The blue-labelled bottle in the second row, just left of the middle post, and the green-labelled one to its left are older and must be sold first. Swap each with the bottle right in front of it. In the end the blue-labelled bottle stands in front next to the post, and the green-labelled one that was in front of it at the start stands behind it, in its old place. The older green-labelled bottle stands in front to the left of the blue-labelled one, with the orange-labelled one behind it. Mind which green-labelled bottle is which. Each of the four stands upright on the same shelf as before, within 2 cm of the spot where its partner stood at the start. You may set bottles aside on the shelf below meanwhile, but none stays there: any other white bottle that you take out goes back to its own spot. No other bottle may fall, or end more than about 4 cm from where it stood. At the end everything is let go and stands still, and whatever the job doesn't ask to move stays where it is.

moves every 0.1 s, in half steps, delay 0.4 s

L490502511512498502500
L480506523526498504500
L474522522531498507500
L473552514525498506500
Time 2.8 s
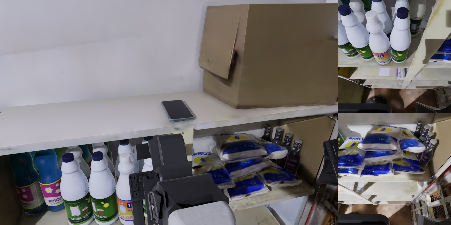C525 R607601364481564574597500524073 L499606340481568571597501525073

L473564516525500506500
L475566518525502506500
L475564516525502508495
L477564516525504508495
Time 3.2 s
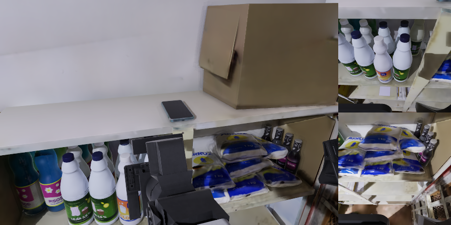C525 R607601364481564574597500524073 L495601347476548584596500527073

L477568518523502508500
L476582522521502506500
L475596526518502503500
L475600526516502503500
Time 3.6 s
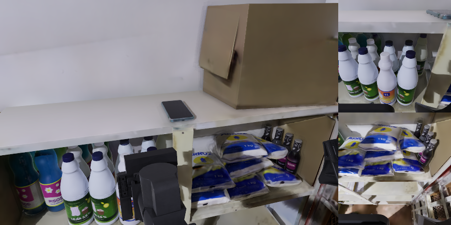C525 R607601364481564574597500524073 L489601353472521594596500529068

L473596530518502501496
L472592534518502501500
L476592536507502497500
L484586536495504493500
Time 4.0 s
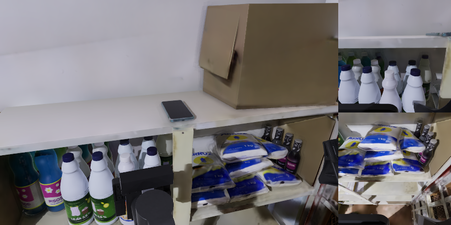C525 R607601364481564574597500524073 L484601359471491595596501529067

L488558535497504495500
L488526533
L487522528502502498500
L490528523
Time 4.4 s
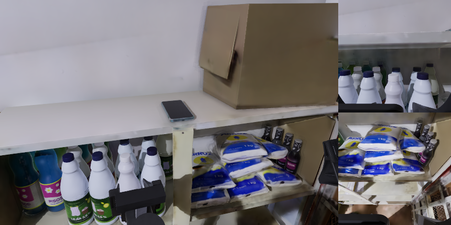C525 R607601364481564574597500524073 L479608366472475592596501530062

L490534521496502497500
L493534519496502497500
L493530519498500498500
L493532517
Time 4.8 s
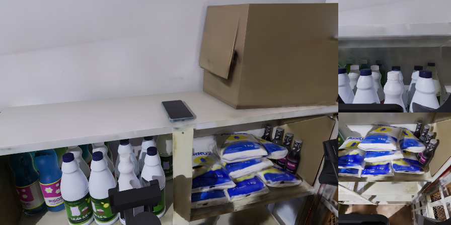C525 R607601364481564574597500524073 L477609371472471592596500529062

L494532513
L497532508494502497500
L499530506494502497500
L499532504494502497500
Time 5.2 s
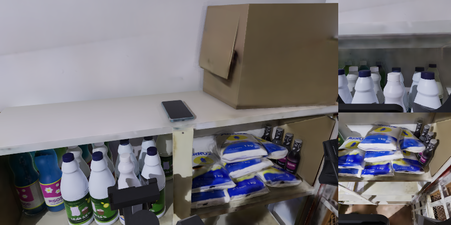C525 R607601364481564574597500524073 L476609373473469591596501529062

L497532504494500497500
L499532504492500497500
L499526504494500497500
L500514502
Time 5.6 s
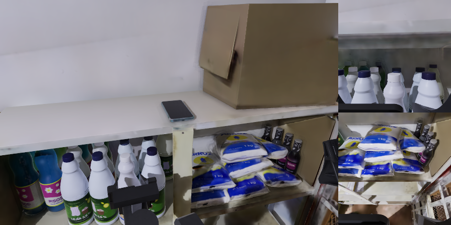C525 R607601364481564574597500524073 L476609374473468591596501529062

L500512500
L500506500
hold
hold
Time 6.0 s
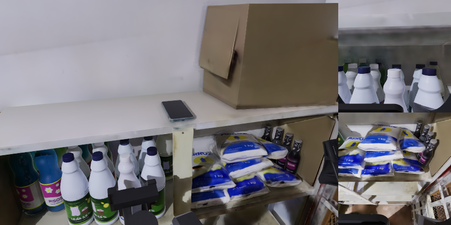C525 R607601364481564574597500524073 L475612375473470591596500529062

L491502527498504498500
L483502556498508498500
L476500571500510498500
L484498550502508500500
L488498533500506500500
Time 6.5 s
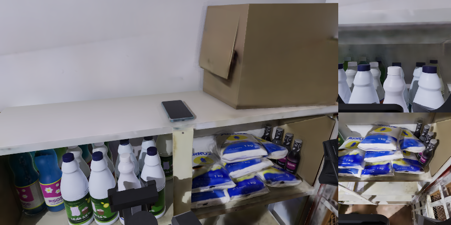C525 R607601364481564574597500524073 L475613375473471592596500529062

L493498527
L492496523
L493498517
L496500510500502500460
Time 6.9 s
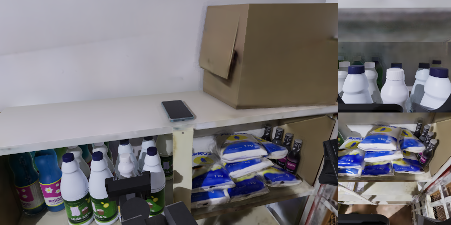C525 R607601364481564574597500524073 L472614385475471593597499525062

L499502506500502500460
L499502504500502500460
L499500504500502500460
L499500504500502500460
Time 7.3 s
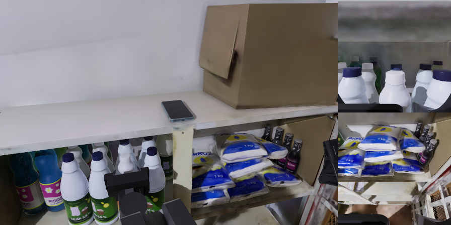C525 R607601364481564574597500524073 L471613388476471593597499524055

L499502504500502500460
L501470504
L501440504
L504442501
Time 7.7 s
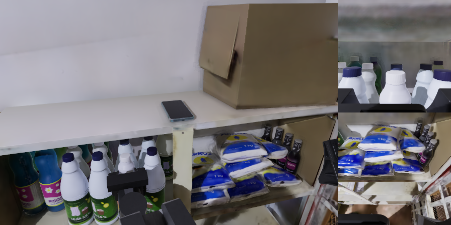C525 R607601364481564574597500524073 L471614388477471593597499524040

L507444493506500503490
L508444491510500504490
L506444491510500504490
L506444491510500504490
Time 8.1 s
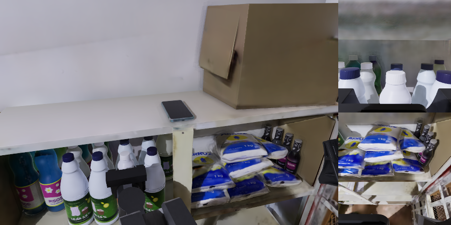C525 R607601364481564574597500524073 L470614390477475594597499524040

L506444491510500504490
L506446491510500504490
L506446491512500504490
L504448490513500504490
L504450490513500504490
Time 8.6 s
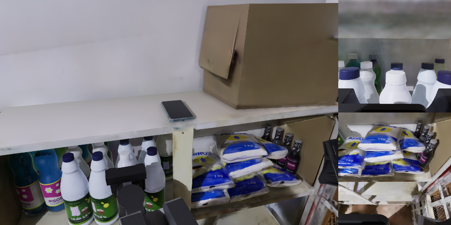C525 R607601364481564574597500524073 L470614390476477594597498524040

L503450492511500506490
L503452494511500506490
L501454496511500506490
L500460498511500506490
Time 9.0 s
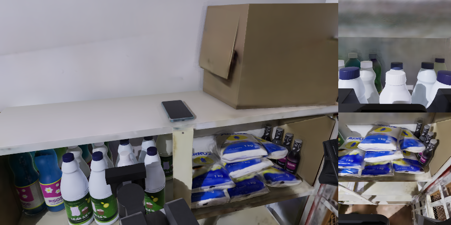C525 R607601364481564574597500524073 L471614389476478595597498524040

L500472500508500503490
L500486502
L497496504
L497498504
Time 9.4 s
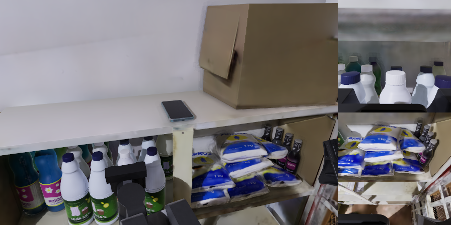C525 R607601364481564574597500524073 L471610389477475594597498524040

L497498504
L497498504
L497498504
L497498504
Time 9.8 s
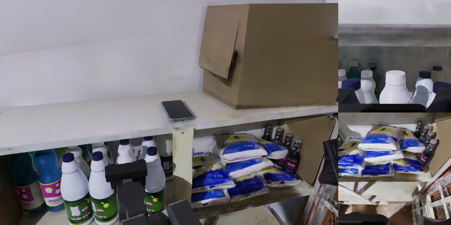C525 R607601364481564574597500524073 L471608388477473593597499523040

L499498504
L499498504
L497498504
L497498504
L501498494
L504498487
L509500457
L516502430
L522506404496500499490
L521514398494500497490
L519520400494498497490
L518508406494498497490
L517494412493498495490
L509450433495496495490
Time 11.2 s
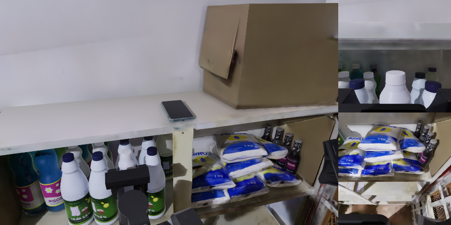C525 R607601364481564574597500524073 L474605379479471593597499522040

L500412451498494498490
L495384471504492501490
L486362486508492501490
L481342493512492504490
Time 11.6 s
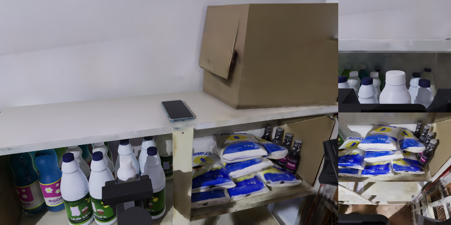C525 R607601364481564574597500524073 L476601366478472593597499523040

L479330490513490504490
L478328488513488506490
L478334488511488506490
L475342490509488506490
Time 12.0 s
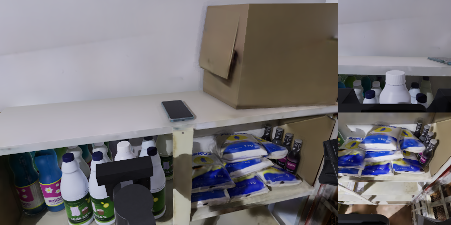C525 R607601364481564574597500524073 L477584362476476594597498524040

L473346489508486503490
L473348491508486503490
L470352497508486503490
L463366512506488503490
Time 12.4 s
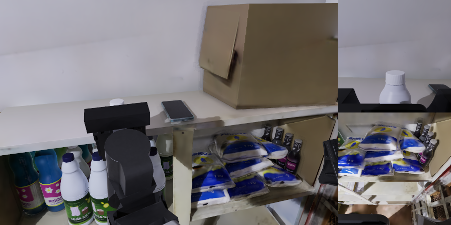C525 R607601364481564574597500524073 L476558362475472593597498525040

L455390527500486500490
L445440560496488497490
L439478585494490497490
L435530611492492497490
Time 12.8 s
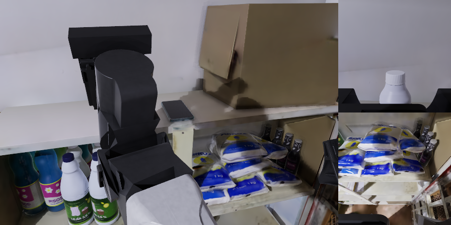C525 R607601364481564574597500524073 L476527357474466590596499528040

L433566625491492494490
L442578604489492494490
L453576598489494494490
L470554568492494497490
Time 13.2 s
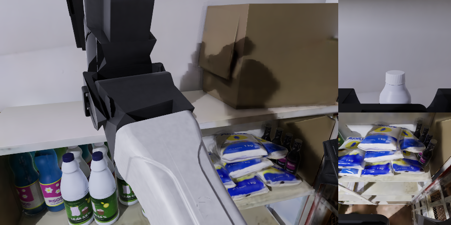C525 R607601364481564574597500524073 L474506360473459587595500530040

L476534561
L478524557
L476524557502496502490
L474532557
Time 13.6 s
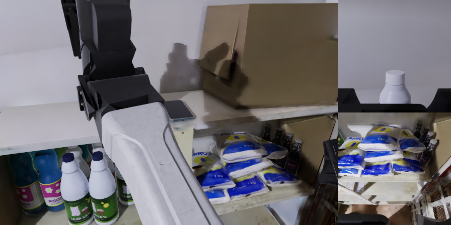C525 R607601364481564574597500524073 L467514372471463588595499531040

L474542559
L474546559494496497490
L476546557494496497490
L479540553496496499490
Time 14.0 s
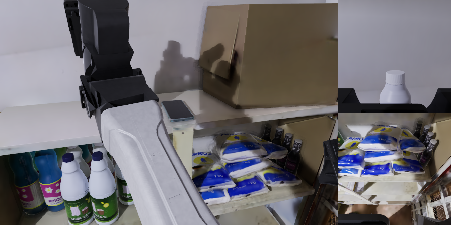C525 R607601364481564574597500524073 L466513376471460587595499531040

L480536549
L483532544
L484528538
L486526534
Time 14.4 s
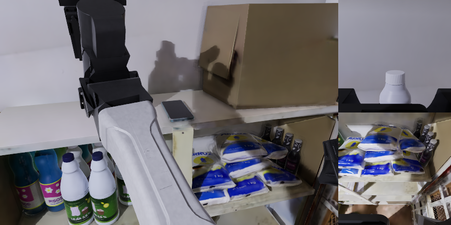C525 R607601364481564574597500524073 L464515380471461587595499531040

L487526530
L489530531
L487532532496496497490
L487532530496496497490
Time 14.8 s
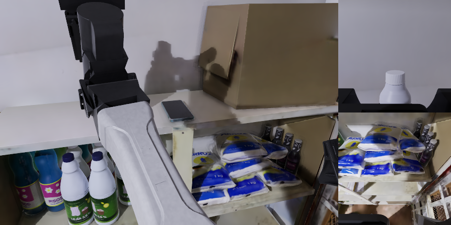C525 R607601364481564574597500524073 L463516382471460587595499531040

L488528522494498497490
L494514511
hold
L504486490
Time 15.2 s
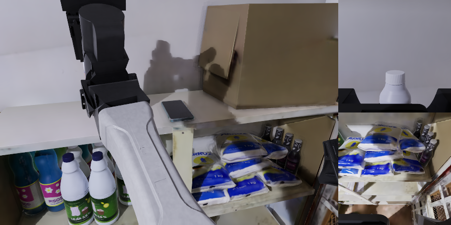C525 R607601364481564574597500524073 L463517384471460587595499532040

L506482489
L506484491
L506488491
L505490493
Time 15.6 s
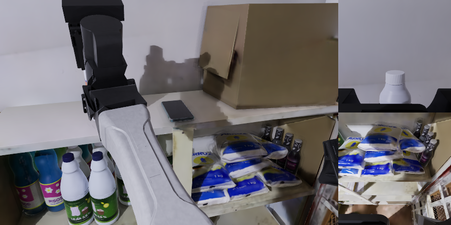C525 R607601364481564574597500524073 L461522387469464588594499533040

L505492495
L503494494
L503492494
L505494495
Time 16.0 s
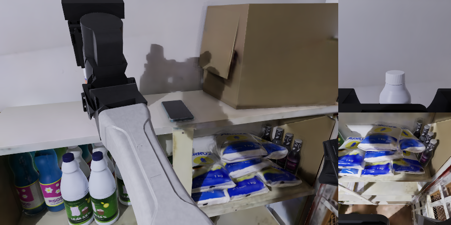C525 R607601364481564574597500524073 L461521387469463587594499533040

L503502496498500500490
L502510498494500499490
L500522500490500498490
L500528502486500498490
L502518500490500498517
L502510498494500499517
L505496495500500502517
L499522504492500499500
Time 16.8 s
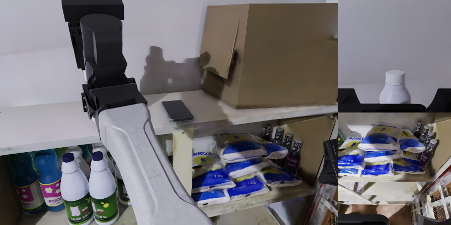C525 R607601364481564574597500524073 L461523387468466589594499533039

L478596545473500489500
L454664594459500481500
L442688616453500478500
L450668603461500481500
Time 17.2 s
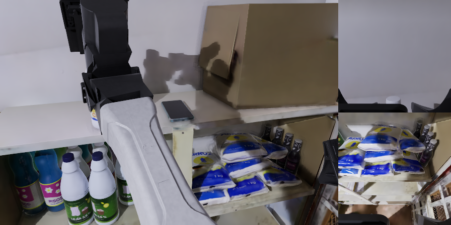C525 R607601364481564574597500524073 L465507378471453584594501533057

L465624573472500487500
L490570512485500493500
L513520458
L530486416
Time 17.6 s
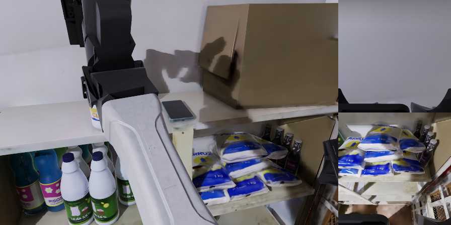C525 R607601364481564574597500524073 L465511380470458586594501533056

L538454385510500504500
L540448379512500504500
L536474394512506504500
L527508409508510501500
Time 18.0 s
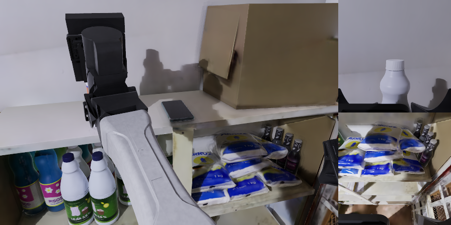C525 R607601364481564574597500524073 L462531386468473591594499533056

L518548440502516498500
L514570466501520496500
L513580482499524496500
L515582484499526496500
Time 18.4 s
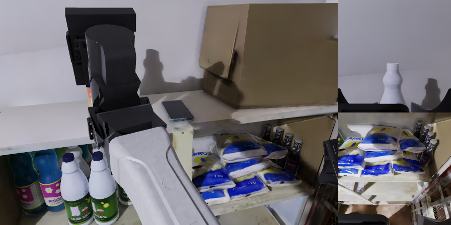C525 R607601364481564574597500524073 L468528370469469590595500532056

L517572481500526498500
L520566479502526498500
L522562477502526498500
L520564477502526498500
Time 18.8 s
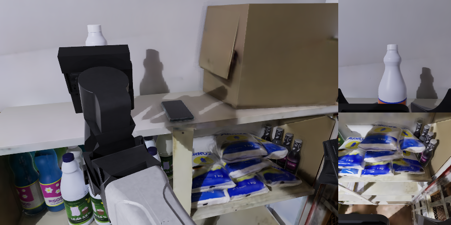C525 R607601364481564574597500524073 L468542367476470592597499525056

L520568479500526498500
L517576483498528498500
L514586488497528495500
L509600495493528495500
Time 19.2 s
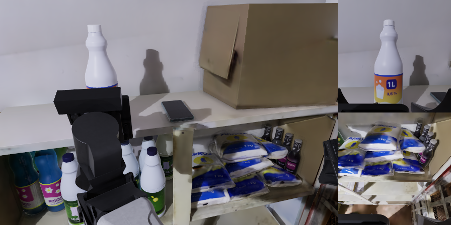C525 R607601364481564574597500524073 L469556366487469594599499514056

L507608497491526492500
L507606495491526492500
L507600493491526492500
L506600491491526492500
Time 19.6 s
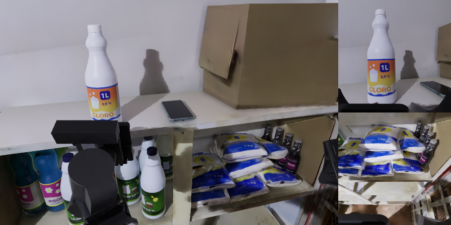C525 R607601364481564574597500524073 L472566364499466594600501501056

L506600491491526492500
L509602495489528492500
L512602502487532494500
L520594513481536495500
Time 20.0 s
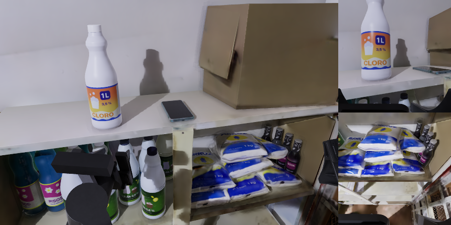C525 R607601364481564574597500524073 L473581364510467594599501490056

L525586522476542498500
L530554537483544505500
L534530542490542509500
L531514534495532507500
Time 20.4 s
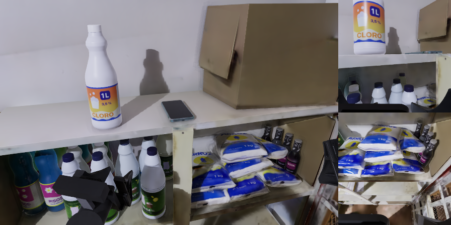C525 R607601364481564574597500524073 L474598365522470593597500476056

L535504532499524504500
L529494533502514502500
L523488534504510501500
L517486531506508501500
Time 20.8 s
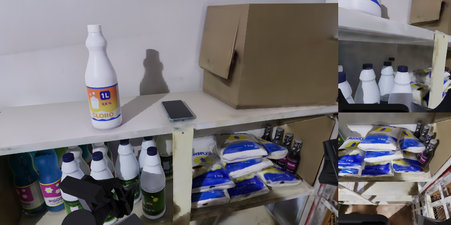C525 R607601364481564574597500524073 L477610371539478589591496459056

L510488528506504499500
L506488523
L506486523
L504482523506500499500
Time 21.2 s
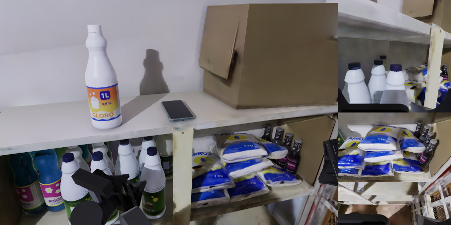C525 R607601364481564574597500524073 L482611375547479586587496451056

L502482525506502499500
L500486522
L499486516
L498484512
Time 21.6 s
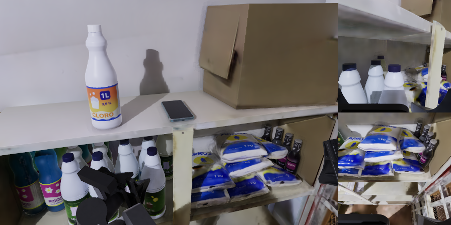C525 R607601364481564574597500524073 L484612378548478585586496450056

L496484510
L496484510
L497486508
L497486508
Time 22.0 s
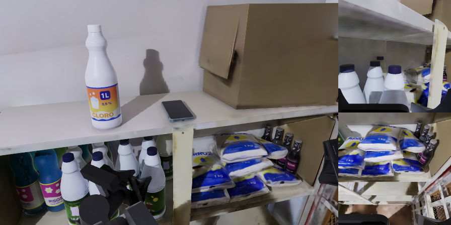C525 R607601364481564574597500524073 L485612380549478584586497449056

L497488506
L499492504
hold
hold
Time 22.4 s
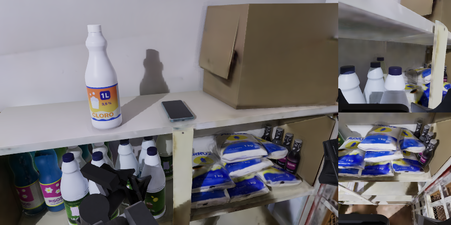C525 R607601364481564574597500524073 L484611381549477584586497449056

hold
hold
hold
L507500509502500500500
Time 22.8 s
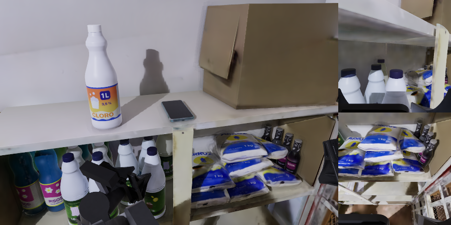C525 R607601364481564574597500524073 L484610381549476584586497449056

L513500520504500499500
L529502543507500497500
L539502557509498495500
L538502561509498495500
L525500547509496497500
L509500534506494499500
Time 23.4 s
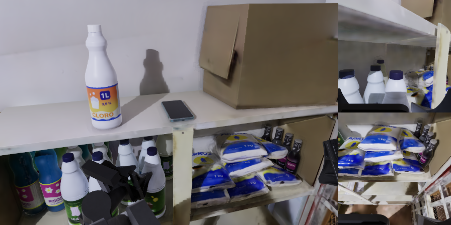C525 R607601364481564574597500524073 L486610384549475583586497449056

L504502525504494501500
L503502521
L503502517
L500502510502496502460
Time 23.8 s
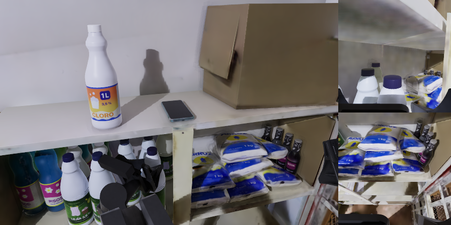C525 R607601364481564574597500524073 L493610393549470582585497447056

L497502506502498502460
L500504502500500502460
L502504500500500502460
L502504500500500502460
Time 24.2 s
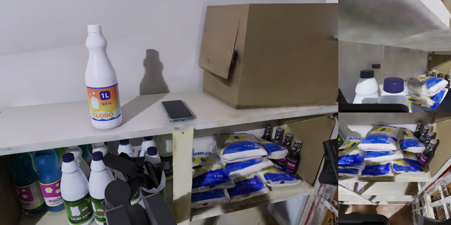C525 R607601364481564574597500524073 L494610396548469582586497449052

L502504500
L500478498
L498452498
L501452496
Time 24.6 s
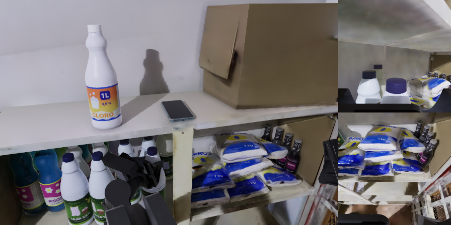C525 R607601364481564574597500524073 L493610396547469583586497450046

L503454492
L504454490506502503490
L504454490506502503490
L504454490506502503490
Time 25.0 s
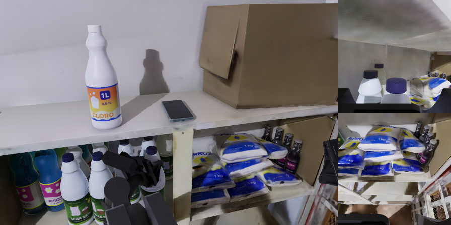C525 R607601364481564574597500524073 L493610397546470584587495450045

L504454490506502503490
L504456490506502503490
L502456490508500501490
L502456490508500501490
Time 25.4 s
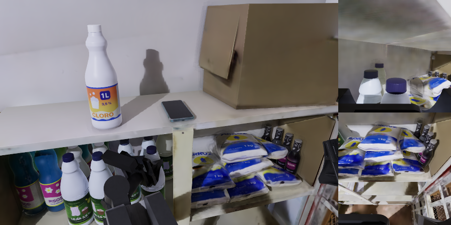C525 R607601364481564574597500524073 L493610397546471584587495450045

L499458492508500501490
L497458493508498501490
L495460495510496502490
L490462498512492502490
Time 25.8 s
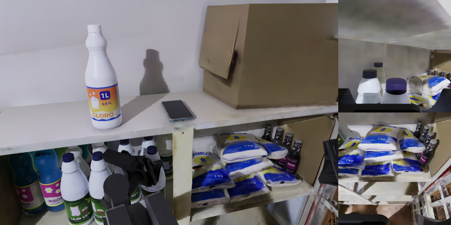C525 R607601364481564574597500524073 L493610397548473583586495449045

L490466500512492502490
L488472502510492502490
L487484504506492501490
L491492505504494501490
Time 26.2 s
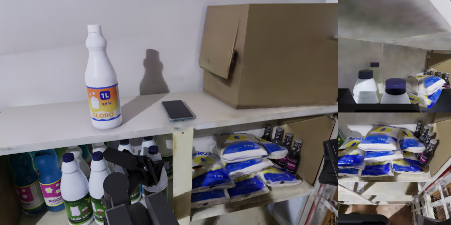C525 R607601364481564574597500524073 L495609396550473582584493446045

L493498503
L496498501
hold
hold
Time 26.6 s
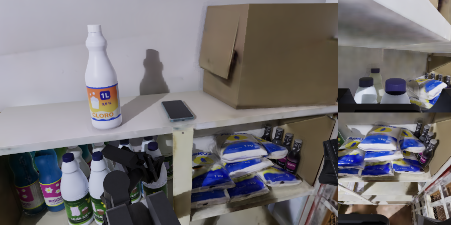C525 R607601364481564574597500524073 L494606396549471582585496448045

hold
hold
L493500491500496500490
L485498481500492500490
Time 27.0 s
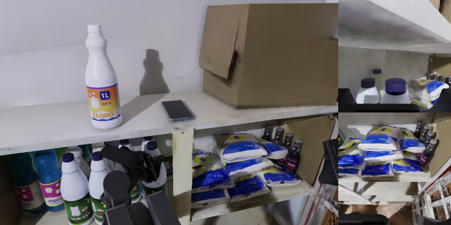C525 R607601364481564574597500524073 L494605396548470583586496449045

L473496457500484502490
L458492438502476502490
L447488426504470503490
L448488424503464505490
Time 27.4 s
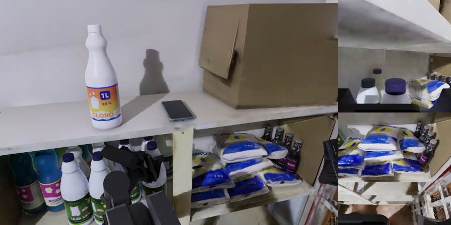C525 R607601364481564574597500524073 L494606396547470583586496450045

L456492424503460505490
L472496422503458505490
L481502422503458505490
L478504425503456505490
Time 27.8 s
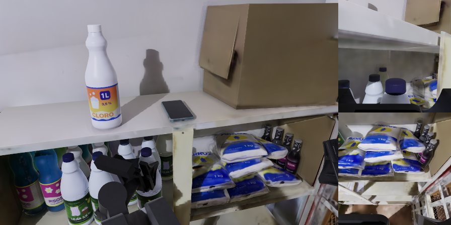C525 R607601364481564574597500524073 L489604385537471588592497461045

L471502428503454505490
L447502440501456504490
L427504453501460504490
L406510468498468502490
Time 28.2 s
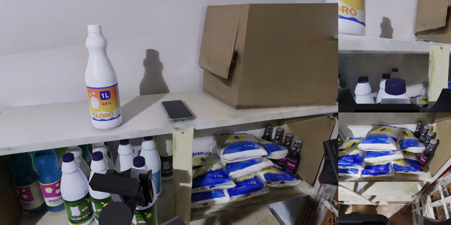C525 R607601364481564574597500524073 L486602371517470594598499482045

L400520477494474501490
L411524485492482499490
L420518493494488501490
L421510499496492501490
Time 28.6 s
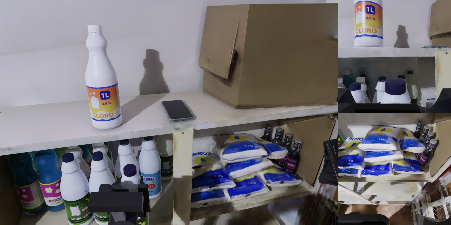C525 R607601364481564574597500524073 L478599361496467594600501505045

L416508504498492502490
L408508505498492502490
L406516507496492499490
L408522507494492499490
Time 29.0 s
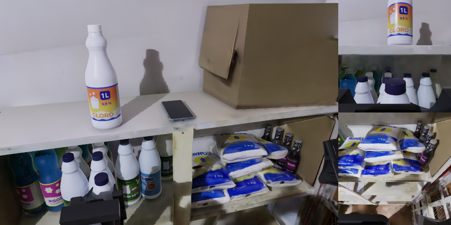C525 R607601364481564574597500524073 L463600355480470593598499521045

L408524507494492499490
L406522505494492499490
L404518504496490501490
L401518510496490501490
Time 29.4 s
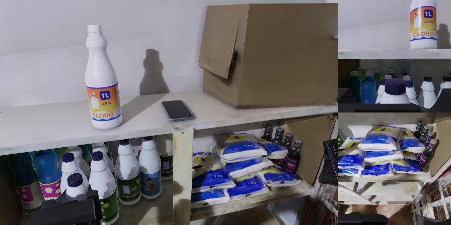C525 R607601364481564574597500524073 L449598351470468590595500531045

L400518516496490501490
L407522537498494502490
L414524555497498504490
L428528577
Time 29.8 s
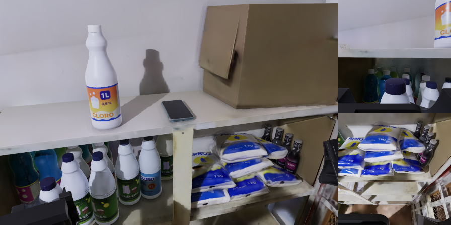C525 R607601364481564574597500524073 L435598349461470587591499540045

L442528590497506504490
L454528596497508504490
L464526606499512506490
L469524610499514506490
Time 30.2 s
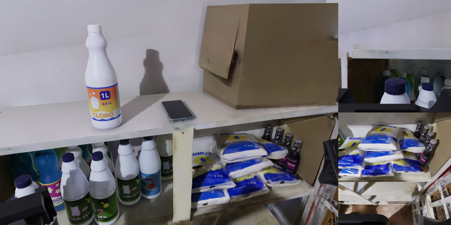C525 R607601364481564574597500524073 L420598351454470584588499548045

L470522608499514506490
L475532589499512506490
L482544572501512508490
L494566550497510506490
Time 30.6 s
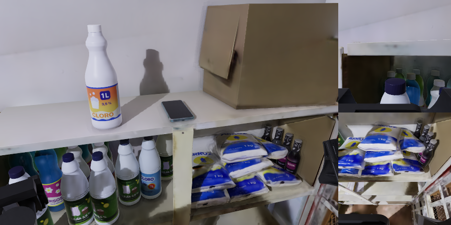C525 R607601364481564574597500524073 L411601362452470583587500550045

L502584535496510501490
L509570530494512501515
L513552529496512501515
L516538527495514503514
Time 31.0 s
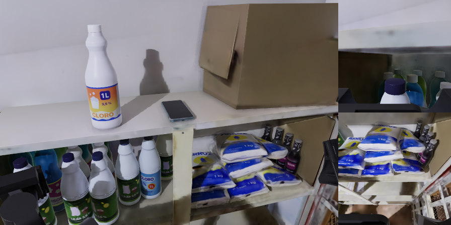C525 R607601364481564574597500524073 L406603372453469583587500549045

L513570531487514494500
L512618535478516484500
L512644538475516480500
L512642537475516482500
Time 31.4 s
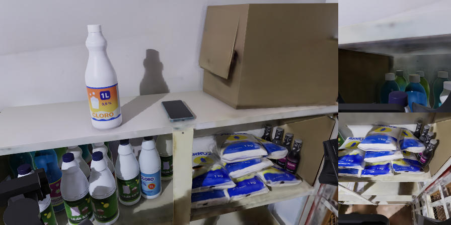C525 R607601364481564574597500524073 L405601372454461580586503551060

L511634532478514484500
L508610513480510485500
L506572491486504488500
L510540455492498488500
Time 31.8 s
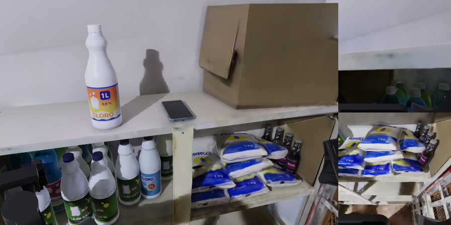C525 R607601364481564574597500524073 L405596372455459579586504550057

L516530430492494485500
L526510415498494489500
L533482410503496496500
L544476416504500499500
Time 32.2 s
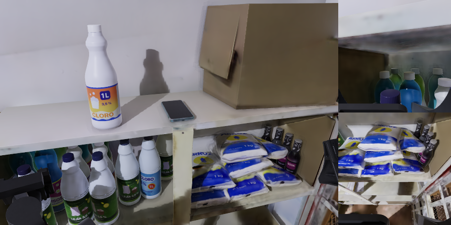C525 R607601364481564574597500524073 L407607374456467584588503547058

L548480419
L561486437504506499500
L571490453504510499500
L579494477504514499500
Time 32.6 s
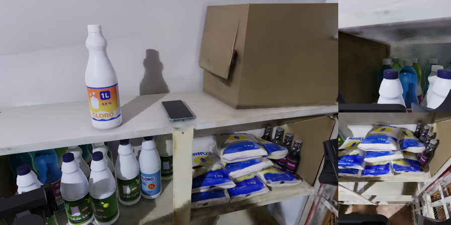C525 R607601364481564574597500524073 L413611363453472584587500549059

L583494491505516497500
L586494504504518499500
L597494516504520499500
L595494516504518499500
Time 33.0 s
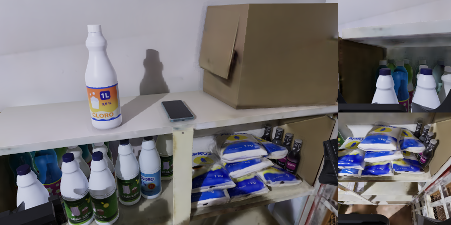C525 R607601364481564574597500524073 L424610355456471585589500546059

L593494515502518498500
L589494513500516498500
L587492513500516498500
L589492511502516500500
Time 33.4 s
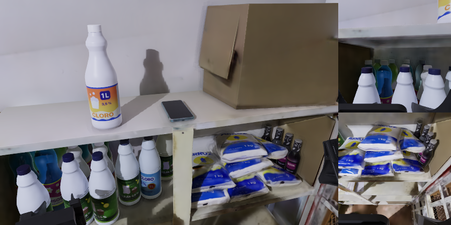C525 R607601364481564574597500524073 L437610356464470588593500538059

L589494511502516500500
L585498510500514498500
L584496510500514500500
L582494510500512500500
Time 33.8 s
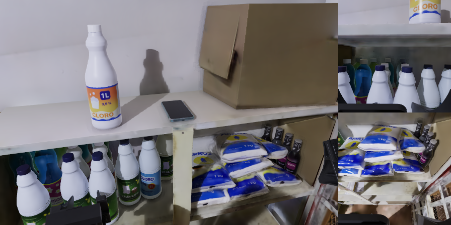C525 R607601364481564574597500524073 L452610360473471592596499528059

L577496511500512500500
L574496516500510500500
L571500524500510498500
L559502536502506498500
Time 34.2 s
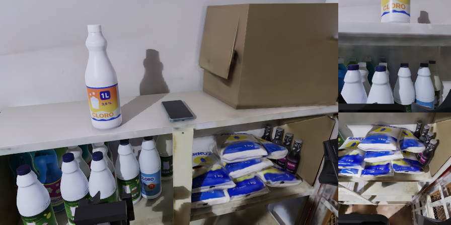C525 R607601364481564574597500524073 L468611364484472595599499516059

L549502549504504499500
L525502567506500499500
L507502582508496499500
L489500587508494499500
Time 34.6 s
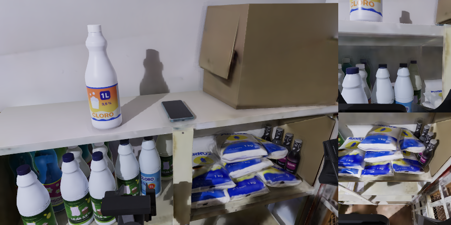C525 R607601364481564574597500524073 L483610368495472596600499505059

L484500586508492499500
L480502582506492499500
L482506558505492497500
L484508550503492496500
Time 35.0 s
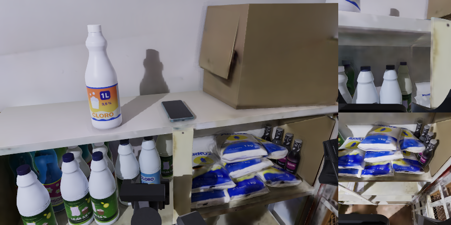C525 R607601364481564574597500524073 L490610379500469595600500500059

L482510546500494498500
L484510546500494498500
L485510540
L486512534
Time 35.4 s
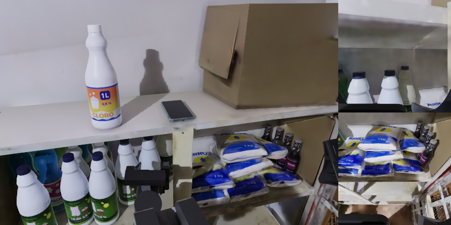C525 R607601364481564574597500524073 L490610391499466594600500501059

L487512528
L487512526
L488512524
L488512524
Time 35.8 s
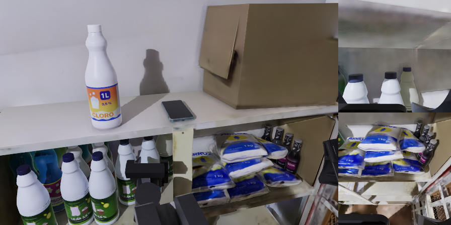C525 R607601364481564574597500524073 L489609397499465594600500501059

L488514524
L489514518
L490516512
L490514511
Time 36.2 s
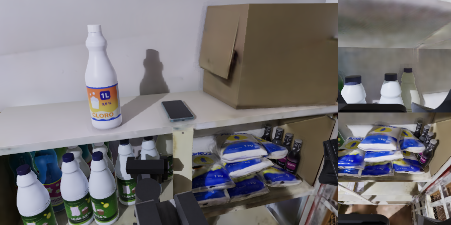C525 R607601364481564574597500524073 L489609401499465594600500502059

L488514510
L488514510
L488516508
L491514507
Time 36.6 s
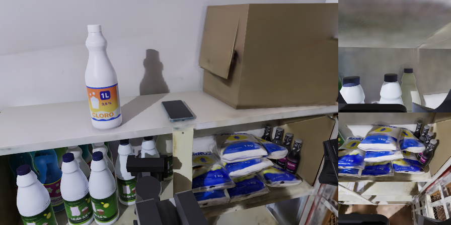C525 R607601364481564574597500524073 L489609402498465594600500502059

L493508503
L496498501
hold
hold
hold
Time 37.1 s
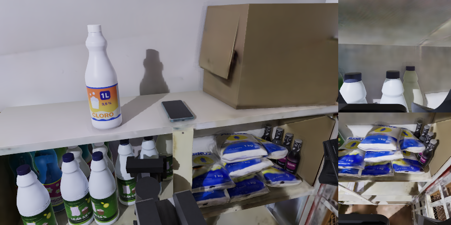C525 R607601364481564574597500524073 L487611403497466594600499503059

hold
L499498530500494500500
L497496556498488500500
L499494569500486500500
L498496548502488500500
L492498533502490500500
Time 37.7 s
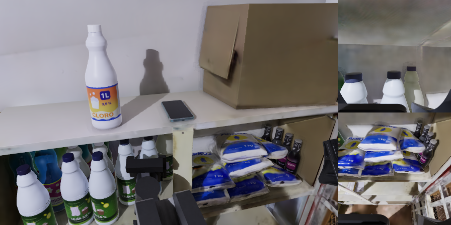C525 R607601364481564574597500524073 L487611404496466594600499504059

L487504526500492500500
L492504521
L497504516
L500504510498500500460
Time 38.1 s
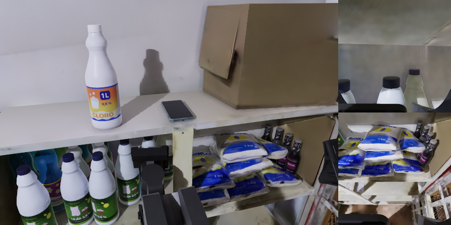C525 R607601364481564574597500524073 L487610414491466594600500509059

L501504506498500500460
L502504502500500500460
L504506503500502500460
L504506503500502500460
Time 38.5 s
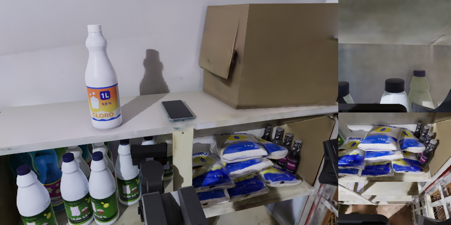C525 R607601364481564574597500524073 L486610417489466593599500512052

L504504503500502500460
L502480500
L500456500
L500456500
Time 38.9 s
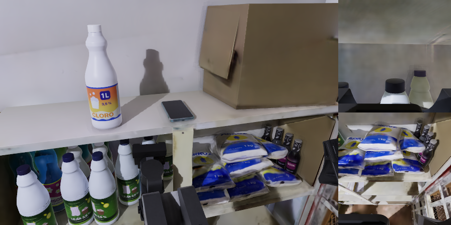C525 R607601364481564574597500524073 L486610417489466593599500512044

L501456494
L502458490
L502458490
L502458490
L502458490
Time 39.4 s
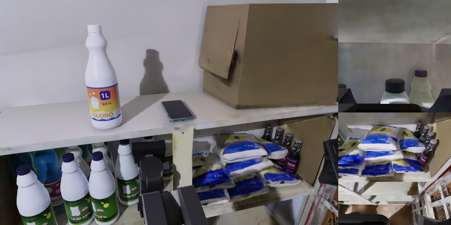C525 R607601364481564574597500524073 L485610419488468594599500512044

L502458490
L502460490506500501490
L502460490508500501490
L502462490508500501490
L501462492508500501490
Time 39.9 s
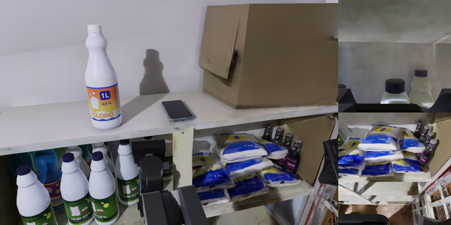C525 R607601364481564574597500524073 L485610419488470595599500512044

L501462492508500501490
L501464494508500501490
L501464496508500501490
L501464496508500501490
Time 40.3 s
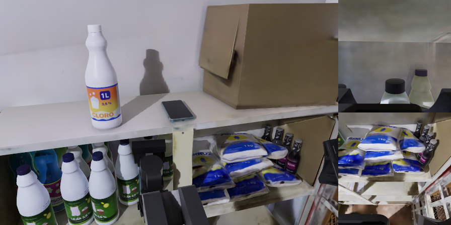C525 R607601364481564574597500524073 L485610418488471595599500512044

L501464496508500501490
L500466498508500501490
L500466498508500501490
L500468498508500501490
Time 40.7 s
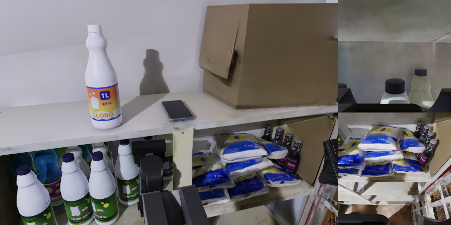C525 R607601364481564574597500524073 L485610418488471595599499512044

L500468498508500501490
L498470498508500501490
L498474498508500501490
L498480500
L498486500
L498492502
L498492502
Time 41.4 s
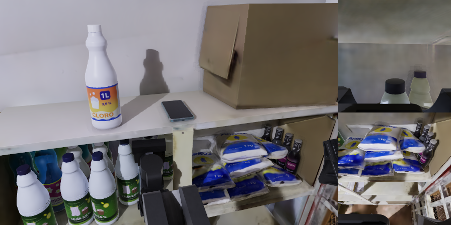C525 R607601364481564574597500524073 L486608418488470595599499512044

L498492502
L498494502
L498494502
L500494502
L500496502
L500496502
L498496502
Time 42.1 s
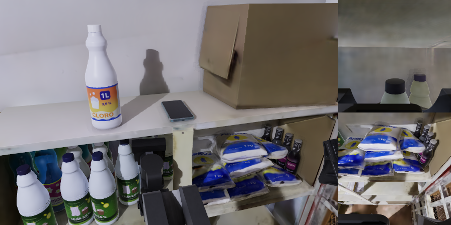C525 R607601364481564574597500524073 L486607418489468594599499512044

L500496502
L500496502
L500496502
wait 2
L500504502
L500504500
L500504500
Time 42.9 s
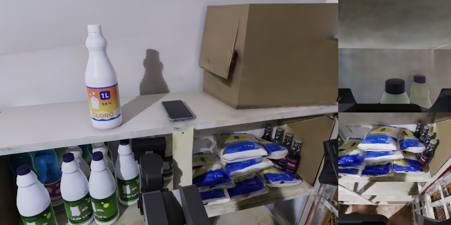C525 R607601364481564574597500524073 L486606418489467594599499512044

L499504494
L502504486
L501508458496506499490
L500514429494514499490
L501524411492518497490
L494532404490514496490
L494542402487508496490
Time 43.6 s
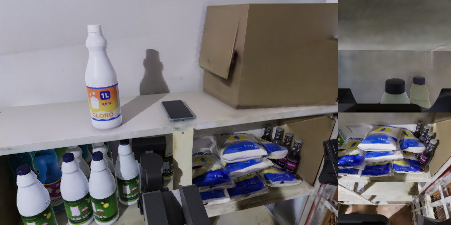C525 R607601364481564574597500524073 L486605417489466593599500511044

L498552404485504495490
L496552404485500493490
L500552405485500493490
L500552405485498491490
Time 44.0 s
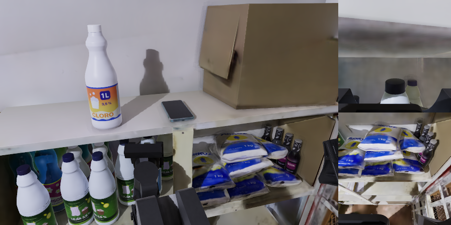C525 R607601364481564574597500524073 L487601405498463593600500502044

L500550405485498491490
L498554404483498491490
L496558404483498491490
L497546408485496491490
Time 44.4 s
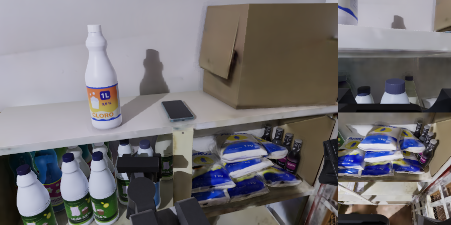C525 R607601364481564574597500524073 L486600390499464593600500501044

L498534413486494489490
L503492436488492490490
L505456456489490492490
L508428477493488495490
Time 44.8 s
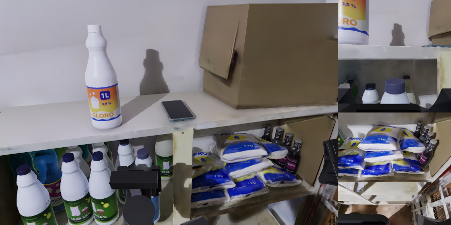C525 R607601364481564574597500524073 L486598375499464593600500501044

L505408495497484495490
L500390510500482498490
L500376514504482501490
L498370512504482501490
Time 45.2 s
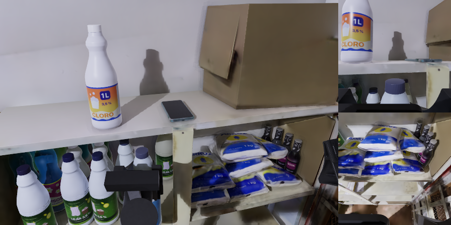C525 R607601364481564574597500524073 L488588365497467594600498502044

L494370513504480501490
L495374515502480500490
L495380519502480500490
L496382522500480500490
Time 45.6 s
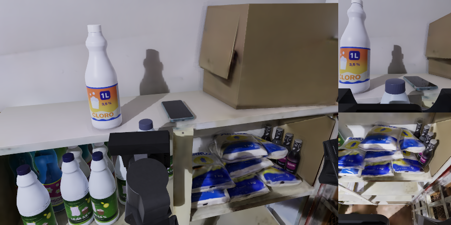C525 R607601364481564574597500524073 L491567365494467594600498506044

L494384525500482502490
L492392537498482502490
L487410555494482499490
L477456589488482498490
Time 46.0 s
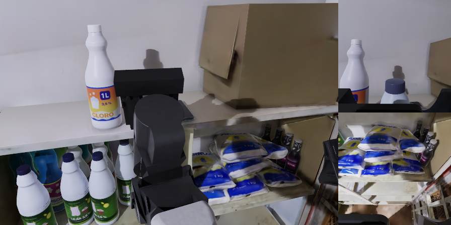C525 R607601364481564574597500524073 L493541364489464593599499511044

L470496621484484497490
L461552650480486497490
L460590639476490496490
L466608620472492495490
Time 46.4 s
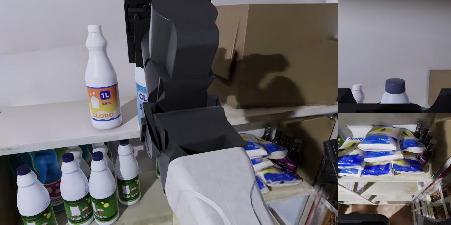C525 R607601364481564574597500524073 L497509359485455588599500516044

L470602621476494496490
L477586604482496497490
L474574607488496498490
L472570607492496499490
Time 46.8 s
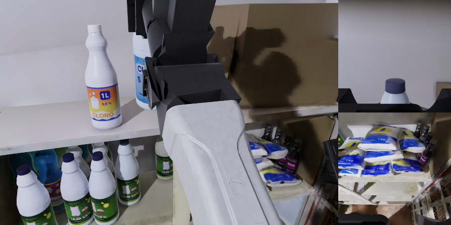C525 R607601364481564574597500524073 L495502367482453586598500521044

L474566597490496498490
L476574595486496498490
L477576591486496498490
L477576591486496498490
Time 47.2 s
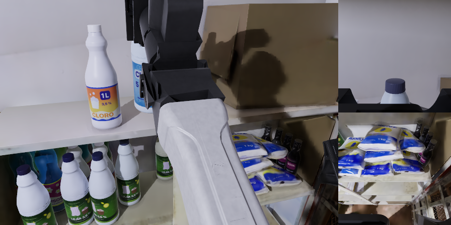C525 R607601364481564574597500524073 L493505374481453586598500522044

L479578590484496497490
L480578586484496497490
L480576584486496498490
L480574582486498498490
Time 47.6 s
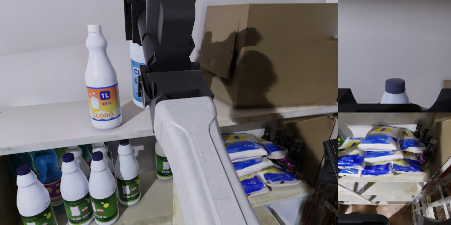C525 R607601364481564574597500524073 L492505378481451585598500522044

L482574582486498498490
L483572576486498498490
L484572572486498498490
L485570566484498497490
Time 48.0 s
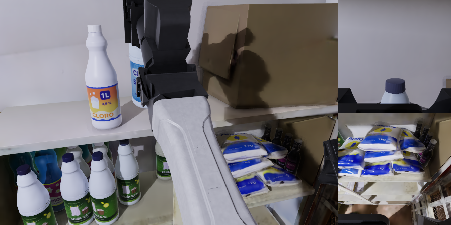C525 R607601364481564574597500524073 L490507382480451585597499522044

L485568564486498498490
L487566565486498498490
L487568565484498497490
L488568561484498497490
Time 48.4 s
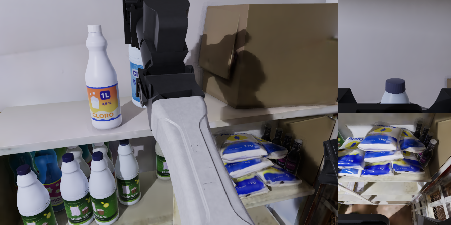C525 R607601364481564574597500524073 L490507384480451585597499522044

L490558549486498498490
L495538532490498498490
L500516510
L505494495
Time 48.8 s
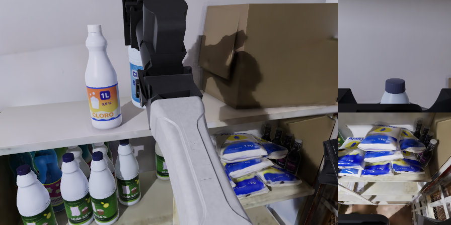C525 R607601364481564574597500524073 L489510387480452585597499523044

L504486488
L504486488
L502486488
L502488488
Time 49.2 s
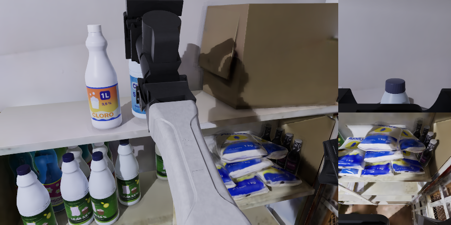C525 R607601364481564574597500524073 L488518393478459588597500524044

L502488488
L502488488
L502490490
L502492490
L502492490
L501500492498502500490
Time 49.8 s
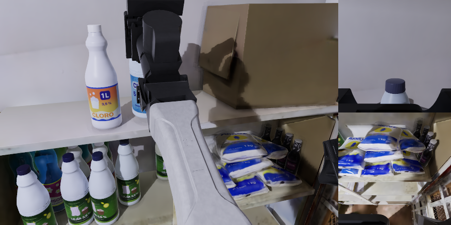C525 R607601364481564574597500524073 L488517393478458588597500524044

L501508496494500499490
L500518500490500498490
L499528504486500498490
L499524506490500498516
L499514504494500499516
L500506500498502500515
L498534514488502498500
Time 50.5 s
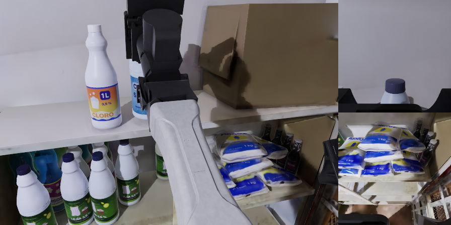C525 R607601364481564574597500524073 L488519392478460589597500524044

L485598564473500493500
L472662619455500488500
L466684642451500488500
L471662625459502491500
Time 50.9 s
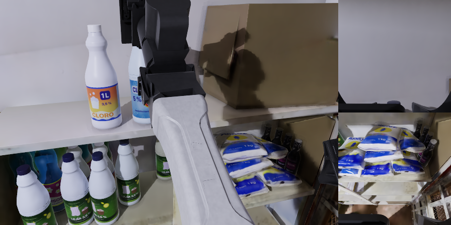C525 R607601364481564574597500524073 L491503381479448583597500524059

L479618590471502493500
L493566529485500495500
L504522478
L513496435
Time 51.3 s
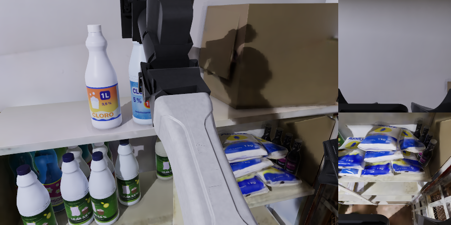C525 R607601364481564574597500524073 L490508384479453586597500524057

L523464398510500502500
L526446379512500502500
L514458383514500502500
L497486396512498502500
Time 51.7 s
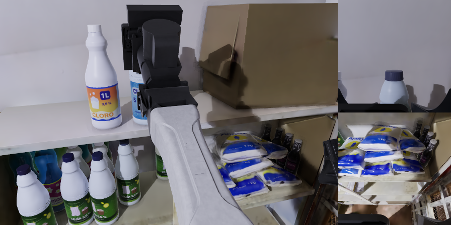C525 R607601364481564574597500524073 L488527393477468592597500524058

L475526431504496501500
L452552458
L445562475498496500500
L447562477500498498500
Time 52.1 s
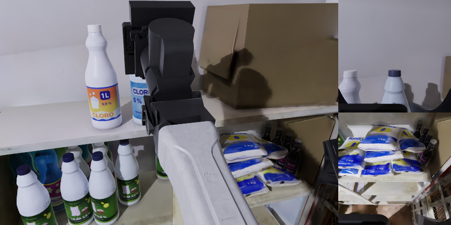C525 R607601364481564574597500524073 L492523376478464591597500524058

L452554474502498500500
L455544468504498501500
L455540466
L455542468504498501500
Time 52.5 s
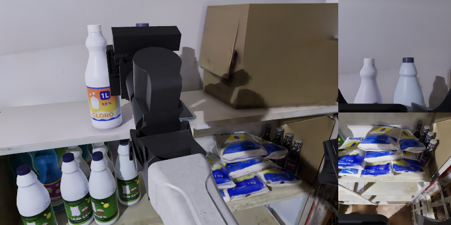C525 R607601364481564574597500524073 L483533370474465590596500528058

L454546470
L454548472502498500500
L454550474
L453552478502498500500
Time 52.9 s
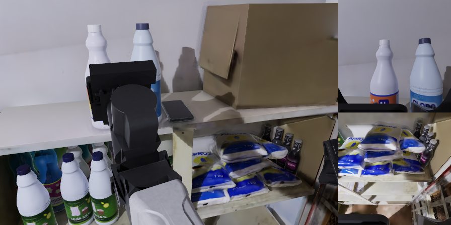C525 R607601364481564574597500524073 L474545367470465589595500532058

L450562482500498498500
L445572487496498497500
L441582490495498495500
L440582492495498495500
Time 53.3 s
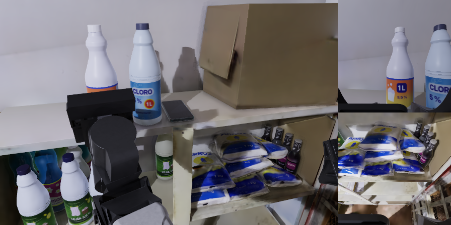C525 R607601364481564574597500524073 L465553363468463587594500535058

L443580490497498495500
L445578489497498495500
L443580487497498495505
L443578487497498495505
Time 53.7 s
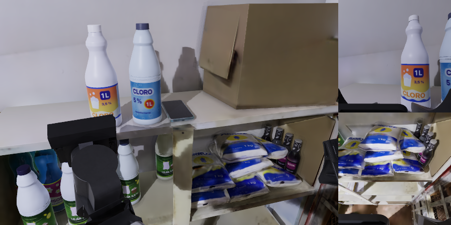C525 R607601364481564574597500524073 L456563360465463586593500538058

L441578486497496495500
L443578487497496495500
L443580487497496495500
L442580484496498497500
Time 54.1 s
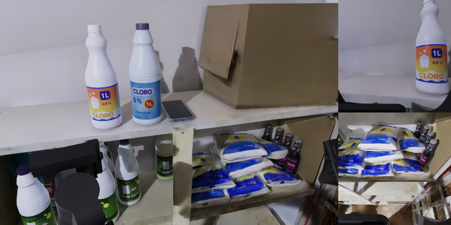C525 R607601364481564574597500524073 L447574358462463585591500541061

L442580484497498495500
L442580484495498495500
L444578485497498495500
L443572488498496498500
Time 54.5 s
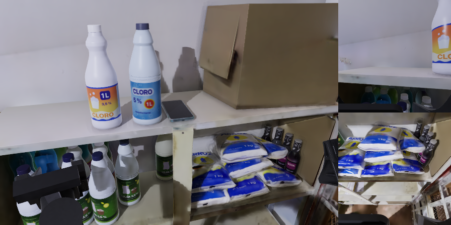C525 R607601364481564574597500524073 L438585356459463583590500544062

L439566492
L456538499
L456514511502498502500
L458494521505500507500
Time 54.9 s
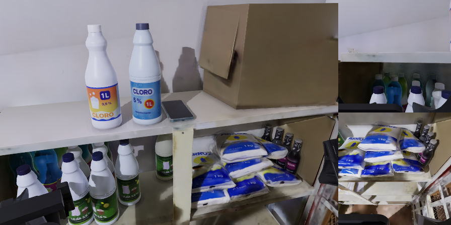C525 R607601364481564574597500524073 L428598353456465583588499547062

L453496525505498507500
L467500517503498505500
L471496517
L472488520503500505500
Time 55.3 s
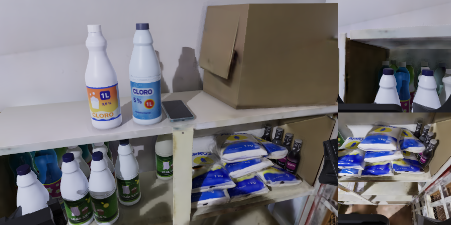C525 R607601364481564574597500524073 L422609353453469583587497548062

L470486521503498505500
L473490518
L475492516
L477492518503498505500
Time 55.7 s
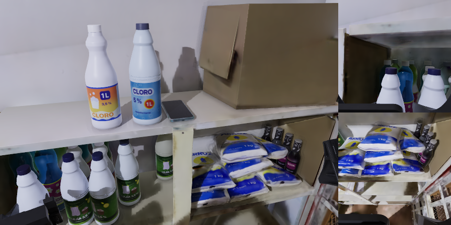C525 R607601364481564574597500524073 L418611356453468583587498548062

L479492519503498505500
L478492521
L485492518
L489488514
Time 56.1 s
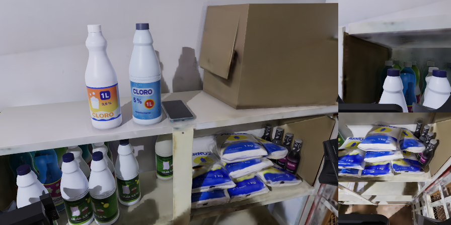C525 R607601364481564574597500524073 L415611358453468582587498549062

L492488511
L492488511
L492488509
L492490509
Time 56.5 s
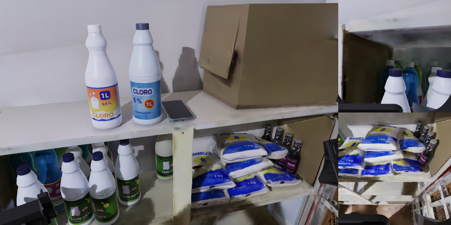C525 R607601364481564574597500524073 L413611360453468582587498549062

L495494507
L495498505
hold
hold
hold
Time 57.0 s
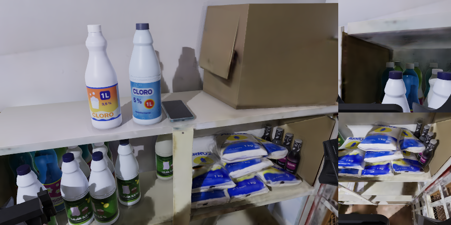C525 R607601364481564574597500524073 L412610361453466582587498549062

hold
L500498502
L497500506
L485500532
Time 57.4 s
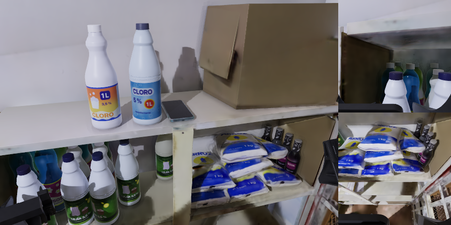C525 R607601364481564574597500524073 L412610361453466582587499549062

L474500557
L473500566
L485498544
L486496526
L483496517
L484498513
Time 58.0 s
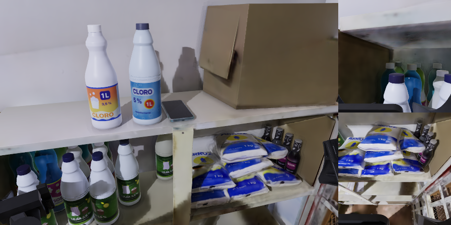C525 R607601364481564574597500524073 L409611367453467582587498549062

L490502512
L497502508500500500460
L499502504500500500460
L500502502500500500460
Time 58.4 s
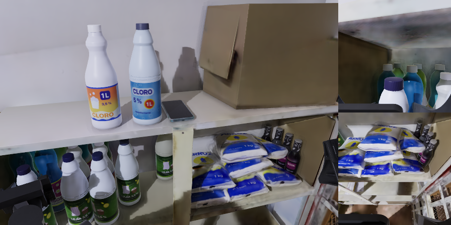C525 R607601364481564574597500524073 L406610373454466582587499549062

L504502503500502500460
L504502503500502500460
L504502503500502500460
L502472500
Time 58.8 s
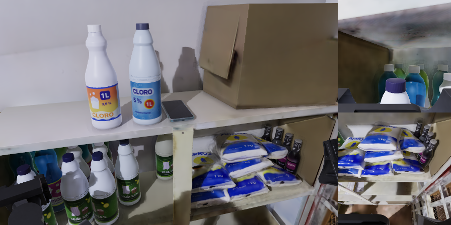C525 R607601364481564574597500524073 L405610374453466581587499550045

L500442500
L502444498
L507446495
L510446491505502505490
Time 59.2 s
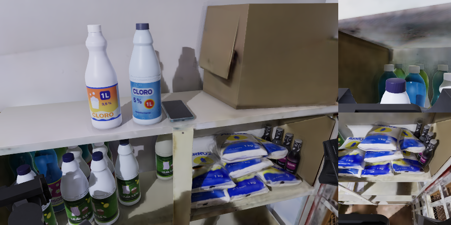C525 R607601364481564574597500524073 L405610374453466581587499550045

L510446491505502505490
L509446493505502505490
L510446491505502505490
L510446491505500507490
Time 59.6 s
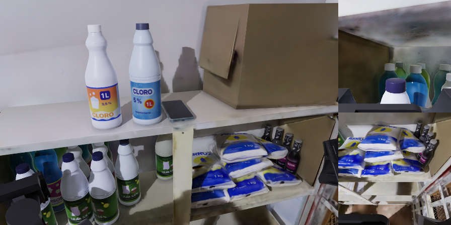C525 R607601364481564574597500524073 L404610375452469582587498550045

L510448491507500507490
L508450491507500507490
L507450493507500507490
L507450493507500507490
L505452495509500508490
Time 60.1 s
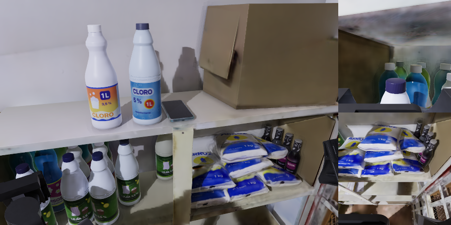C525 R607601364481564574597500524073 L404610375451471582586498550045

L505452495509500508490
L503454496509500508490
L501456496509500508490
L501456496507498507490
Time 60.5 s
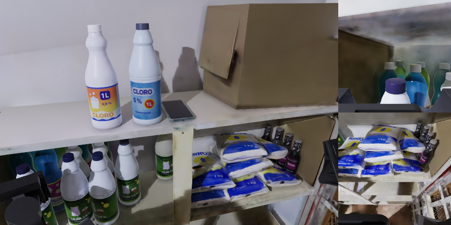C525 R607601364481564574597500524073 L404610375452472583587498550045

L499458496507498507490
L499466496505498507490
L496478497503498505490
L494492499
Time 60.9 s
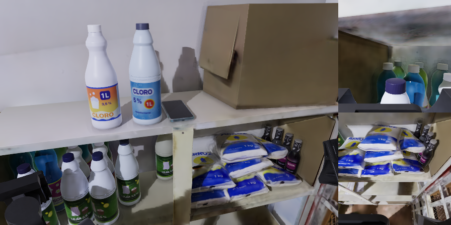C525 R607601364481564574597500524073 L405610375453471583587497549045

L492500501
L492502501
L492502501
L494502501
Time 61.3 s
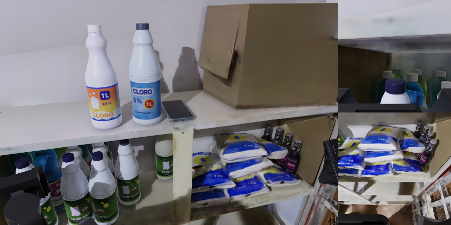C525 R607601364481564574597500524073 L406604374454468582587498549045

L494500501
L494500501
L494500501
L494498499
L496502499
L496506499
L498510500
L498508500
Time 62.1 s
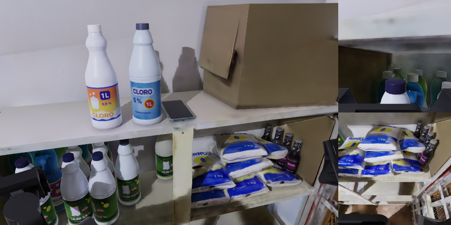C525 R607601364481564574597500524073 L405604374453468582587498549045

L513508474
L527506448
L531512448
L537512435495502495490
L543504424
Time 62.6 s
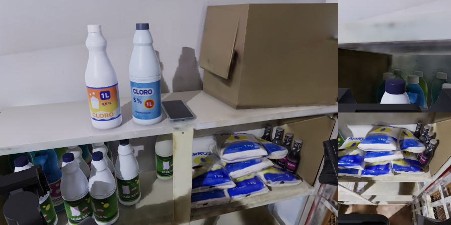C525 R607601364481564574597500524073 L405603374453467582587498549045

L555498414
L565494416
L570496420499506496490
L584506437499512494490
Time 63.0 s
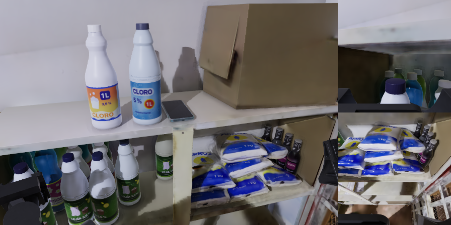C525 R607601364481564574597500524073 L408604367453466581587499550045

L593516453497516493490
L601526476495520491490
L607532493494524489490
L607532504494524489490
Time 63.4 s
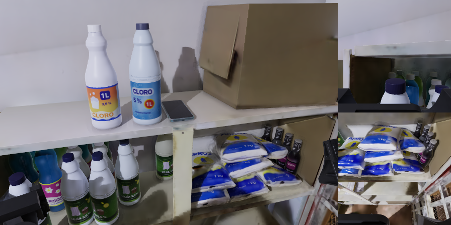C525 R607601364481564574597500524073 L416600354453464580586501551045

L615532515494526489490
L621530518493528491490
L619530516491526490490
L615534513491524490490
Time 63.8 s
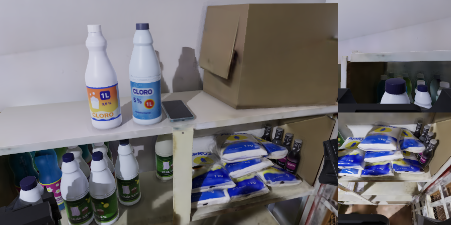C525 R607601364481564574597500524073 L427597349458463583589501546045

L610536510491522490490
L608542510492522488490
L606544510492522488490
L606544508492522488490
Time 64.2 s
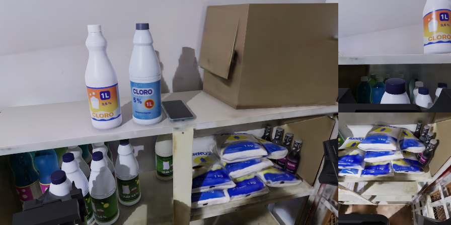C525 R607601364481564574597500524073 L443595352469462587594501534045

L604542507492520488490
L603542505491520490490
L600542507489520490490
L596544506489518490490
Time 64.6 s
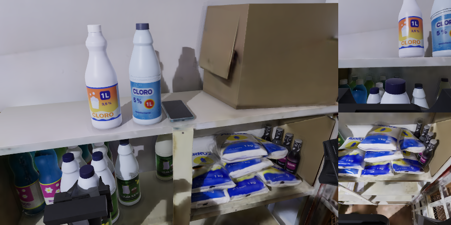C525 R607601364481564574597500524073 L459594355478462590597502524045

L585548514488514490490
L568554519488510490490
L551558521486506489490
L527560521485502491490
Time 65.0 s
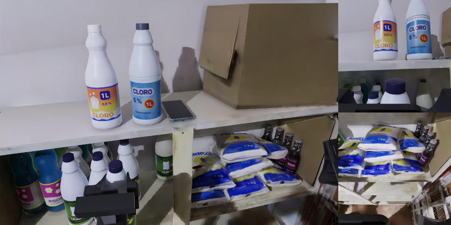C525 R607601364481564574597500524073 L475592358490461592599502512045

L512560524487498492490
L502556525487496494490
L499556528487496494490
L499556532487498494490
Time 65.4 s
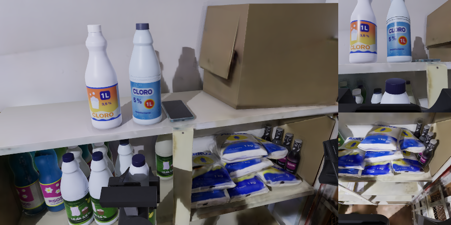C525 R607601364481564574597500524073 L486591361498461592600501503045

L498554534487498494490
L500552535489500494490
L501550533489500494490
L501550529489500494490
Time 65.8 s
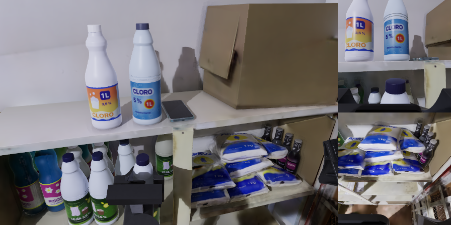C525 R607601364481564574597500524073 L488592363497462592600501504045

L501548520489500494490
L501548518489500494490
L499550516489500494490
L501550516489500494490
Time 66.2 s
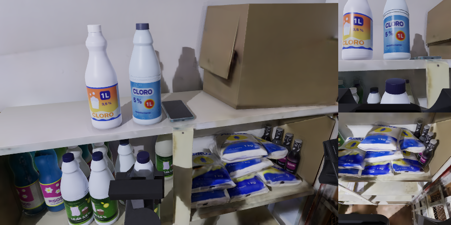C525 R607601364481564574597500524073 L488592366497462592600501504045

L501550516489500494490
L502546512488500496490
L501530506492500497490
L500514500
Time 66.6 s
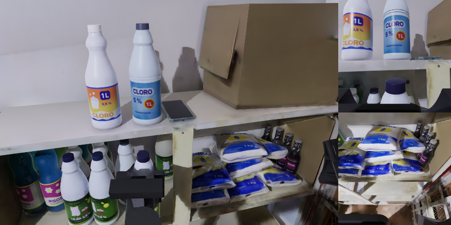C525 R607601364481564574597500524073 L488592367496462592600501504045

L500506498
L502506498
L502506498
L502508498
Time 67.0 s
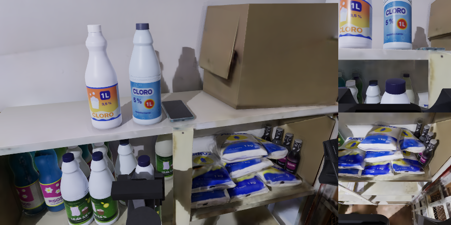C525 R607601364481564574597500524073 L488597369496466594600499504045

L502506498
L502506498
L502506498
L502506498
L502506498
L502506498
L502506511
L503506521
L500506551500502500490
L495502576
L489486591506500503490
L489470591511498506490
L487460591513496506490
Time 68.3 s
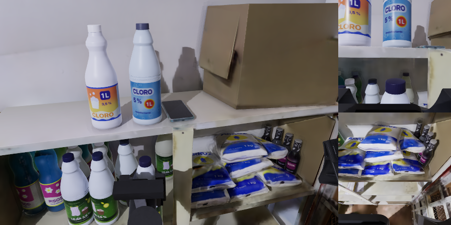C525 R607601364481564574597500524073 L489600370496468595600498504045

L487462589513496506490
L487466589512498504490
L489470591512498504490
L489468589510498504490
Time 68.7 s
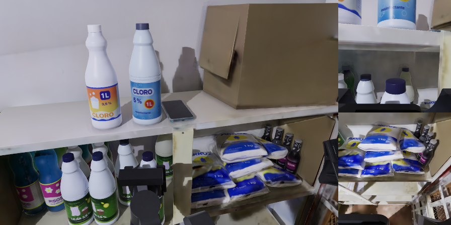C525 R607601364481564574597500524073 L489604384497470595600497502045

L491462588511494506490
L493454588513492506490
L494446586515490507490
L493458564515492505490
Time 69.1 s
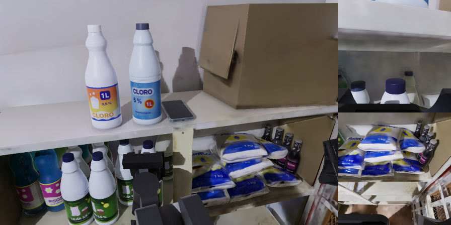C525 R607601364481564574597500524073 L488605399497469595600498503045

L491472541515494505490
L490496521512496504490
L488514510508496503490
L491500505508498503514
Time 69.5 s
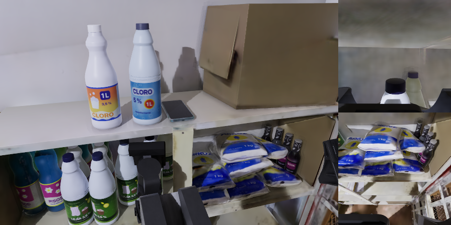C525 R607601364481564574597500524073 L488607413495470595600499505045

L493488505506500503510
L495490505504500503510
L495518507494500501500
L497564506482500499500
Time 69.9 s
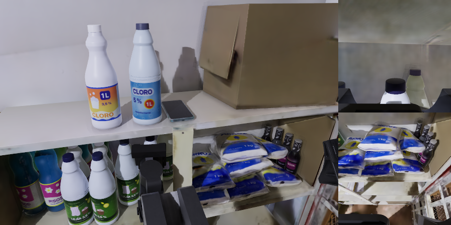C525 R607601364481564574597500524073 L487610416493467594600499507045

L499576508478502498500
L499574508480502497500
L499564504484502497500
L498562500484502497500
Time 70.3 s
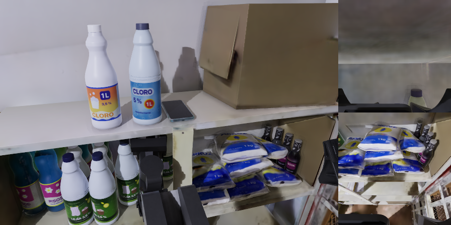C525 R607601364481564574597500524073 L487599416493456589600501509054

L497562495485500495500
L493546470487502496500
L489530443490504496500
L493508422496504497500
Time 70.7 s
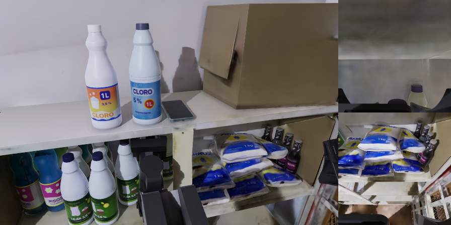C525 R607601364481564574597500524073 L487602416492460591600501509054

L487466409506502499500
L483454406508500499500
L481462420508486501500
L482472436506472501500
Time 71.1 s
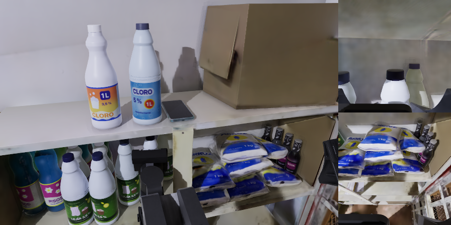C525 R607601364481564574597500524073 L488614411493470595600499507054

L473480453504458501500
L468480462506448501500
L462476471508446501500
L452478474506442501500
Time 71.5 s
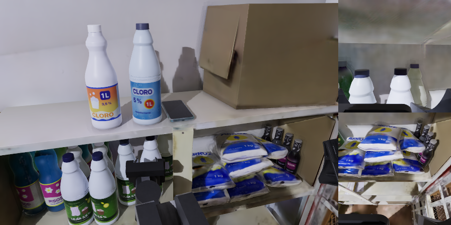C525 R607601364481564574597500524073 L485612398490468594599500511054

L449478487506454501500
L456478499506468501500
L466478511506480499500
L474482520506488499500
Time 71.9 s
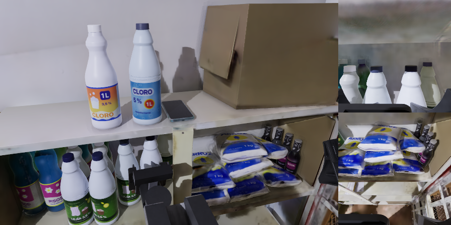C525 R607601364481564574597500524073 L482613393470468590595501532054

L478496521502492498500
L482502521502494500500
L482502521502494500500
L480498521502494500500
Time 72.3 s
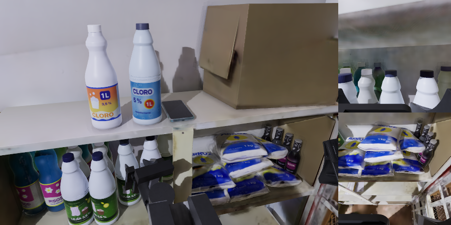C525 R607601364481564574597500524073 L477610392457466584589502546054

L483496515
L486496510
L487498508
L487498506
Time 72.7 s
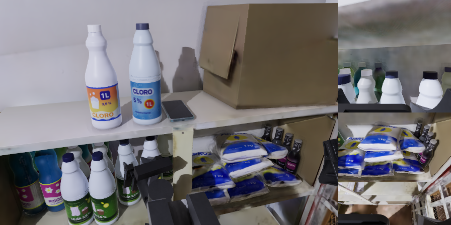C525 R607601364481564574597500524073 L475611395456467583588502547054

L489498506
L489498506
L491498507
L493500503
hold
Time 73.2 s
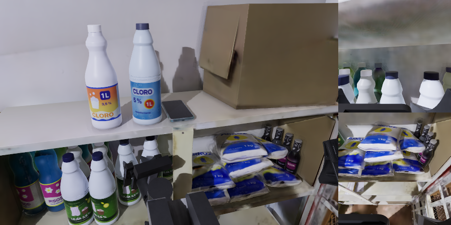C525 R607601364481564574597500524073 L475610396455466583588502548054

hold
hold
L484500513500496500500
L467500525500492500500
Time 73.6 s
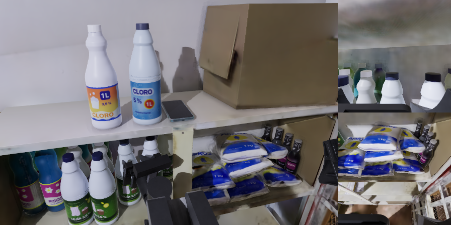C525 R607601364481564574597500524073 L474610397455466582587501549054

L458500544500494500500
L456500547
L465500537
L475498526
L482498523
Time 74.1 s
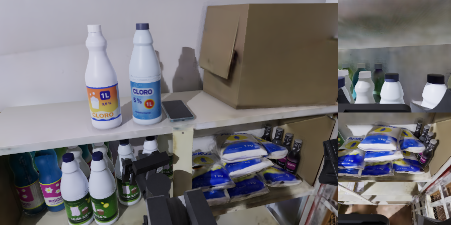C525 R607601364481564574597500524073 L472610400453466582587501550054

L487498518
L488500512
L493502507500502498460
L493502503500502498460
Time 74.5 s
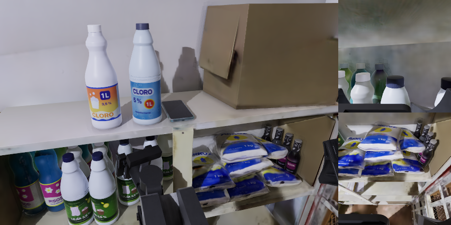C525 R607601364481564574597500524073 L466611407451466580585501552054

L496502501500502498460
L496502501500502498460
L496502501500502498460
L496502501
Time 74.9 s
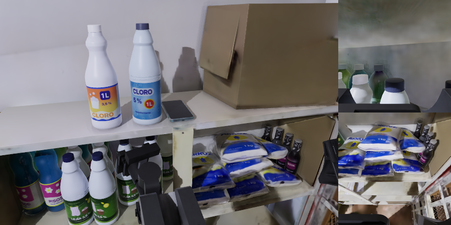C525 R607601364481564574597500524073 L465610409451466580585502552045

L498478502
L500452500
L502454498
L505454495
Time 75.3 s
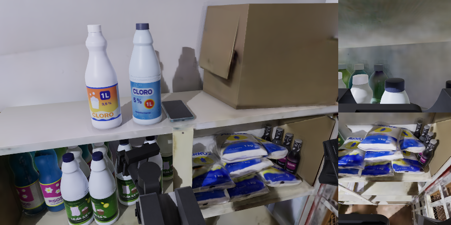C525 R607601364481564574597500524073 L465610409451466580585501552045

L505456493506502503490
L505456493506502503490
L505456493506502503490
L506456491506502503490
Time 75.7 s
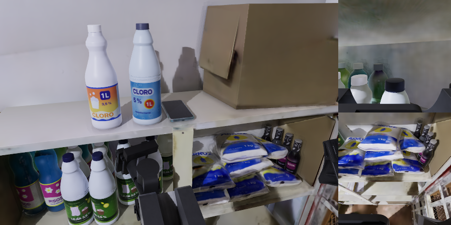C525 R607601364481564574597500524073 L464610410451469581585501552044

L506456491508502503490
L506458491508502503490
L505458493508502503490
L506460491508500503490
L503460492510500504490
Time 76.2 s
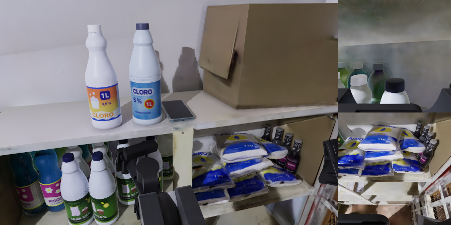C525 R607601364481564574597500524073 L464610410451470582585501552044

L503460494510500504490
L503462494510500504490
L503462494508500503490
L501464496508500503490
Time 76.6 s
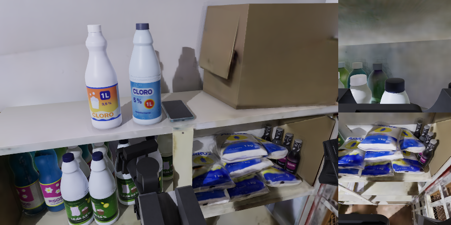C525 R607601364481564574597500524073 L465610410451471582586502552044

L501464496508500503490
L500464498508500503490
L500466498508500503490
L500466498508500503490
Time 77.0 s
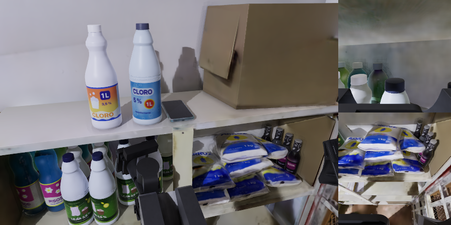C525 R607601364481564574597500524073 L465610410451471582586502551044

L500468498508500501490
L500472498508500501490
L500478500
L500488502
L500496502
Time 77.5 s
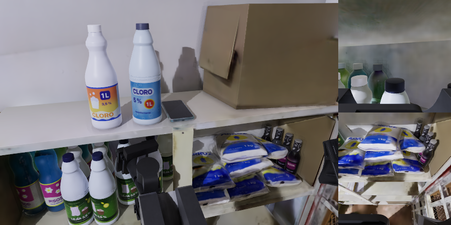C525 R607601364481564574597500524073 L465609410451470582586502552044

L499498504
L499498504
hold
L499498504
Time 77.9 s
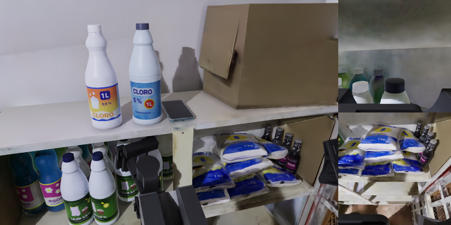C525 R607601364481564574597500524073 L465606409451468581586501552044

L499498504
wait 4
L500504502
L500508502
L500510500
L500508500
L516508476
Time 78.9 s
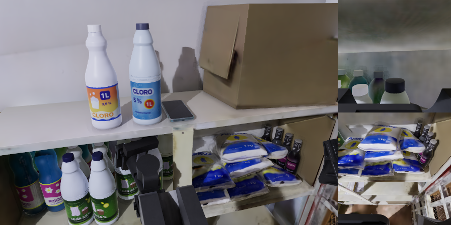C525 R607601364481564574597500524073 L465605409452467581586501552044

L535508451
L536514445
L541518434490498498490
L553512428492500499490
L564506419492502501490
L566502418494502501490
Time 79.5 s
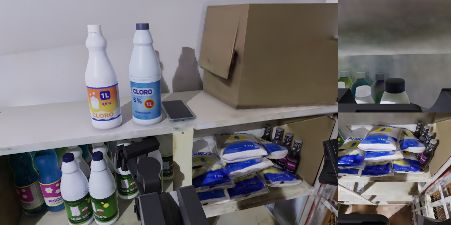C525 R607601364481564574597500524073 L465604406451464580585500552044

L565504416494502501490
L561510415492502501490
L557522414490500500490
L555530414486500500490
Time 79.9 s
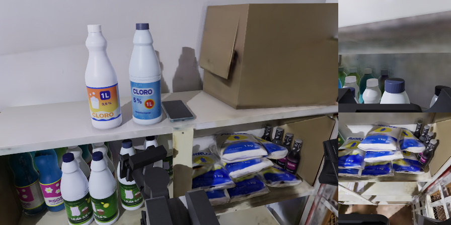C525 R607601364481564574597500524073 L471604395450465579585500553044

L555536414484500497490
L545536412484500499490
L535536411486502500490
L502536417488502500490
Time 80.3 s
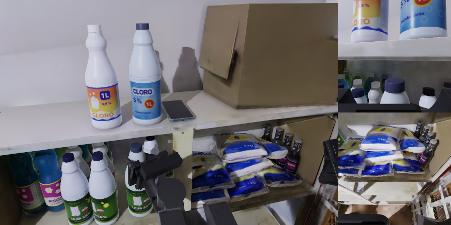C525 R607601364481564574597500524073 L480599383451463579585499552044

L472538426488502500490
L446542444488504500490
L429548454486504500490
L429554464486506500490
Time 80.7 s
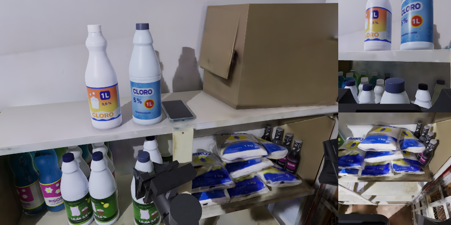C525 R607601364481564574597500524073 L486597370451463579585498552044

L440558472484512497490
L447558475485516495490
L447558479483516495490
L445554479485516493490
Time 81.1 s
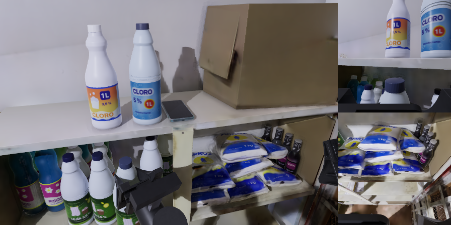C525 R607601364481564574597500524073 L474593360448461576583498556044

L442550480487514494490
L438544484489514492490
L433540489489512492490
L428540494489512492490
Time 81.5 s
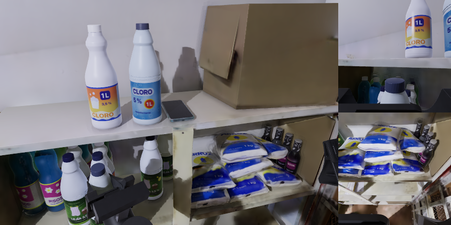C525 R607601364481564574597500524073 L460594354449461577583500556044

L424546495489510490490
L420552493490510488490
L416558492488508486490
L415558490488506486490
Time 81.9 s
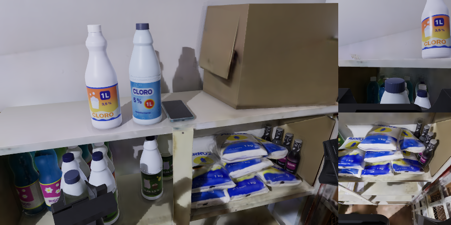C525 R607601364481564574597500524073 L448593348451461578585501553044

L442558496490504486490
L446556509492504487490
L444556517492504487490
L441556523492502485490
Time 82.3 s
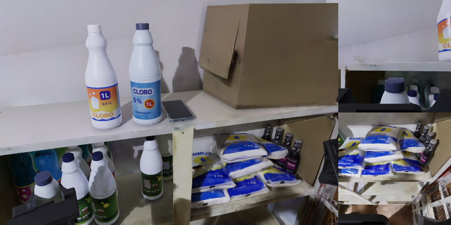C525 R607601364481564574597500524073 L435591345454461580586502551044

L457558515492500485490
L459560513494496485490
L461560518494494485490
L458560523494494485490
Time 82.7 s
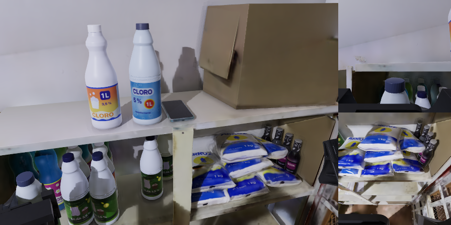C525 R607601364481564574597500524073 L428591345457461581588503548044

L462558520494494485490
L463558518494492485490
L465558516494492485490
L464558518494492487490
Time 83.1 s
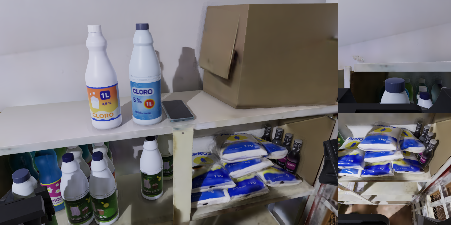C525 R607601364481564574597500524073 L424591347458462582589502546044

L466558519494492487490
L469560515494492485490
L476560512494492485490
L478558511494492485490
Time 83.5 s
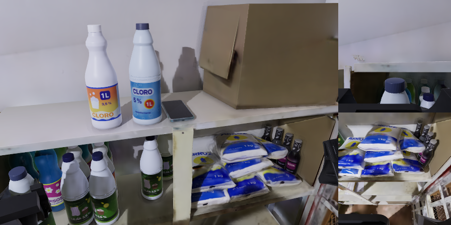C525 R607601364481564574597500524073 L421591349458462582589502546044

L478558511494492487490
L478558511494492487490
L478556511496492487490
L483552507496494487490
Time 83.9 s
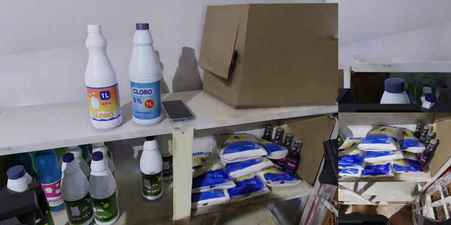C525 R607601364481564574597500524073 L420592350458462582589502546044

L491536505495496491490
L498514502
L504496499
L504494499
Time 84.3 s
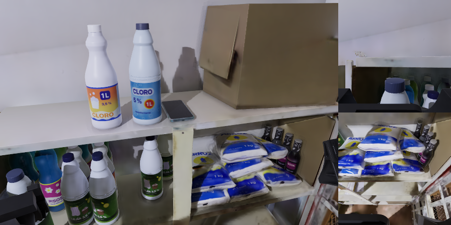C525 R607601364481564574597500524073 L418596351455465582588500548044

L504496499
L504496499
L504496499
L504498499
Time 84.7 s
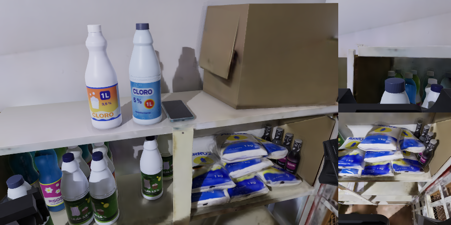C525 R607601364481564574597500524073 L417600351452468582587498550044

L504498499
L504498499
L504498499
L504498499
L501500508
L495500515
L481502541
L467504565502500502490
L456508582
L452516583
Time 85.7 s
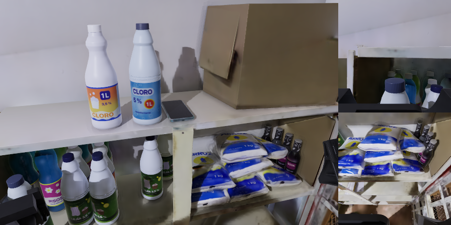C525 R607601364481564574597500524073 L417599351453467582587498550044

L446522578500496500490
L443520574
L448524556502494502490
L458528544504494503490
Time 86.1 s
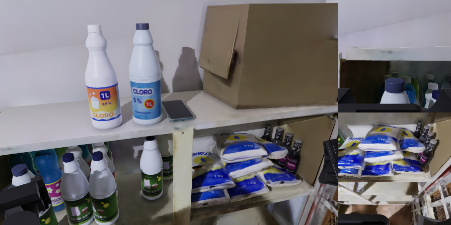C525 R607601364481564574597500524073 L414598361455466583588499547044

L472546524
L482562511500494498490
L487548506499496496515
L489532504498496498515
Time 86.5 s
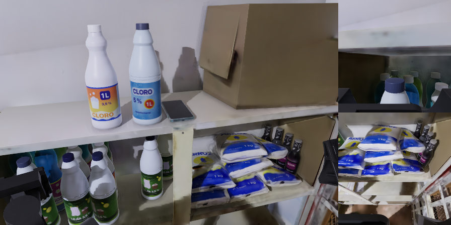C525 R607601364481564574597500524073 L408603373456466583588499547044

L493514503498496498515
L491546505491498490500
L492600511481500481500
L489630514476502476500
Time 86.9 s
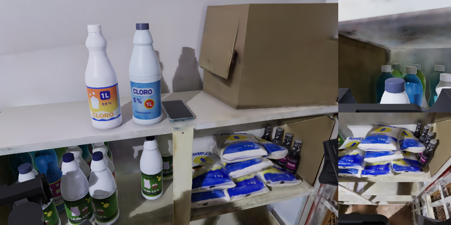C525 R607601364481564574597500524073 L406607374455463582588500548052

L490628512478502476500
L494614511481502481500
L505596483485502483500
L518558454490500488500
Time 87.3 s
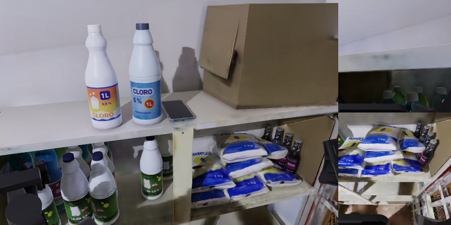C525 R607601364481564574597500524073 L406595373457454578587503550058

L526516427495500493500
L536466417
L536432409507500507500
L541418414509500510500
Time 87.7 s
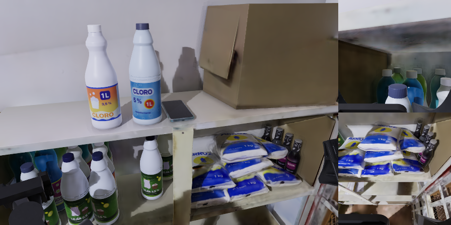C525 R607601364481564574597500524073 L407610373454465582587499549059

L548416421509502508500
L562392441509506508500
L574370458507508505500
L580344481507508507500
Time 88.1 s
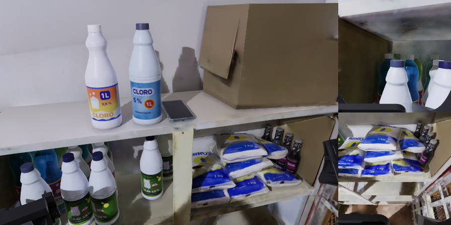C525 R607601364481564574597500524073 L413616362451471582587497550060

L557368489509506510500
L564368505510508512500
L567378509503508505500
L579354511505508505500
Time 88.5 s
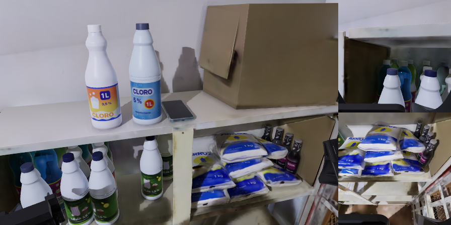C525 R607601364481564574597500524073 L422606354452472583587497549060

L559354500512504514500
L555332497515502517500
L557332499512500512500
L547358498512500512500
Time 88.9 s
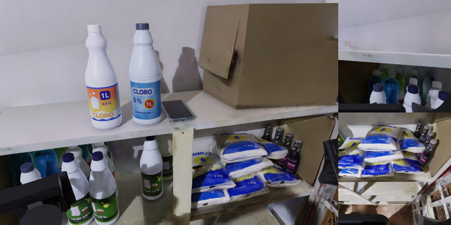C525 R607601364481564574597500524073 L432594356456476587590495544060

L557332497517502517500
L560328494514500512500
L550354492514500512500
L561332490518502515500
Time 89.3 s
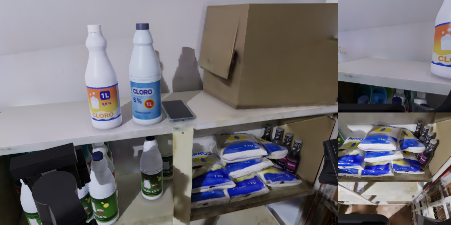C525 R607601364481564574597500524073 L442580359459477589591496541060

L563328488514500512500
L553354487514500511500
L561336484518500513500
L566330483514500511500
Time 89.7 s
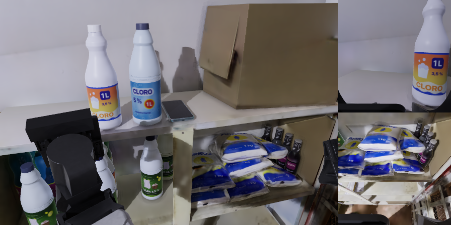C525 R607601364481564574597500524073 L450566362462477590592497538060

L554354483514500511500
L548350494518500513500
L535372510511498506500
L523396522511500506500
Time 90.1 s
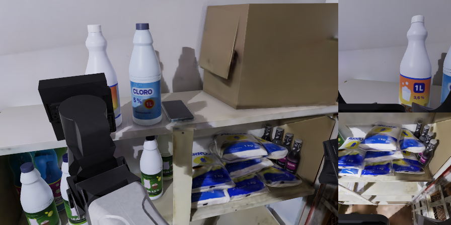C525 R607601364481564574597500524073 L458552365465479591593497535060

L509426520511498506500
L492458513508496503500
L492470511506496501500
L497466506506498503500
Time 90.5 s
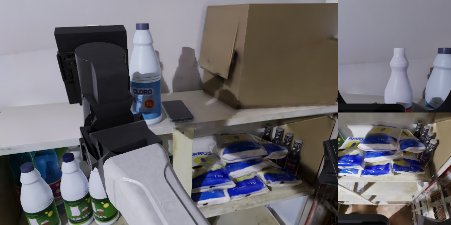C525 R607601364481564574597500524073 L466534369468475591595499533060

L502458500508498503500
L502450498510498504500
L502452498510498504500
L503458494510498504500
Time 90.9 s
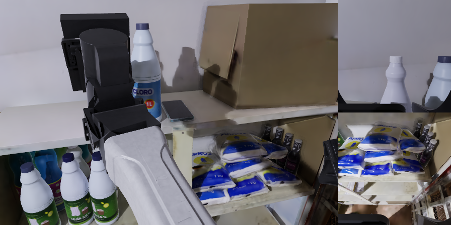C525 R607601364481564574597500524073 L465532374468475591594499533060

L504464490508498503500
L504464488508498503500
L502462486508498503500
L502462486508498503500
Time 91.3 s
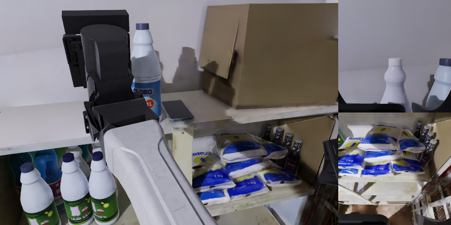C525 R607601364481564574597500524073 L465530376468474591594499533060

L504462487508498503500
L504468487508498503500
L504480490
L501490494
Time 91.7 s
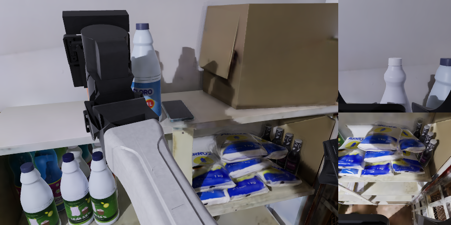C525 R607601364481564574597500524073 L465530376468474591594499533060

L503490494
L503490494
L503492494
L503492494
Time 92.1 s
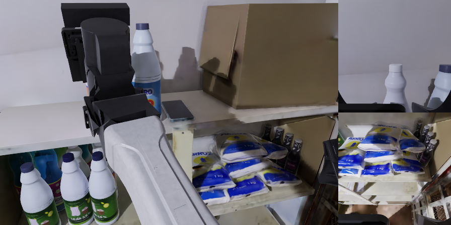C525 R607601364481564574597500524073 L465527376467472590594499534060

L503492496
L503494496
L503494496
L503494496
L503494496
L503494496
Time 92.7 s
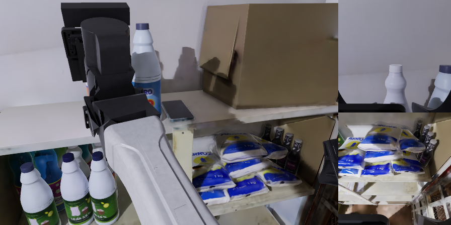C525 R607601364481564574597500524073 L465527375467472590594499534060

L503494496
L503494496
L503494496
L503494496
L503496496
L501496496
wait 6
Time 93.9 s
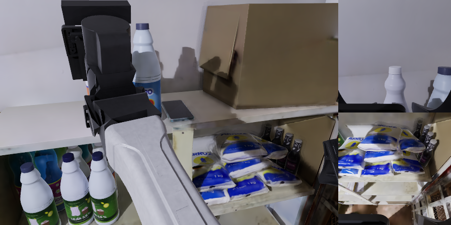C525 R607601364481564574597500524073 L465526375467471590594499534060

L492502523
L486504546
L484512548
L475544565490500496500
L468558572487500494500
L470554572487500494500
L475548563489500494500
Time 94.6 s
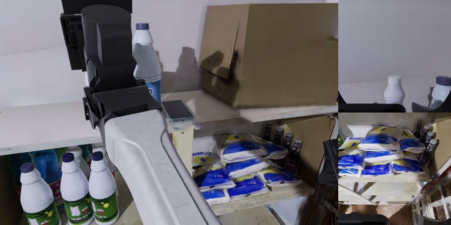C525 R607601364481564574597500524073 L466519375468466588594500534060

L479540553492500497500
L482538546492500497500
L483540544492500497500
L482544546490500496500
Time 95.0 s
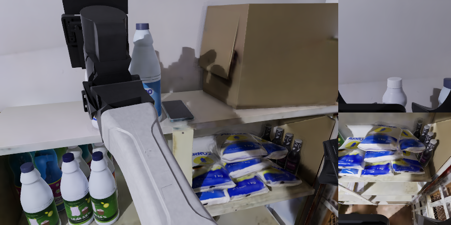C525 R607601364481564574597500524073 L463521382468468589594500534060

L480548547490500496500
L480550549489500494500
L483550544489500494500
L484548536491500494500
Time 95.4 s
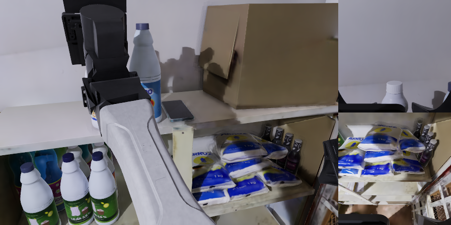C525 R607601364481564574597500524073 L462520385469466589594500533060

L487546532490500496500
L487546530490500496500
L487546530490500496500
L487546530491500494500
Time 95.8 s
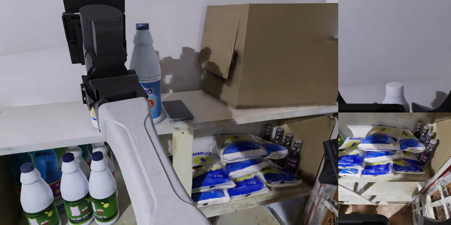C525 R607601364481564574597500524073 L461521387468467589594500533060

L489542529493500495500
L492532521494500497500
L499516508
L500506502
L498504500
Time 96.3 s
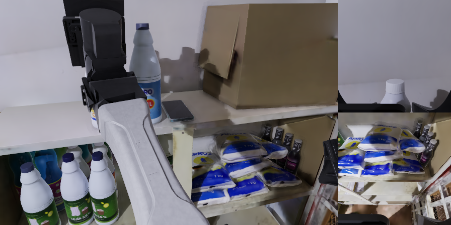C525 R607601364481564574597500524073 L460523389468469590594500534060

L498504500
hold
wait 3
L501496496
L501496496
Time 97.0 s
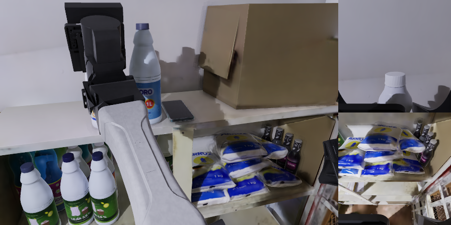C525 R607601364481564574597500524073 L460526391468471590594500533060

L501496496
L503494496
L503492494502500500460
L503492494502500500460
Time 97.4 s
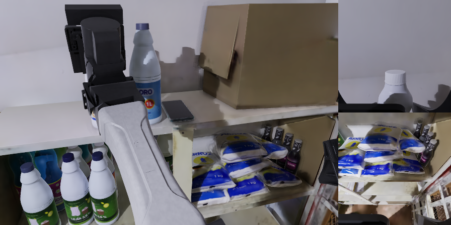C525 R607601364481564574597500524073 L459527392468472590594500533060

L501492494500500500460
L501492494500500500460
L501492494502500500460
L501492494502500500460
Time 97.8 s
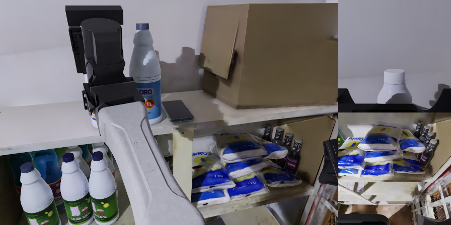C525 R607601364481564574597500524073 L459527392468472590594500533047

L504464488513500504490
L507436483525500508490
L507438483525500508490
L507442483521500508490
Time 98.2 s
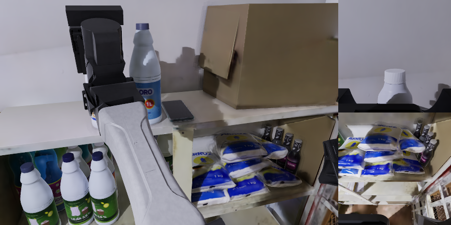C525 R607601364481564574597500524073 L459528392468472590594500533045

L507442481519500507490
L508442479517500507490
L508442479517500507490
L508442479517500507490
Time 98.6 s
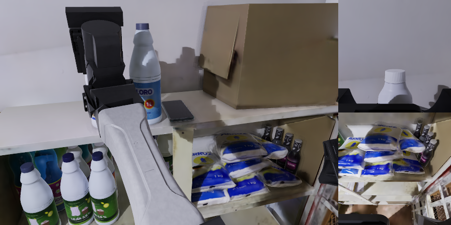C525 R607601364481564574597500524073 L459527392468469590594500533045

L508444479517500507490
L508446479515500507490
L508452479512500504490
L510456479512500504460
L510458477510500504460
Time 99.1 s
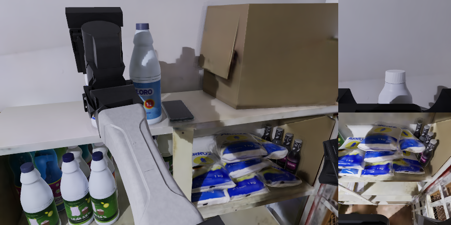C525 R607601364481564574597500524073 L459526393469467589594500533045

L510462479508500503460
L510466479508500503490
L509472483506500503490
L506484489
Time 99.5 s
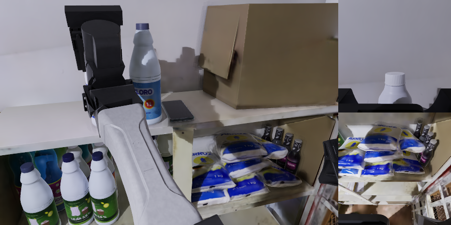C525 R607601364481564574597500524073 L459525393469465588594499533043

L504488488
L504488488
L506488491
L506488491
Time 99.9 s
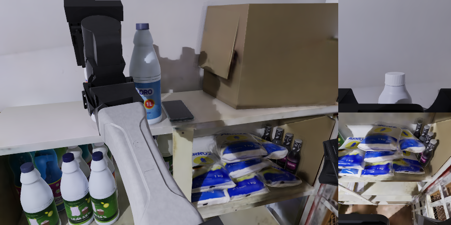C525 R607601364481564574597500524073 L460522392469463588594499533043

L506488491
L504488490
L504488490
L504488490
L506488491
L505490493
L503494494
hold
L497508506
L497512508
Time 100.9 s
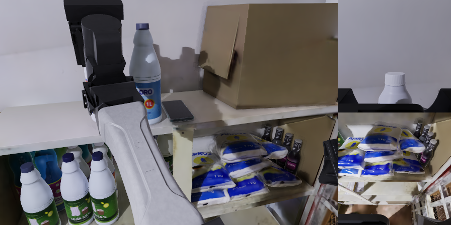C525 R607601364481564574597500524073 L460521391469462587594500533043

L496512510
L496512510
L503508482496500499490
L512504455492500497490
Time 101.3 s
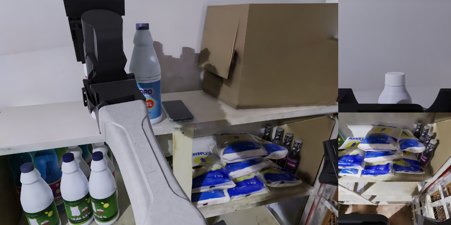C525 R607601364481564574597500524073 L461519390470461587594500533042

L524500431490500496490
L531488414490500498490
L530482408492500499490
L529492412492500499490
L527512423490500496490
L523554449485498493490
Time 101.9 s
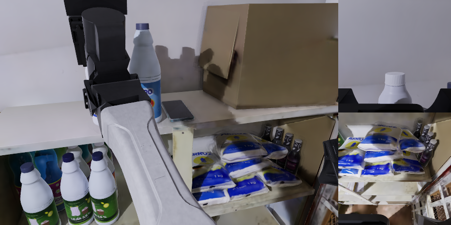C525 R607601364481564574597500524073 L463520384469465589594499533042

L519592473481496493490
L511626508481496491490
L501646531481494493490
L500656547481494491490
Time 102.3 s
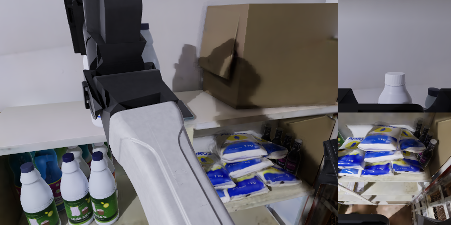C525 R607601364481564574597500524073 L471510364469463587594500534042

L502660547479492490490
L506650539481490493490
L507638530485490495490
L511626520490490496490
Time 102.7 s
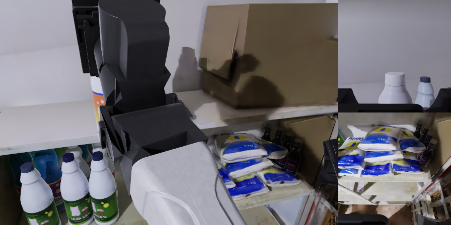C525 R607601364481564574597500524073 L476519356467463587594500535042

L512622516490490496490
L513626516488490496490
L515632519486490498490
L517636521486492498490
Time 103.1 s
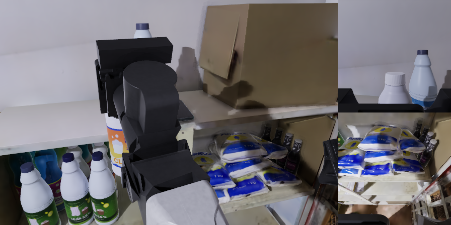C525 R607601364481564574597500524073 L479537359464468588593500538042

L517640521484492497490
L517640519484492497490
L517638517484492497490
L520636515484492497490
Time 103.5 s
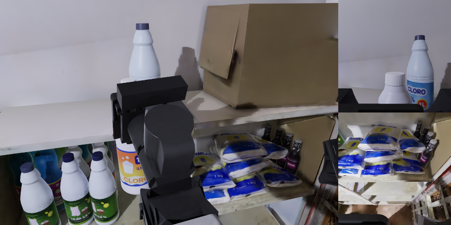C525 R607601364481564574597500524073 L483549359461466585591499541042

L522638516484492497490
L521644518482492497490
L520656524478494498490
L513642531474496498490
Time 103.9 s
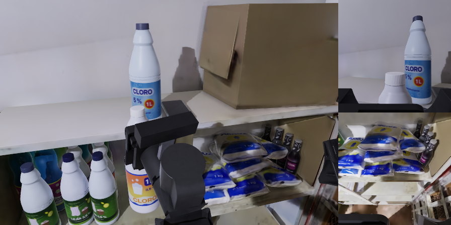C525 R607601364481564574597500524073 L486563359457466584589499545042

L515654533470496497490
L520656528474496498490
L520632526476500500490
L516638535472500499490
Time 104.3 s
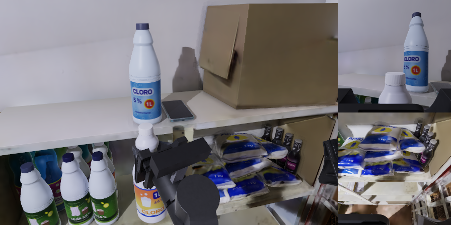C525 R607601364481564574597500524073 L489572357454461580587496549042

L510634538474500500490
L510630540476502500490
L513620533472504499490
L508608536471506501490
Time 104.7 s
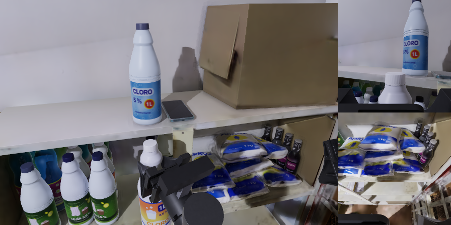C525 R607601364481564574597500524073 L491582358450463578585496552042

L506594537475506502490
L503586541477506502490
L501578541479506503490
L501564541484508501490
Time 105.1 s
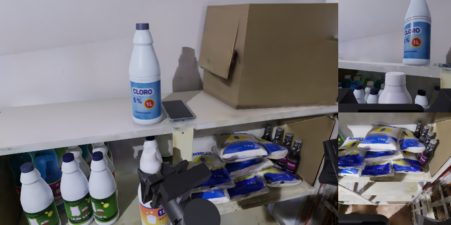C525 R607601364481564574597500524073 L490589360448464578584496554042

L501552541488508502490
L499544542489508502490
L497540542489508502490
L502540537489508502490
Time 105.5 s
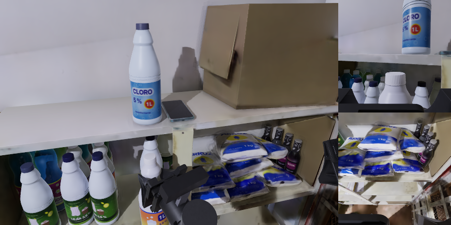C525 R607601364481564574597500524073 L490595363448468579584498555042

L505540533489508502490
L507544530489508502490
L507544530489508502490
L507544530489508502490
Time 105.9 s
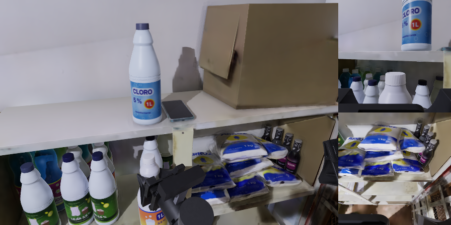C525 R607601364481564574597500524073 L489596365448468579584499555042

L508544528488508502490
L506540523488508502490
L504528515492504501490
L501514508
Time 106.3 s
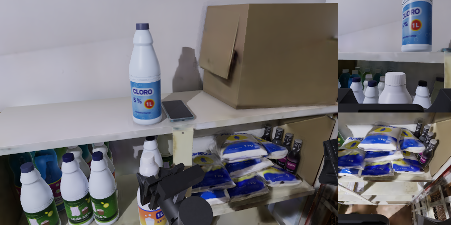C525 R607601364481564574597500524073 L488596366448468579584499555042

L498504502
L498498500
hold
hold
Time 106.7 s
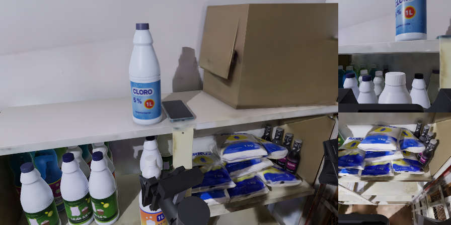C525 R607601364481564574597500524073 L489601369451472582586502552042

hold
hold
L488502514
L477504529
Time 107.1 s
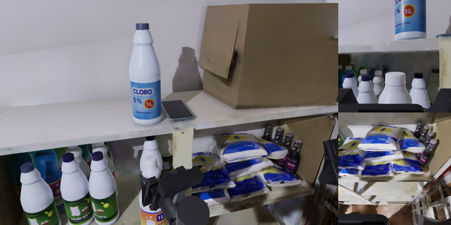C525 R607601364481564574597500524073 L489602369451472583586502551042

L463504551
L459506564502500500490
L460506570
L462506573
L463504573
L463500573
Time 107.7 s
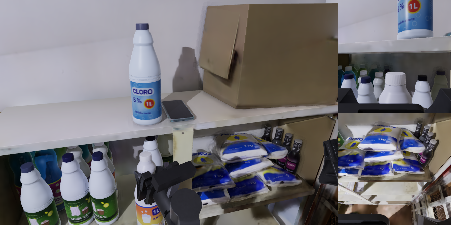C525 R607601364481564574597500524073 L485601374449471581585501553042

L463496573504504501490
L462494573506504501490
L462492569506504501490
L460492568
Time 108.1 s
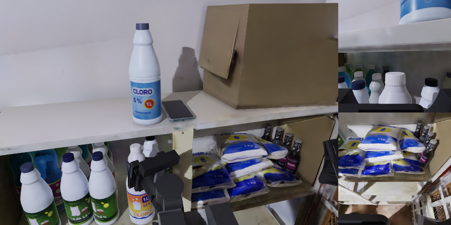C525 R607601364481564574597500524073 L477604387449472581584501554042

L460490570
L460486570
L471496554508502501490
L479506539508502501490
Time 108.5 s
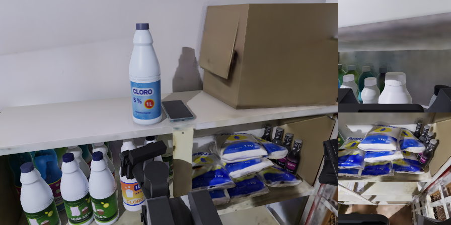C525 R607601364481564574597500524073 L469605399449471581585501553042

L493530519504500501490
L499546506500500500490
L500532500500500500514
L501514496500498500510
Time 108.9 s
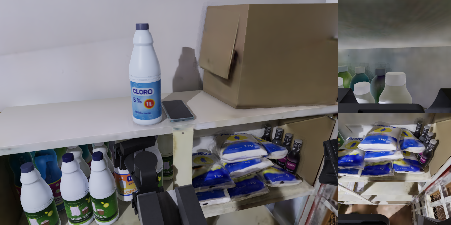C525 R607601364481564574597500524073 L462607411450471581585501553042

L501496494502498500509
L499520494492498497500
L499574496479498492500
L498602498473498491500
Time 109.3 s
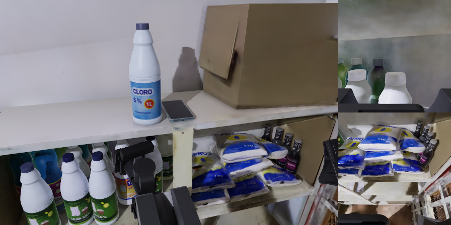C525 R607601364481564574597500524073 L462612413451469581586500552048

L498604498473498491500
L499594496477498492500
L506582489481498495500
L513566482485498495500
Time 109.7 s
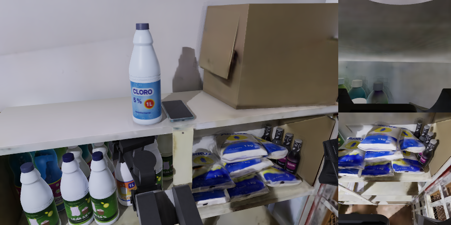C525 R607601364481564574597500524073 L462600413452459578586497551049

L531540463490500498500
L542512444
L546486429
L547474423
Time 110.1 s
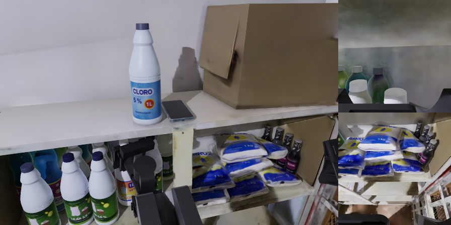C525 R607601364481564574597500524073 L463610412452468582586500551050

L549468423
L553472424
L555474426
L555478426
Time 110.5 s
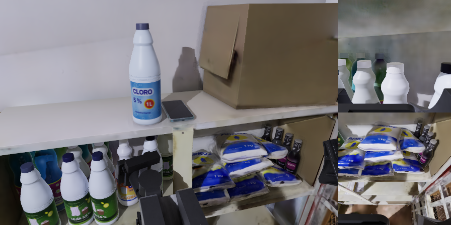C525 R607601364481564574597500524073 L468617402452473583586501550050

L553478426
L553478424
L553478426
L551462427
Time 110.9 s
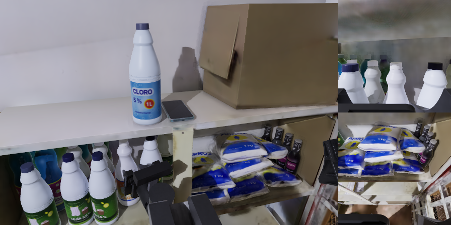C525 R607601364481564574597500524073 L475615389451472583586501551050

L550450429502500502500
L541406446504506503500
L532374465504510501500
L522346479508514501505
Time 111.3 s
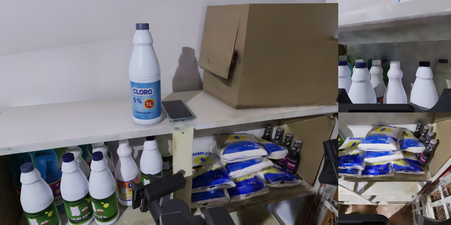C525 R607601364481564574597500524073 L483614377452472583586501551050

L517328493512516502505
L517312505516518503505
L513354504518514503500
L514356502516516501500
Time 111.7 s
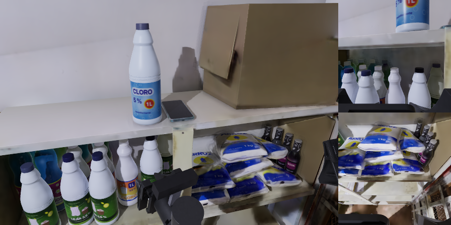C525 R607601364481564574597500524073 L488603368453477585587503549051

L513362504508516499500
L514330502512518500500
L513346494520514503506
L514340490520516503506
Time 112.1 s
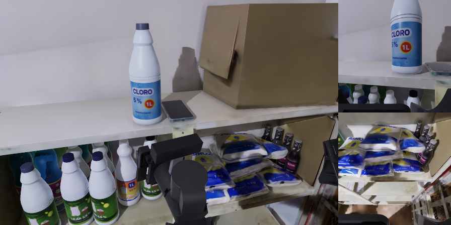C525 R607601364481564574597500524073 L490581369459476588590502543055

L515350494510516502500
L514332498510518500500
L516314501514520500500
L513336520512520502500
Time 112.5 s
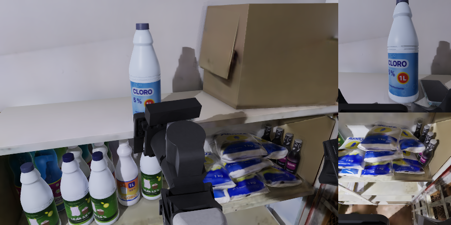C525 R607601364481564574597500524073 L491563370464476590593502537059

L510364540508518501500
L506420550504514501500
L502460547502510500500
L500486536500508500500
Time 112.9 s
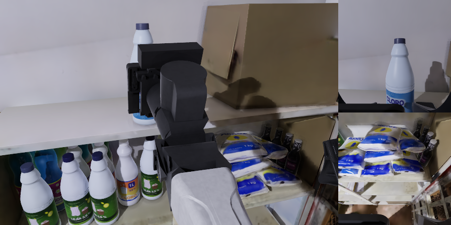C525 R607601364481564574597500524073 L492538369470475592595500531061

L497488530
L498484522
L499480520
L499482518
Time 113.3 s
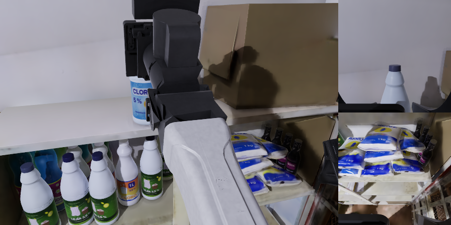C525 R607601364481564574597500524073 L492525376475473593597500526061

L499484520
L499490518
L500492512
L501492508
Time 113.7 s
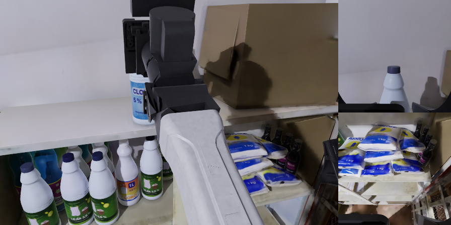C525 R607601364481564574597500524073 L492524379476474594597500524061

L501490506
L501490506
L501490506
L501494504
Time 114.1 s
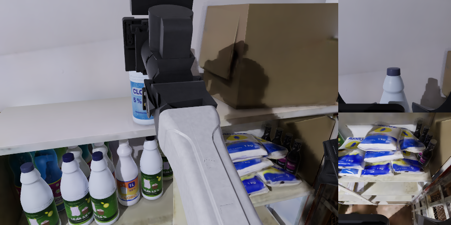C525 R607601364481564574597500524073 L491524381477474594597500524061

hold
hold
hold
hold
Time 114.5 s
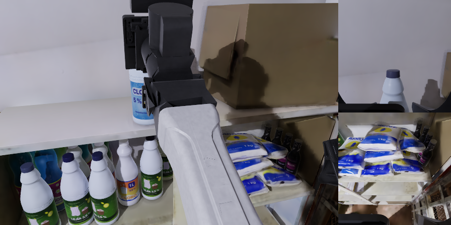C525 R607601364481564574597500524073 L492523381477473594597500524061

hold
L489500516
L478502533
L476504547
L484510550
L493508543
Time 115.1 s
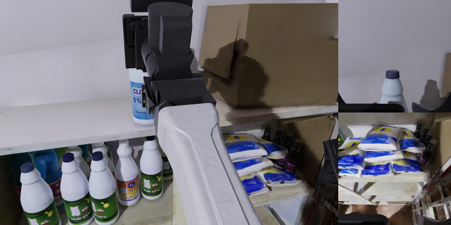C525 R607601364481564574597500524073 L492522382478473594597500523061

L497500532
L498494522
L501494518
L501496516
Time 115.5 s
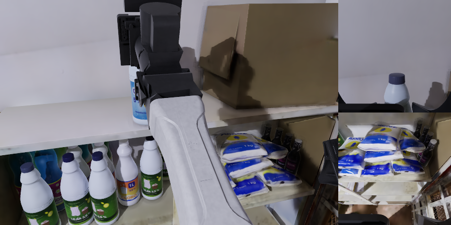C525 R607601364481564574597500524073 L488523389477473594597500524061

L501502518
L501504520
L501506520
L502504514
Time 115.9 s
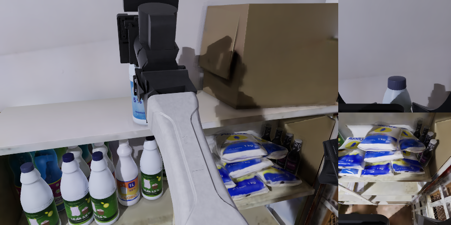C525 R607601364481564574597500524073 L487522393477473593597500524061

L503504509
L503502505
L506500503
L506502503
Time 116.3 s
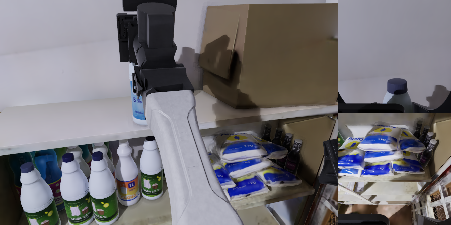C525 R607601364481564574597500524073 L486523396477473593597500524061

L503504505
L503504505
L501504504
L502504502
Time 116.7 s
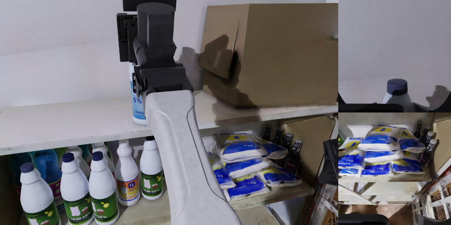C525 R607601364481564574597500524073 L486522396477473593597500524061

hold
L500500498500500500460
L500500498502500500460
L496500497500498500460
L496502497500498500460
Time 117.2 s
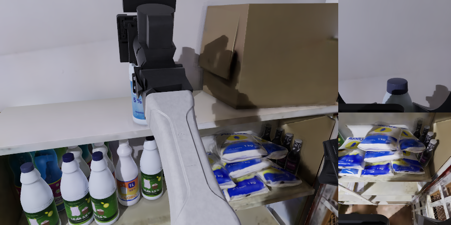C525 R607601364481564574597500524073 L486523397477473594597500524061

L498500498500498500460
L498502498500498500460
L499472492512498504490
L500444486525498506490
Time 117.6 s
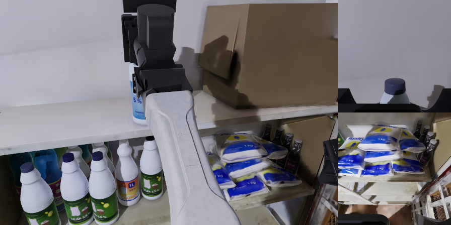C525 R607601364481564574597500524073 L486523397479472594597500522045

L501446484523498506490
L501448480517498505490
L504450476515498505490
L504448476515498505490
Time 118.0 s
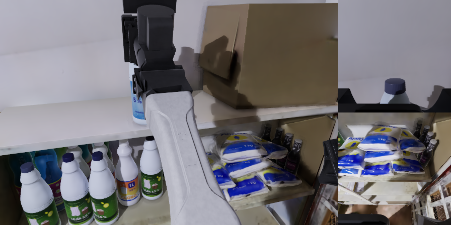C525 R607601364481564574597500524073 L486523397479471593597500522045

L504448476515498505490
L502448476515498505490
L502450476513498504490
L504450476513498504490
L506452477513500504490
L506452477513500504490
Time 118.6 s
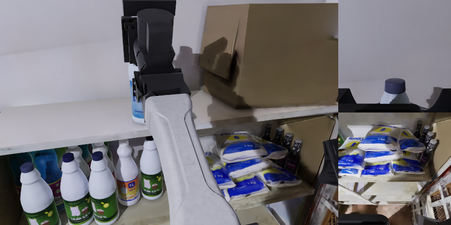C525 R607601364481564574597500524073 L486523398478469592597500523045

L508454475512500504490
L508454475512502504490
L508456475510502502490
L508466479508502501490
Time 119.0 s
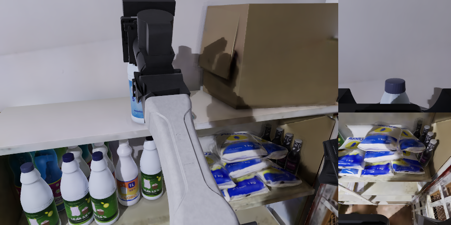C525 R607601364481564574597500524073 L485523399477468592597500524045

L509478485506502501490
L505494493
L505498495
L503500494
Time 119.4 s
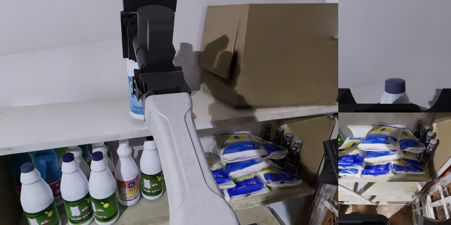C525 R607601364481564574597500524073 L485519397477464591597500524045

L503500494
L503500494
L501500496
L501500494
L503496492
L503496492
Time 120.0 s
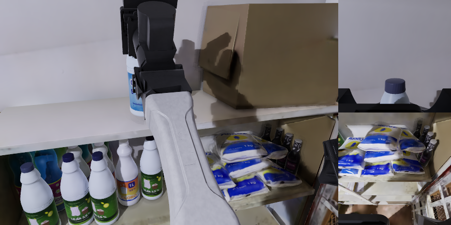C525 R607601364481564574597500524073 L486517396478463590597500524045

L501490492
L502486490
L504486490
L503488492
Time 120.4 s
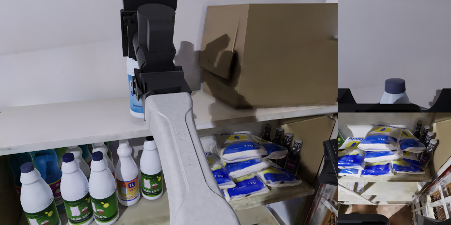C525 R607601364481564574597500524073 L485519397477464590597500524045

L501490494
L500494498
hold
hold
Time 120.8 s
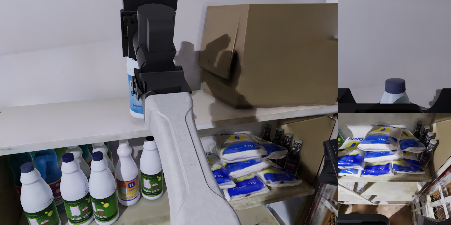C525 R607601364481564574597500524073 L486518396477464590597500524045

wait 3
L501496496
L503496492
L510494465496500499490
L515492436492500499490
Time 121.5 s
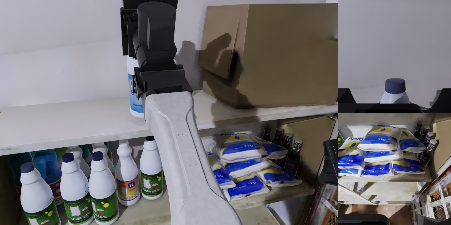C525 R607601364481564574597500524073 L486517396477464590597500524045

L520490414490500498490
L524486405492500499490
L523494409492502499490
L519514422486502498490
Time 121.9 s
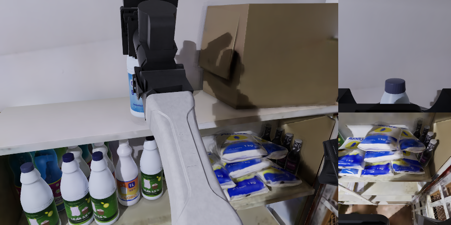C525 R607601364481564574597500524073 L486517394477465591597500524045

L511554445483504495490
L501590468481504495490
L486628500479504494490
L476650524477504494490
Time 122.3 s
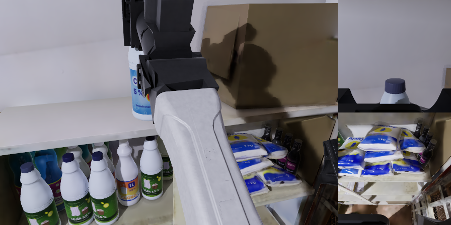C525 R607601364481564574597500524073 L491509375478465591597500524045

L474634544477504494490
L476640547477504494490
L480636537483506495490
L480640523485506495490
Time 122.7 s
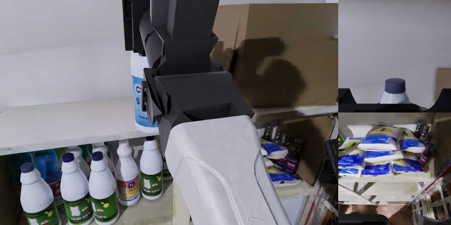C525 R607601364481564574597500524073 L494510360479463591598500522045

L479640517485506495490
L479638515487506496490
L482638513487508496490
L482644513487508496490
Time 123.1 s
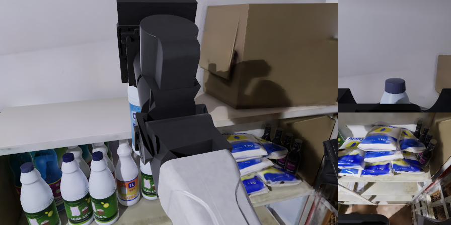C525 R607601364481564574597500524073 L491525362481468593598500520045

L482646513485508493490
L480648513485506493490
L478648511485506493490
L479646507485506493490
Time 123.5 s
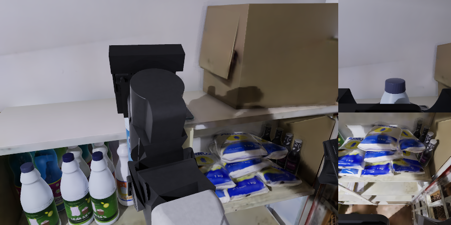C525 R607601364481564574597500524073 L489539361484467593599501517045

L479646505485506493490
L481646503485504493490
L481646503485504491490
L479652505483504491490
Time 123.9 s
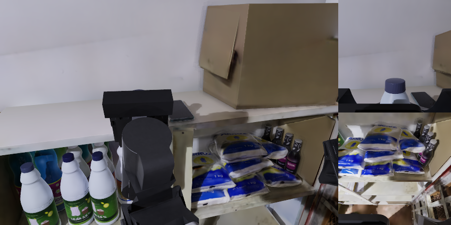C525 R607601364481564574597500524073 L487553360488467593599501513045

L474660508482504489490
L473644514478502488490
L471658517474502486490
L471664513476502486490
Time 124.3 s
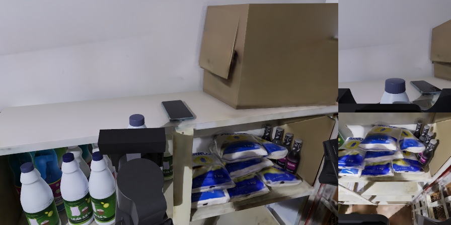C525 R607601364481564574597500524073 L486565358492464593599503510045

L474644512478500486490
L478628512476498484490
L480624521478500484490
L480622525482502487490
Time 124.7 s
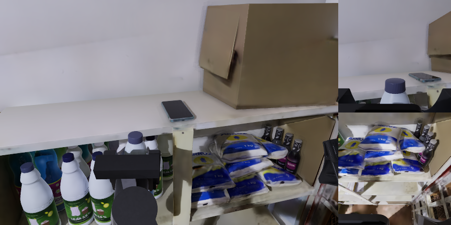C525 R607601364481564574597500524073 L485574356495463593600504506045

L475634528480500487490
L476630522476498484490
L480618525476498484490
L482600525480500487490
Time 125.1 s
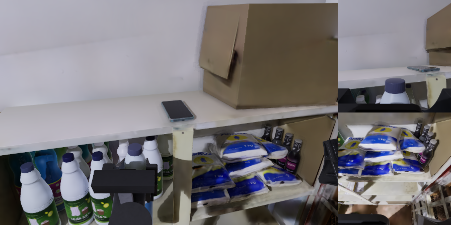C525 R607601364481564574597500524073 L485581357499464593600504503045

L483590528482500487490
L483582530484500487490
L483568530488498490490
L481556529489498492490
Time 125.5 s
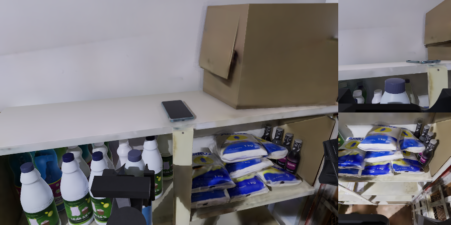C525 R607601364481564574597500524073 L484588360501466594600504500045

L481548531491498492490
L481546531491498492490
L484548526491498492490
L484550522491496492490
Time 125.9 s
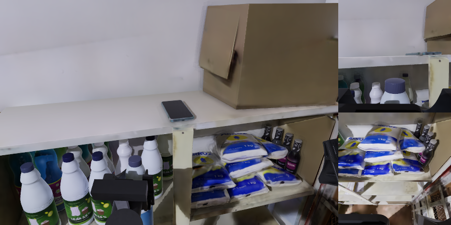C525 R607601364481564574597500524073 L484594363503469595600501497045

L487550518489496490490
L485550518489496490490
L485548516489496490490
L485548516489494492490
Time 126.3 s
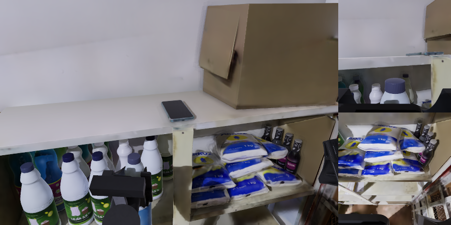C525 R607601364481564574597500524073 L483593365504469595600502496045

L488546514491494492490
L490532509493494495490
L495518505
L500506500
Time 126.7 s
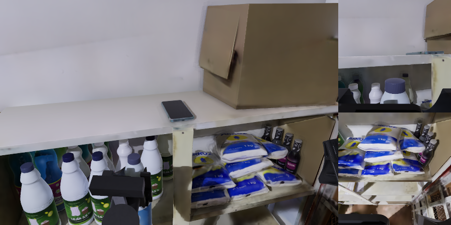C525 R607601364481564574597500524073 L483595365504470595600501496045

hold
hold
hold
L502504498
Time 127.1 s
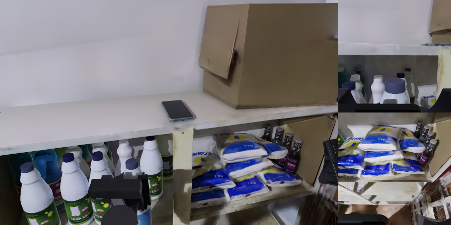C525 R607601364481564574597500524073 L481599367501473596600498498045

L502504498
L502504498
L502504498
L502504498
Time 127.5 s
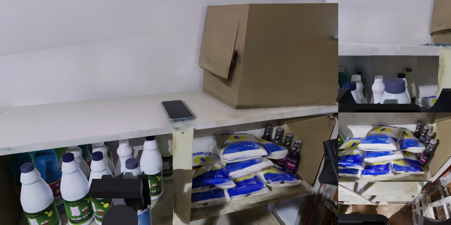C525 R607601364481564574597500524073 L481599367501473596600498499045

L502504498
L504506513500508498490
L504508527500516498490
L505510556498528498490
L506504576499538496490
L512490585503542496490
L523484583503542496490
L535488581503542496490
L545494581501542496490
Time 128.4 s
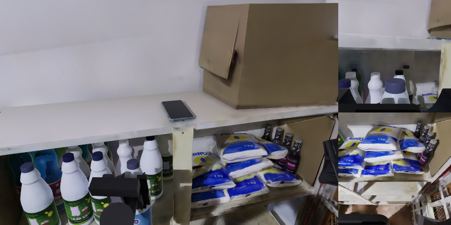C525 R607601364481564574597500524073 L481603372507475596600497491045

L550506575497540493490
L551514571497536493490
L541518558497528493490
L531520548497520493490
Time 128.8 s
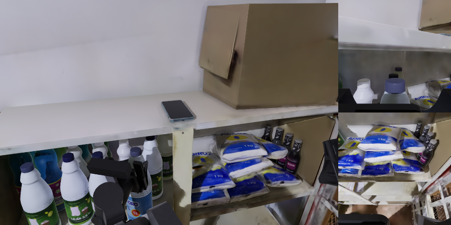C525 R607601364481564574597500524073 L483603387526473593596497472045

L514532525495512493490
L503540509495504493490
L493530505495500493514
L491528507493498491510
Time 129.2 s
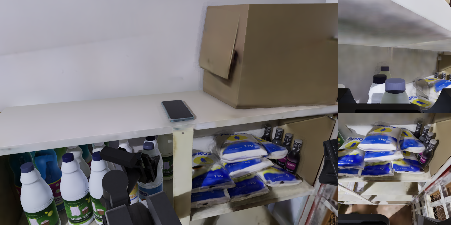C525 R607601364481564574597500524073 L491608398542473586589495455045

L488528508491498490509
L490546509484498489500
L491568505478498488500
L491570505478498488500
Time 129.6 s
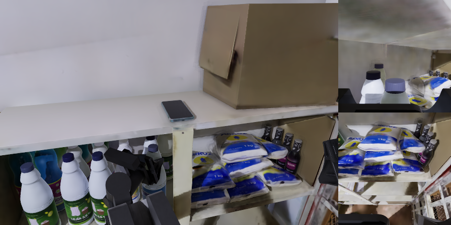C525 R607601364481564574597500524073 L494609399547471583587498451050

L491566503480500488500
L494562501481500491500
L480546476488502496500
L467528452495504503500
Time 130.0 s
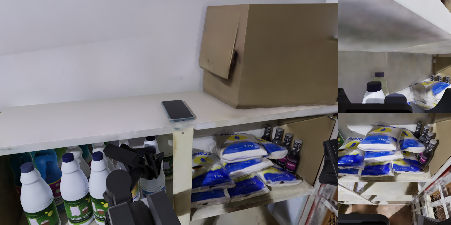C525 R607601364481564574597500524073 L493605400546468583587500451053

L471518455499504504500
L458508446497492504500
L454502438497482504500
L457490430501470506500
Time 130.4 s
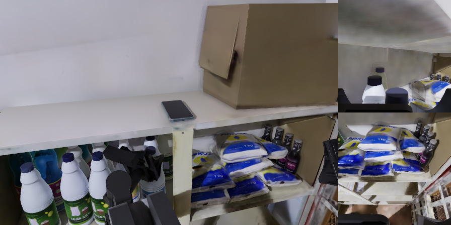C525 R607601364481564574597500524073 L493608399546469584587496451053

L451470431507458509500
L453462427510448512500
L458462424510444512500
L466460421510446512500
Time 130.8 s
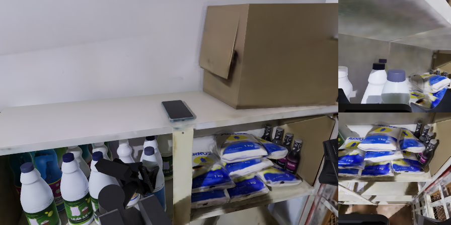C525 R607601364481564574597500524073 L489613391542473587589492454054

L465460421510446512500
L448462424510446512500
L435464426510448512500
L417466439508456512500
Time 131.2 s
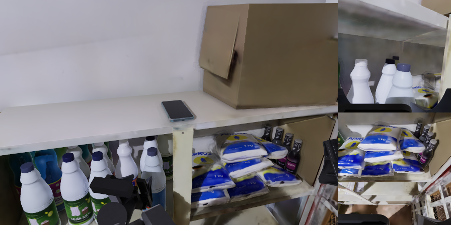C525 R607601364481564574597500524073 L484614379520475595597492477054

L409468450508464512500
L412468459507472509500
L416472466507478507505
L419472472507482507505
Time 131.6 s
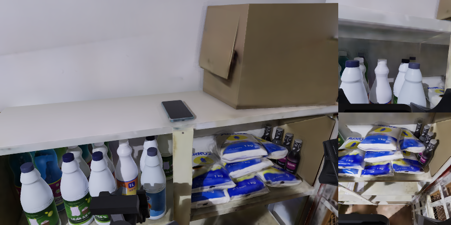C525 R607601364481564574597500524073 L477613368495475597600495503054

L418472478507484507500
L414476482505486507500
L414482484503486507500
L414484484503486505500
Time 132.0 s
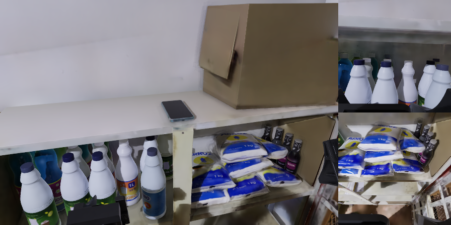C525 R607601364481564574597500524073 L462613361479475594598496521056

L416482484503486507500
L414482484505484507500
L412482481505484507500
L411484485503484507505
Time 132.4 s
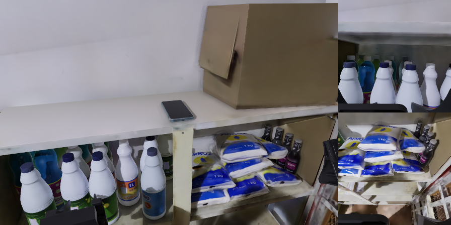C525 R607601364481564574597500524073 L447612357469473591595496531058

L411484489501484506505
L440482496503490509500
L448480510503494509500
L452482520503496507500
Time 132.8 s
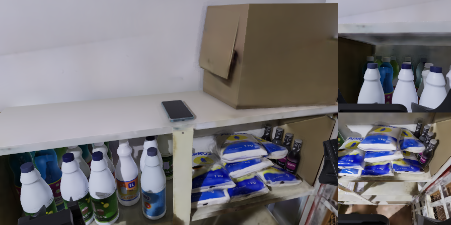C525 R607601364481564574597500524073 L433612354460473587591496541059

L449482524503496507500
L465482512503496507500
L473484514501498506500
L477482518501500508500
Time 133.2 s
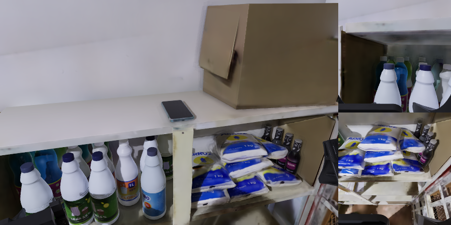C525 R607601364481564574597500524073 L423612354454473585588496547063

L476482522501500508500
L480484521501500506500
L483484517501500506500
L485482518503502507500
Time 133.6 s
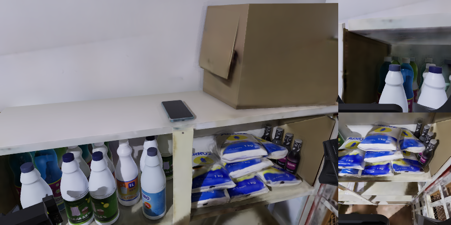C525 R607601364481564574597500524073 L417612356452473583587496549063

L487482520503502509500
L488484520501502506500
L493486517501502506500
L498484514501504506500
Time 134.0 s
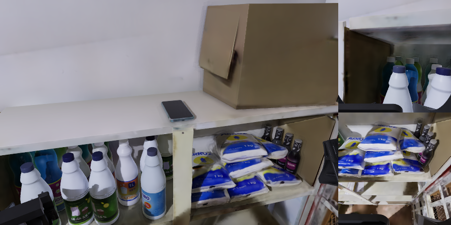C525 R607601364481564574597500524073 L414612358451473583586496550063

L502484514501504506500
L502484512501504506500
L504484513501504506500
L504484513501504506500
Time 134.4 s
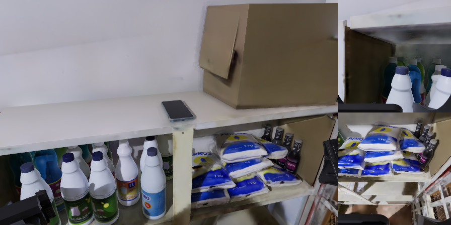C525 R607601364481564574597500524073 L412612359450473582586496551063

L504486511501504506500
L506492511501504504500
L507498509
L507500505
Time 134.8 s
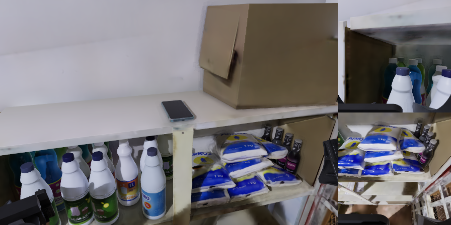C525 R607601364481564574597500524073 L411611360450472582586497551063

L504498503
L502496500
hold
hold
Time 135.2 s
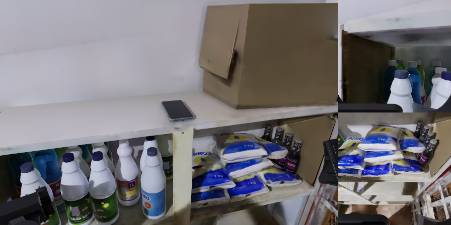C525 R607601364481564574597500524073 L411611361451471582586498551063

hold
hold
L500500524
L500498551
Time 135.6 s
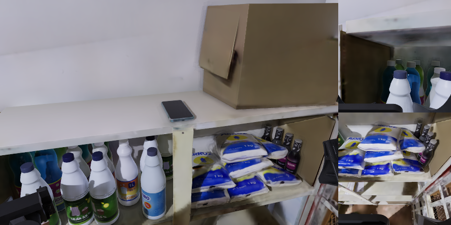C525 R607601364481564574597500524073 L412610361452471582587498550063

L488500571
L474504569
L469504541
L470504521498494498500
L479502519
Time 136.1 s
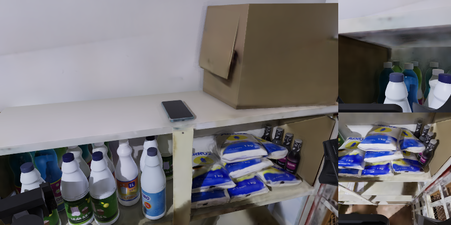C525 R607601364481564574597500524073 L412610367454470584588499548063

L483502515
L488504512
L491508507498496498460
L491508503498496498460
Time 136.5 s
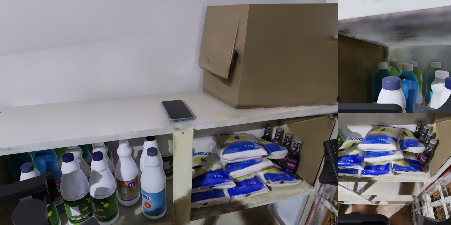C525 R607601364481564574597500524073 L408610375454470584588499548063

L496510501498496498460
L498510502498498498460
L498510502498498498460
L500510502498498498460
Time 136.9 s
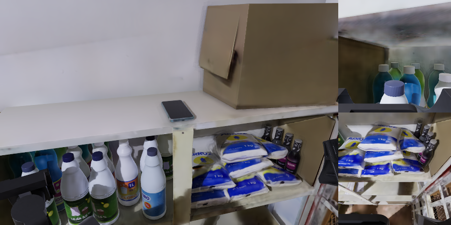C525 R607601364481564574597500524073 L407609377454470583587500549047

L498480500
L498448500
L500450498
L505452495
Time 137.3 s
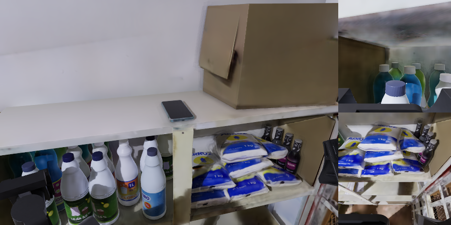C525 R607601364481564574597500524073 L407609377453470583587500549044

L507452493
L505452493
L505452493
L507452493
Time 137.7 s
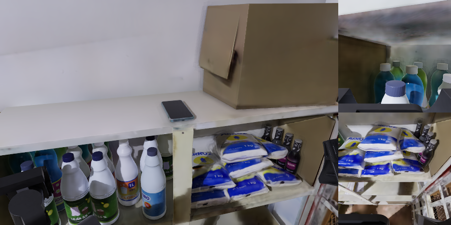C525 R607601364481564574597500524073 L405609377452473584587499549044

L507452493505500505490
L507454493507500505490
L507454493507500505490
L505456493507500505490
L505456493507500505490
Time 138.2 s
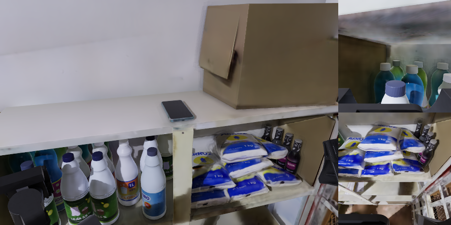C525 R607601364481564574597500524073 L405609377452475584587499550044

L505458495507500505490
L505458495507500505490
L503458496507500505490
L503460496507500505490
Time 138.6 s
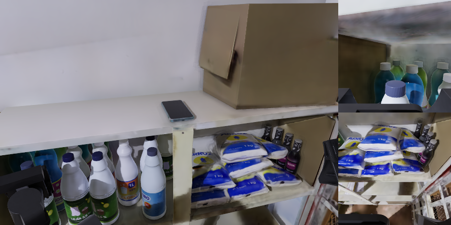C525 R607601364481564574597500524073 L405609377452475584587499550044

L503460496507500505490
L503462496507500505490
L502462498505500507490
L500466498505500507490
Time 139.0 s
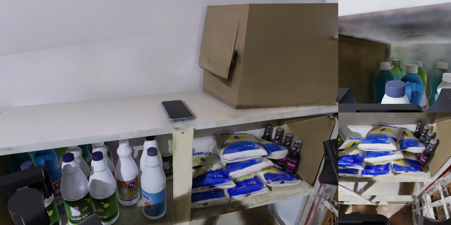C525 R607601364481564574597500524073 L406609377452476584587498550044

L500472498505500507490
L498482500
L498492500
L498496502
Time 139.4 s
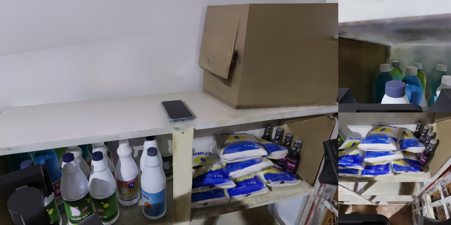C525 R607601364481564574597500524073 L406608377452475584587497549044

L496496501
L496496501
L496496501
L496496499
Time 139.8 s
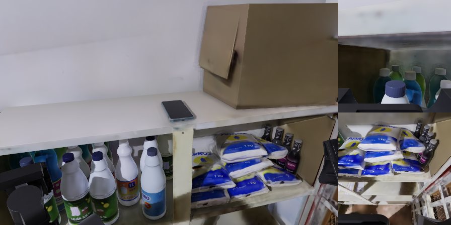C525 R607601364481564574597500524073 L406605377452473584587498549044

L496496499
L496496501
L496498501
L496498501
L496498501
hold
L498502500
L498508500
L498508500
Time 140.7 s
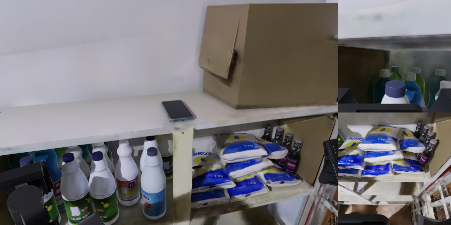C525 R607601364481564574597500524073 L406604377453472583587499549044

L498510500
L513508474
L525506445
L538510429
L544510416495500493490
L544504408497498495490
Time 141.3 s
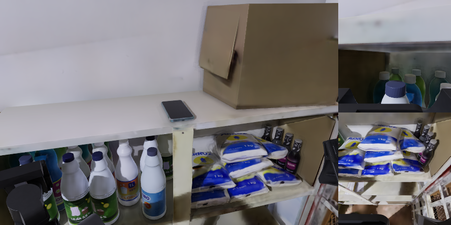C525 R607601364481564574597500524073 L406603377453471583587499549044

L544502404
L552502409
L557510416497502493490
L570520433495504491490
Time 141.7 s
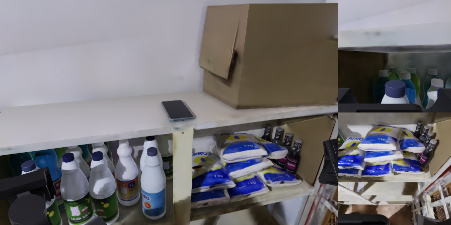C525 R607601364481564574597500524073 L412603369454470584588500548044

L582528447496508489490
L590532468494508489490
L596534486494508489490
L598534498493508491490
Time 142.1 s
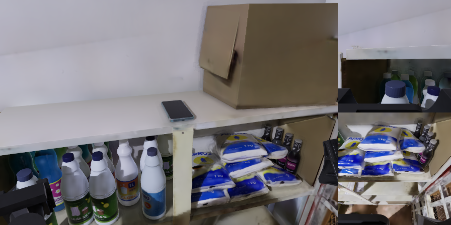C525 R607601364481564574597500524073 L419598356454468583587501549044

L602536507493510491490
L598540506493508491490
L591542503493504491490
L587542500493502491490
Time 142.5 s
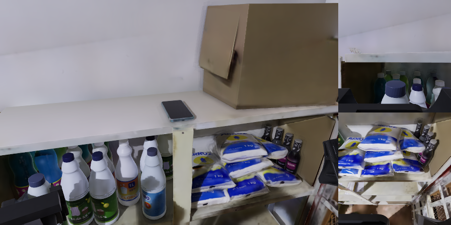C525 R607601364481564574597500524073 L432596350457468584589501546044

L585544500493500491490
L583544500491500492490
L581548499489500492490
L581550499489500492490
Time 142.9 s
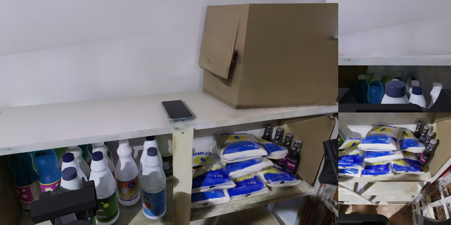C525 R607601364481564574597500524073 L449594354464467588593501538044

L579554499489500490490
L549558496488498490490
L540562505485496491490
L531562509485494491490
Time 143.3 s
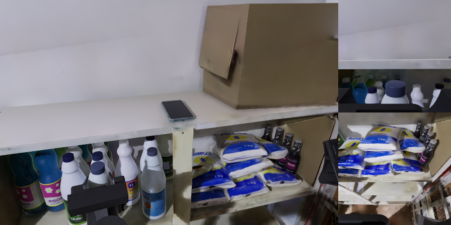C525 R607601364481564574597500524073 L464591356469466589594501533044

L535564512485496491490
L523562518485498491490
L509562520485498493490
L495562519485496493490
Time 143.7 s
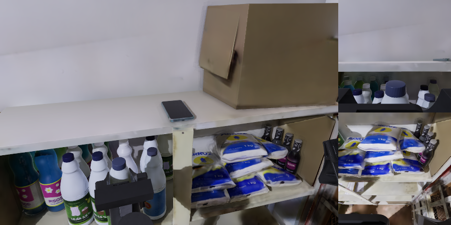C525 R607601364481564574597500524073 L474590358472465589595501530044

L490560523487494494490
L491560529487496494490
L494558536487498496490
L494550536488500496490
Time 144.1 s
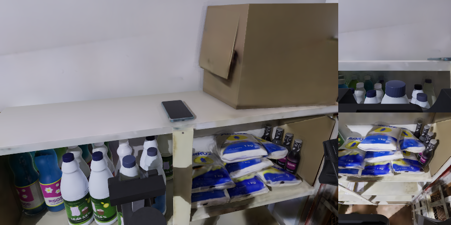C525 R607601364481564574597500524073 L479591360473466590596500529044

L496544534490500496490
L495542528490500496490
L496546522488500496490
L497548518488500496490
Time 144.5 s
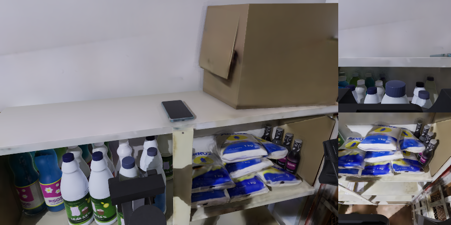C525 R607601364481564574597500524073 L478593362471468590595500531044

L497550518488498496490
L497550518488500496490
L497550518488500496490
L498546514490500496490
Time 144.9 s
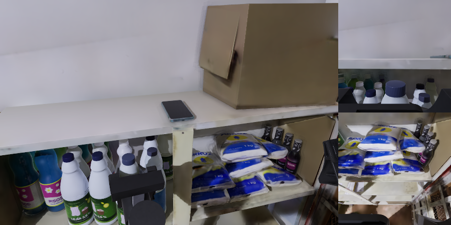C525 R607601364481564574597500524073 L478592364471467590595500530044

L501530508492500497490
L502512502
hold
hold
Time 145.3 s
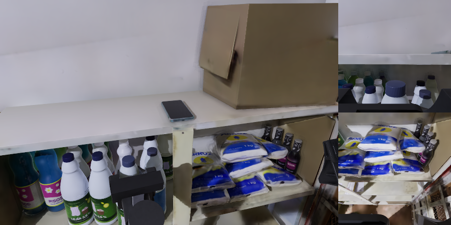C525 R607601364481564574597500524073 L478596365471470591595500531044

hold
L497504506
L496504513
L487508540
L481510566
L474510581
L474510583502500502490
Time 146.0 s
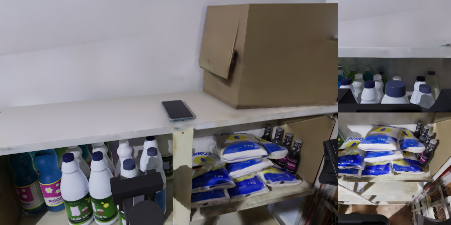C525 R607601364481564574597500524073 L478598366470472591595500531044

L473508579
L478520561
L484530546
L494548523
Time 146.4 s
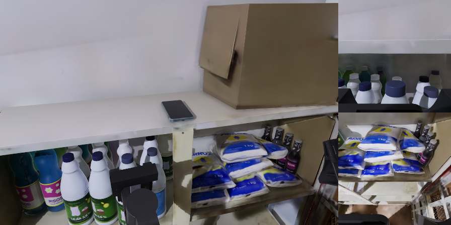C525 R607601364481564574597500524073 L474601377471473592595500531044

L499560508496500499490
L500546500496500499516
L499528496496500499516
L501522496496500499515
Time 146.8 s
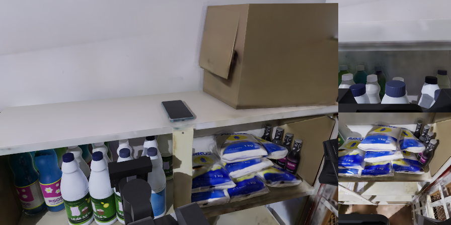C525 R607601364481564574597500524073 L471605387470472591595500531044

L500550498485500493500
L501598496471500489500
L500614498468500487500
L501606496471500489500
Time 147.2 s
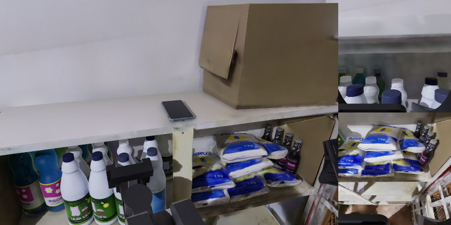C525 R607601364481564574597500524073 L471602388472463588595501531060

L501592494477500490500
L504572488483500493500
L505550485489500494500
L509522461492500497500
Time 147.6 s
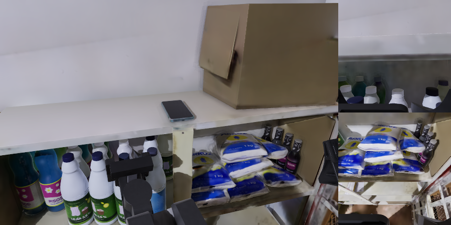C525 R607601364481564574597500524073 L471600388471463588595501531057

L514496440498500500500
L521476420
L522454418510502504500
L520460428510502504500
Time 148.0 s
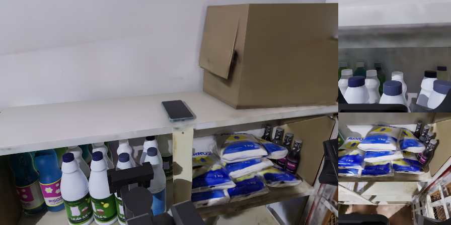C525 R607601364481564574597500524073 L472610386470471591595500531057

L516474440506502501500
L507482461
L504474466
L503468468506502501500
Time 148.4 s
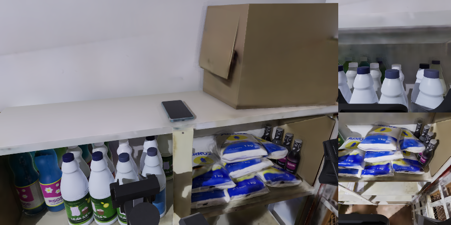C525 R607601364481564574597500524073 L476610374470473592595500531057

L504466466506502501500
L503472472
L502478474
L502482476
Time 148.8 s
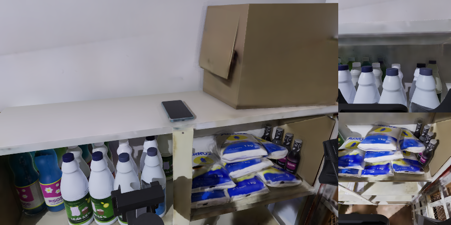C525 R607601364481564574597500524073 L478610368470473592595500531057

L502480476
L502480476
L501482480
L498486486
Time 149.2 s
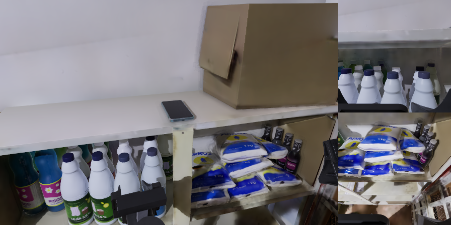C525 R607601364481564574597500524073 L479607365470472591595501531057

L498488489
L498490489
L498490489
L498490489
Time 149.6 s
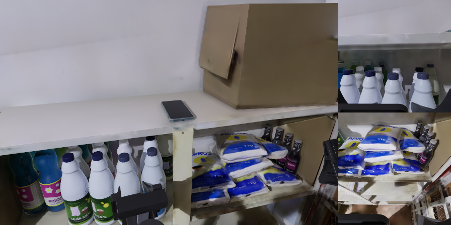C525 R607601364481564574597500524073 L479606363470472591595501531057

L499488494
L503492496
hold
hold
hold
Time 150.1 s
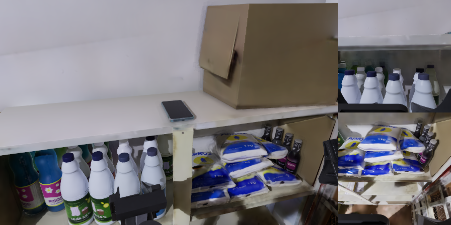C525 R607601364481564574597500524073 L479605362470471591595500531057

hold
hold
hold
hold
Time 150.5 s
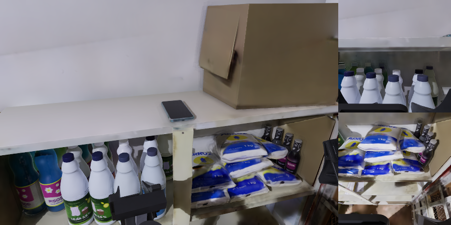C525 R607601364481564574597500524073 L479604362471471591595500530057

hold
hold
hold
hold
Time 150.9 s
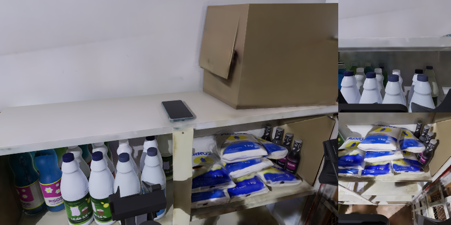C525 R607601364481564574597500524073 L479604362471471591595500530057

hold
hold
hold
hold
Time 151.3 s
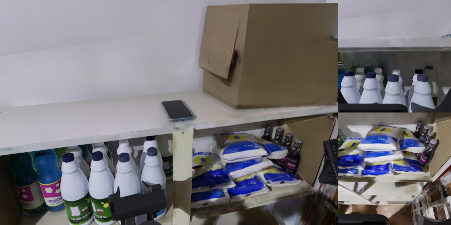C525 R607601364481564574597500524073 L479604362471471591595500530057

done
